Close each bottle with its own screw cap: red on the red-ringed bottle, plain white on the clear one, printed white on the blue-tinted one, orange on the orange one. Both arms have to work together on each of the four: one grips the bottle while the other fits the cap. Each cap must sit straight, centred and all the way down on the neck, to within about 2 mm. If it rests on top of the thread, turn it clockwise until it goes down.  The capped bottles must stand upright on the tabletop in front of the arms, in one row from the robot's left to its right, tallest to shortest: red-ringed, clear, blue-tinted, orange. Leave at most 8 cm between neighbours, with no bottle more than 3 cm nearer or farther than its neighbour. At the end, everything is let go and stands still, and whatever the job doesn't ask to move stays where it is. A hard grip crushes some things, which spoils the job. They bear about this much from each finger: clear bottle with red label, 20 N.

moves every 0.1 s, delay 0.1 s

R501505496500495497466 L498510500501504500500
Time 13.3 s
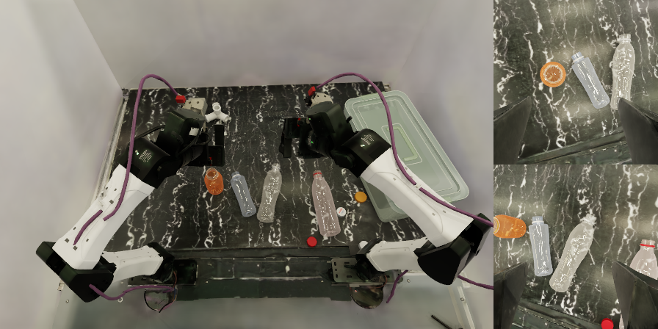C559 R528672369466565568594526522086 L470667362522567571597486483087

R502509491500491495466 L496519500502508501500
R504518483499482490475 L493534501504515502500
R506521477500475487500 L492537504508520500500
R508522472500469485500 L493541507512526499500
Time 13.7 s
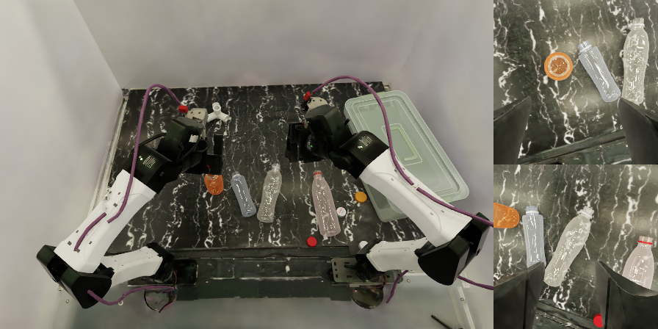C559 R529678366464569562593520532052 L466681360524571566597489477087

R509524469501465483500 L497544509515531499500
R510527468501463482500 L500544511516535499500
R509529466500461481500 L502544512518537499500
R509530465500460481500 L503539513518537498500
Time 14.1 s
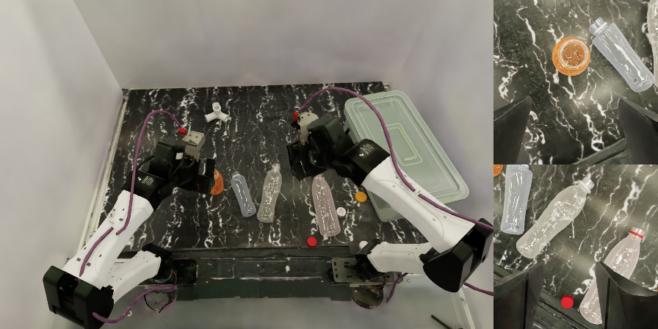C559 R532686359459576551583507555052 L460699358535570561591490459087

R509529465500459481500 L504535513519537498500
R508530464500458481500 L506524513519533497500
R507530463499458481500 L508518513518529498500
R508530463499459481500 L509504511515522498500
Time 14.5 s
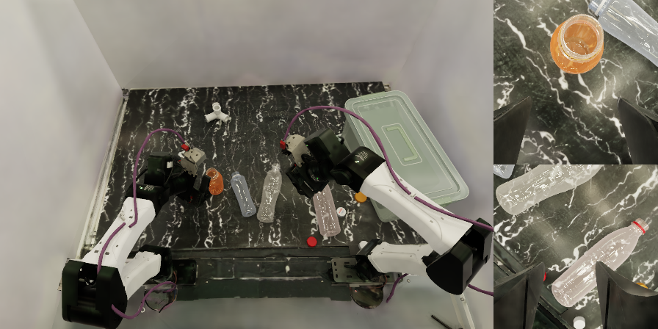C559 R536697348460586533555494584052 L457717359553566553576493435087

R509530463499459481500 L510494510513516498500
R511531464499460481500 L509488509511511497500
R512532464498460481500 L507489507508507497500
R512532466498460481500 L506491505506505497500
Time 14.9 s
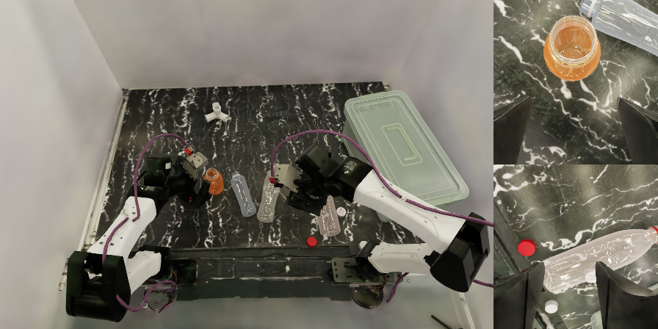C559 R538707338468593517518489598052 L458718360558562552568497427087

R513532467498461481500 L505493504505504498500
R514532468498461480500 L504494503504503498500
R515533469499462479500 L502496502502502499500
R516531471499464479500 L501498501
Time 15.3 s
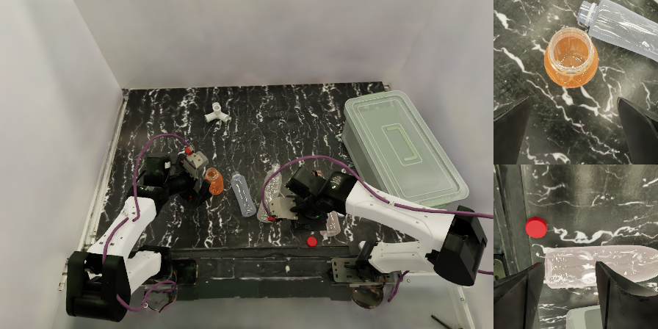C559 R541716328480598504479491597052 L459716362561559553566499425087

R516530473499466480500
R515524479500472483500
R513519483500477486500
R509511491500485490500
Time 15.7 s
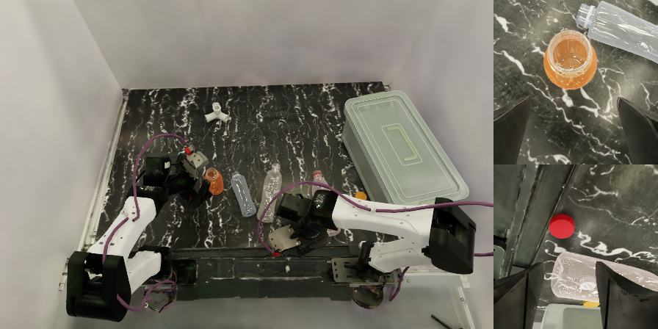C559 R544725320496600500450498586052 L460716361562559553565499424087

R507505496500491494500
R505502499500495496500
R505500499500497497500
R505500499500497497500
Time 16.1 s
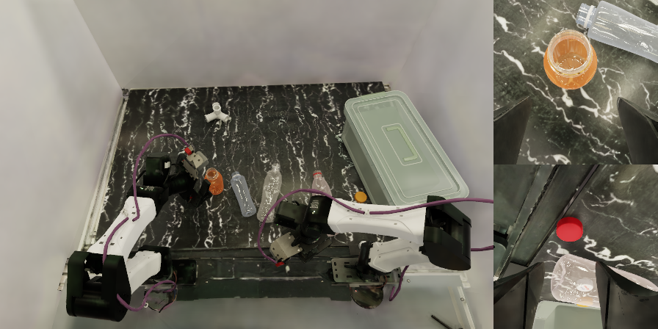C559 R544726319499600500445500583052 L460716361562559552565499424087

R505500499500498497500
R505500498500498497500
R505500498
R504501498
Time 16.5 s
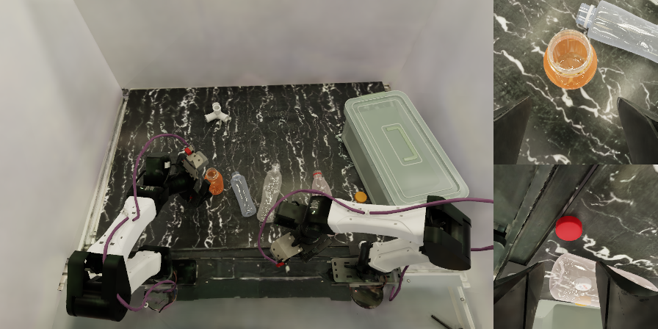C559 R544726319500600500443500582052 L460716361562559552565499424087

R504501499
R502501499
hold
hold
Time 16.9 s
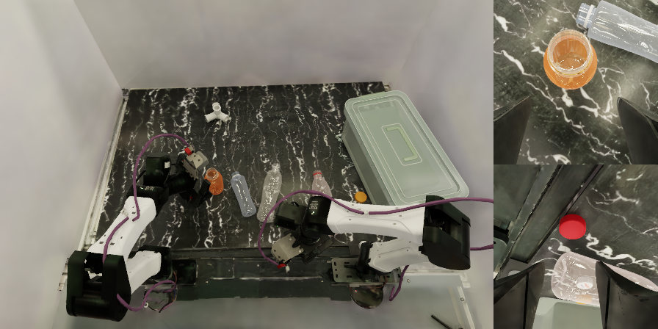C559 R545726319502600500443501582052 L460716361562559552565499424087

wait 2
L504505507
L509510514
L514516519
L517515522503499499500
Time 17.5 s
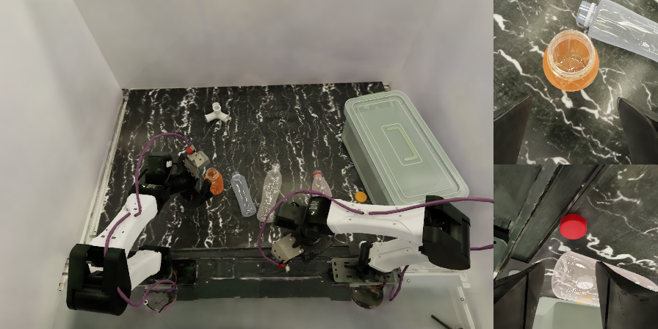C559 R545726319502600500443501582052 L461720363562562549565496424087

L515510523505498499500
L512507521506497499500
L509507517505497499500
L508506513505498499500
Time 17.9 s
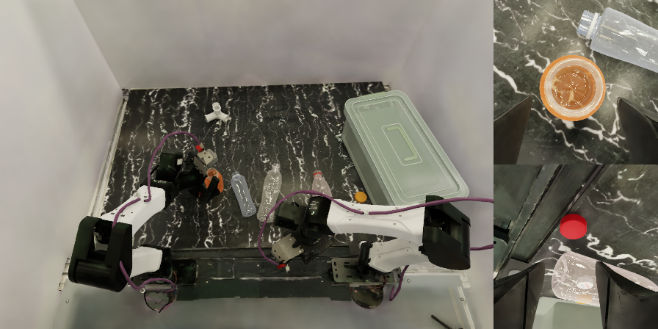C559 R545726319502600500443501582052 L465723367562561550565497424087

L507506510504498499500
L505506507503498499500
L505507506
L504508505
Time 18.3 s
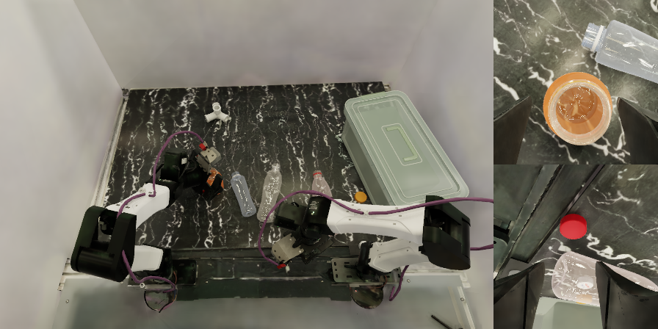C559 R545726319502600500443501582052 L467725371562559552565499424087

L505509504
L503507503
L502505501
L500503500
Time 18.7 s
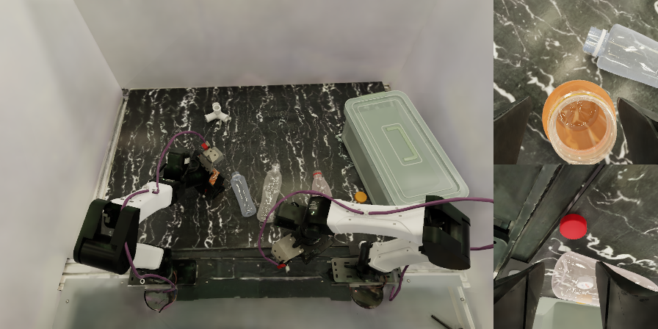C559 R545726319502600500443501582052 L469726372562559552565498424087

L500503499
L500503498
L500504498
L500504497
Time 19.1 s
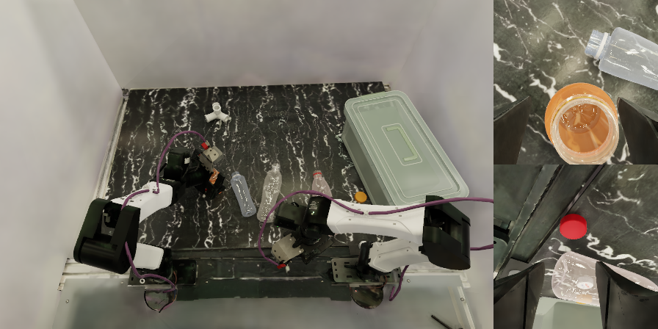C559 R545726319502600500443501582052 L469726372562558553566499425087

L499504497
L499502498
hold
hold
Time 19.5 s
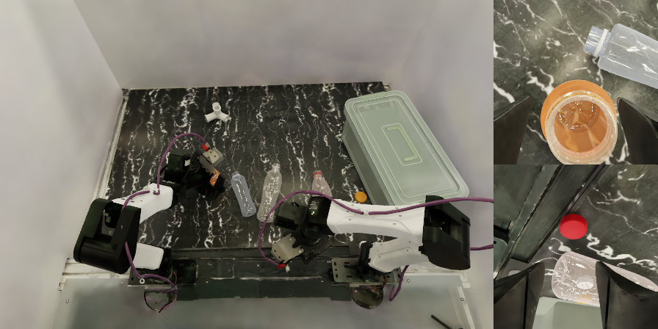C559 R545726319502600500443501582052 L469727372561559553566499425087

hold
L500500500500500500491
L500499500500500500491
L500499500500500500482
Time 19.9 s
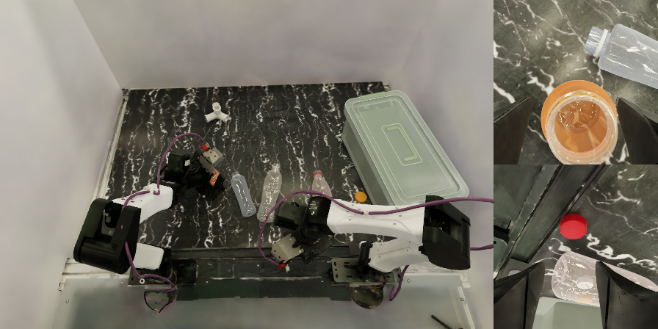C559 R545726319502600500443501582052 L469727372561559553566499425079

L500499500500500500482
L500499500500500500482
L500499500500500500482
L500499500500500500482
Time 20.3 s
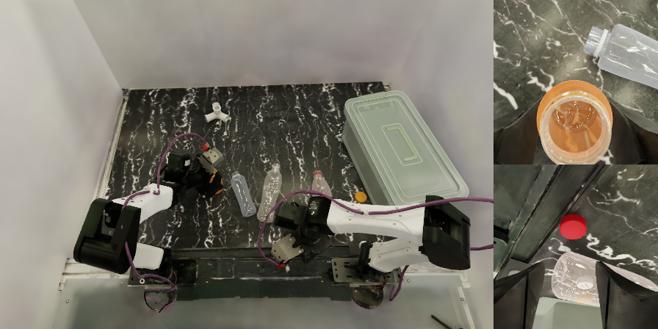C559 R545726319502600500443501582052 L469727372561559553566499425060

L500500500500500500482
L500500500500500500482
L500500500500500500491
L500500500500500500491
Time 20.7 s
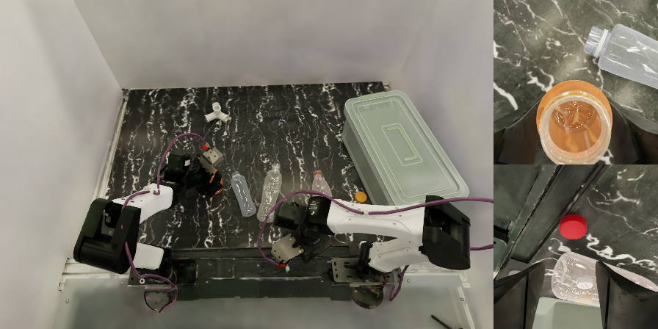C559 R545726319502600500443501582052 L469727372561559553566499425058

L499492501500500500491
L497484502
L497470510500497500490
L498457520501495500490
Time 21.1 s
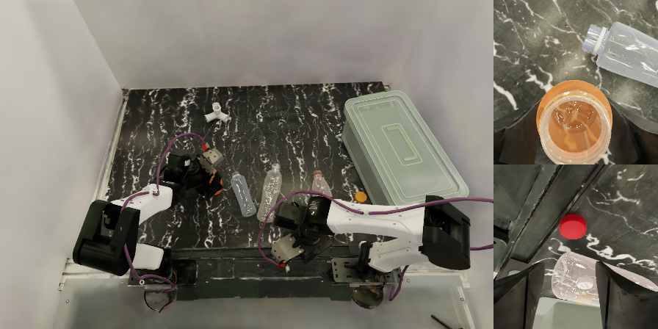C559 R545726319502600500443501582052 L468726371561560552566498425058

L505450535501492500490
L511453541500490500490
L526467545498488500490
L539483545495488501490
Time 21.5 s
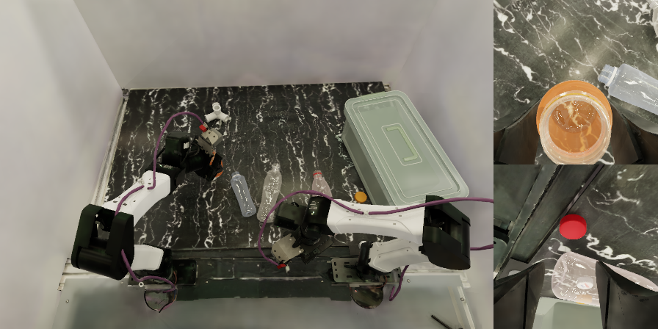C559 R545726319502600500443501582052 L472708384558555561572502430058

L550497544494488501490
L554501545496487501490
L557502545498486501490
L559503544499486500490
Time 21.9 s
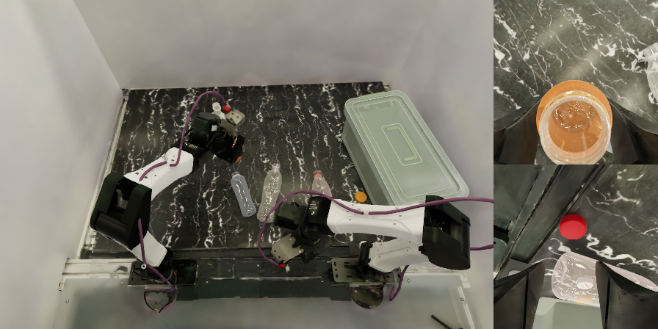C559 R545726319502600500443501582052 L490709396552560561576500435058

L561505542500487500490
L561509540501487500490
L562514536500488500490
L563518532500488501490
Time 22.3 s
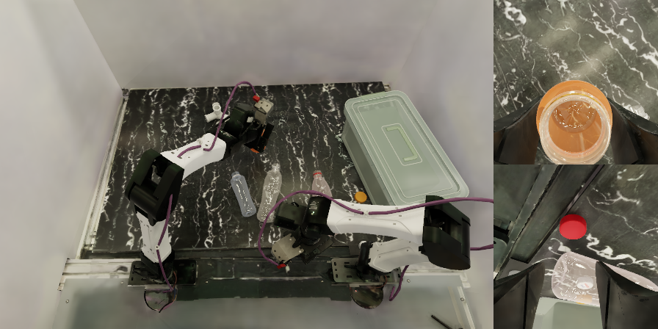C559 R545726319502600500443501582052 L512712407548559565581500441058

L558521527500489501490
L552523524500489501490
L537524518500490501490
L525523515500491501490
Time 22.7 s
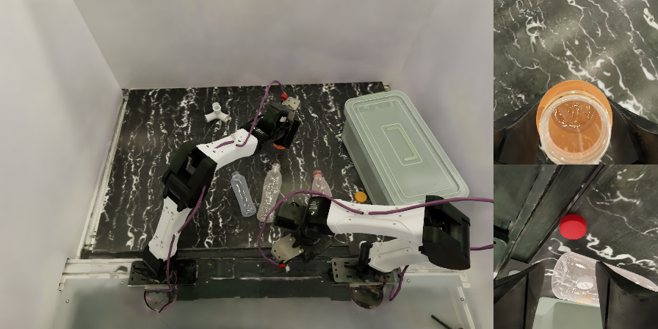C559 R545726319502600500443501582052 L530718413544559568584500446058

L510521510500493501490
L503516509500495501490
L500511508501496500490
L501508508502497500490
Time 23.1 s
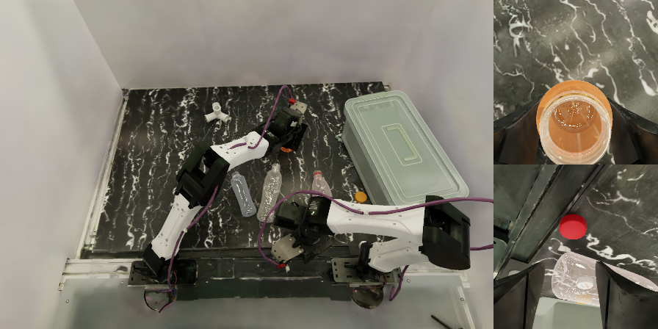C559 R545726319502600500443501582052 L534726414540561568586501449058

L502505507
L501505508
L501504508
L501504507
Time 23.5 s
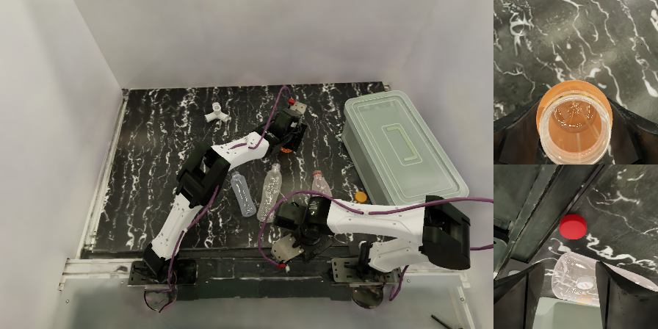C559 R545726319502600500443501582052 L534726414539561569587501450058

L501504507
L501504507
L501504506
L501501504
L501498503
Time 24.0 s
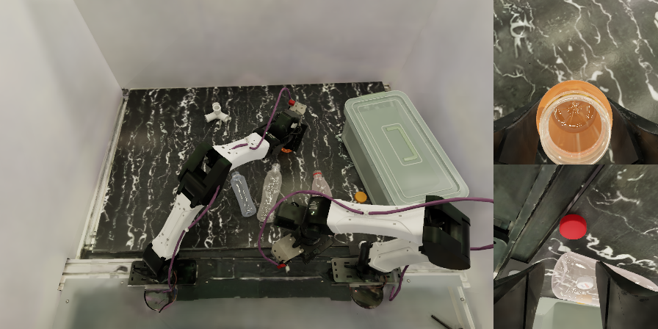C559 R545726319502600500443501582052 L534727415538560570587501451058

L501498502
hold
hold
hold
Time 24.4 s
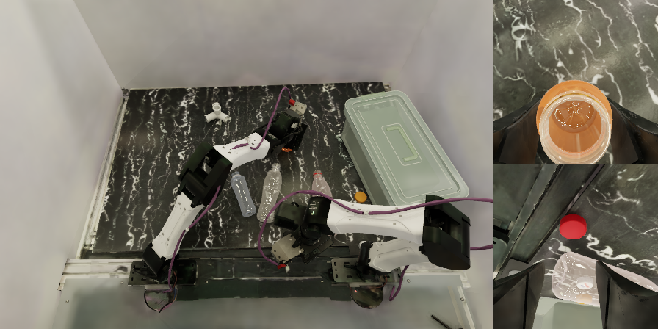C559 R545726319502600500443501582052 L535727416538559571587501451058

hold
L500499499499501500529
L500499499499501500529
L500499499499501500524
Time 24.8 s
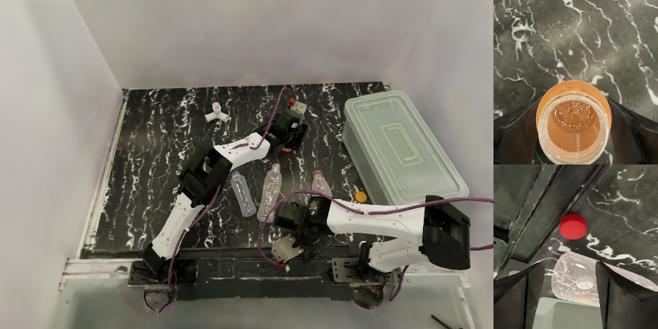C559 R545726319502600500443501582052 L535727416539559571587501451085

L500501498
L500502497
L500502497
L500501498
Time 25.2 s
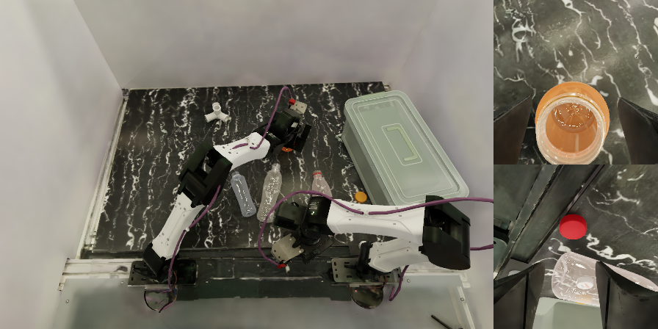C559 R545726319502600500443501582052 L535727416538559571587501451086

L496498493500500500500
L493495487
L487491475
L481481467
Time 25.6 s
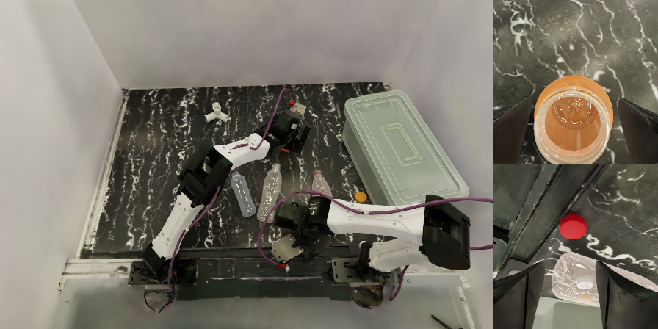C559 R545726319502600500443501582052 L532732413536564568587503451086

L487464462500498496500
L495451461500496492500
L506452457492492491500
L508468448483489494500
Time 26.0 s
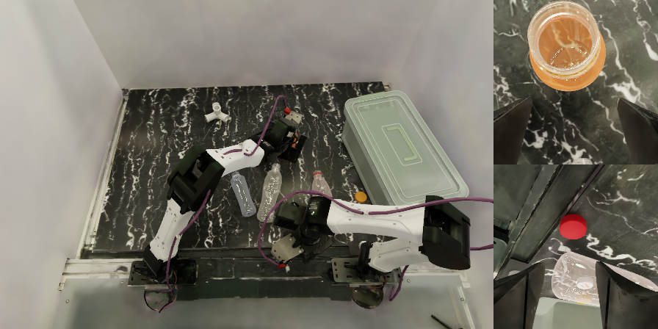C559 R545726319502600500443501582052 L530723401538564567588498452086

L514481439473486497500
L519486433467485498500
L522487427464484498500
L522500421461484499500
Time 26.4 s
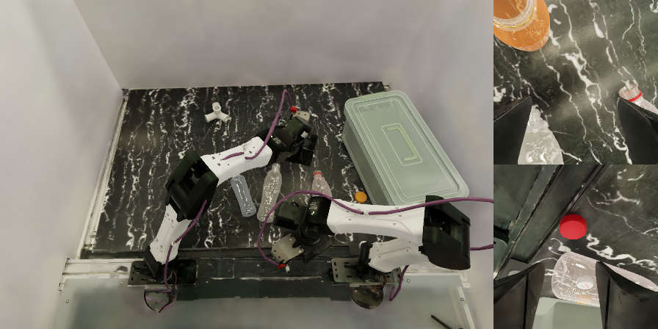C559 R545726319502600500443501582052 L540711385538574555591481463086

L518519415457484502500
L517528413455484504500
L515531420456484504500
L514529428458484503500
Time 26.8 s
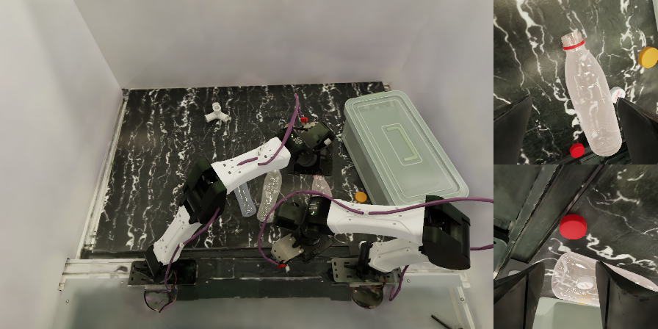C559 R545726319502600500443501582052 L549713366536587533593469480086

L508527443465486502500
L506525454470488502500
L502516471480492501500
L499511482487495502500
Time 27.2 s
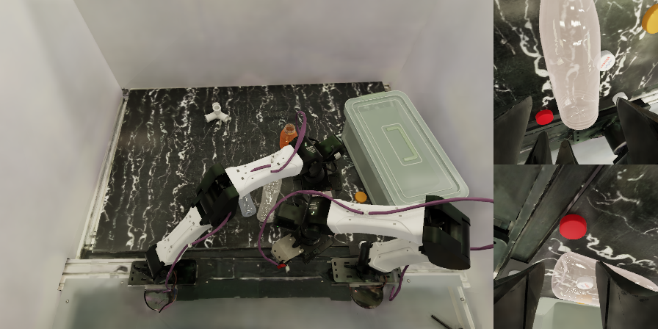C559 R545726319502600500443501582052 L554719350533594508594466503086

L497508489492497502500
L496507492495499503500
L495507494496499503500
L495507494496500503500
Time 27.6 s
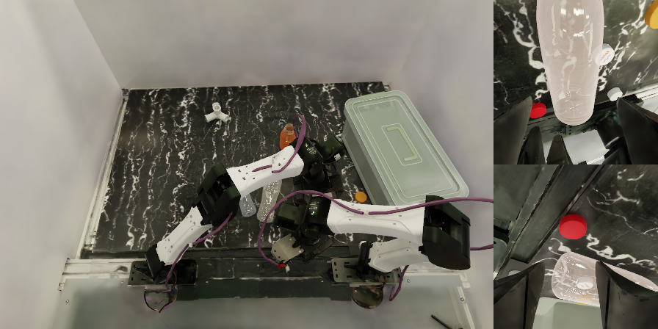C559 R545726319502600500443501582052 L555720348533594505594466507086

L496507495497500502500
L496506496
L497504498
L497504499
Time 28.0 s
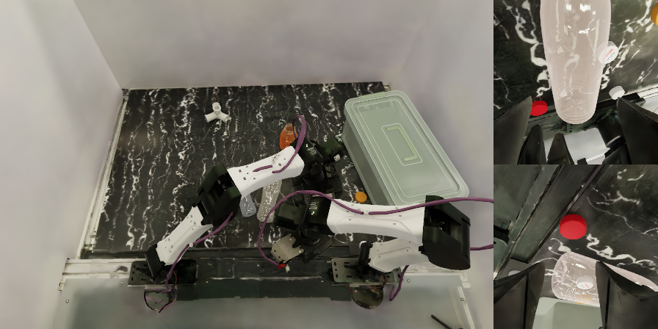C559 R545726319502600500443501582052 L554721347532595502594467508086

L498503499
L498502499
L499502500
hold
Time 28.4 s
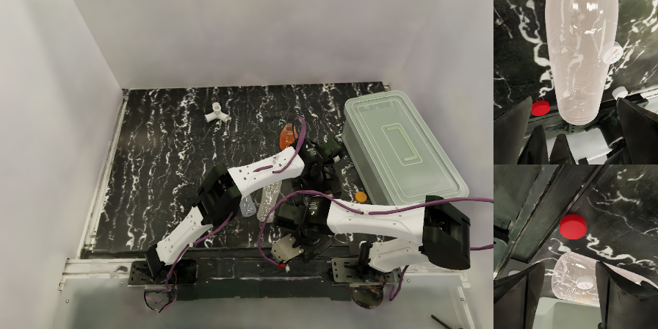C559 R545726319502600500443501582052 L553722347531595502595469508086

L501498501
L501497501
L501498501
L501497501
L502498501
L502498501
L501498501
R498509500 L505499501
R495519500 L509501502
R496527500 L512509502
R496529500 L515515503
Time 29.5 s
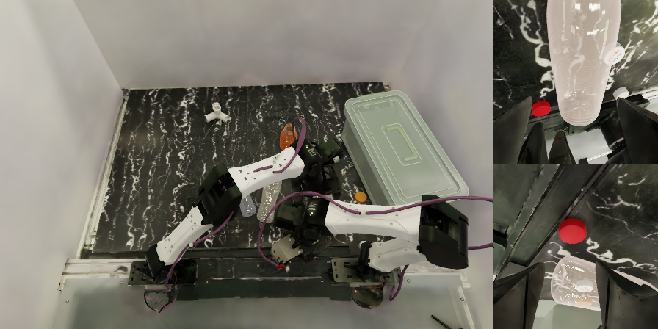C559 R545730319504600499443503582052 L555722347532595502594468508086

R495521501501500503500 L512518501
R493514502501500504500 L512518500
R493510502501500504500 L511513501
R495508501 L512509502
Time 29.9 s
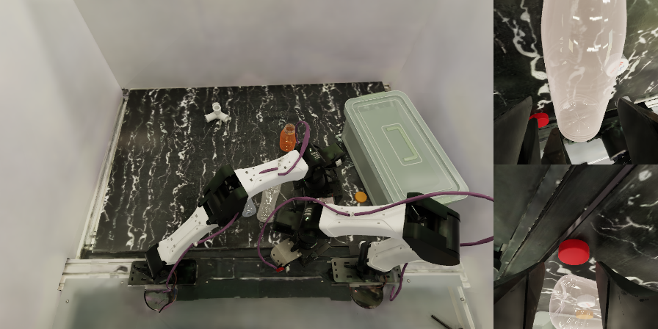C559 R545735319502600500443502582052 L556728347530595501595470508086

R497508500 L511509503
R499506500 L509510502
R499505500 L508511502
R499503500 L509510502
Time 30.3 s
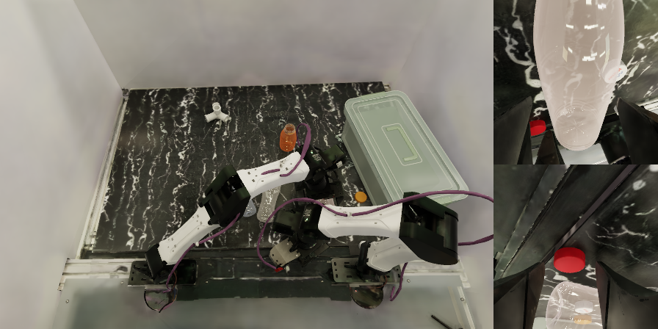C559 R544737319501600500443501582052 L557730347531595501595469508086

R500502500 L509510502
R500502499 L507509501
L506506501
L506502501
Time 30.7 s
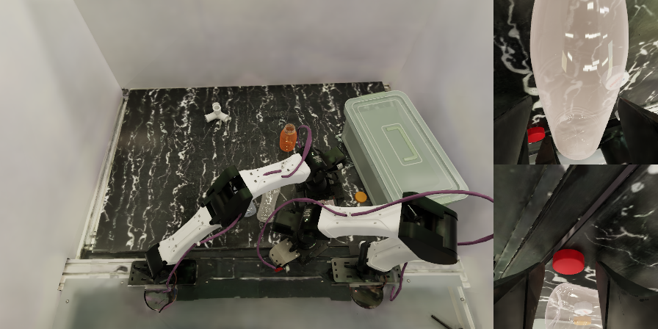C559 R544737319501600500443500582052 L558732347531595501595469508086

L505501501
L505502501
L504501501
L504501501
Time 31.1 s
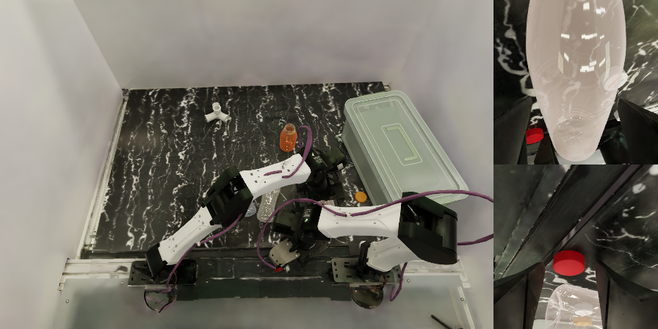C559 R544738319501600500443501582052 L559733347531595501595469508086

L502500502
L501499502
L500499502
hold
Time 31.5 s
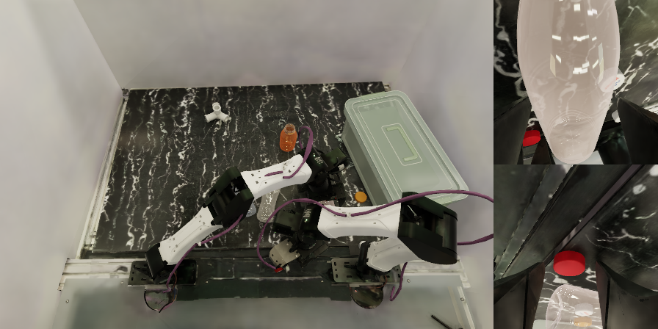C559 R544738319501600500443501582052 L560733347532595501594468508086

hold
R501500500500500500494 L499500501500500500494
R501500500500500500494 L499500500500500500494
R500500500500500500488 L499500500500500500488
R499499501500500500488 L499500500500500500488
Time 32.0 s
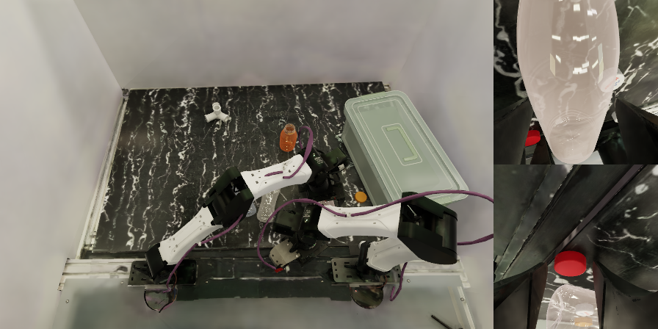C559 R544738319501600500443501582045 L560733347532595502594468508079

R499499501500500500488 L499500500500500500488
R499499501500500500488 L499500500500500500488
R499499501500500500488 L499500500500500500488
R499499501500500500488 L499500500500500500488
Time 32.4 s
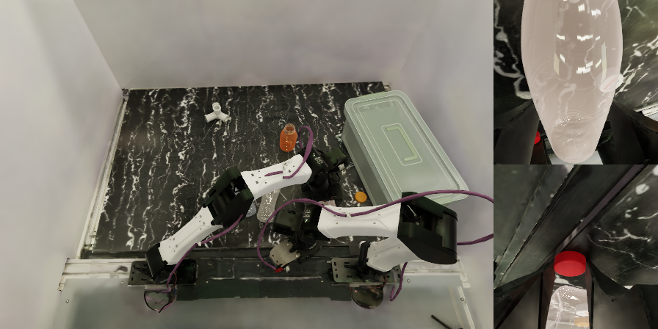C559 R544738319501600500443501582030 L560733347532595502594468508062

R499499501500500500488 L498500499500500501488
R499499501500500500494 L498501499500500501494
R499499501501500500494 L498500499500500501494
R499492500500500500494 L497493501501500501494
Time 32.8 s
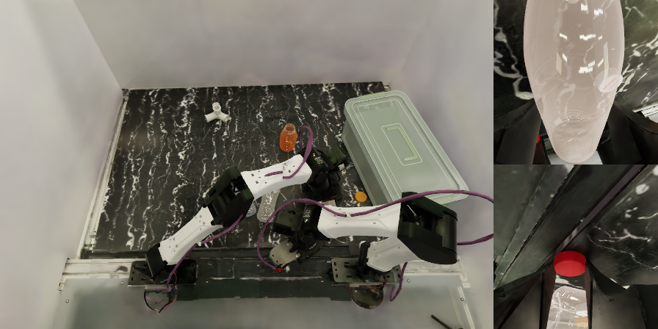C559 R544738319501600500443501582030 L560733348532595502594467508061

R500486500500500500504 L497485502502501500504
R503476498 L493473508508502500500
R504468496499500500500 L489461513514504501500
R509463493 L480449521524507501500
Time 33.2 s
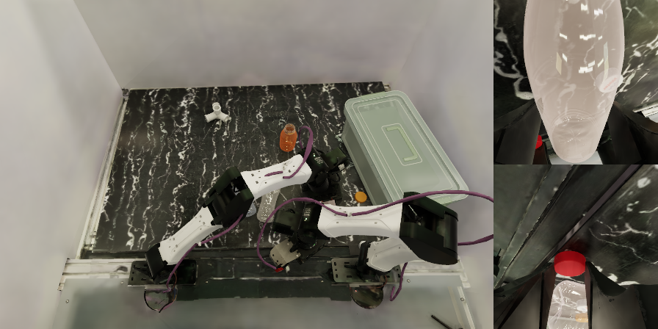C559 R545734319502600499443502582030 L559732348531595504595468507061

R514463490498500498500 L473438527532510501500
R521466487498501496500 L467433530538513501500
R524468486498501494500 L467433533542515500500
R526469487498501495500 L466440533544516502500
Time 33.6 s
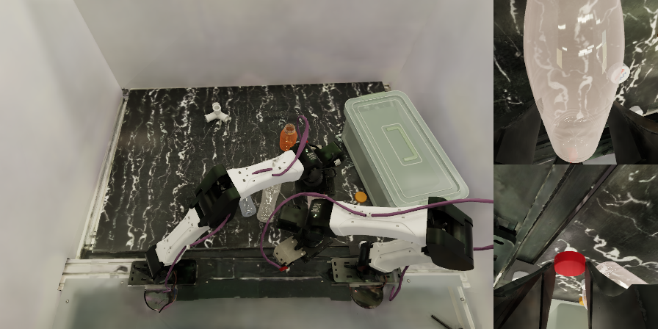C559 R548725316503600498443503582030 L549719354529592526596473490061

R526468489499502495500 L464447532544516505500
R524468491499503496500 L463452531545516507500
R523469492500503497500 L461454530545516509500
R519470493500503498500 L458456527545516510500
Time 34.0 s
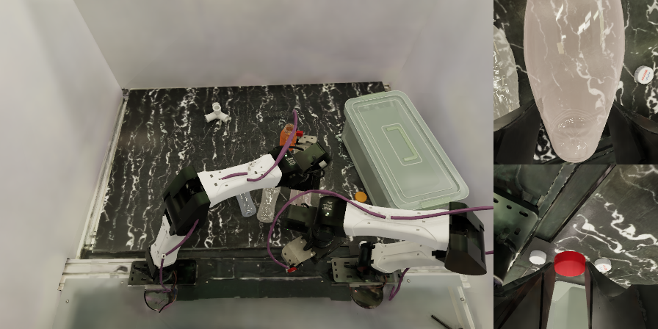C559 R554716314506600497444505583030 L535710359528580552594488467061

R518470494500503499500 L458455526544515511500
R512469497501504501500 L456458524544514512500
R507469499501504503500 L455460522544513513500
R499467503501506507500 L451465518544511515500
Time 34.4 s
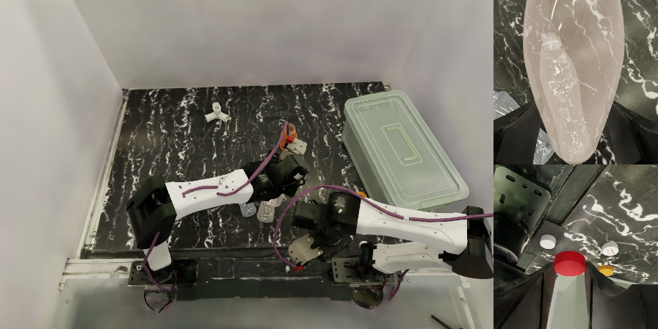C559 R556708313504600498446504584030 L518705362529562573587515452061

R492465506501507510500 L448468515543510516500
R482459512500510514500 L448471511541508515500
R473455516499510517500 L450470508539506512500
R464451523498512519500 L457471506535504508500
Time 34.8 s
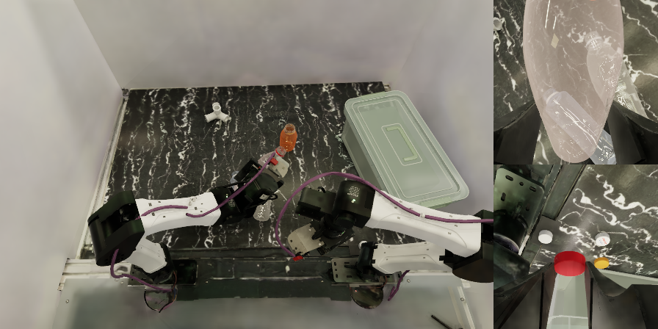C559 R551697317492600499454497589030 L499705363529541586574547452061

R458451527497513519500 L463472504531503504500
R454452532495515520500 L473475503524502500500
R452453536494517520500 L480478502518501498500
R453455540493520521500 L489479502513500496500
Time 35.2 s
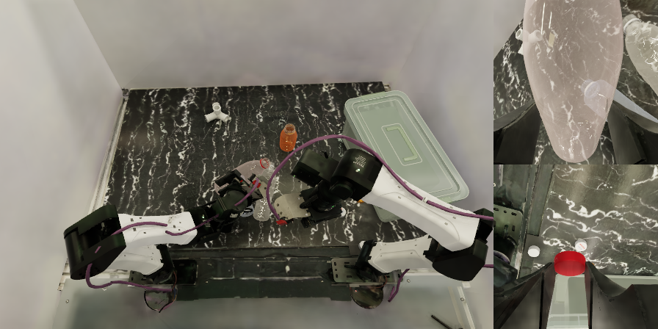C559 R537682327473596499470492595030 L488705361532525592568562460061

R453457543492522521500 L493483502509499495500
R455460546491524522500 L496487503506499495500
R456462550491526522500 L498489503504499496500
R458469548491525521500 L499490503503499496500
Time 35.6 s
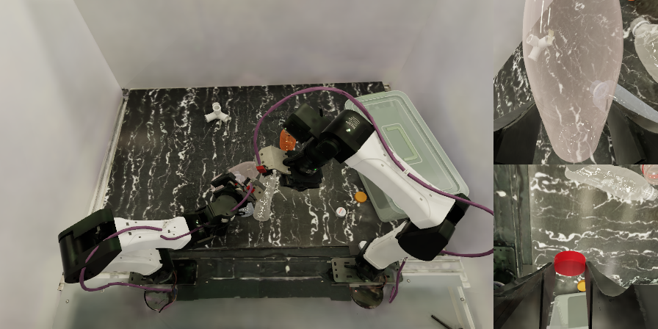C559 R524671343456590502495496600030 L486703361533520592569562463061

R459475547492523521500 L500490503503499496500
R462486536494517518500 L500491503502499496500
R465494529497513515500 L500491503502499496500
R471499519500508512500 L500492503502499497500
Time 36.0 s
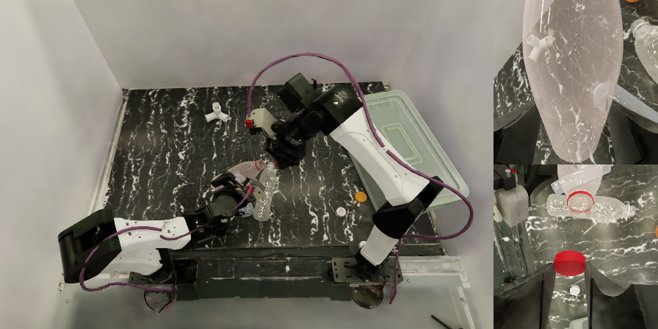C559 R514669355446584504515505599030 L486703361533519593569562463061

R475501513502505509500 L500492503502499497500
R482500509502503507500 L500492503502499497500
R487499506502502506500 L500492503502499497500
R490497504502501505500 L500493503502500497500
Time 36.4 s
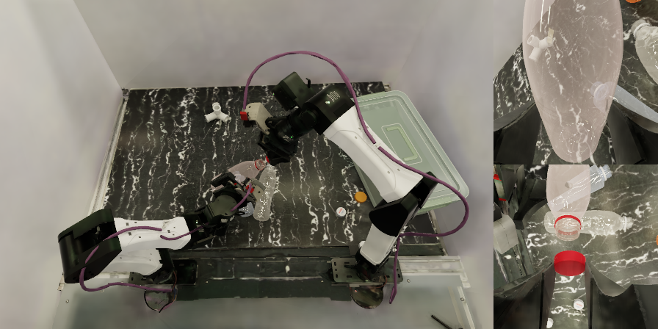C559 R510670358442581507520506598030 L486703361532519593570562463061

R491497502502500504500 L501494502
R492496501502499504500 L501496501
R492496501502499504500
R494496501502499503500
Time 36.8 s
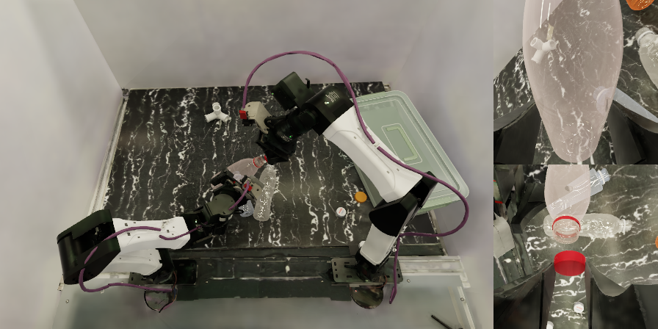C559 R509670358441581507520506598030 L486701362532516593572560465061

R496497500
R498497500
R500498499
R501498499
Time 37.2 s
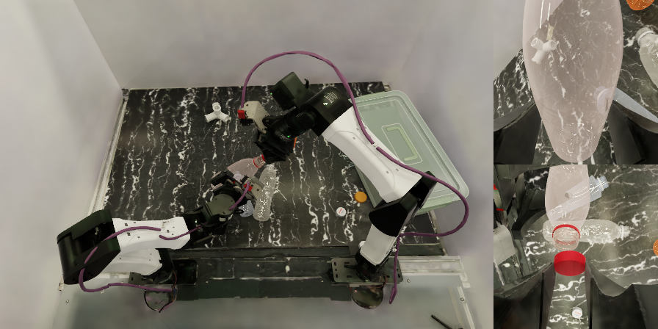C559 R508670359440579508519505598030 L486701362532516593571561465061

R502498499
R502498499
R502498499
R502498499
R502498499
R502498499
R501498499
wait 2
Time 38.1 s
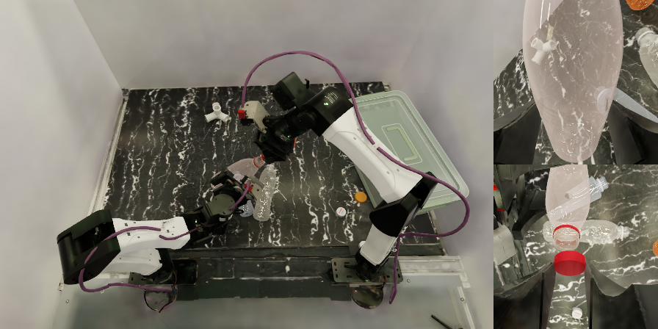C559 R508669359440579508519505598030 L486701362532516593571561465061

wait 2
R499503498
R497506496499500499500
R493510497
R490514499
R489514502
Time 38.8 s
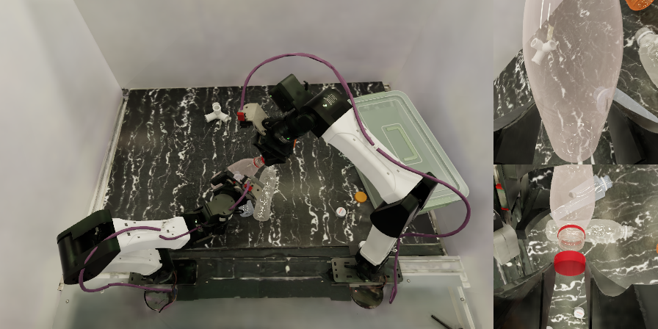C559 R507671357440580506518507598030 L486701362532516593571561465061

R490512505
R490509507
R490510508
R490513507
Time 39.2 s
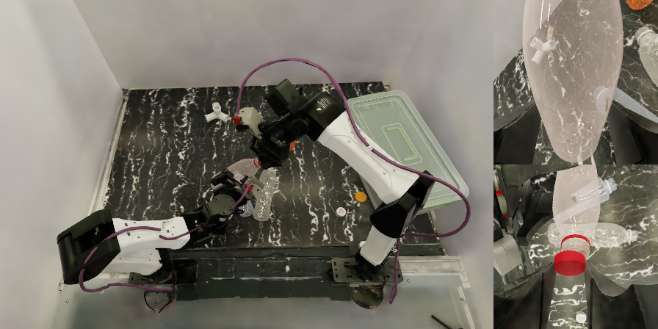C559 R505673357440579506518507598030 L486701362532517593571561464061

R490515505
R490513504
R492511502 L501498500
R493508502495507500500 L501497501
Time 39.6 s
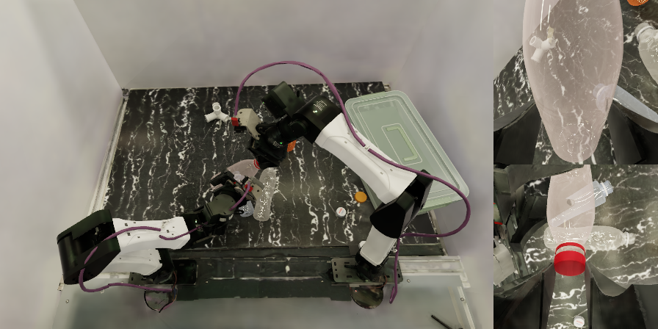C559 R504675358440580507519505598030 L486702362532518593570562464061

R493508502491512501500 L501497501
R493508503482524502500 L501497501
R494509505474533503500 L501497501
R495509507469540504500 L501497501
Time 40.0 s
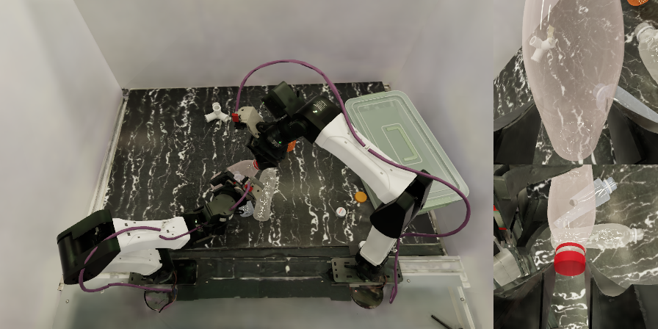C559 R503675357440580508534516593030 L486702362532518593570562464061

R495510508465543504500 L501497501
R495511508463545505500 L501498500
R495513508462546504500
R495514507467540503500
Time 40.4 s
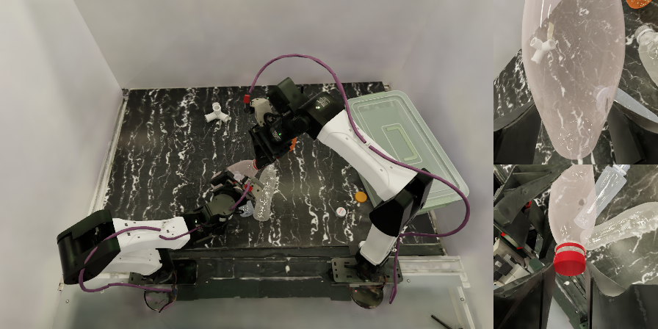C559 R504674357439579509564543563030 L486701362533516593571561464061

R495515507472534502500
R495514506481522501500
R496513507488514500500
R497512507493507500500
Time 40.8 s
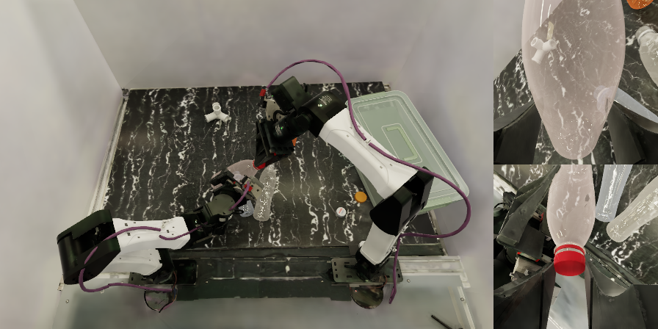C559 R504675358440579508576555534030 L486701362532516593571561465061

R497512507496504499500
R497511507497502499500
R497511506
R497511506
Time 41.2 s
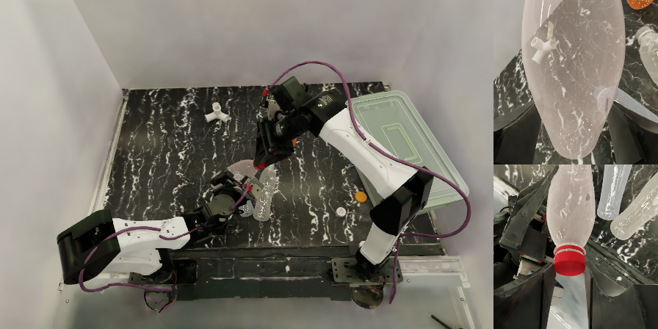C559 R503675358440579508577556531030 L486701362532516593571561465061

R497511505
R497511505
R499509505 L502499500
R500506503 L503497500
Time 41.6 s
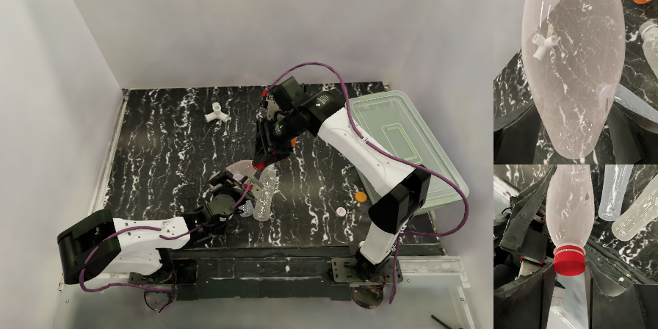C559 R503677359439579506577557529030 L484703362530518594570562466061

R500503503 L505495500
R500502502 L505494500
R500502502 L505494500
R500502502 L505494500
R500502502 L505494500
R500502502 L505494500
R500502501 L505494500
R500501501 L504495500
R500501501 L504495500
L504495500
R500502501 L504495500
R500502501 L504495500
R500501502 L504495500
L504495500
R500502501 L504495500
L504495500
R500501501 L504495500
R500502501 L503495500
R500501501 L503496500
R500502501 L503496500
R500501501 L503496500
R500502501 L503496500
R500501501 L503496500
R500502501 L503496500
R500502501 L503496500
R500501501501500500529 L503496500
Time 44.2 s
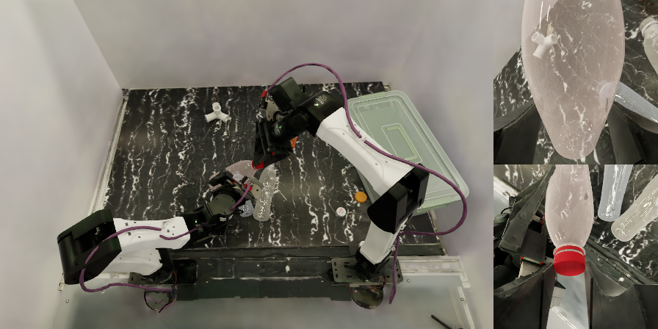C559 R503677359440579506577557529030 L484703362530518594570562465061

R500502501501500500529 L503496500
R500500500501500500522
R501496497 L486512502498494507500
R504496496 L479517504497491510500
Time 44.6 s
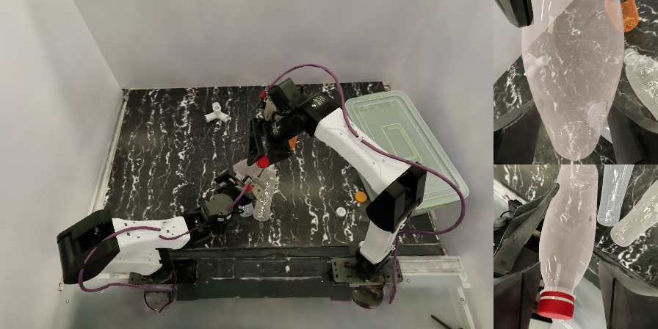C559 R501679360439579507577557529059 L491697361540511591573555461062

R505496496 L479518504497490511500
R505496496 L480518503497491510500
R510489495 L481518502497492510500
R514482493499500500500 L483518502496492509500
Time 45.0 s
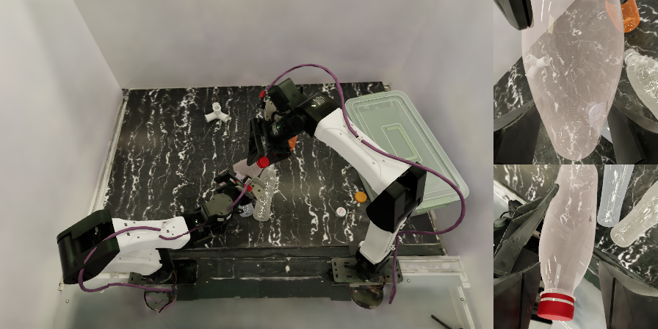C559 R501679360439579507577557529059 L490697362540511591573557461062

R523471492 L484517501496493508500
R529458491 L487514501497494507500
R530460494501498501500 L486515509496500502500
R528469492502496501500 L484515518494504498500
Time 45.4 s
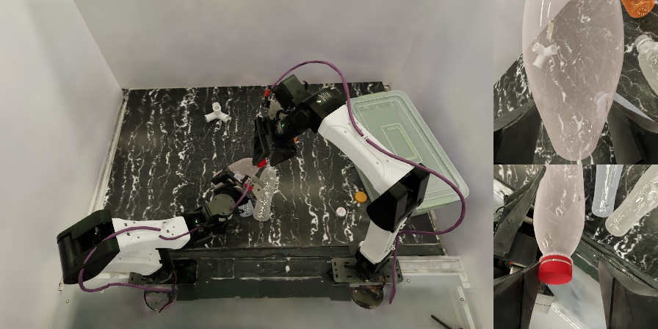C559 R508673360442581507579554528058 L486699363532515594572561466062

R531490487502490498500 L478516532492511491500
R536503484502486495500 L480519538490518485500
R545517483504480493500 L484521544489526480500
R551530481506476490500 L492519546489532475500
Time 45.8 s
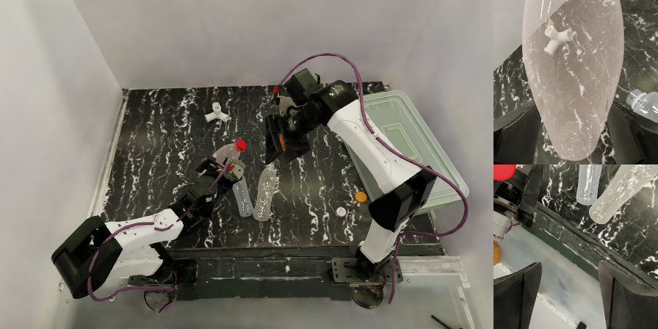C559 R517676358448585503580548536058 L469702379527518595580551468061

R555539481507473488500 L500517547490537472500
R555542484509472487500 L505509548492540469500
R555542487510471488500 L506495553496539466500
R554543490511470488500 L503487553498539466500
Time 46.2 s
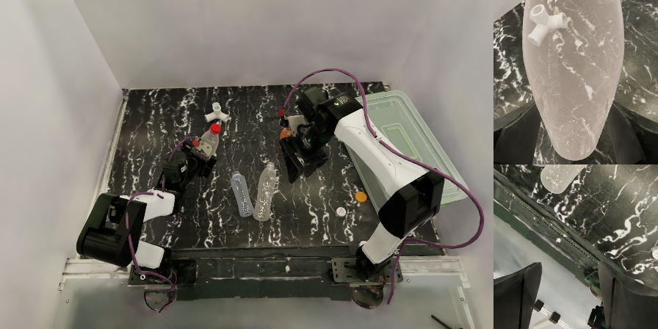C559 R535692351464593492576534556058 L457713397544523586584524451061

R553543494512470488500 L507488540500536471500
R552544497513470488500 L511491526500533476500
R551545499513470488500 L517497507501528483500
R551545500513471488500 L518503498501523488500
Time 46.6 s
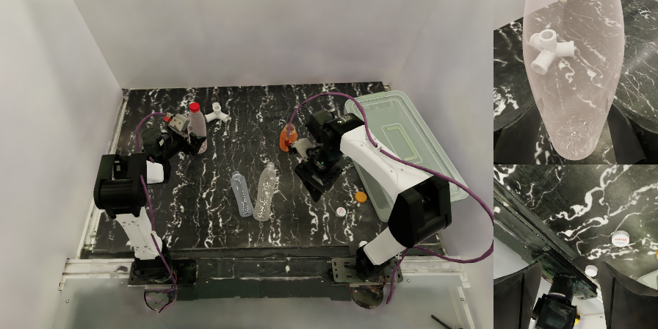C559 R552708346482598489561520577058 L452713414564510576577502436061

R549543502512472489500 L518508490501518493500
R546541504512473489500 L514510490502514496500
R537533507511477491500 L512508490502511497500
R529526509510481493500 L511507491502510498500
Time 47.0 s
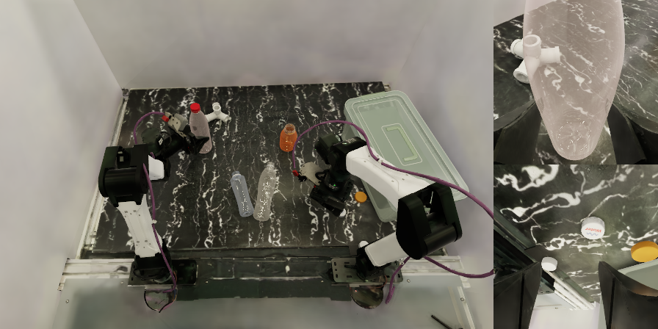C559 R566721342496599491543510590058 L454716414570507571572498430061

R515512512509488497500 L510507491501509499500
R506503512507493500500 L509507491500509499500
R500498510505497502500 L508507491499508499500
R499497506504499503500 L509507491499508499500
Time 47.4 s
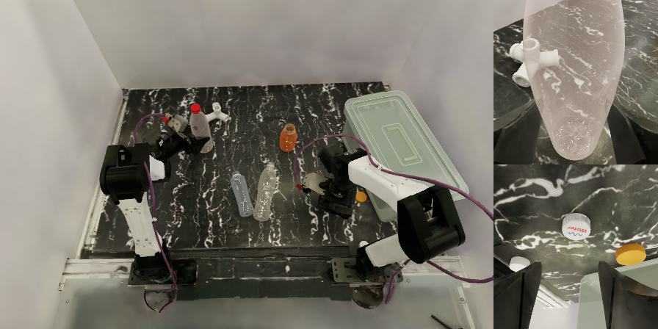C559 R572727344503600496531503595058 L455716414571505571571499429061

R498497503502500503500 L508507491498508499500
R499497501502501503500 L508507491498508499500
R499497500501501503500 L508506491498507499500
R499498500 L507506492498506499500
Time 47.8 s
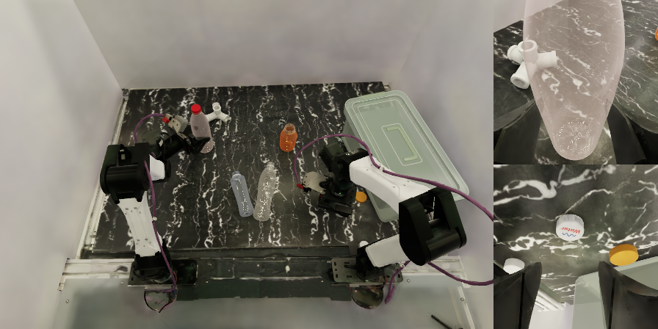C559 R572726345502600500530500595058 L455716414573504569569500427061

R498500499 L506506493497504499500
R497501498 L504506495497503499500
R497501498 L502506496497501500500
R498501498 L501505497
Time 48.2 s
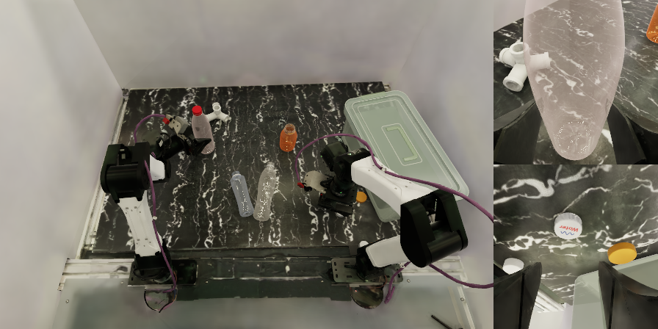C559 R572726345501600500530500595058 L457716412575503566566500425061

R499500499 L501505498
R499500499 L500505498
L500505498
L500505498
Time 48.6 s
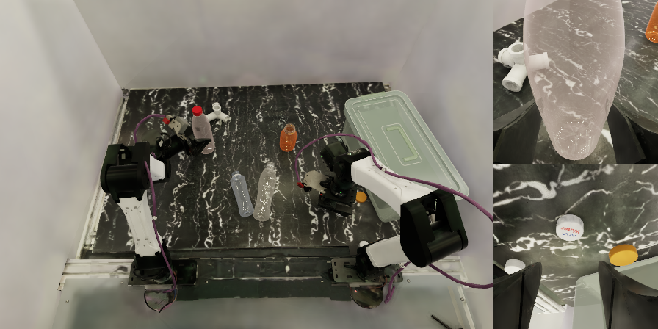C559 R572726345500600499530500595058 L457716412575503566566500425061

L500505498
L500505498
L499504499
L499504499
L499504499
L500504499
L500504499
L500504499
L499504499
L499504499
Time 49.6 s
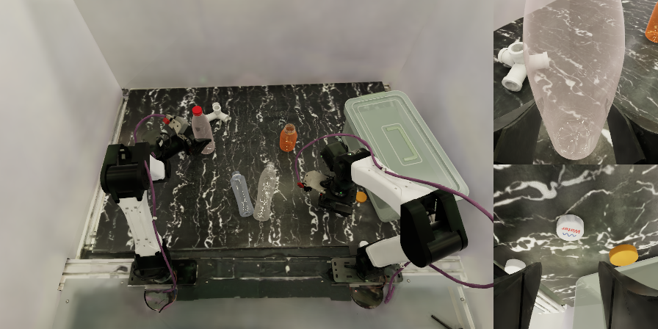C559 R572726345500600499530501595058 L457716412575504566566500425061

L499503499
L499503499
L500503499
L500503499
L500503499
R500500500500500499495 L500503499499500499526
R500500500500500499495 L500503499499500499526
L500500501500501500521
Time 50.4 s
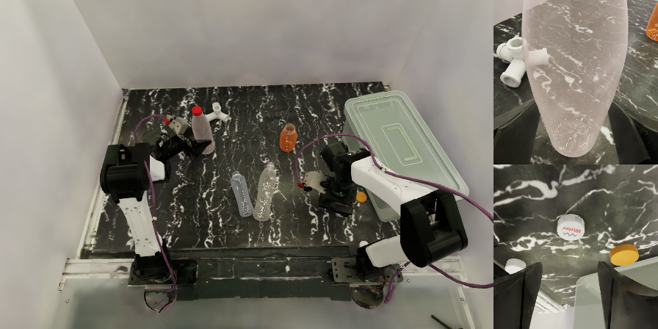C559 R572726345500600499530501595054 L457722409575510566566492426085

L500481509509501500500
L500472513514501501500
L500471513514501501500
L500472512514501501500
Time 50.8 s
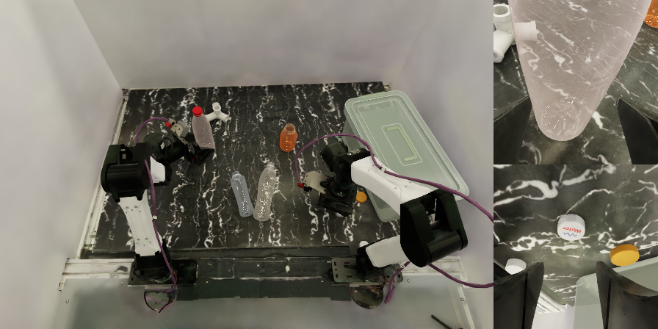C559 R572726345500600499530501595054 L457723409575511565566489426086

L494472504513501501500
L490473496511501501500
L481473485509501501500
L473472477507500501500
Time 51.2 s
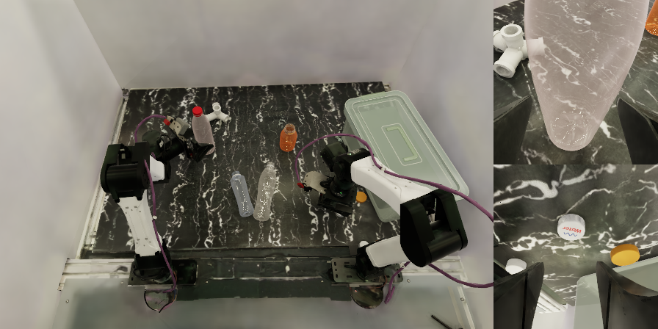C559 R572726345501600499531501595054 L455719411575507566566495425086

L474475468503499502500
L479479464499499502500
L496490461490496504500
L507500460483493506500
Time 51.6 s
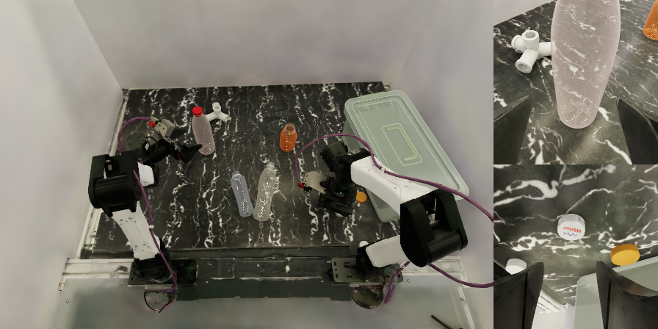C559 R572726345501600499531501595054 L447709403572506569569496428086

L520512460474488507500
L526522462468483509500
L529532462462479510500
L524540461459476511500
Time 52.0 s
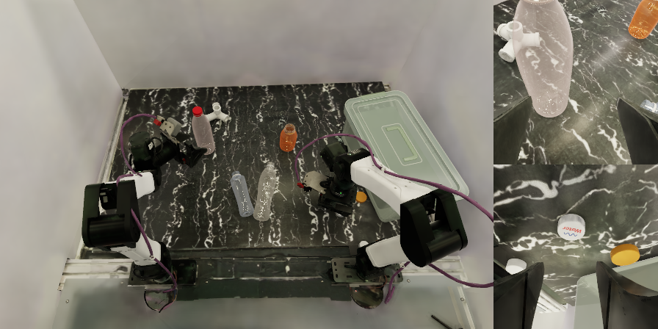C559 R572726345501600499531501595054 L457705393566523572575488435086

L518543461457473512500
L515537463458472512500
L514528466461471513500
L513522466463471513500
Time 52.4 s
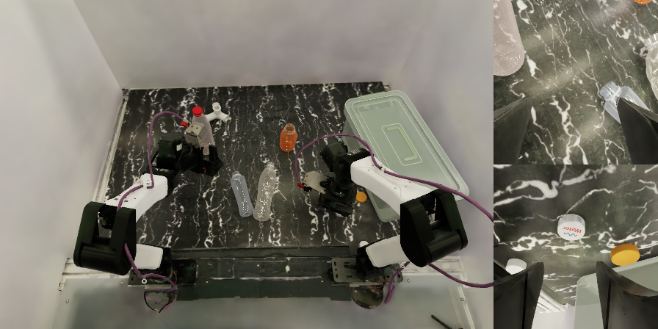C559 R572726345501600499531501595054 L469713382549557566587476456086

L513520464463471513500
L512522463463471514500
L513526461462471514500
L513527459462472515500
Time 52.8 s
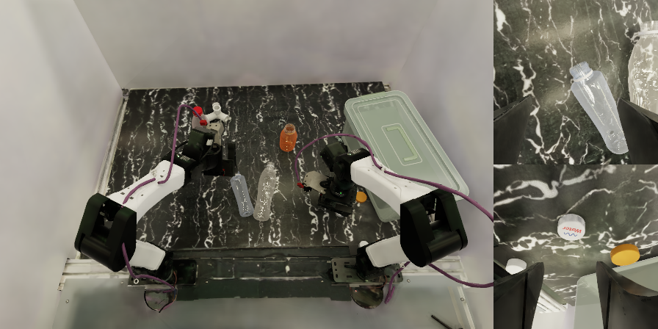C559 R572726345501600499531501595054 L479715373531580552595474482086

L513523458462472515500
L514520458463473515500
L514517458465474515500
L512516457466476515500
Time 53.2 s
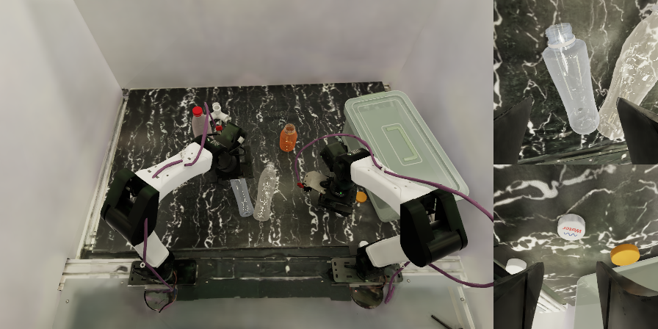C559 R572726345501600499531501595054 L489719365514595526598483510086

L507513461471480513500
L504510465475483511500
L498506472482488508500
L496504480488492506500
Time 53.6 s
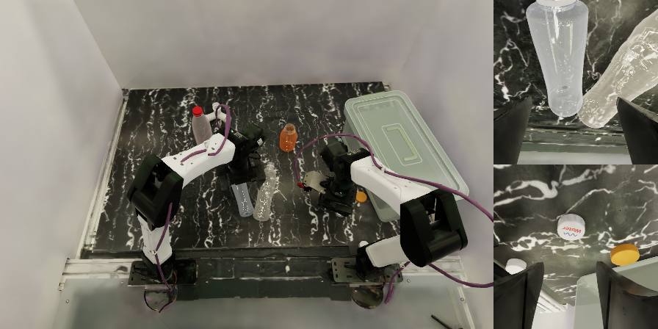C559 R572726345501600499531501595054 L494722358503600507596496529086

L494503485492496505500
L494503489495498504500
L495503491496499504500
L495503492496500503500
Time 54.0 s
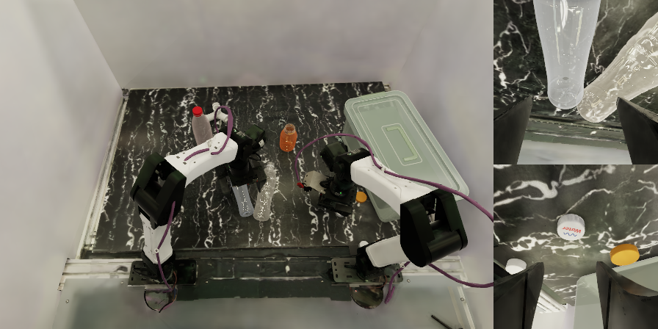C559 R572726345501600499531501595054 L493722356501600503594498533086

L496503493496500503500
L497503496497501502500
L498502498
hold
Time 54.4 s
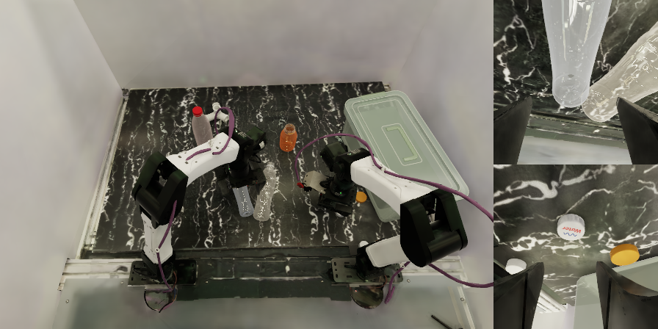C559 R572726345501600499531501595054 L492723354498600500594502533086

hold
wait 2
L500499501501500500494
L500499501501500500494
L500499501501500500488
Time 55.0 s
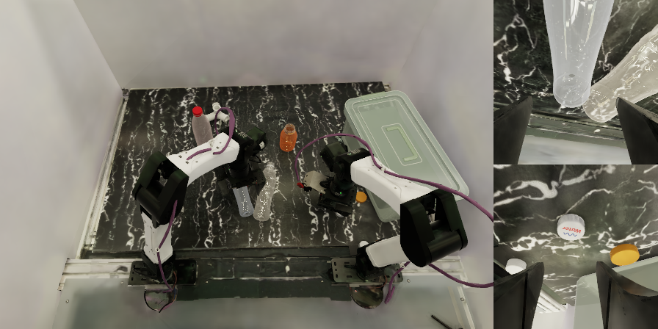C559 R572726345501600499531501595054 L492723354498600499594502533081

L500499501501500500488
L500499501501500500488
L500499501501500500490
L500499500501500500494
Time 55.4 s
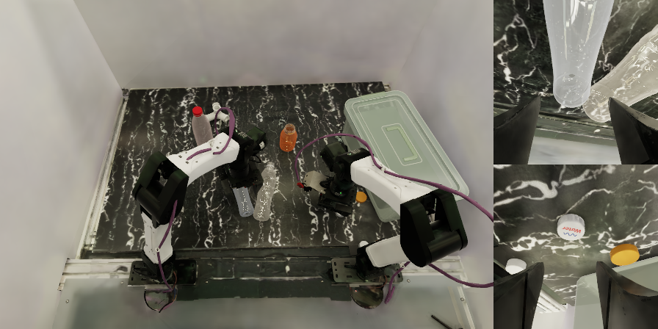C559 R572726345501600499531501595054 L492723354498600499594502533066

hold
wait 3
R499510501 L500503500500502500500
R497521502500501501500 L499508499501504500500
R497529502 L499517498501506500500
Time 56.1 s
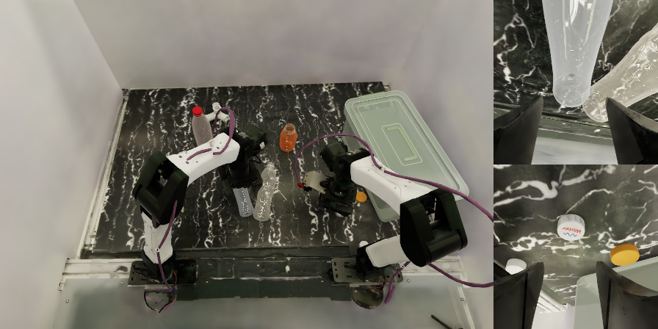C559 R571727346501600499531501595054 L492723354498600499595502532063

R499535500 L498524497500507500500
R500527498 L497523497500506500500
R499520499 L498523500500504500500
R499514500 L499523501
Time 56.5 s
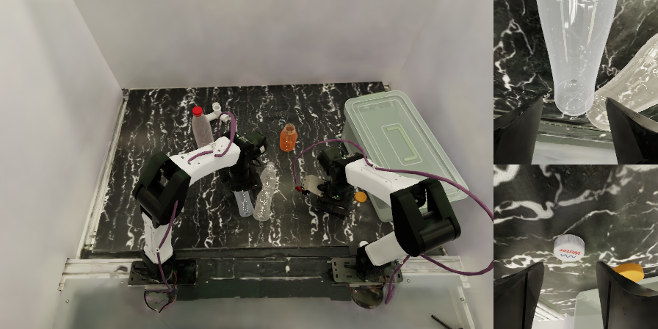C559 R571734346501600498531501595054 L492727353499600500596501528063

R500513498 L498524500
R501513495 L497524499
R501513495 L497524498498502502500
R501511494 L497523499498502502500
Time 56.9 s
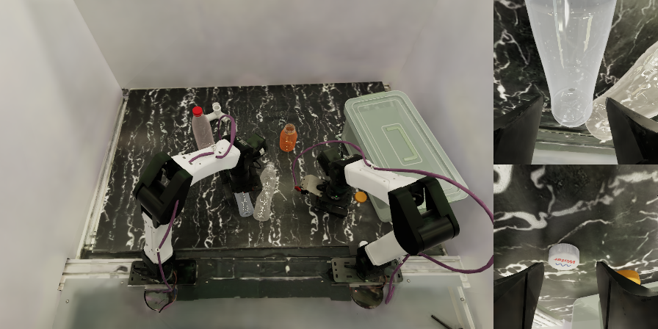C559 R571736347500600500531500595054 L492730354500600501596500528063

R502509494 L497523498498502502500
R502508493 L496523497498502502500
R502507493 L495521497498502502500
R502507493 L495517497498502502500
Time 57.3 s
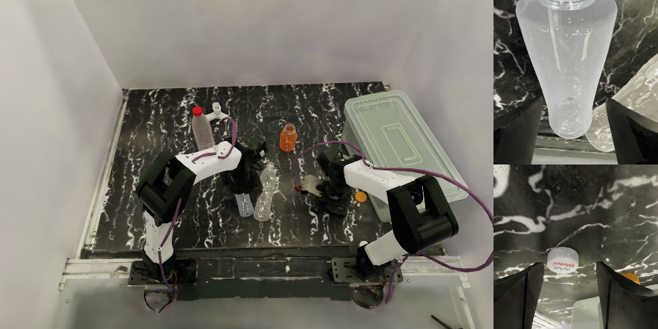C559 R571737347500600500531500595054 L493733354500600501596500528063

R502506494 L496514497498502502500
R501503497 L495513497498501502500
L495513496498501502500
L495513496498501502500
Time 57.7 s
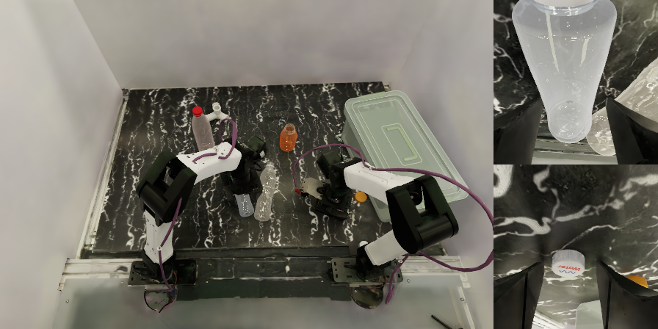C559 R571738345501600499531501595054 L493734354500600502596499527063

L495511496498501502500
L497507498
L499503500
hold
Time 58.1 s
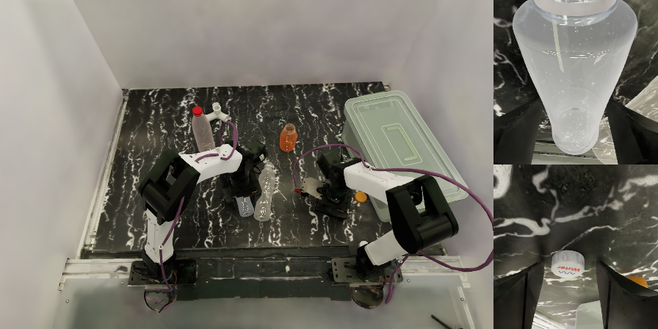C559 R571738345501600499531500595054 L492737353499600500596501527063

hold
hold
hold
R500500500499500500491 L499499500500500501491
R500500500499500500491 L499499500500500501491
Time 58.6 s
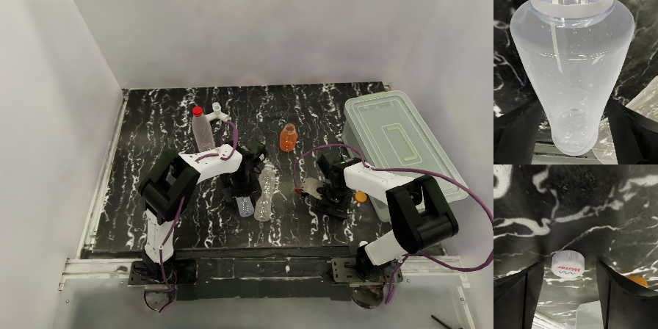C559 R571738345501600499531501595051 L492737353499600500596501526061

R500500500499500500482 L499499500500500501482
R500500500499500500482 L500499501500500500482
R499500500499500500482 L500499501500500500482
R499500500499500500482 L500499501500500500482
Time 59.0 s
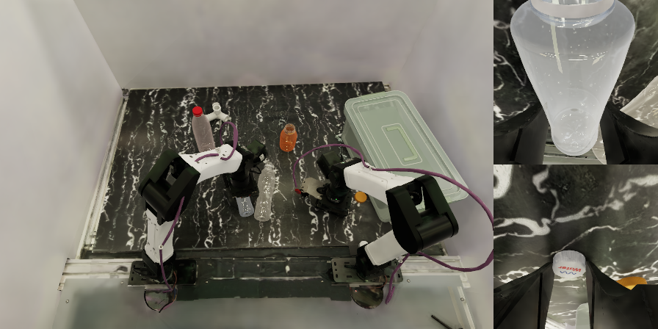C559 R571738345501600499531501595030 L492737353499600500596501526045

R499499500499500500482 L501499501500500500482
R500500500499500500491 L501499501500500500491
R499500500500500500491 L501499501500500500491
R499493500500500500491 L501493502501501500491
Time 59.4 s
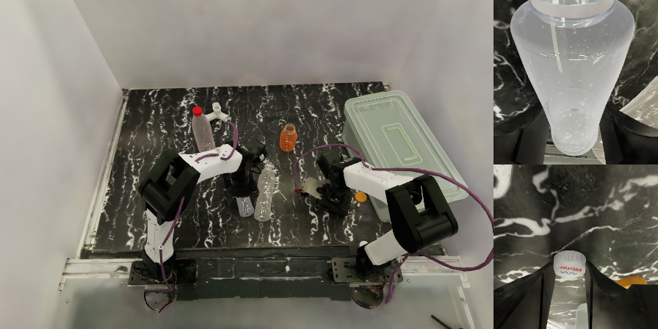C559 R571738345501600499531501595030 L492737353499600500596501526044

R499486501 L501487503502502500490
R498474503500501501490 L501481510507506499490
R496464507 L502476517511509499490
R494456511501502503490 L503474527519515499490
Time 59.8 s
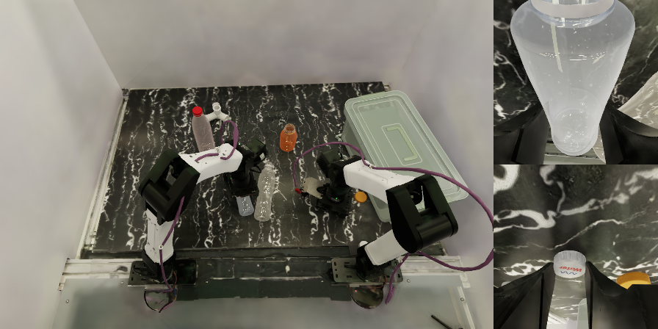C559 R571734345501600496531504595030 L491736354498600502597502523044

R494452510500503503490 L505471536525520499490
R494451509498504503490 L509468545532524498490
R495451507498506503490 L513468551536526498490
R494451507498507504490 L516468554538526499490
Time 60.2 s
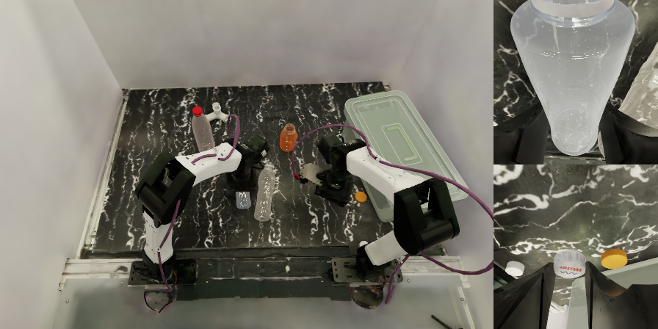C559 R568720351497600497533503594030 L492732363499598522600500503044

R493451507498508504490 L516470554539526500490
R490450511499510506490 L520469554540524501490
R487449515501512507490 L525466555541523500490
R484448521504514509490 L533460555543522499490
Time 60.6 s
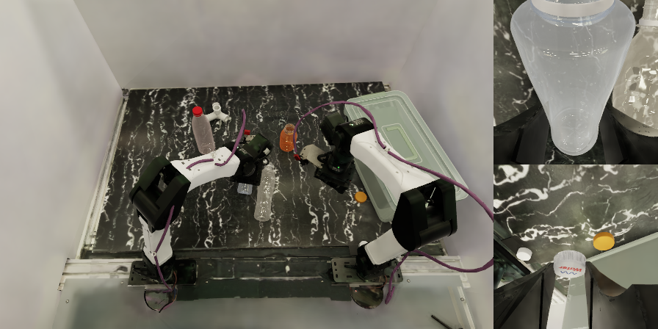C559 R564705356492600499540504591030 L495729374505587549597506478044

R482448525506516511490 L539455554545521497490
R479448530508518513490 L544451550546520496490
R477448535510519515490 L548448547547519494490
R474450538510521516490 L552447541547518493490
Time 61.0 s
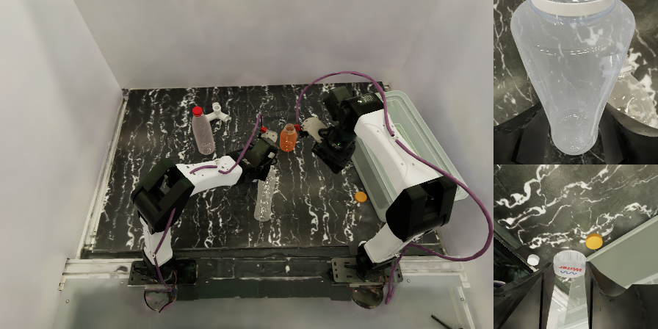C559 R558690367481598509553502585030 L505724386518567572590518460044

R473451540510521517490 L554449536547517492490
R474455535507522518490 L553456526546516493490
R475457531504523518490 L551459517546515493490
R478468520499522516490 L544459509543513493490
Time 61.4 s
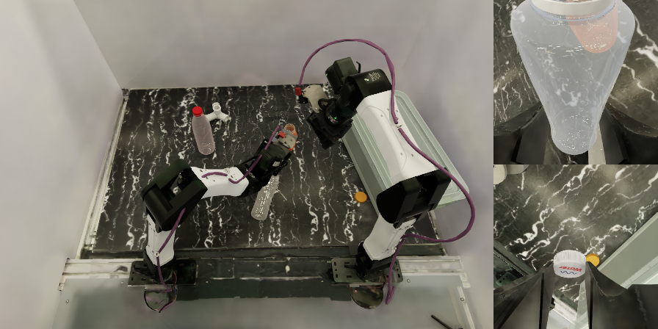C559 R550677379469592523568505573030 L520720392535537586581534452044

R480476513496520514490 L538454504541511491490
R483492505493516510490 L527453501535507490490
R485502502493513508490 L518455500529505489490
R487507503497508505490 L509460500520502490490
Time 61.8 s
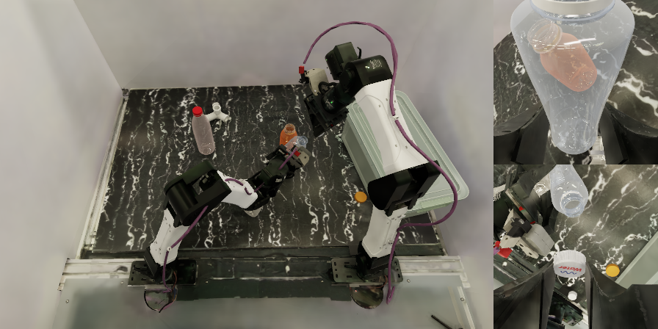C559 R545674382464591522578516560030 L530716393546512588575548454044

R488509505500505504490 L503467500514501490490
R491507506502503503490 L501473499509500491490
R491500507505501503490 L500479499507500492490
R492494507507500503490 L500483498505500493490
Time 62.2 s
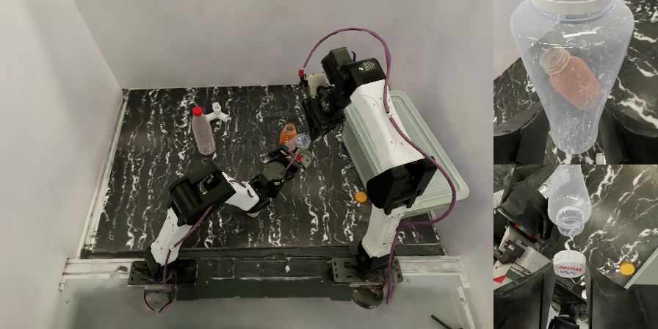C559 R544678382465592518581520555030 L531712394547504588576549458044

R492492506507499503490 L500485498504501494490
R493492505506499503490 L501487498503501495490
R494492504506499503490 L501488498503501495490
R495492503505499502490 L502489499502501496490
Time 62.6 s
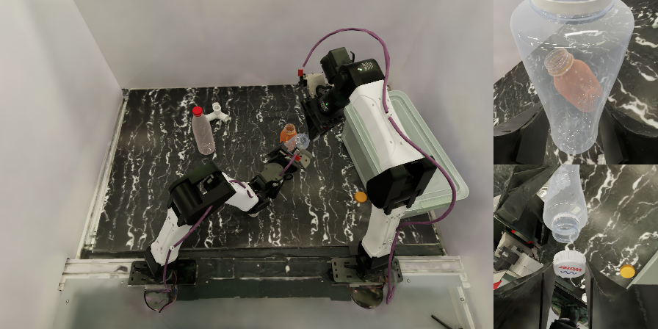C559 R543678383464591520581520555030 L530710393546500589578548459044

R497493502505500502490 L501492499502500497490
R499492500504500501490 L501495500
R500494500 L500496500
R500496500
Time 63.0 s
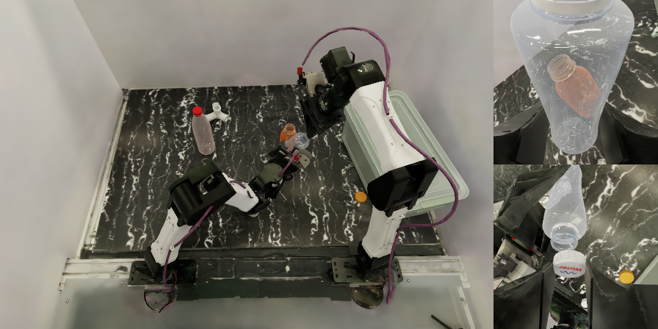C559 R542676383462589524581519556030 L531708393547497588579546460044

R500500501
hold
hold
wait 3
R501502501
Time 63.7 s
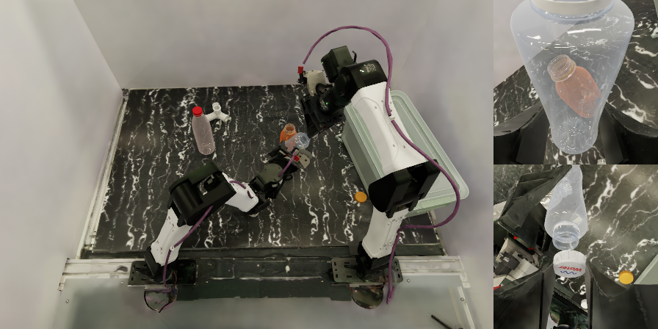C559 R542675383462589525580519556030 L531708393547497588579546460044

R501503500
R501504500
R501504500
R501503500
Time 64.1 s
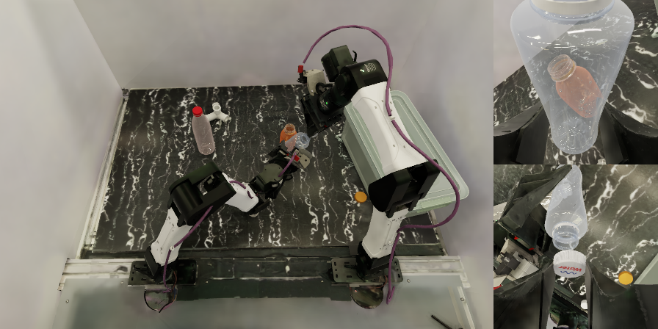C559 R542675384462589525580519556030 L531708393547497588579546460044

R501502499
hold
hold
hold
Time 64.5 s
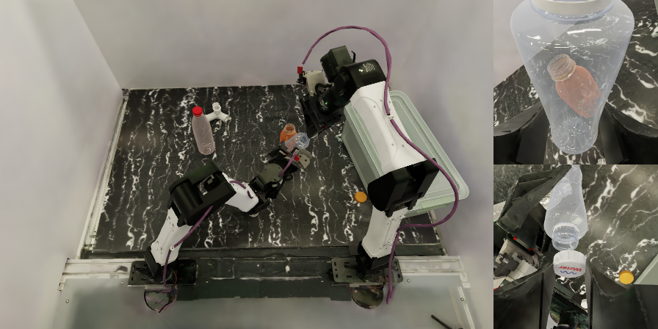C559 R542676384462590524580519556030 L531709393547497588579547460044

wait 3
R498503497499500500490
R496507494
R493514496
R491518499
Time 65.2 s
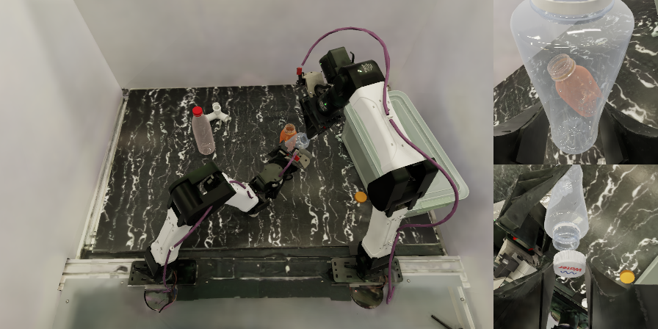C559 R541679382463591520581520556030 L531708393547497588579547460044

R491511504
R493504507504500502490
R494503506504500502490 L501496500
R494505505 L501495500
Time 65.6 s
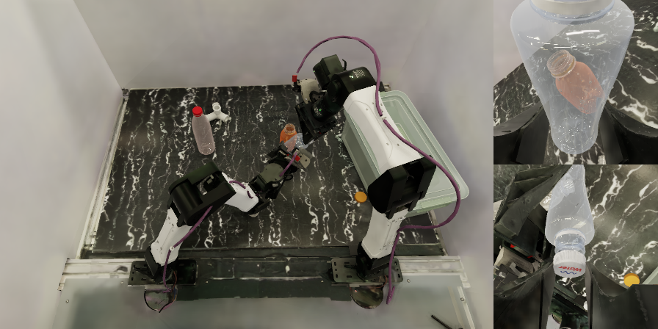C559 R540683383463591521581520556030 L530710393546499589578548460044

R494508504 L501495500
R494511502 L501495500
R495508501 L501495501
R495507501 L502494501
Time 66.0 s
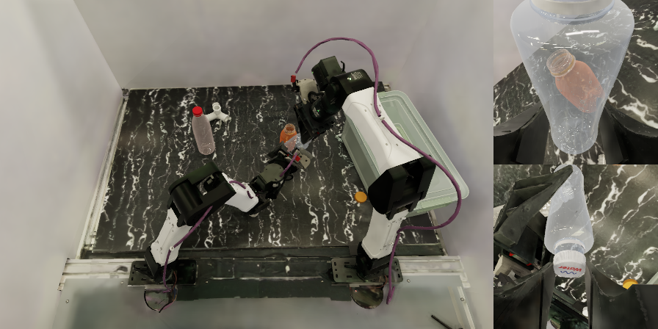C559 R539684384463590523580519556030 L530710393546500589578548460044

R495507501496507502490 L502494500501501497490
R496507501493514504490 L502494500501501497490
R497507501488527507490 L502494500
R497508501483537511490 L502494500
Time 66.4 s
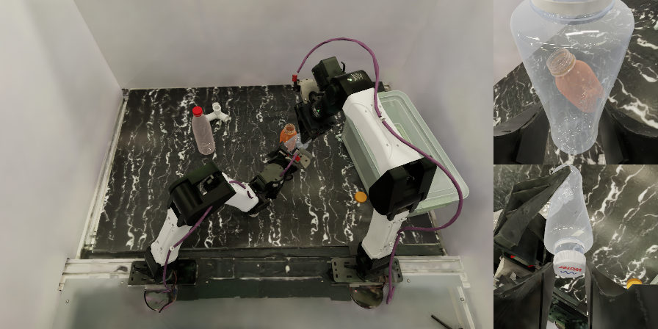C559 R539684384464590524585521548030 L530710393545500589578548460044

R498509501479545514490 L502495500
R498509501477548515490 L502495500
R498510500476550516490 L502495500
R498510500475551516490 L502495500
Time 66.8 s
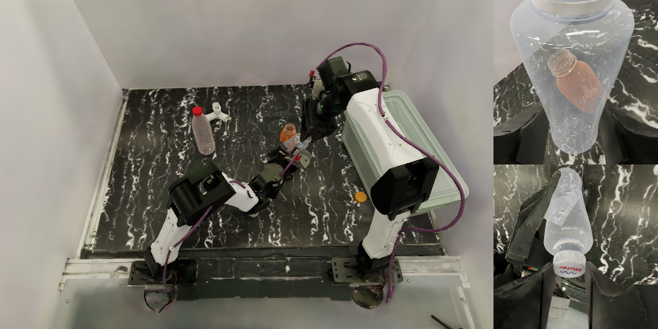C559 R539684384463590524593537505030 L530710393545500589578548460044

R499510500478545513490 L502495499
R499510500481538511490 L502496499
R498510500486525507490 L502496500
R499509499491515504490 L502496500
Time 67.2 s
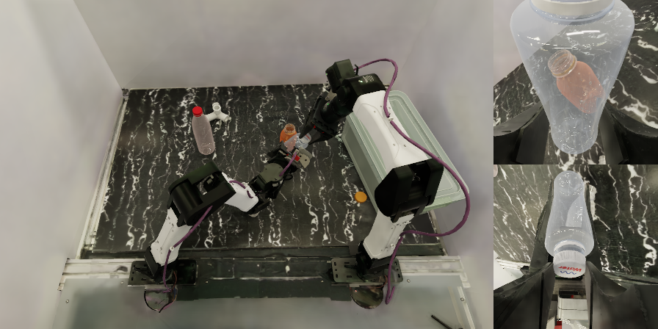C559 R539685385463589524582544463030 L530710393545499589579548460044

R499509499494507502490 L502497499
R500509498496503501490 L502498499
R500510498496501501490 L502498499
R500510498497501500490 L502499499
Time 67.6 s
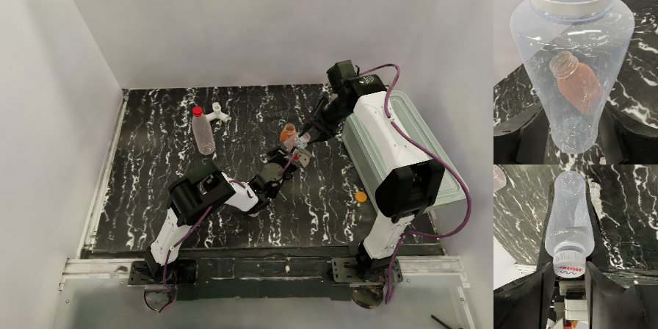C559 R539684385462589525579545457030 L530709394545498589579547461044

R500510498497500500490 L502499499
R501509499 L502499499
R501509499 L502498499
R501509499 L502498499
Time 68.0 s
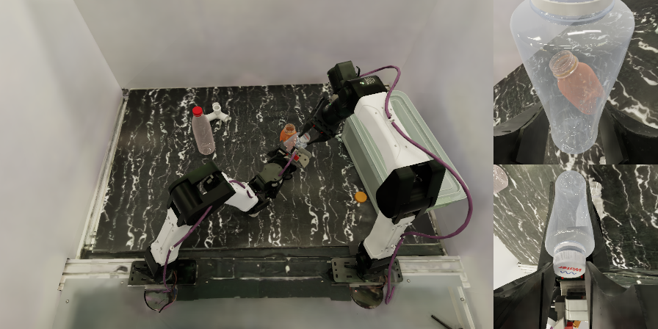C559 R539684385462589524578546456030 L530709393545499589579547461044

R501509499 L502498499
R501508499 L502498499
R501508499 L502498499
R501508499 L502498499
R501508499 L502498499
R500508499 L502498499
R501508499 L502498499
R501508499 L502498500
R501509499495505500490 L502498499
R501509499493511502490 L502498499
R501509498488522505490 L502498500
R501509498485530507490 L501497500
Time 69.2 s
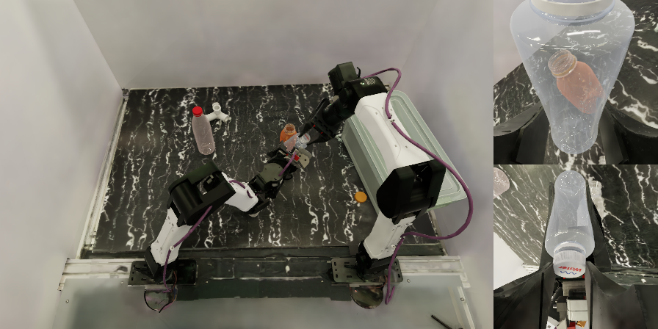C559 R539685384461589524572545448030 L530710393546499589578547460044

R500508498485530507490 L501496500
R500507499486527506490 L500496500
R499507499489519504490 L500497501
R499507500492512502490 L499497501
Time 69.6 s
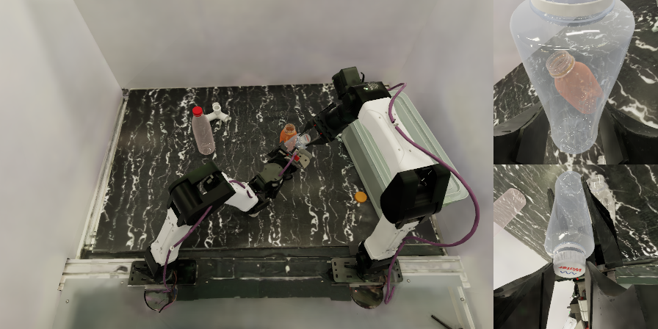C559 R539686384462589524553543427030 L530710393547499588578547459044

R499507500495506501490 L499497501
R499507500496503500490 L499497501
R499507500497502500490 L500497500
R499507500497501500490 L500497500
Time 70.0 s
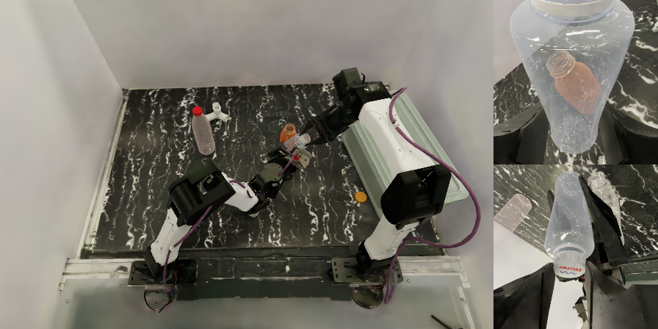C559 R539686384462589524550542424030 L530710393546499589578547459044

R499507500497501500490 L500497500
R499507500 L500497500
R499507500 L500497500
R499507500 L500497500
R499507500 L500498500
R500507500 L500498500
R500507499 L500498500
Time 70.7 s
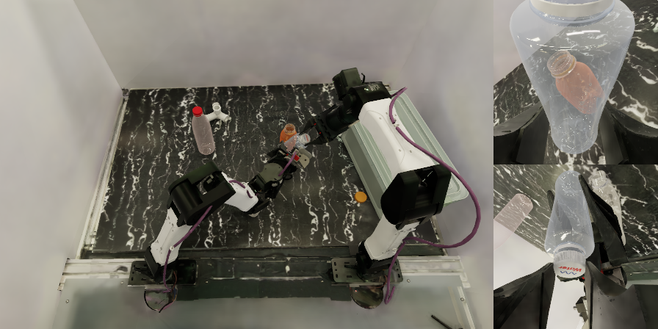C559 R539685384461589524549542424030 L530710393546499589579547460044

R500508499
R500508499
R500508499497501498490
R500508499497501498490
R501508499497500498490
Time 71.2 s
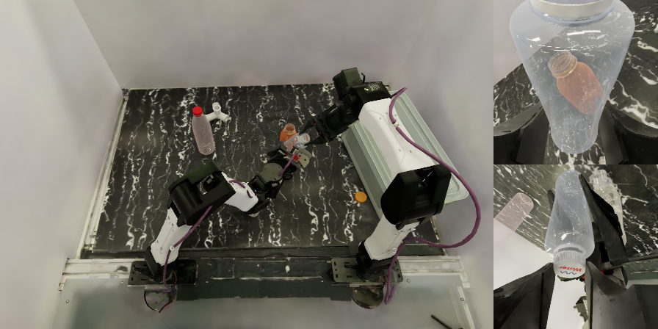C559 R539685384461589524548542423030 L530709393546499589579547460044

R500508499
R500508499498500499529
R500508499498500499529
R500507499498500498524
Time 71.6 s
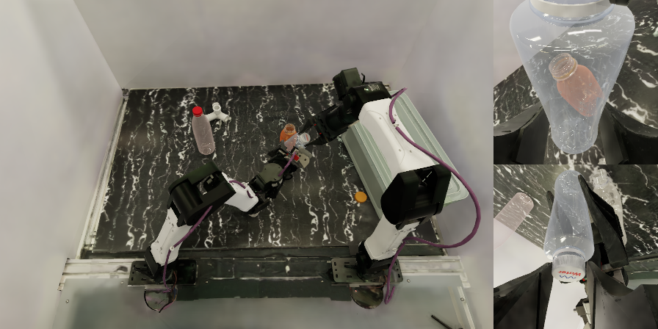C559 R539686383461589522548541422056 L531706393545494589581544462044

R500504503 L497512501498501506490
R500503503 L498512500498501506490
R500503503 L498512500498501505490
R500503503 L498512500498501505490
R503493502501500499500 L498511500498501505490
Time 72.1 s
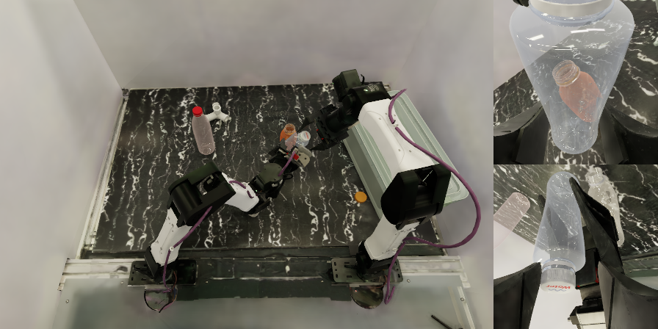C559 R539687383461589522549540422058 L531706393545495589581544462044

R506482501502500500500 L499510500498501505490
R512467496 L499508500499501504490
R517454492503500501500 L499508499499500503490
R515458493504500502500 L490511507495501499490
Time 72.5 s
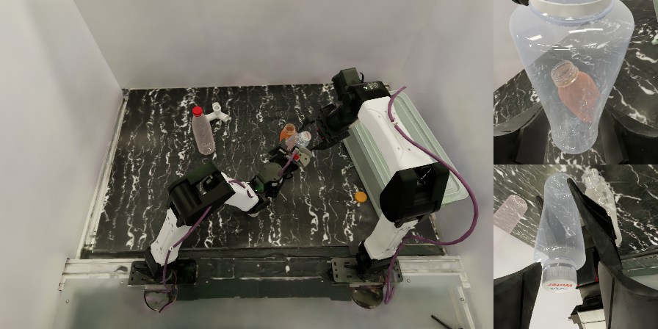C559 R540684383463590521549538422058 L532704393549493587579545459044

R512468492503500503500 L479518517490500497490
R508481486502497502500 L463526531483503492490
R505483483502494501500 L449533543478504488490
R501489474503486498500 L442548549473506486490
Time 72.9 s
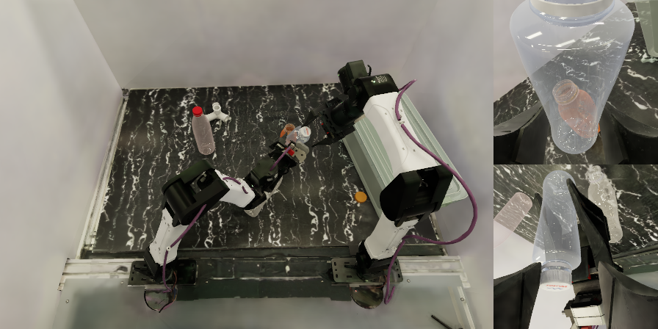C559 R541680384463590524549541423059 L531700396559491581577538449044

R499498458501480495500 L435557556470504483490
R495510448503471493500 L447570544471506485490
R492519441504465492500 L465581526472509487490
R498523441507461491500 L483588511475508492490
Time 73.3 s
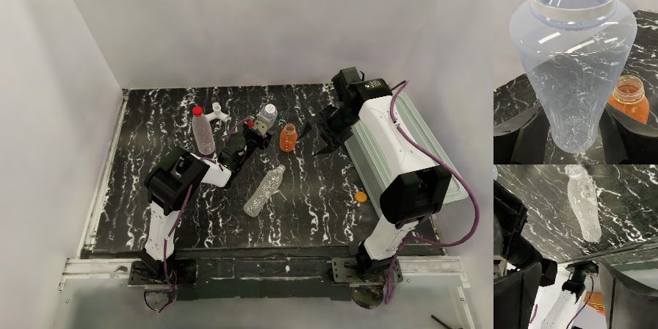C559 R540688372467594511568531434059 L511703415559491580581515443044

R504524446509459492500 L493584503478506495490
R514525451511459492500 L494568501483502497490
R521526454511458492500 L492554502487498498490
R531527456511458493500 L488547506489495499490
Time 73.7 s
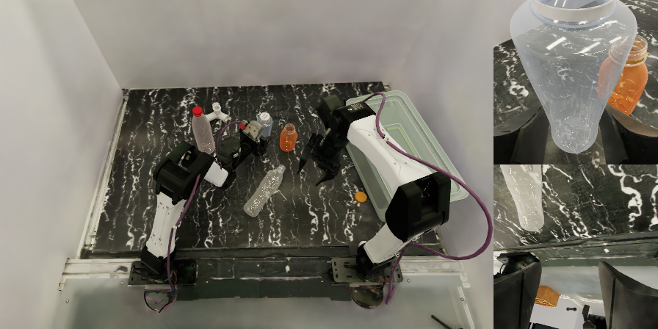C559 R542701354476597499591522465059 L513717413567497574574506433044

R537528457510458493500 L486545508490493500490
R545528459510458493500 L485543508489493501490
R549528461509459493500 L485542508489493501490
R554527464509460494500 L484540508488493501490
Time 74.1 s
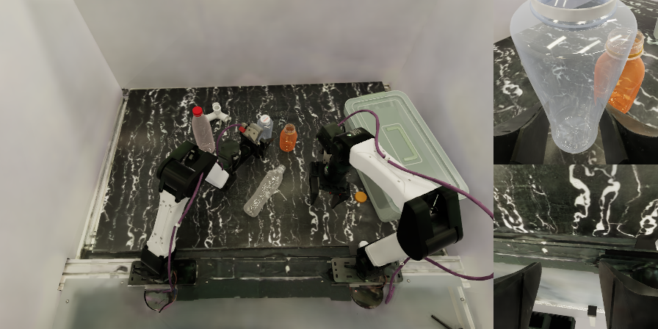C559 R554713338487599494599513502059 L514718412568495573573505432044

R558527467509461494500 L484540509488492501490
R559525472508465494500 L484542509488492502490
R558523476507467495500 L484542509488492502490
R548517483506472496500 L484540508489492502490
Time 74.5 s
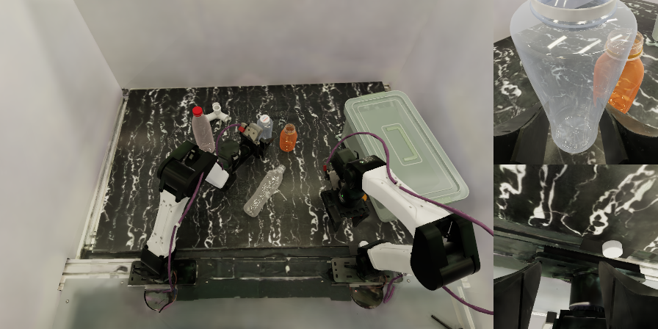C559 R572724326497600494594505534059 L513721413568496573574503432044

R540513487505476497500 L487530505491494502490
R524505495505482499500 L492517503494495502490
R513500500504488501500 L497507501497498501490
R504497503504493502500 L499503500
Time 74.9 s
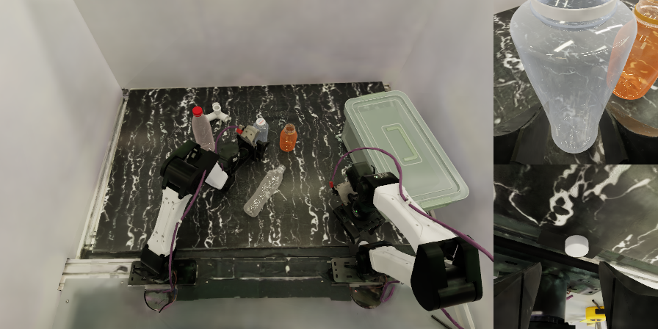C559 R581728322502600495587501549059 L510727414564502577577499436044

R501496502503496502500 L500502499
R500496501503498502500 L500502499
R500496500502499503500 L500502499
R499496499502500503500 L500502499
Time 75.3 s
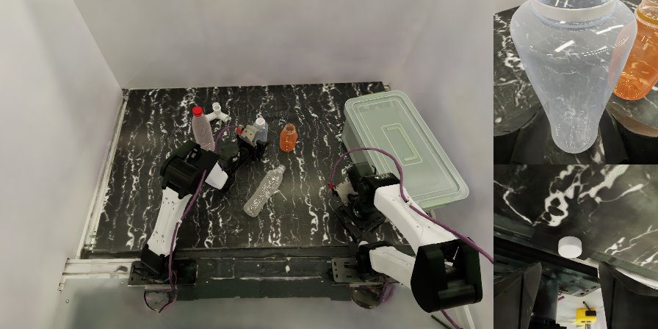C559 R582728324502600498585499553059 L510727414563502577577499437044

R499497498 L500502499
R498498497 L500502499
R498499497 L500502499
R498500498 L500502499
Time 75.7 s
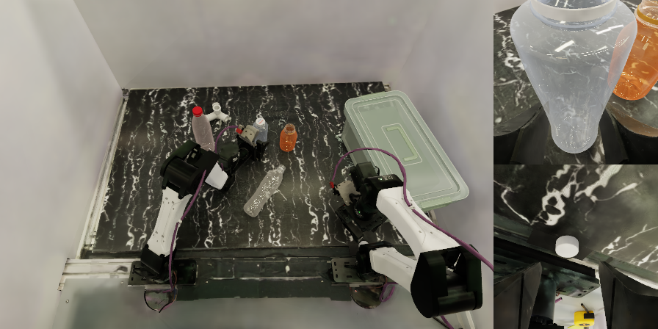C559 R583727323501600500584499554059 L510727414563502577577499437044

R498500499 L500502499
L501502499
L501502499
L500502499
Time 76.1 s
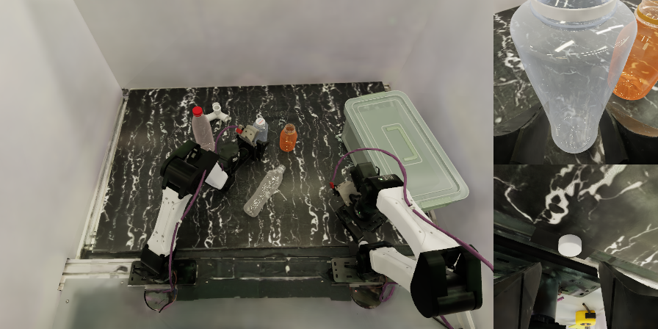C559 R582727323500600499585501553059 L510727414563502577577499437044

L500502499
R500500501500500499492 L500502499499500501539
R500500501500500499492 L500502499499500501539
R500500501500500499494 L500500499500500501532
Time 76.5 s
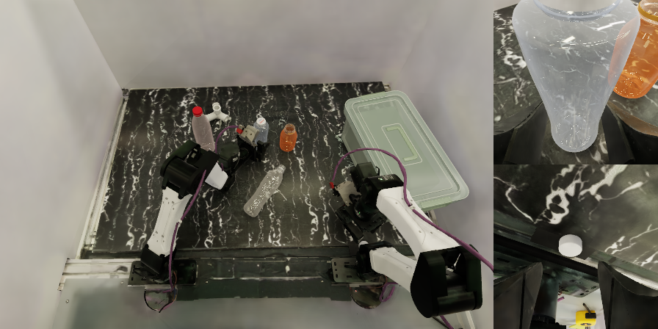C559 R582727323500600498585501553052 L509730414563506577577498437080

L501492500504500499500
L501488501505500498500
L501488501505500498500
L502488501505500498500
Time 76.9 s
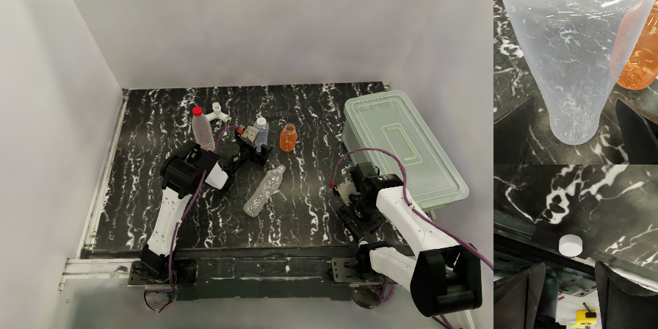C559 R582727323500600498585501553051 L509731414563508577577499437082

L497483496505500497500
L492479492504500497500
L484474483502500498500
L480465477502500498500
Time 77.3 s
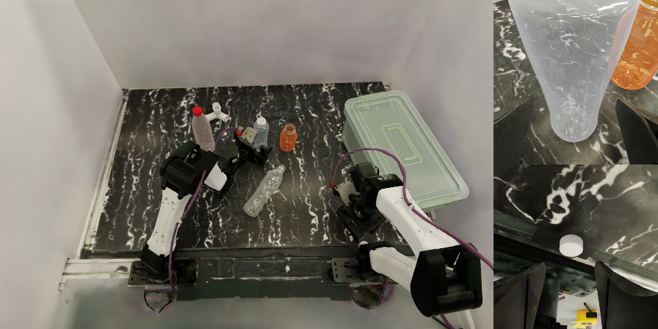C559 R582727323500600498585501553051 L508730411563506577577499437082

L478460474500499499500
L478462473497499501500
L484475472489499507500
L488490470480498513500
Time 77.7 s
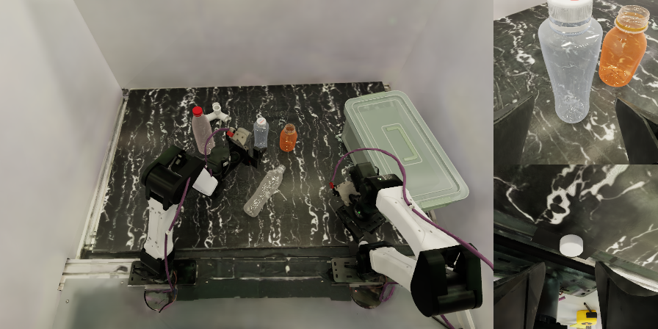C559 R582727323500600498585501553051 L502714403563504578578500437082

L494505466471498520500
L497519460463497526500
L501528453458498530500
L499529450456497532500
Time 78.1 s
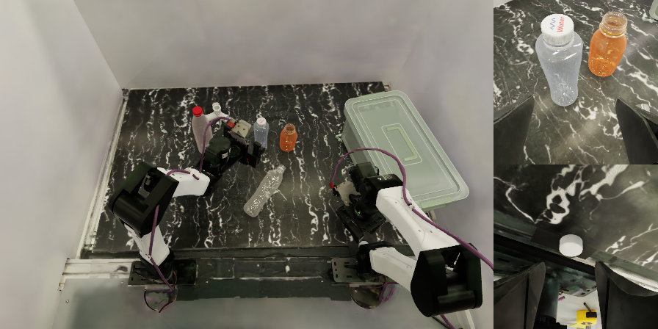C559 R582727323500600498585501553051 L502707396561523576578498438082

L494531443454495533500
L490531437453494534500
L487529433453493533500
L485529432454493533500
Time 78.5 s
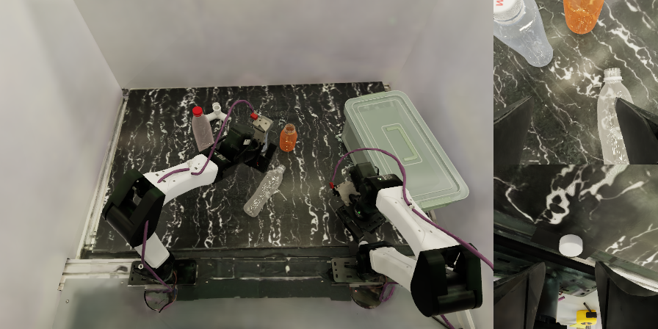C559 R582727323500600498585501553051 L508706382549563560578498438082

L481539434454492535500
L478546434453492537500
L477545438455492535500
L477539442458493533500
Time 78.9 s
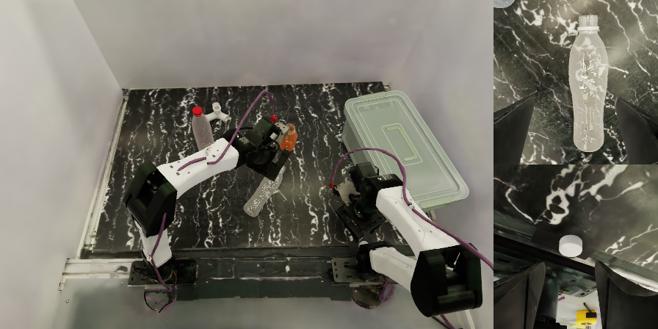C559 R582727323500600498585500553051 L510713369527590533581497441082

L477531450465493528500
L480524456470494524500
L482515465478495517500
L485507473484496512500
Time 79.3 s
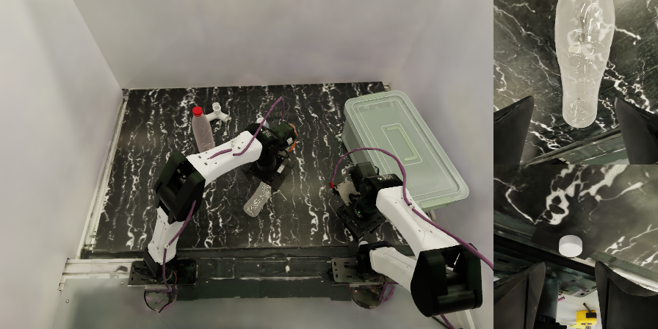C559 R582727323500600499585500553051 L507720362508599513583501444082

L487503479488496508500
L490501483491497506500
L493502486492497505500
L493502487492497505500
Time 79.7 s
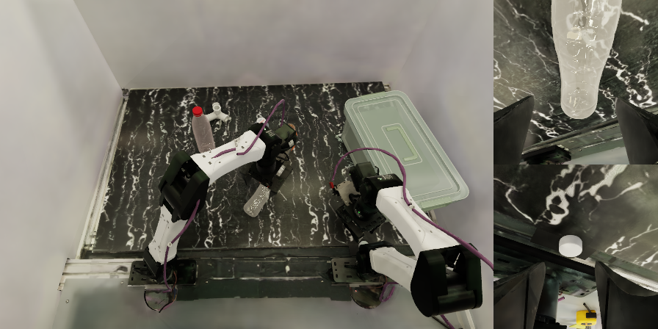C559 R582727323500600499585500553051 L506720359504600508583501445082

L494503488493497504500
L494504490494498504500
L494503492496499503500
L496501495
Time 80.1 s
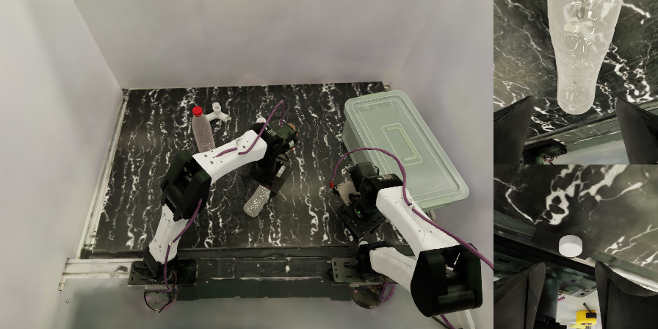C559 R582727323500600499585500553051 L505721357501600502585501447082

L498500498
hold
hold
hold
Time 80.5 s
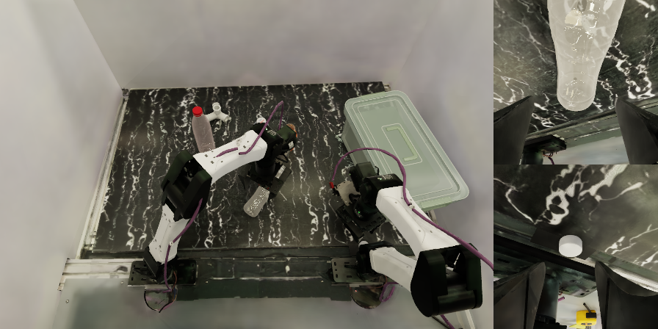C559 R582727323500600499585500553051 L504721356500600501585501447082

R503509495 L502510499501503500500
R505518491 L503519497501506500500
R507525487 L503529497501506500500
R508527483 L502532499501505500500
R508524486 L503530504501504499500
R506516491 L503522506502504499500
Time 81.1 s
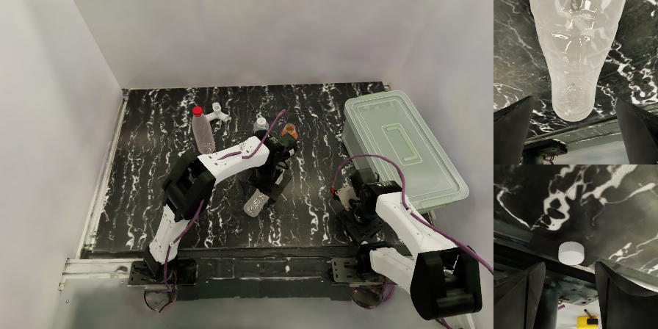C559 R583733320500600499585500553051 L504728354498600500583501445082

R505514492 L503519506502503498500
R504512492 L502517505502503498500
R505512491 L501517504501503499500
R505512490 L501517504501503499500
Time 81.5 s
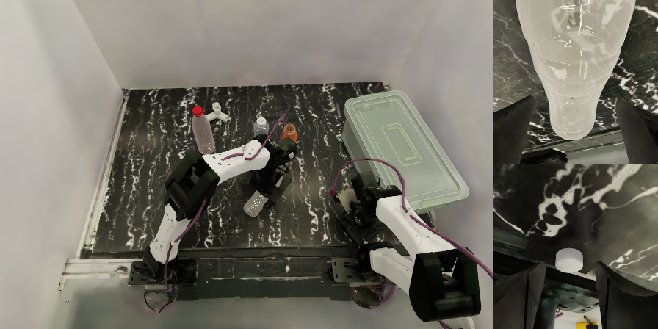C559 R584735320500600500585500553051 L505732354499600501583501445082

R504511490 L501515504
R503509490 L500515503
R503508491 L500514503
R503507491 L500515503
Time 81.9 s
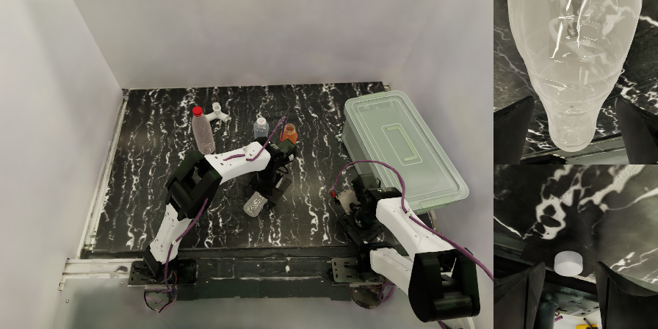C559 R584736320500600501585500553051 L505735355500600501583501444082

R503507491 L499513502
R503507491 L499510502
R502505491 L499508502
R501503495 L499506502
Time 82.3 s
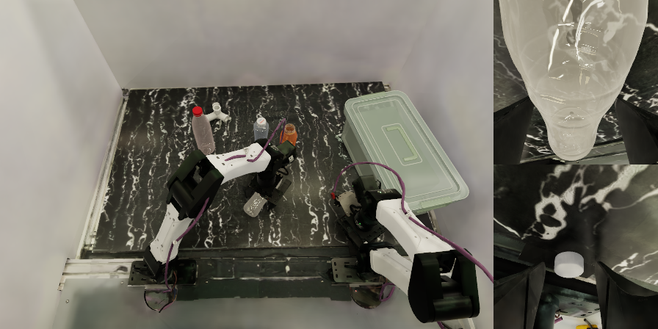C559 R585738318500600499585500553051 L505736355500600501583501444082

R501501498 L499506502
L498506502
L498506502
L499505501
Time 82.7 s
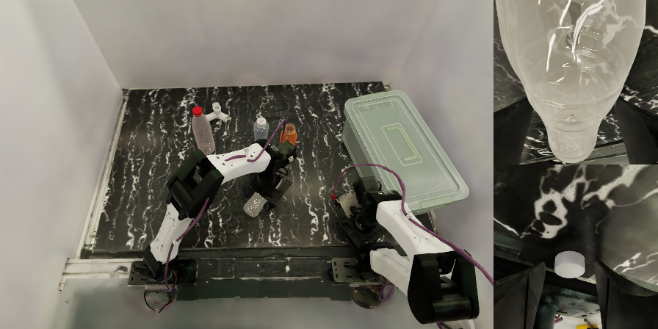C559 R585738318500600499585500553051 L505737355500600501582501443082

L500502501
hold
hold
hold
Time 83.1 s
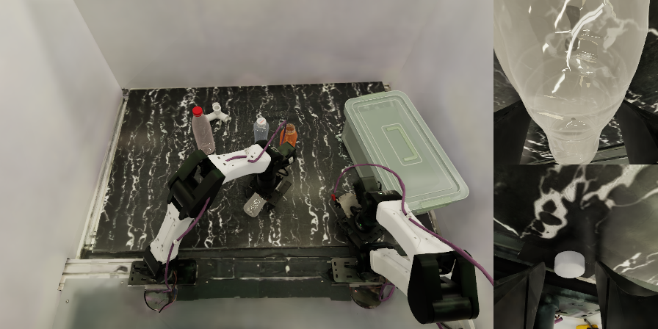C559 R585738318500600499585500553051 L505738355500600501581501442082

R500500500499500501491 L500499500500499500491
R500500500500500501491 L500499500500499500491
R500500500500500501482 L500499500500499500482
R499499500500500501482 L500499500500500500482
R499500500500500500482 L500499500500500500482
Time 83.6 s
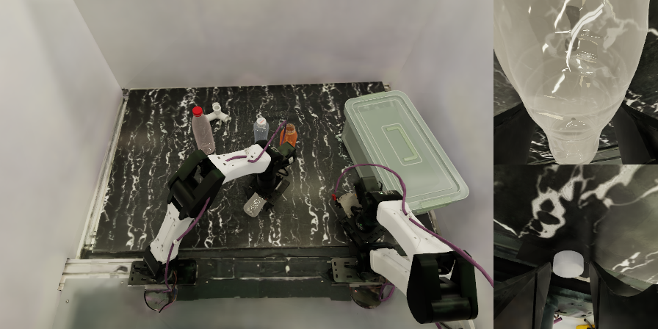C559 R586738318500600499585500553035 L505738355500600501581501442066

R499500500500500500482 L500499500500500500482
R499500500500500500482 L500499500500500500482
R500500500500501500491 L500499500500500500482
R500500500500501500491 L500499500500500500482
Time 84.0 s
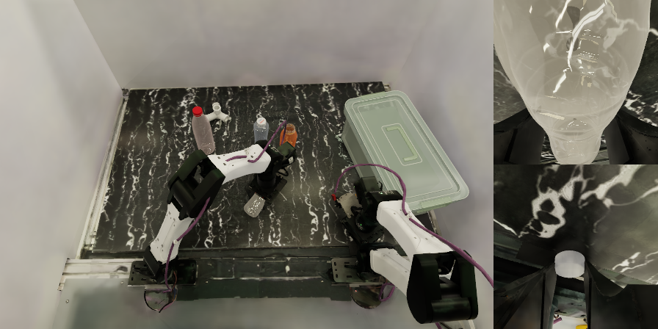C559 R586738318500600499585500553028 L505738355500600501581501442049

R500500500500500500491 L500499500500500500491
L500499500500500500491
L500493500502500500491
L500487501503500499490
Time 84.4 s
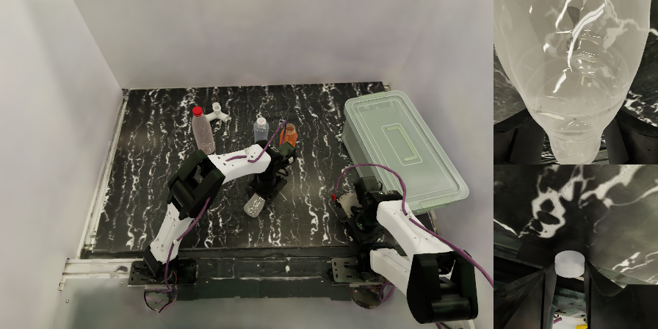C559 R586738318500600499585500553028 L505738355500600501581501442049

L501479503509502497490
L502471506515502495490
R497493503 L503466509525504491490
R494486506 L506463514534506487490
R486472514 L509465520541507485490
R478459523 L512468526545507483490
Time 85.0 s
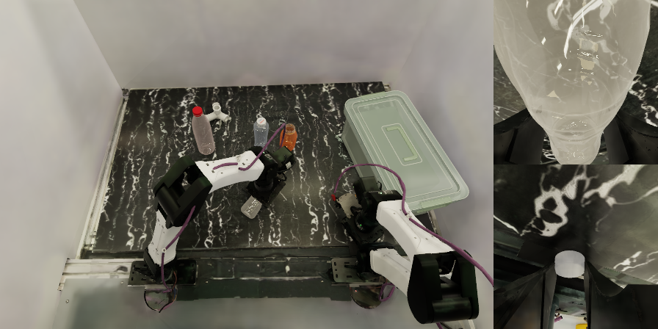C559 R584736318500600499584500554028 L503732352506598520578508438049

R468448529503500502490 L515470531547507483490
R461444528502501502490 L516469533548506482490
R457442525502502504490 L518465535549506481490
R454441524502502505490 L520459535549505479490
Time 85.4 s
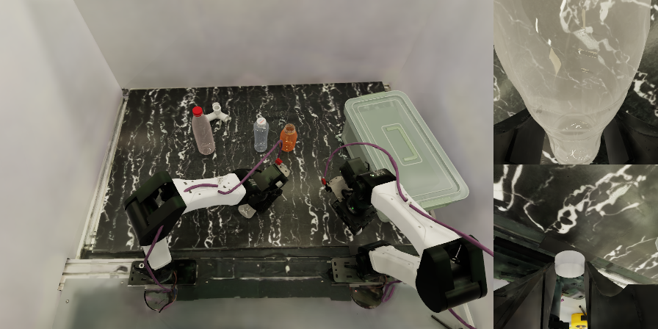C559 R574721329499600503581499559028 L502731355520583552572523435049

R453440524502501507490 L521455534550505478490
R452441523502499509490 L521450533550505477490
R451441523502498510490 L519449531549504477490
R452441522503496512490 L517447528547504477490
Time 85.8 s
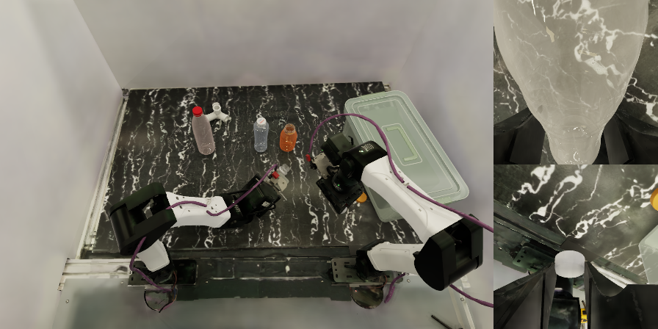C559 R561705339493599508579501561028 L504728359535559573569536438049

R451441522503494513490 L515448525541502478490
R451441523503492514490 L514451521536501480490
R450441523502490516490 L510457515526500483490
R449442522502488517490 L508460511519499485490
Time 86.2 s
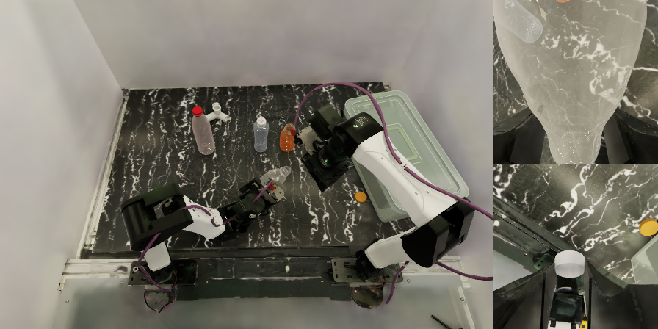C559 R545685350479597513574507567028 L507724364546528584570548447049

R452450519501487517490 L505464508513498487490
R454458515501486516490 L502473506509497490490
R461476509500488513490 L499482504506497493490
R466490505500489510490 L499486503504497495490
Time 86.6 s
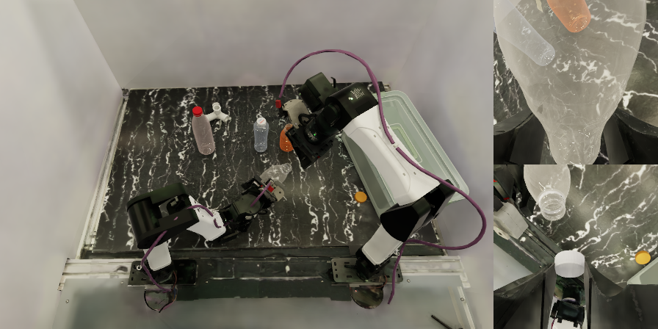C559 R532673359464592513566515573028 L509717366548517586573547450049

R474501500500492507490 L499489502503498496490
R478505501501494506490 L500492501502499497490
R482503502502496506490 L500494500502499497490
R486502503502497505490 L500496500
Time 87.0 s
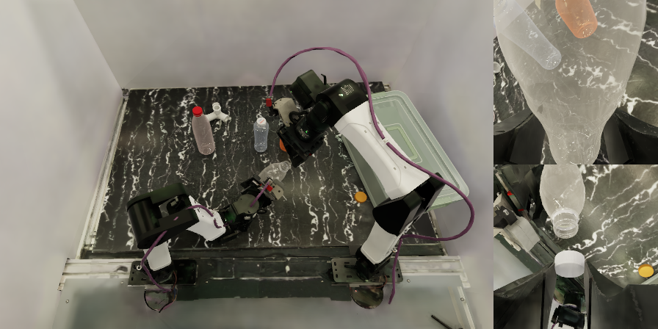C559 R527675358462592509563518576028 L509715366546514588575546453049

R488497502502497505490
R489495502503497505490
R490495501502497505490
R490495501502497505490
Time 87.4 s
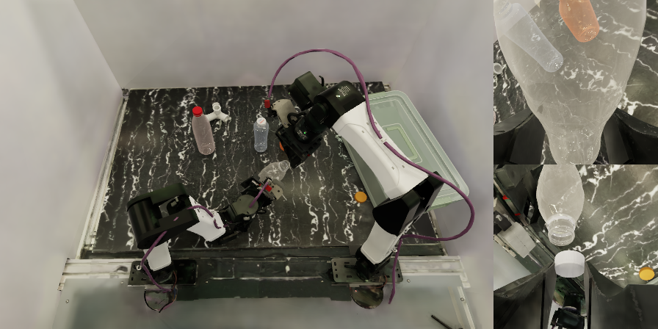C559 R527675359461592509562519576028 L509714366546512588576545454049

R491496501502498504490
R494497500502498503490
R497497500
R499498500
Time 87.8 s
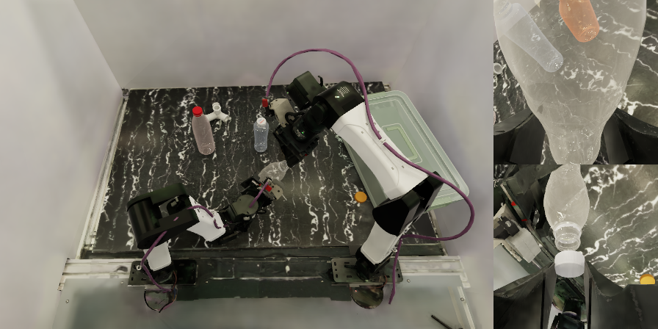C559 R524675359458590510560520577028 L509714366546512588576545454049

R501498500
R502499499
R502499499
R502499499
R502499499
R502499499
R502499499
hold
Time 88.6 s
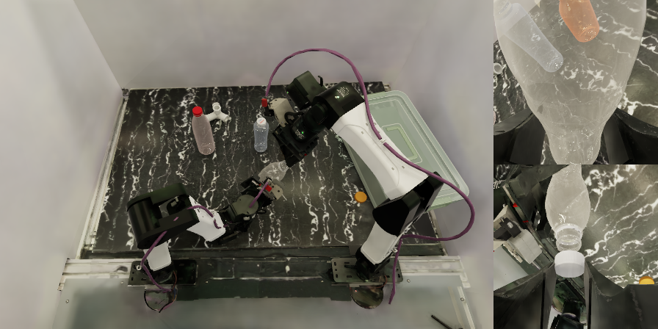C559 R524675359457590510560520578028 L509714366546512588576545454049

hold
hold
hold
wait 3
R499504501497499500490
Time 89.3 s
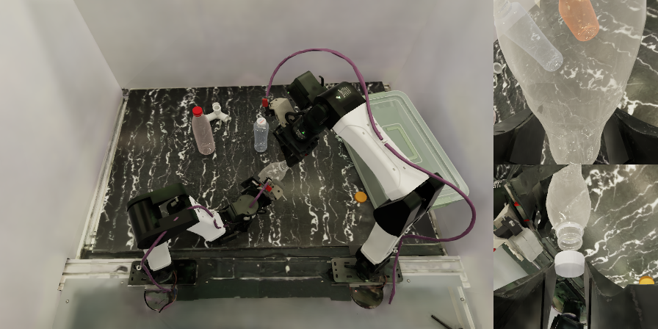C559 R524674359457590510559520578028 L509715366546513588576545454049

R498507502495498501490
R495512502495498501490
R492518502495498500490
R492521503495499499490
R491519505497499500490
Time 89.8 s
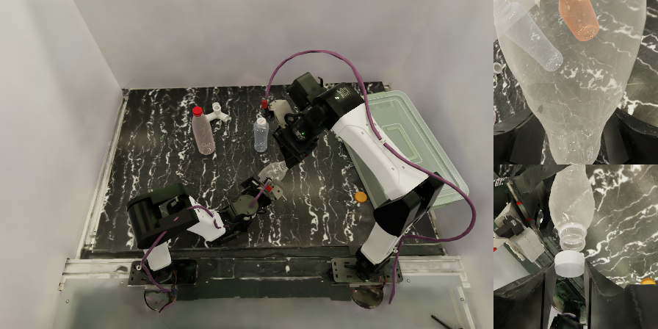C559 R524677358457590507558522578028 L509715366546513588576545454049

R490516506
R489515506
R489515505
R488515504 L501498500
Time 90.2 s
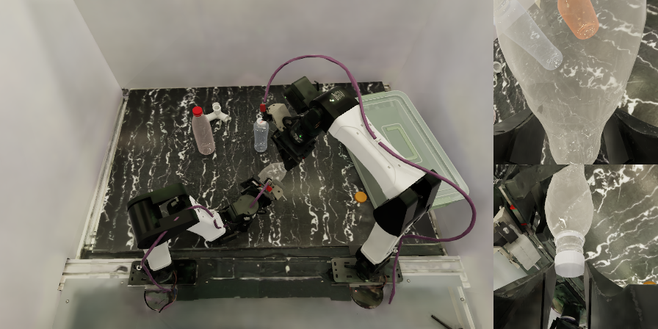C559 R523680359456590507558522579028 L508716366546514588575546453049

R489514503 L501496500
R492510501 L501495500
R493507502495508500490 L502494501
R494507502491515501490 L502494501
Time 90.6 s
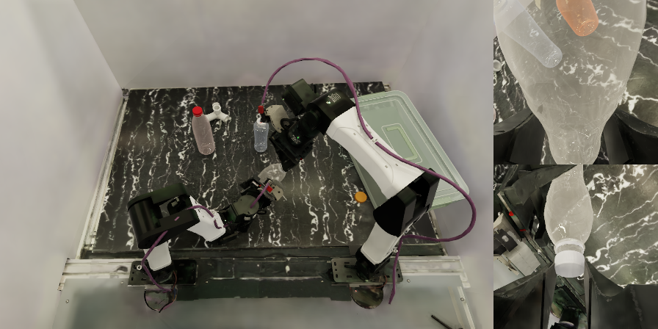C559 R522682359456590507557522579028 L508716366546515588575547453049

R494508502484528502490 L502494501
R495508503479538503490 L502495500
R495509503474546503490 L502495500
R495509502472550504490 L502495501
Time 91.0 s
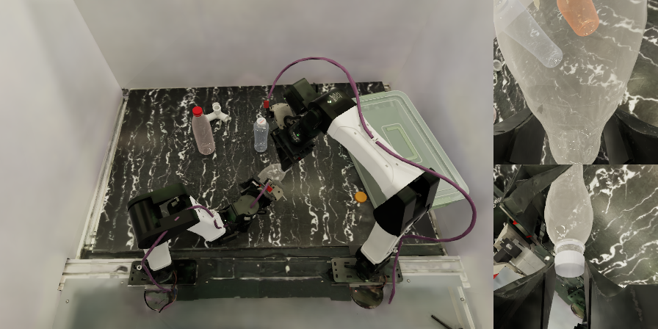C559 R522682359456590507572530562028 L508716366545515588575547453049

R495509502471552504490 L502495501
R496510502471553504490 L502495500
R496508501474546504490 L502494501
R496507501478540503490 L502493501
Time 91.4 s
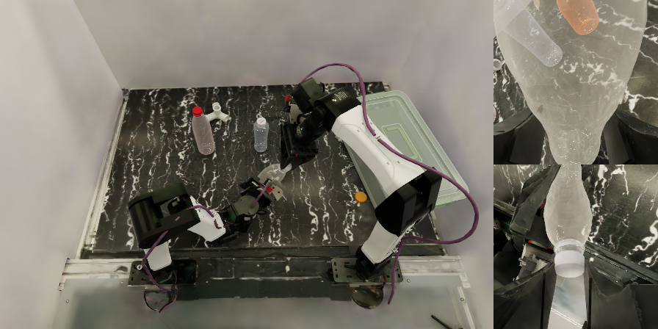C559 R523683360456590507590543509028 L508717366545515588575547453049

R495506502484527502490 L502493501
R495506502490517501490 L502494501
R495506502493509500490 L502494501
R496506501495505500490 L502495500
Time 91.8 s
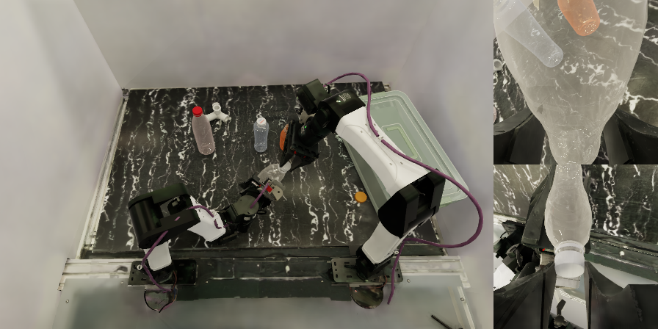C559 R522683360456589507588545486028 L508716366545514588575547454049

R496507501496503500490 L502496500
R497507501496503499490 L502496500
R497507501497502499490 L503496500
R497507501 L503496500
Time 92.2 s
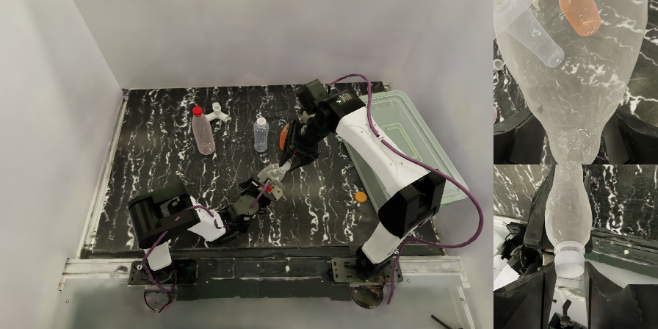C559 R522683360456589507588545483028 L508716366545514588576547454049

R497507501 L503497500
R498507501 L503497500
R498506502 L503497499
R498506501 L503497499
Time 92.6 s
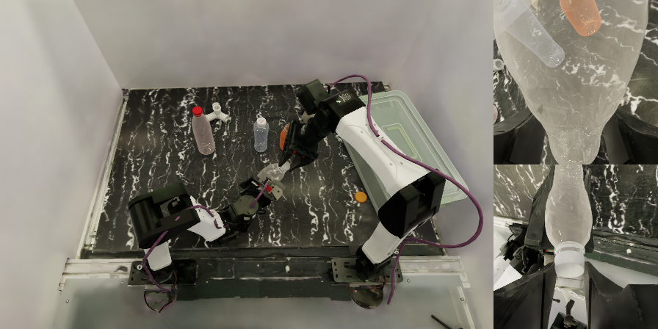C559 R522683360456589506587545481028 L508716366544514588576547455049

R498506502 L503497499
R498506502 L503497499
R498506502 L503497499
R498506502 L503497499
R498506502 L503497499
R499507502496505499490 L503497500
R499507502493510500490 L503497500
R499508501488521501490 L502497500
R500508501484530501490 L503497500
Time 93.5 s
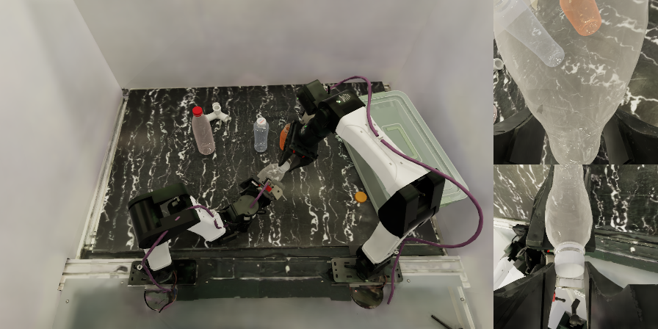C559 R522683360456589505585544472028 L507716366544515588576547454049

R499506501485530501490 L503496500
R499504501487527501490 L503494500
R499503501492518500490 L503494500
R499502502495511500490 L503494500
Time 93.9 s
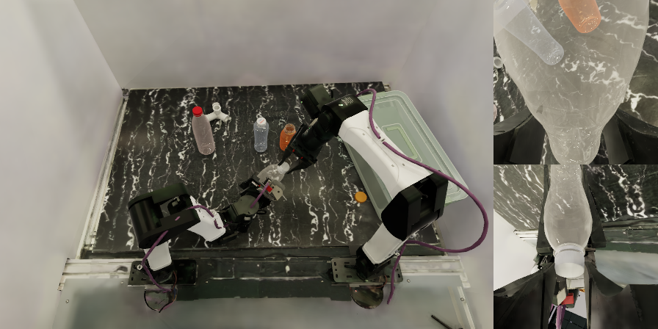C559 R522684359456589505574539445028 L507717366544515588575547454049

R499502503498506499490 L503494500
R499503503499503499490 L503494500
R500503502 L503495500
R500503502 L503495500
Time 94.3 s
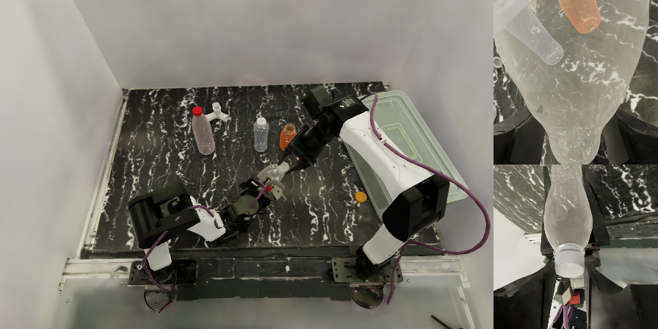C559 R522684359455589504571538442028 L507717366544515588576547454049

R500503502 L503495500
R500503502 L503495500
R500504503 L503496500
R500504503 L502496500
R500504503 L502496500
R500504503 L502496500
R500504503 L502496500
R500504503 L502496500
R500504503 L502496500
R500504503 L502496500
R500504503 L502496500
R500504503 L502496500
R500504503500501498529 L502497500
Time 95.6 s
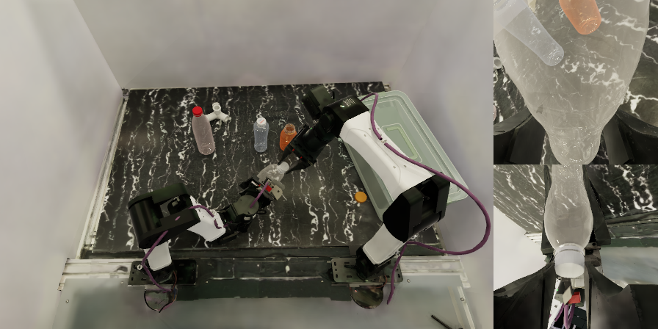C559 R522684359455589504571539441028 L507716366544515588576546454049

R500504503500501498529 L502497500
R501504503501501498524
R503501500 L481530502494494511490
R504500499 L476545504491492516490
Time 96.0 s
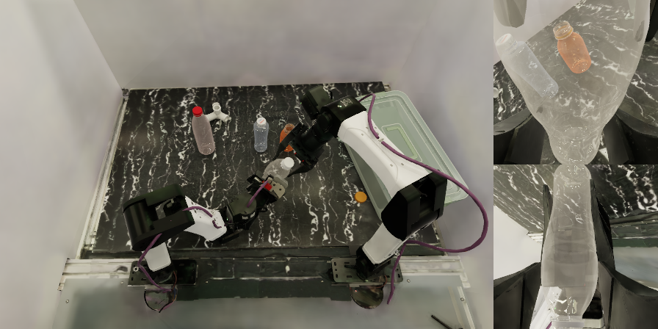C559 R520685360454589504570539440057 L515703365553500585578538451049

R505499498 L476547503491492516490
R504498498 L477546502491493516490
R507489496499499500500 L479543502492494515490
R509480494 L482538502492494514490
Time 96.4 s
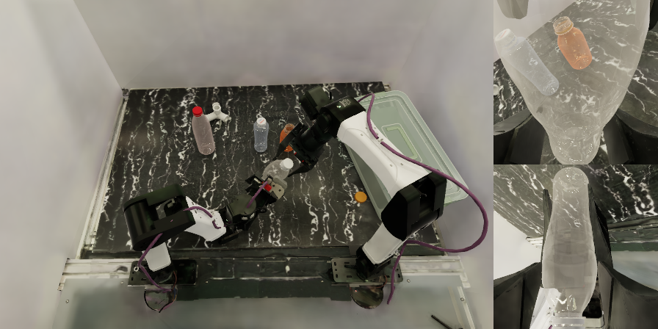C559 R521686360457590505571537440057 L512708366551504586578541452049

R514466494499498503500 L489527501494497510490
R517454496501498504500 L494517500496498507490
R517455498501498504500 L492512508497496502490
R514463496500497504500 L487510517498493498490
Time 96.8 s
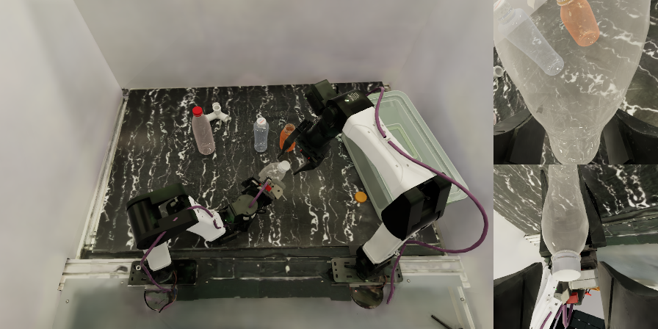C559 R526677360458590506571537440057 L509714366546512588577545454049

R510475493499492502500 L479506534500487492490
R507483493499488501500 L475500547502482487490
R503495495501479500500 L474491557505479481490
R500504495503472500500 L476482564507477476490
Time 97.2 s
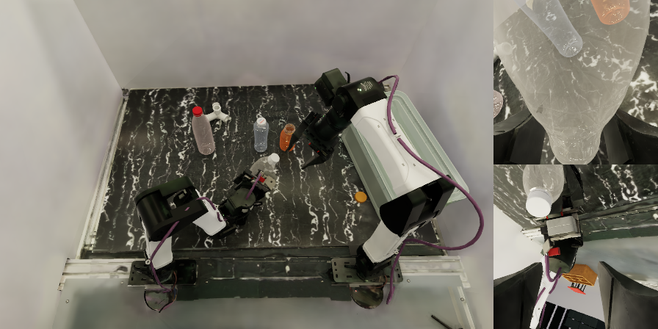C559 R529672359459591503576536446057 L498722378529515595584543467049

R499515495505465499500 L478476568509476473490
R498521496506460499500 L476476569510476472490
R499524497508457499500 L476479567510476474490
R500526497509455499500 L475483564509477475490
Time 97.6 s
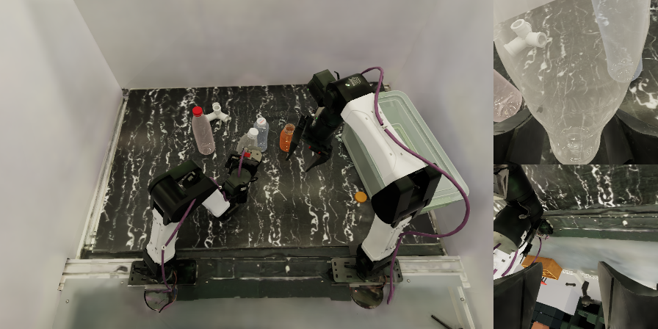C559 R529680358464593491591532473057 L488720399503506600597525495049

R506528498510455499500 L480487554508481478490
R511530499509455498500 L484491545507484481490
R516533500509455497500 L492499529505490487490
R519535502509455497500 L499505519503495492490
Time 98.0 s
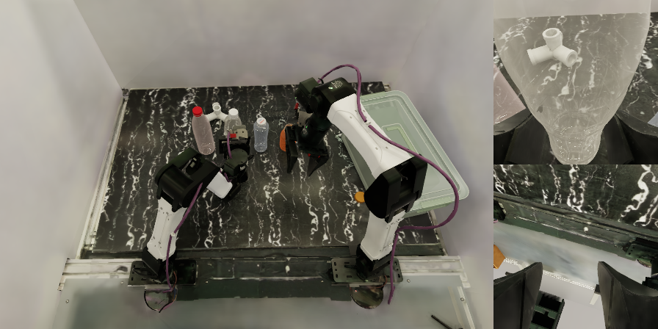C559 R532688356473595484595529514057 L480719415483501599598507517049

R523536503509455497500 L503508510502498496490
R526536504509455497500 L506506507503500497490
R530535506510454498500 L507500506504501497490
R532534507510454498500 L507499506504502497490
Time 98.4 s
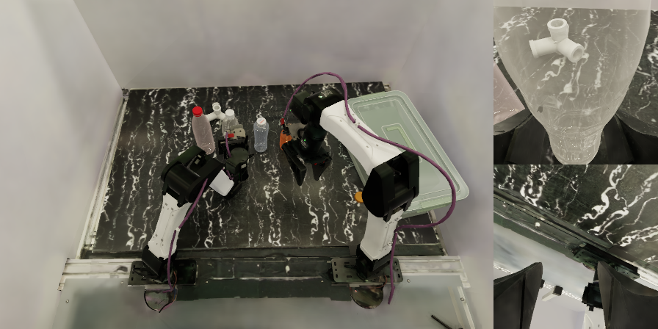C559 R541700355486597479583523551057 L479724416480502598598505520049

R537531507511454499500 L507499505503502498490
R540527509512454500500 L507499505502502499490
R545524510513454501500 L507499504
R548525512513455501500 L507499504
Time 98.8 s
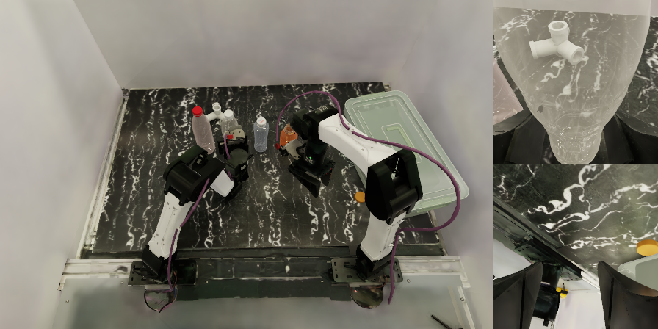C559 R553712353499598479555518582057 L479724416479500598598503521049

R554527514513455500500 L507499504
R556528516513455499500 L507499504
R555526517513456499500 L506499504
R554525518512457499500 L505499502
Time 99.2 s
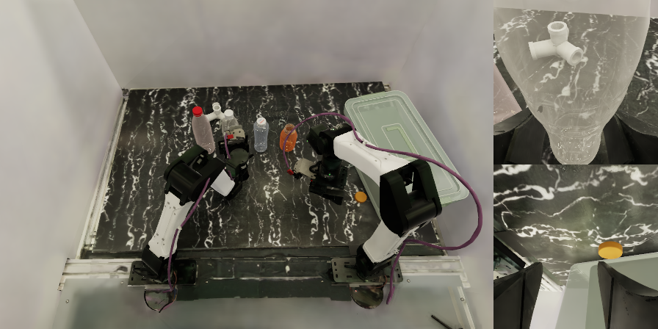C559 R571722351508599486519512597057 L479724417479500598598502521049

R545519519511463500500 L505499501
R537515519510468500500 L504499501
R520507519508477501500 L504499501
R508502517506484501500 L503499501
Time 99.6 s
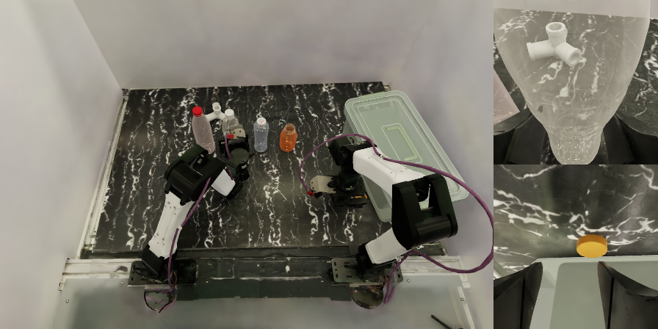C559 R584728353512599495491506599057 L480724417480500598598502520049

R500498514505490501500 L502499500
R499497510504495502500
R499497506503497502500
R499498504502498502500
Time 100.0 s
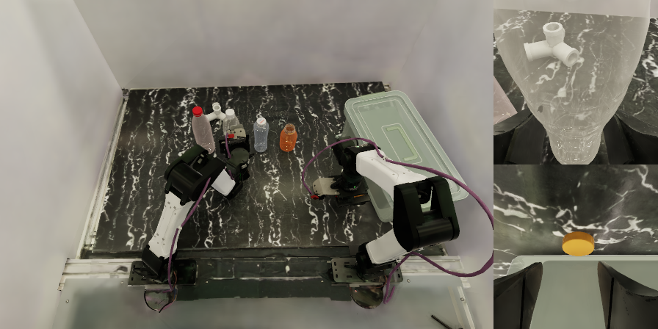C559 R584728356512599499484503599057 L480724417481500598598502519049

R499498502
R499499501
hold
hold
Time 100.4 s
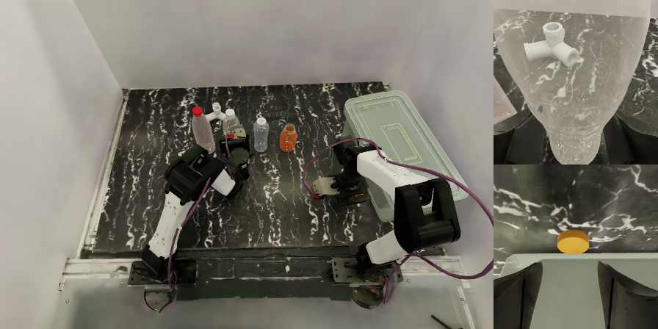C559 R584728357511599501481501598057 L480724417481500598598502519049

hold
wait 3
L499499500500500500538
L499500500500500500538
L500499500500500500531
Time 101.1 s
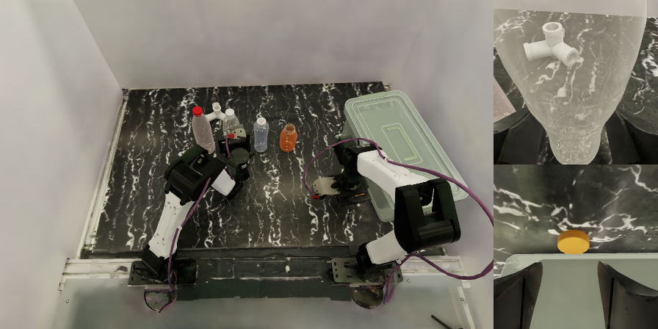C559 R584728356511599500482502598057 L480724417481500598598503519084

hold
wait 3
L501496494
L502493487
L503489475
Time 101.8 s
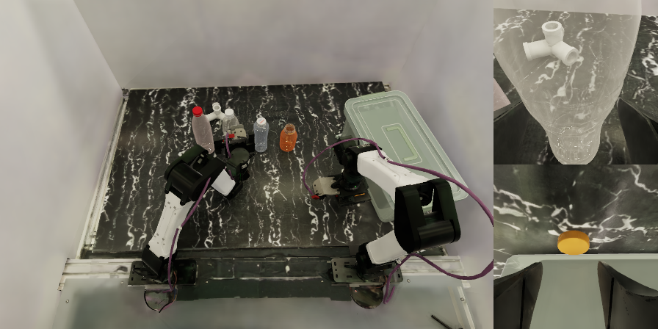C559 R584728356511599500482502598057 L480724417481500598598503519086

L504484465
L506477456503499498500
L506473452504499497500
L509480449503502496500
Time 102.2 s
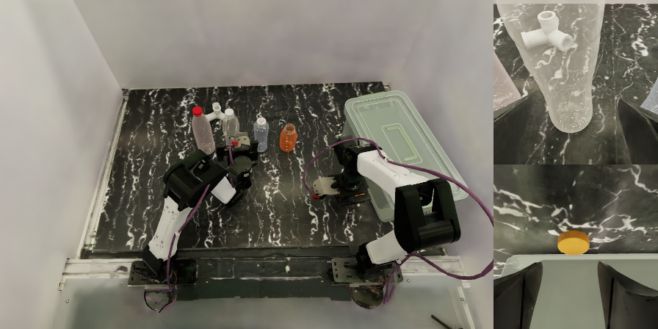C559 R584728356511599500482502598057 L485723405486502599599506514086

L513487448503505496500
L526494457503509496500
L536500466503511495500
L548502484502512495500
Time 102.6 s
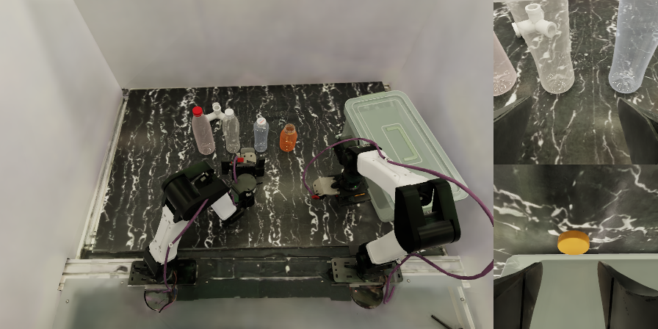C559 R584728356511599500482502598057 L494721390497501600600506503086

L555508498501511496500
L561512514500510497500
L566515522499511499500
L562517525498511500500
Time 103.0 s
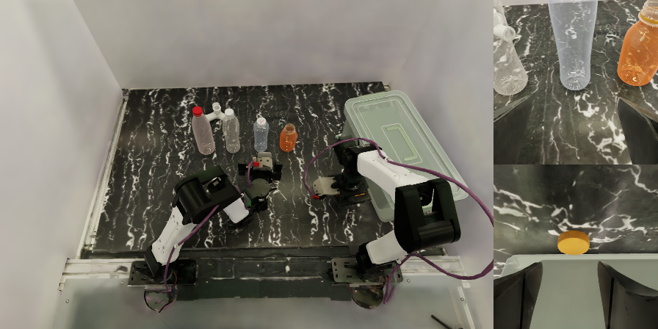C559 R584728356511599500482502598057 L511722392507499600600502493086

L559518525497511501500
L549517521497509502500
L539517518497507502500
L524515510497505501500
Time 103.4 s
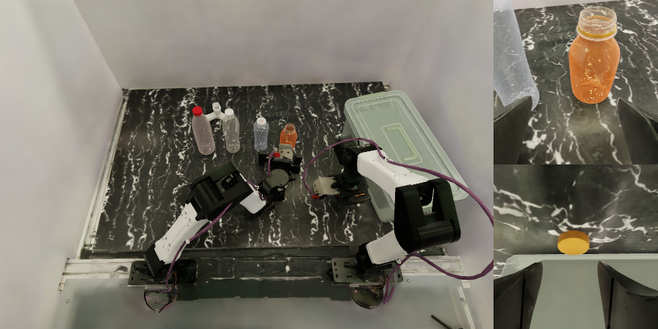C559 R584728356511599500482502598057 L527724400516499599599502484086

L512513504497503501500
L505511500497502500500
L503508500
L503507500
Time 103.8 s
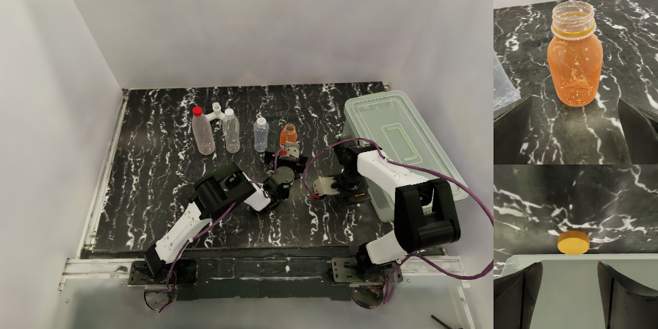C559 R584728356511599500482502598057 L530726401519501598598504481086

L502506500
L502505500
L501504500
L501502500
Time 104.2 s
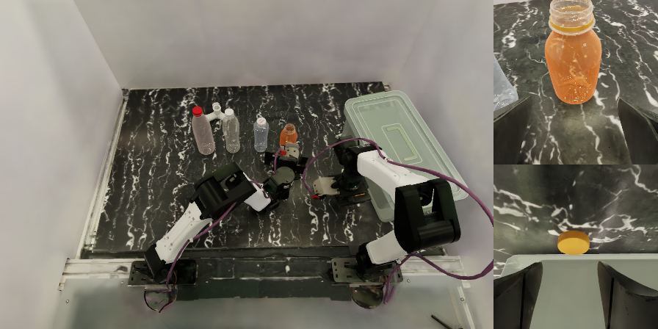C559 R584728356511599500482502598057 L530727401519502598598503481086

hold
hold
hold
hold
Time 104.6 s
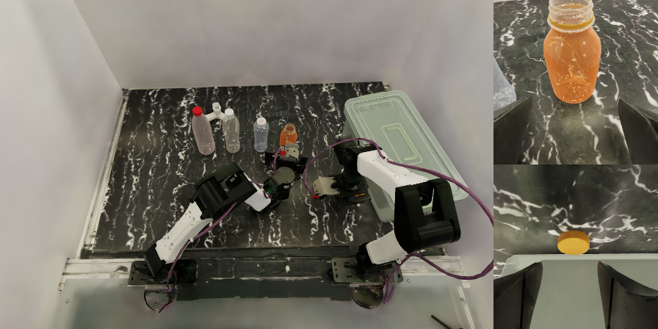C559 R584728356511599500482502598057 L531727401519502598598502481086

hold
R505508502 L501500509
R510517505 L502501519
R513523506 L503505526
R511523507 L500509529
R508520508 L498512526499499503500
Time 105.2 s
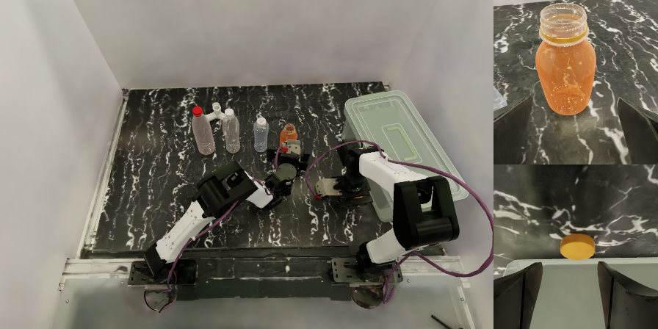C559 R588733356511599498486503599057 L533727407519500598598500481086

R504512509502497500500 L499510516499500503500
R503509509502497500500 L500507512
R502508507501497500500 L501505510
R503508505500497499500 L500504512
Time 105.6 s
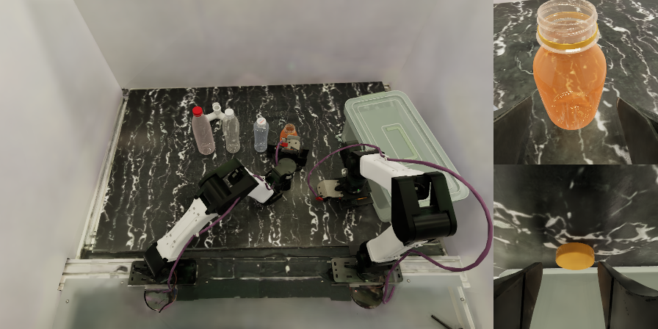C559 R589736357511599500486501599057 L534730411520501598598501480086

R503509503499497499500 L498505513
R502507503500497499500 L496505510
R502505503500497499500 L497504510
R502503503500497499500 L497504510
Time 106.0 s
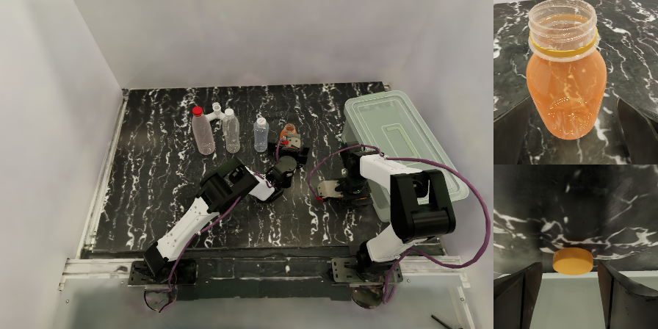C559 R590738357511599500486501599057 L534731413520502598598501480086

R502502503500497499500 L498503511
R501502503499497499500 L497503509
R501502502499497499500 L496503506
R501502502499497499500 L496502504
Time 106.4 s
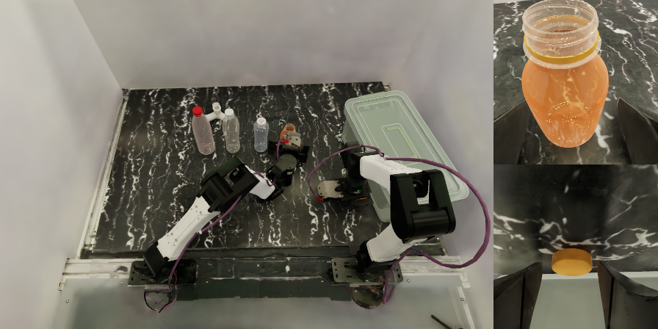C559 R590738357511599500485502599057 L534732415520502598598501480086

R501500502 L496501503
R500499502 L496500503
L496501503
L496501503
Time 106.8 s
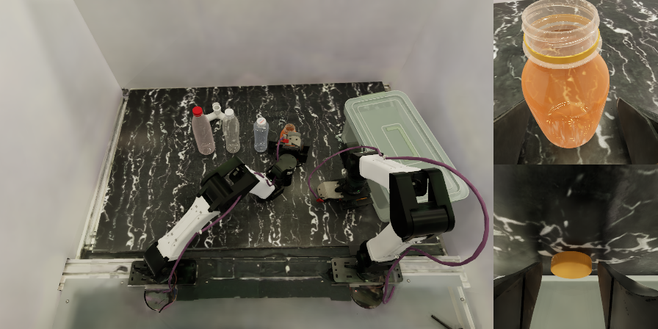C559 R590738358511599500483502598057 L534732415520502598598501480086

L497500502
L498501501
hold
hold
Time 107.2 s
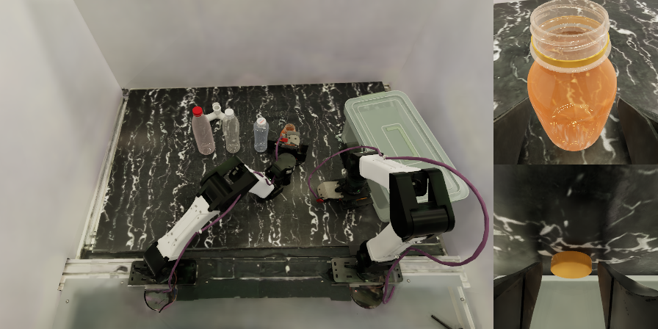C559 R590738358511599500483502598057 L533732416519502598598502481086

hold
R500499501501500500491 L500500500500500501491
R500499501500500500491 L500500500500500501491
R500500501500500500482 L500500499500500500482
R500499501500500501482 L500500500500500500482
R500499501501500501482 L500500500500500500482
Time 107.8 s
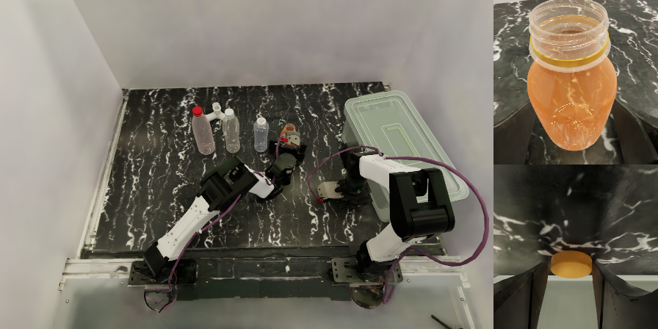C559 R590738358511599500483502598039 L533732416519502598598502481065

R500500501500500500482 L500500500500500500482
R500499501500500500491 L500500500500500500482
R500499501500500500491 L500500500500500500482
R500500501500500500491 L500500500500500500482
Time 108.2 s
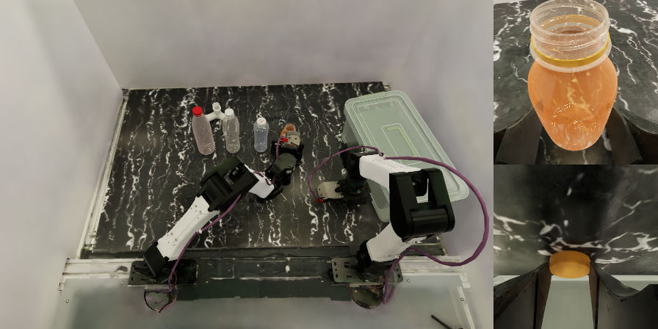C559 R590738358511599500483502598038 L533732416519502598598502481057

L500500500500500500491
L500500500500500500491
R496494499 L500493498500500500491
R493488497499500500490 L499486497
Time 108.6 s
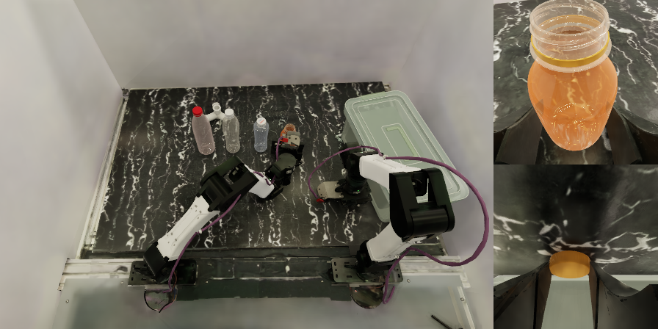C559 R590738358511599500483502598038 L533732416519502598598503481057

R488479492497498499490 L495477486501502505490
R485471487495497499490 L491468474502504509490
R483464482494497497490 L481461457504507516490
R485460479492499496490 L476453446506508518490
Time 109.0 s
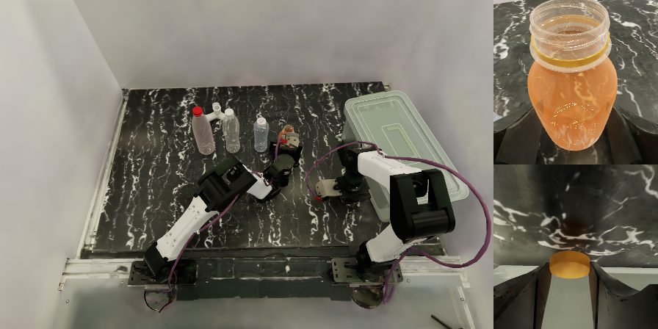C559 R586732358511599499478504598038 L528732411520506598597512479057

R486456483493505496490 L472449442508509517490
R487453488494511496490 L467445444510509514490
R483449498498521498490 L465449454511507510490
R478449504500528500490 L464455462510504507490
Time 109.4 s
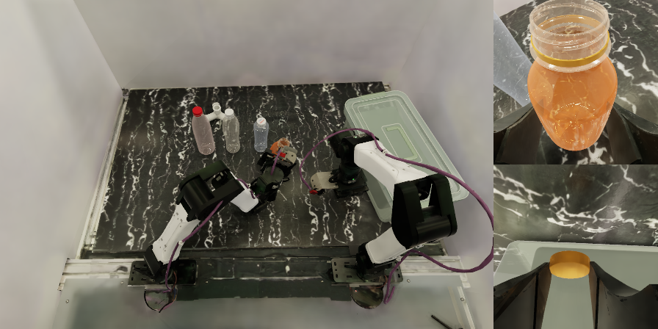C559 R581717359512599497483505598038 L518724393528510595589533470057

R468455508501535504490 L474463471509504503490
R461461508501539508490 L481469475507503501490
R450465506501541514490 L491474479506504500490
R442467505500541517490 L497477480505505500490
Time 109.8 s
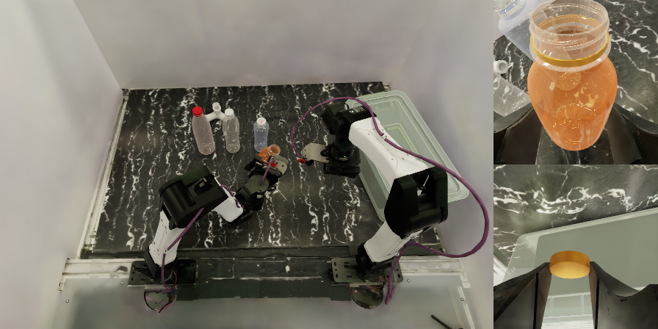C559 R571703368507600502514497599038 L510719386530508595586542469057

R435468502498541520490 L502478481504506500490
R430468500497541522490 L504480482504506500490
R426468495493541524490 L506480482504506499490
R424466492491541525490 L507484482503506500490
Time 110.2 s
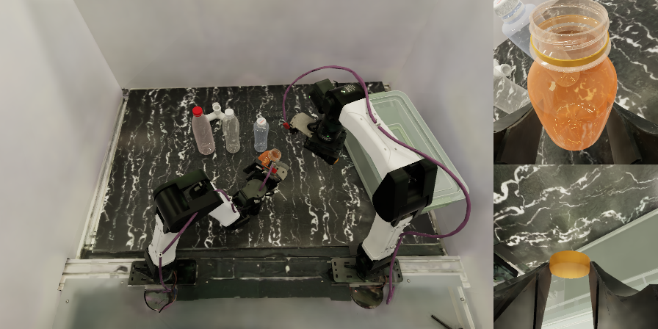C559 R553692373489599507547499588038 L511717382535508593582545466057

R426471490489538524490 L507486483502506500490
R430476488487534522490 L507485484502506500490
R441490487487527518490 L505486487502505499490
R450500489488521514490 L503487488502504499490
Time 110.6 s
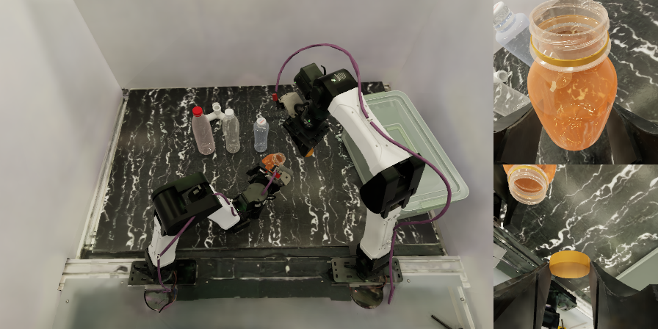C559 R533684373471595508571515569038 L513716378539508592580547462057

R463510492491514510490 L501489491501503499490
R471514498495509507490 L500489492
R479513500497506506490 L499489494
R484510500498503504490 L499488494502501497490
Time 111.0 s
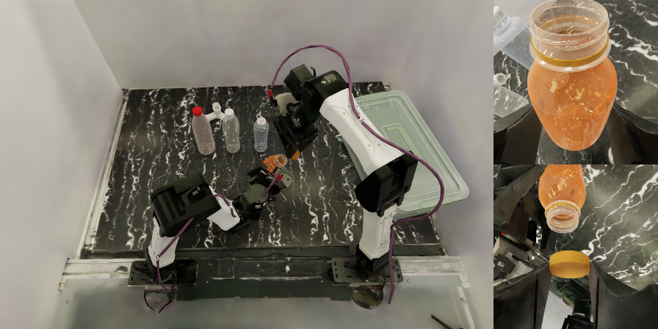C559 R527686372467594505577523560038 L514716378540508591578548461057

R486506499499502504490 L498489494502501497490
R488504498499501504490 L499489494502501497490
R488505498498501503490 L499489495502501497490
R489505497498500503490 L500489498502500497490
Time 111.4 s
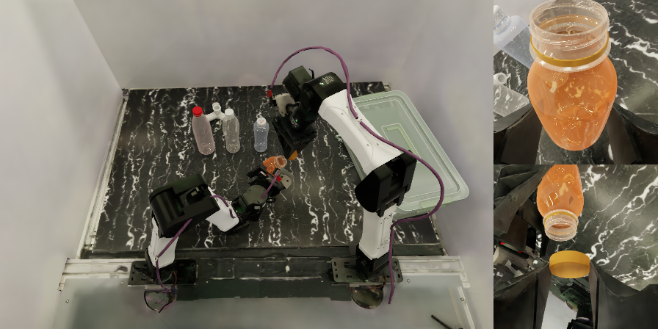C559 R526687372466594506578524558038 L514715376541508591578548460057

R491504497499500503490 L500492500
R494503498 L500497500
R497501499
R499497501
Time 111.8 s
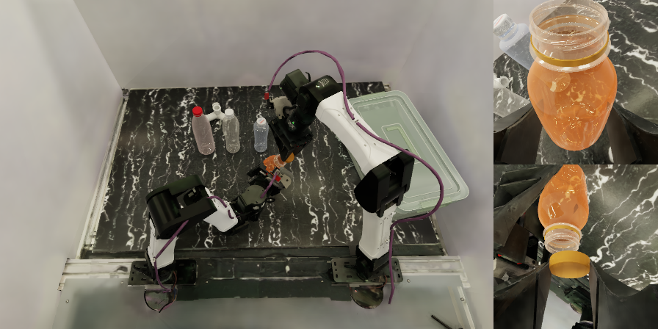C559 R524688371465594504577526558038 L514713376542506591579547461057

R500496500
R501496500 L498502501
R501497500 L498502501
R501497499 L499502501
R501497499 L499502501
R501497499 L499502500
R501497500
R501497499 L499502500
R497499497
R493502495
R493504496
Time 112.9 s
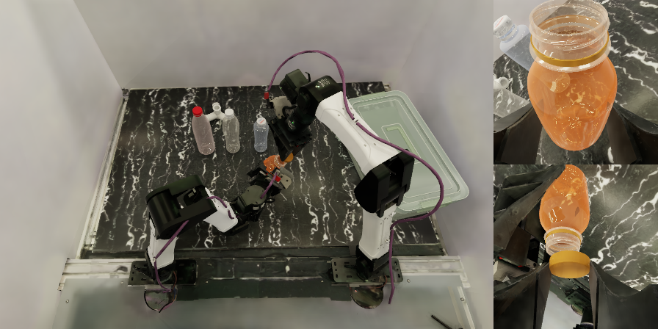C559 R523688371464593505577527558038 L514713376542506591579547461057

R494506498
R497508502
R498509503
R497511503
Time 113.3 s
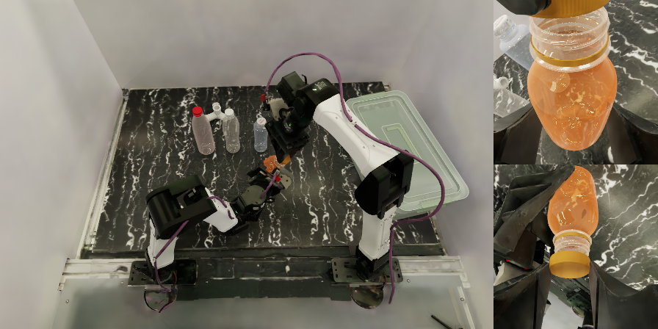C559 R521689370463593505576527559038 L514713376542506591579547461057

R497512503
R496513503
R495514504
R496512503
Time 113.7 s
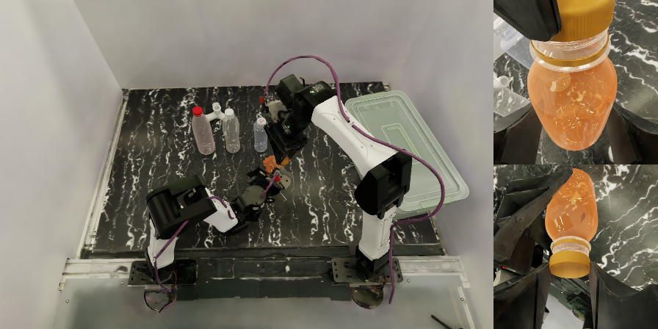C559 R520692371463593504576527559038 L514713376541506591579547461057

R497509503
R498508503496508500490 L503499500
R499507503493515501490 L503498500
R500508503487528503490 L503498501
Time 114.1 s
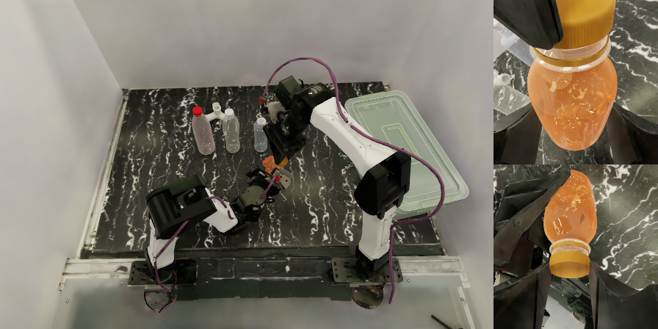C559 R520693371463593505578528556038 L513713376540507591579548462057

R500508503481538505490 L503498501
R500508502477546508490 L503497500
R499507501475549509490 L504496500
R499507501475551509490 L504496500
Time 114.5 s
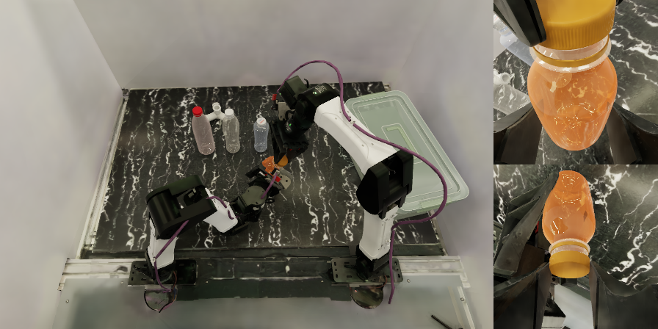C559 R520694371461592504590537525038 L513714376540508591578548461057

R499506501474552509490 L503495501
R498506501477545507490 L503495501
R498505502480538506490 L502495501
R497505502486525504490 L502495501
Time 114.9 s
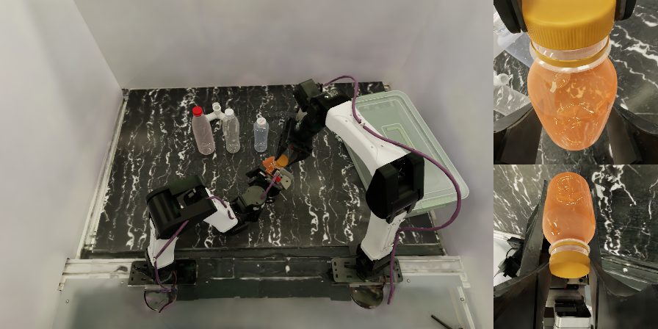C559 R521694371456590505585543471038 L513714376541508591578548461057

R497505502491516503490 L502496501
R497506502494509502490 L502496501
R497506503496505502490 L501497501
R497507502497503502490 L502498501
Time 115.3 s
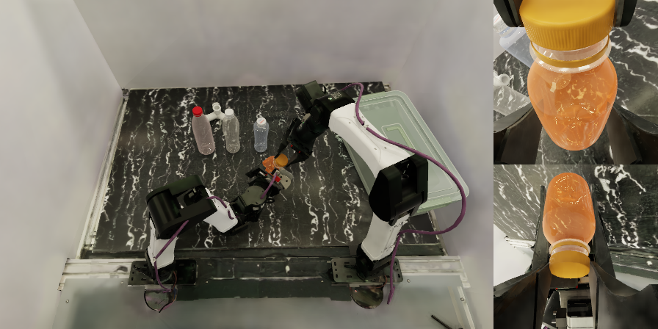C559 R521693371455589505581543459038 L513714376541507591579548461057

R497507502497502501490 L502498501
R498507502 L502498500
R498506501 L503497500
R499505501 L503497500
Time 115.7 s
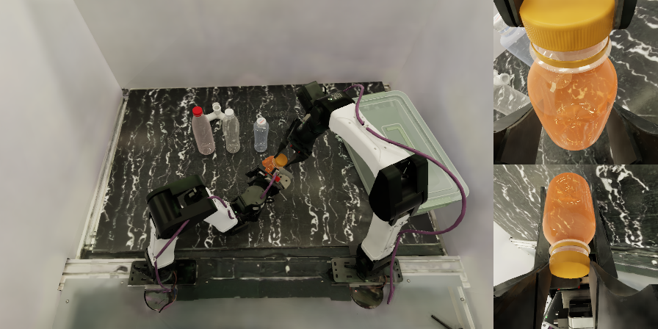C559 R521694371455589505579543456038 L513714376540507591579548462057

R499505501 L503497500
R499505501 L503497500
R499505501 L503498499
R499505501 L503498499
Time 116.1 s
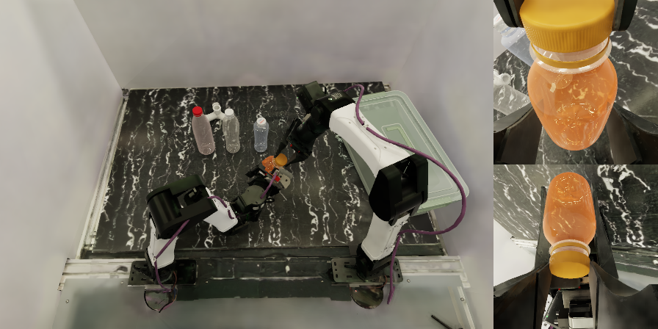C559 R520694371454588505579544456038 L513714376540507591579548462057

R500505500 L503498499
R500504500 L504497499
R500503500 L504496499
R501503500 L504496499
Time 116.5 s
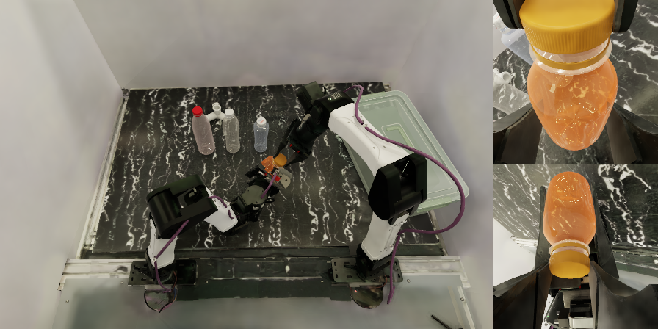C559 R520694371454588504579543456038 L512714376539507592579548462057

R501503500 L504496499
R501503500 L504496499
R501503500 L504496499
R501503500 L504496499
R501503500 L503496499
R501503500 L503497499
R500503500 L503497499
R500503500 L503497499
R501503500497506500490 L503497499
R501504500495512501490 L503497499
R501504500489523503490 L503497499
R502502499486532504490 L503496500
R502500499483539505490 L503494500501502497490
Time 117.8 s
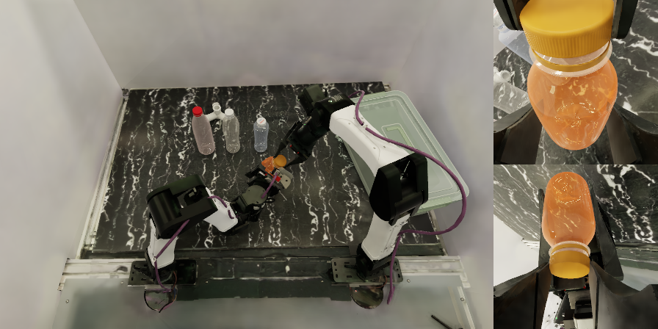C559 R520696371452588503569540440038 L512715376540509591578549461057

R502499500482543505490 L503493500501501497490
R501499500480545506490 L502494500501501497490
R500499501479546506490 L501494501501500497490
R500499501481540505490 L500494501
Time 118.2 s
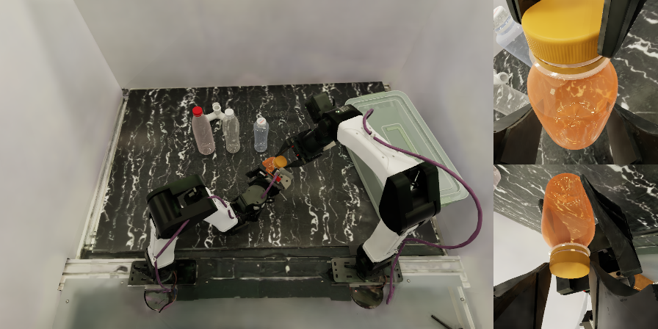C559 R521696370450586508543532415038 L513715376541509591578549460057

R499499501484535504490 L500494501
R499499502489524503490 L500495500
R499500501492517501490 L500496500
R499501501495510500490 L500496500
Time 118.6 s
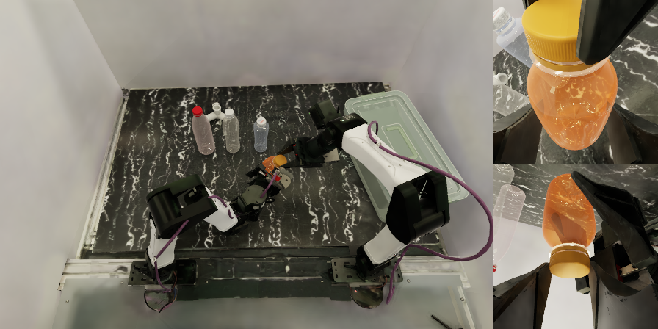C559 R521696370448585511513520403038 L513714376541508591579547461057

R499501500498506499490 L500497500
R499501500499504499490 L500497499
R499502499500503499490 L500498499
R499502499 L500498499
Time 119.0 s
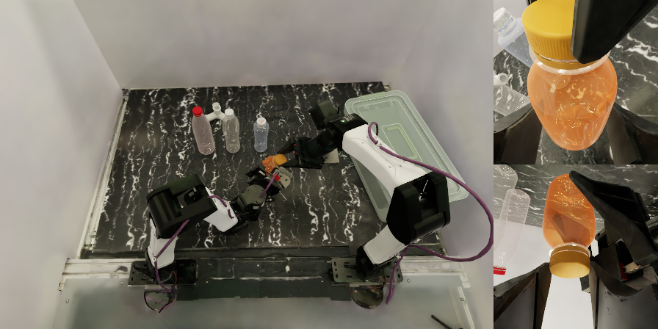C559 R521696371448585511510518402038 L513714376541508591579547461057

R499501499 L500498499
R500501499 L500498499
R500501499 L500498499
R499502499 L500498499
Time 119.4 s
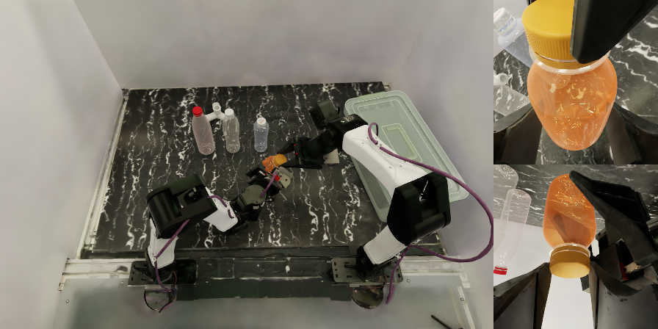C559 R521696371448585511509518402038 L513714376541508591579547461057

R499501499 L500498499
L500498499
R499502499500501498529 L500498499
R500502499500501498529 L500498499
R500501499500501498524 L498501499
R505498500 L480526503495494510490
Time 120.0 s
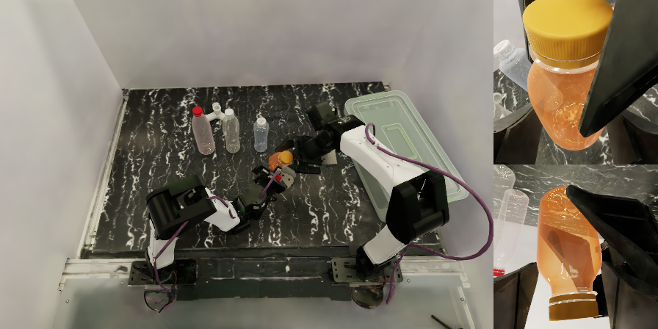C559 R520697370448585510510517402065 L520705375548496588581540457057

R506496501 L472543506492491516490
R506496500 L472544506491491516490
R505495499 L475541505492492515490
R508487498501500501500 L483534503493494513490
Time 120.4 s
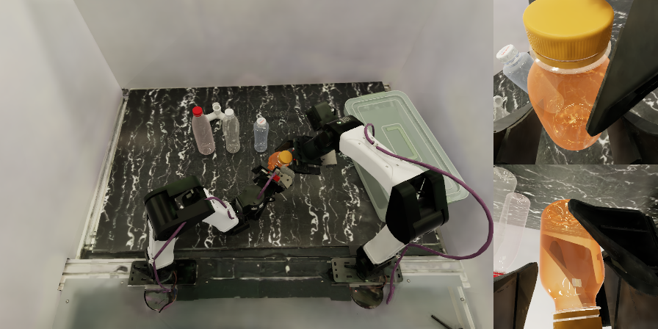C559 R520698371450586511509517402066 L517706375546498589581542459057

R511479497501499502500 L491526501494496510490
R517466496501499503500 L496521500495498508490
R521456496501498503500 L498517499496499506490
R519454495502497503500 L500512499498500504490
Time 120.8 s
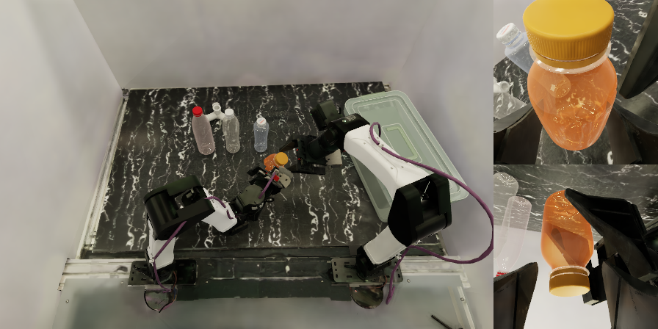C559 R525693371451586511506516402066 L514711376542505590579546460057

R516458491502496503500 L501505499
R519459484500496503500 L502500499
R523456480499496503500 L502497499
R529455478500496503500 L502496500
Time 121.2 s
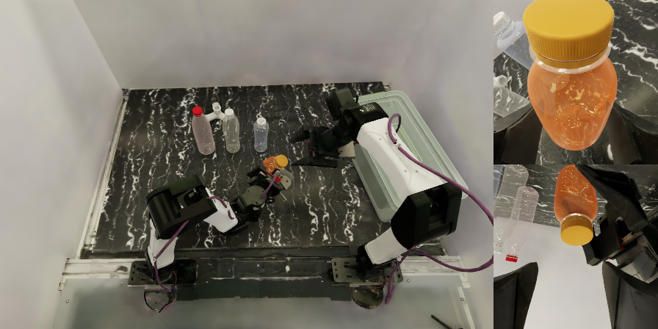C559 R532682369450586512506517402066 L514714376542507590578548460057

R531457474500495503500 L502496500
R526472471500495503500 L507500510500498496490
R520484472499494503500 L511503519499495493490
R509492479499494503500 L519507537499489487490
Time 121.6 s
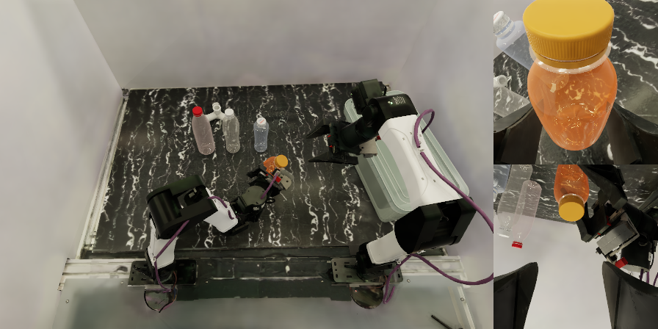C559 R542673364450586514505519402066 L515715376542508591578548460057

R502496486499495503500 L524506550499484481490
R498499492498496503500 L528505561499479476490
R497500495498496503500 L528506565498477473490
R497499496499497503500 L527507565498476473490
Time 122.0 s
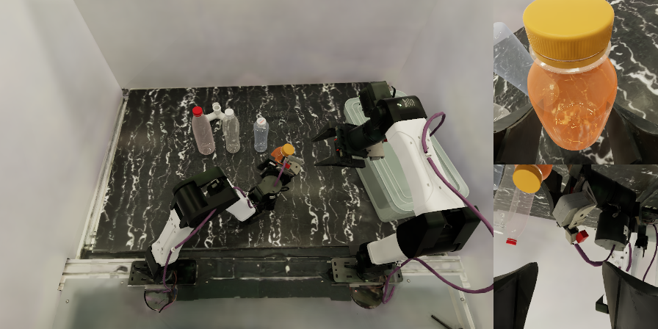C559 R543672362450586513507519402066 L524720393527503596590534474057

R497499496499497503500 L524512564497476474490
R497499498499498503500 L518517553496479478490
R498500498 L513521544495482482490
L505522527496488488490
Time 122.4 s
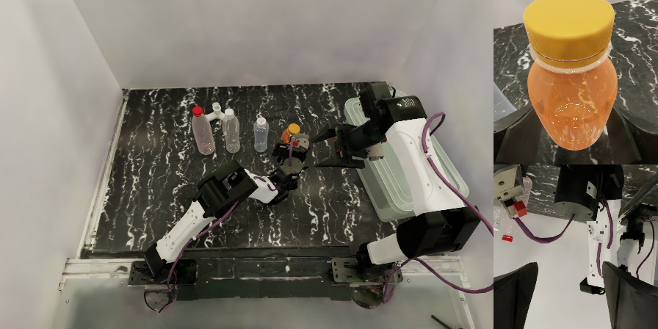C559 R542671361448585511509518402066 L533724411506500600599512494057

L502520518497492492490
L499518509498495496490
L499515506499497497490
L499510505499498497490
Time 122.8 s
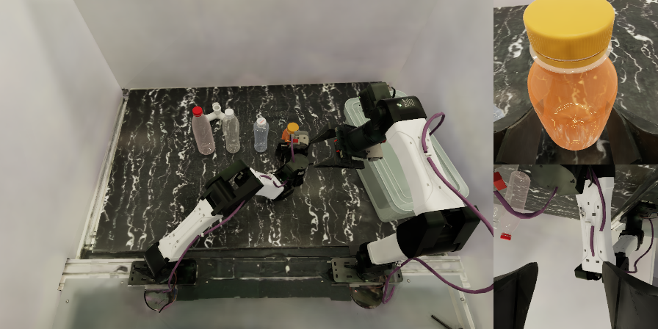C559 R542671361447584511509518402066 L534731414500502600600508499057

L500506505500498497490
L500501505500498496490
L500500505500499497490
L500500505
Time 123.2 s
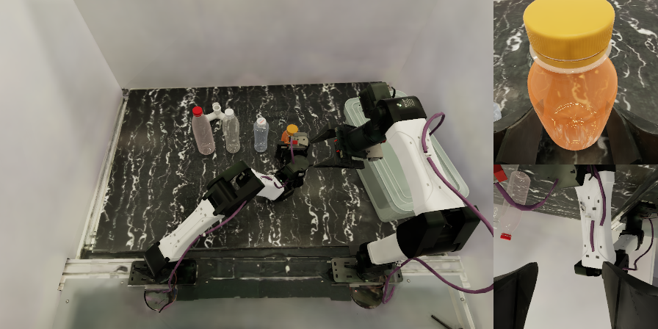C559 R542671361447584511509518402066 L533732414500502600600507500057

L500500504
L500500504
L500500504
L500500504
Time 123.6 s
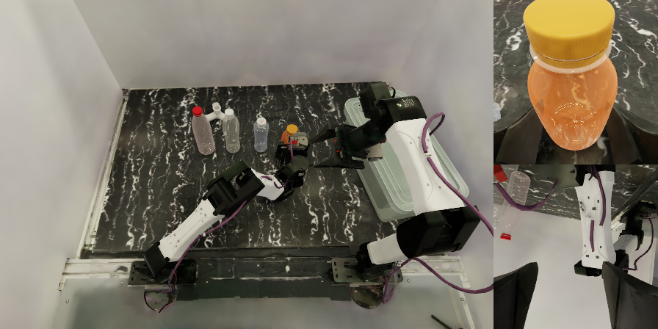C559 R542671361447584511509518402066 L533732414500502600600506500057

L500500504
L500500502
hold
hold
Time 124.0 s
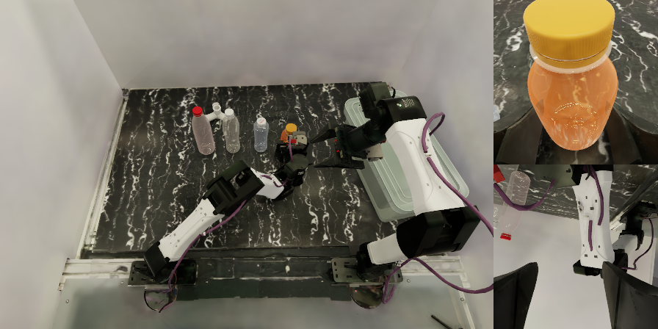C559 R542671361447584511509518402066 L533732416499503600600505501057

L501500499500500500527
L501500500500500500527
L501500499500500500523
hold
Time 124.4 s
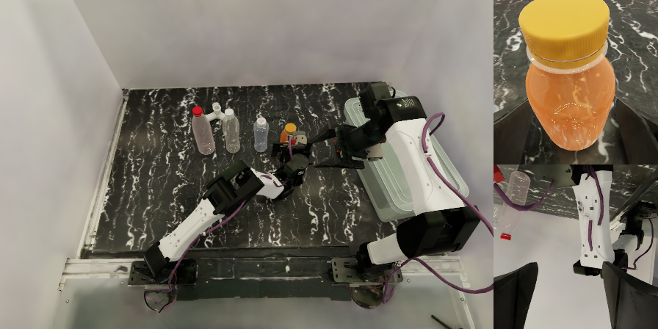C559 R542671361447584511509518402066 L533732416499503600600504501083

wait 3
L500498494
L500496489
L500492478
L498488470
L500478460
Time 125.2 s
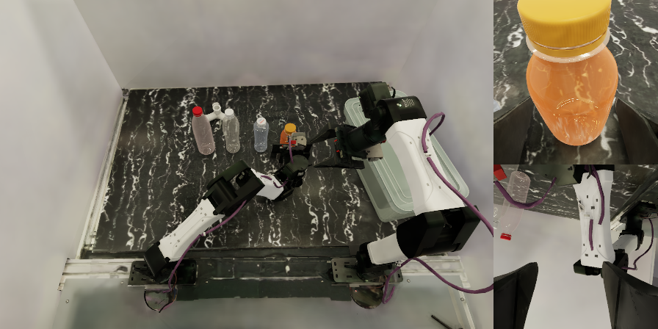C559 R542671361447584511509518402066 L532735413498504600600506502083

L502466456
L502460457503500498500
L500454462503499496500
L497453471504498495500
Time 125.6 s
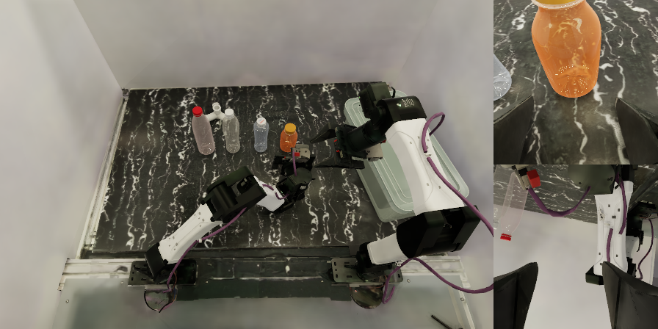C559 R542671361447584511509518402066 L534732399501505600600509499083

L495455477503497495500
L495464486503497496500
L495474491502498497500
L494482494
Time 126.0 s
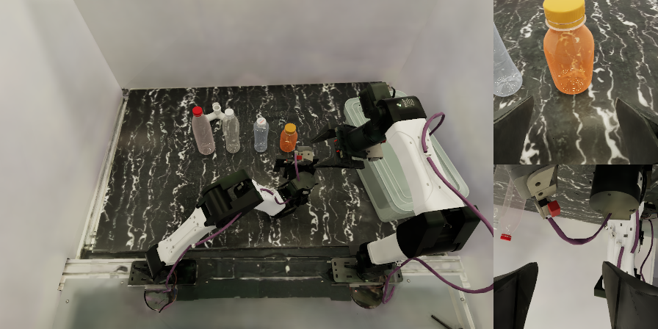C559 R542672361447584511509518402066 L534724395500503600600506500083

L494485496
L495484496
L496483496
L497483497
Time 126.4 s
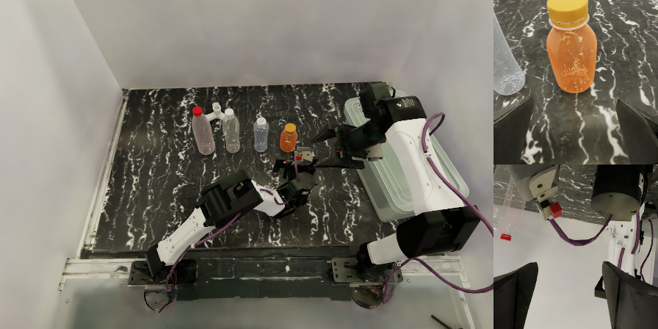C559 R542672361447584511509518402066 L533723394499503600600507501083

L499486498
L501494498
hold
L500505499
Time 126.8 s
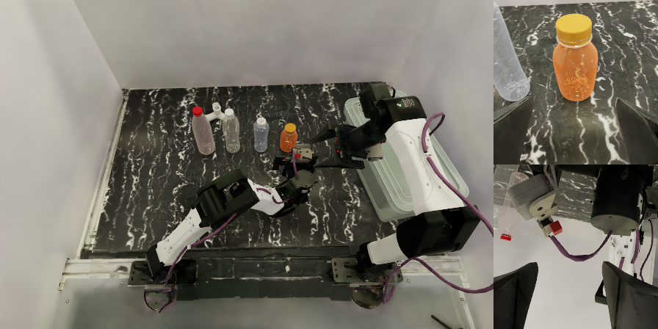C559 R542672361447584511509518402066 L533719394498502600600504501083

L500505500
L500504500
L500504501
L500504501
L500503501
L500504500
L500503501
L500503501
L500503500
L500503500
L500503500
L500503500
L500503500
L500503500
L500503500
L500503500
L500503500
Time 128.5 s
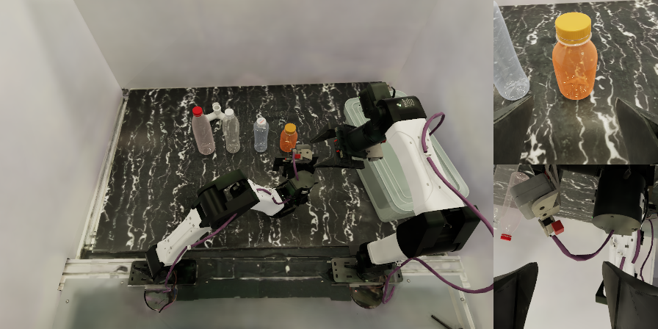C559 R542672361447584511509518402066 L533719394499502600600504501083

hold
hold
hold
hold
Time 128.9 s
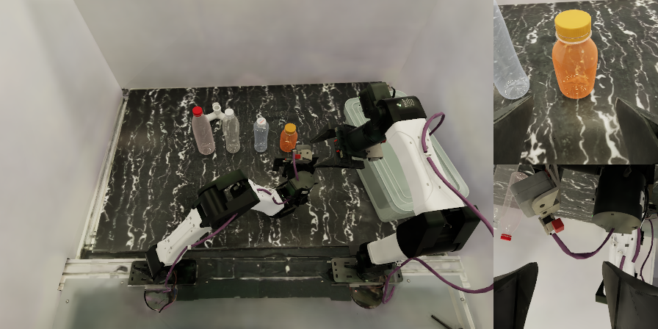C559 R542672361447584511509518402066 L533719394499502600600504501083

done
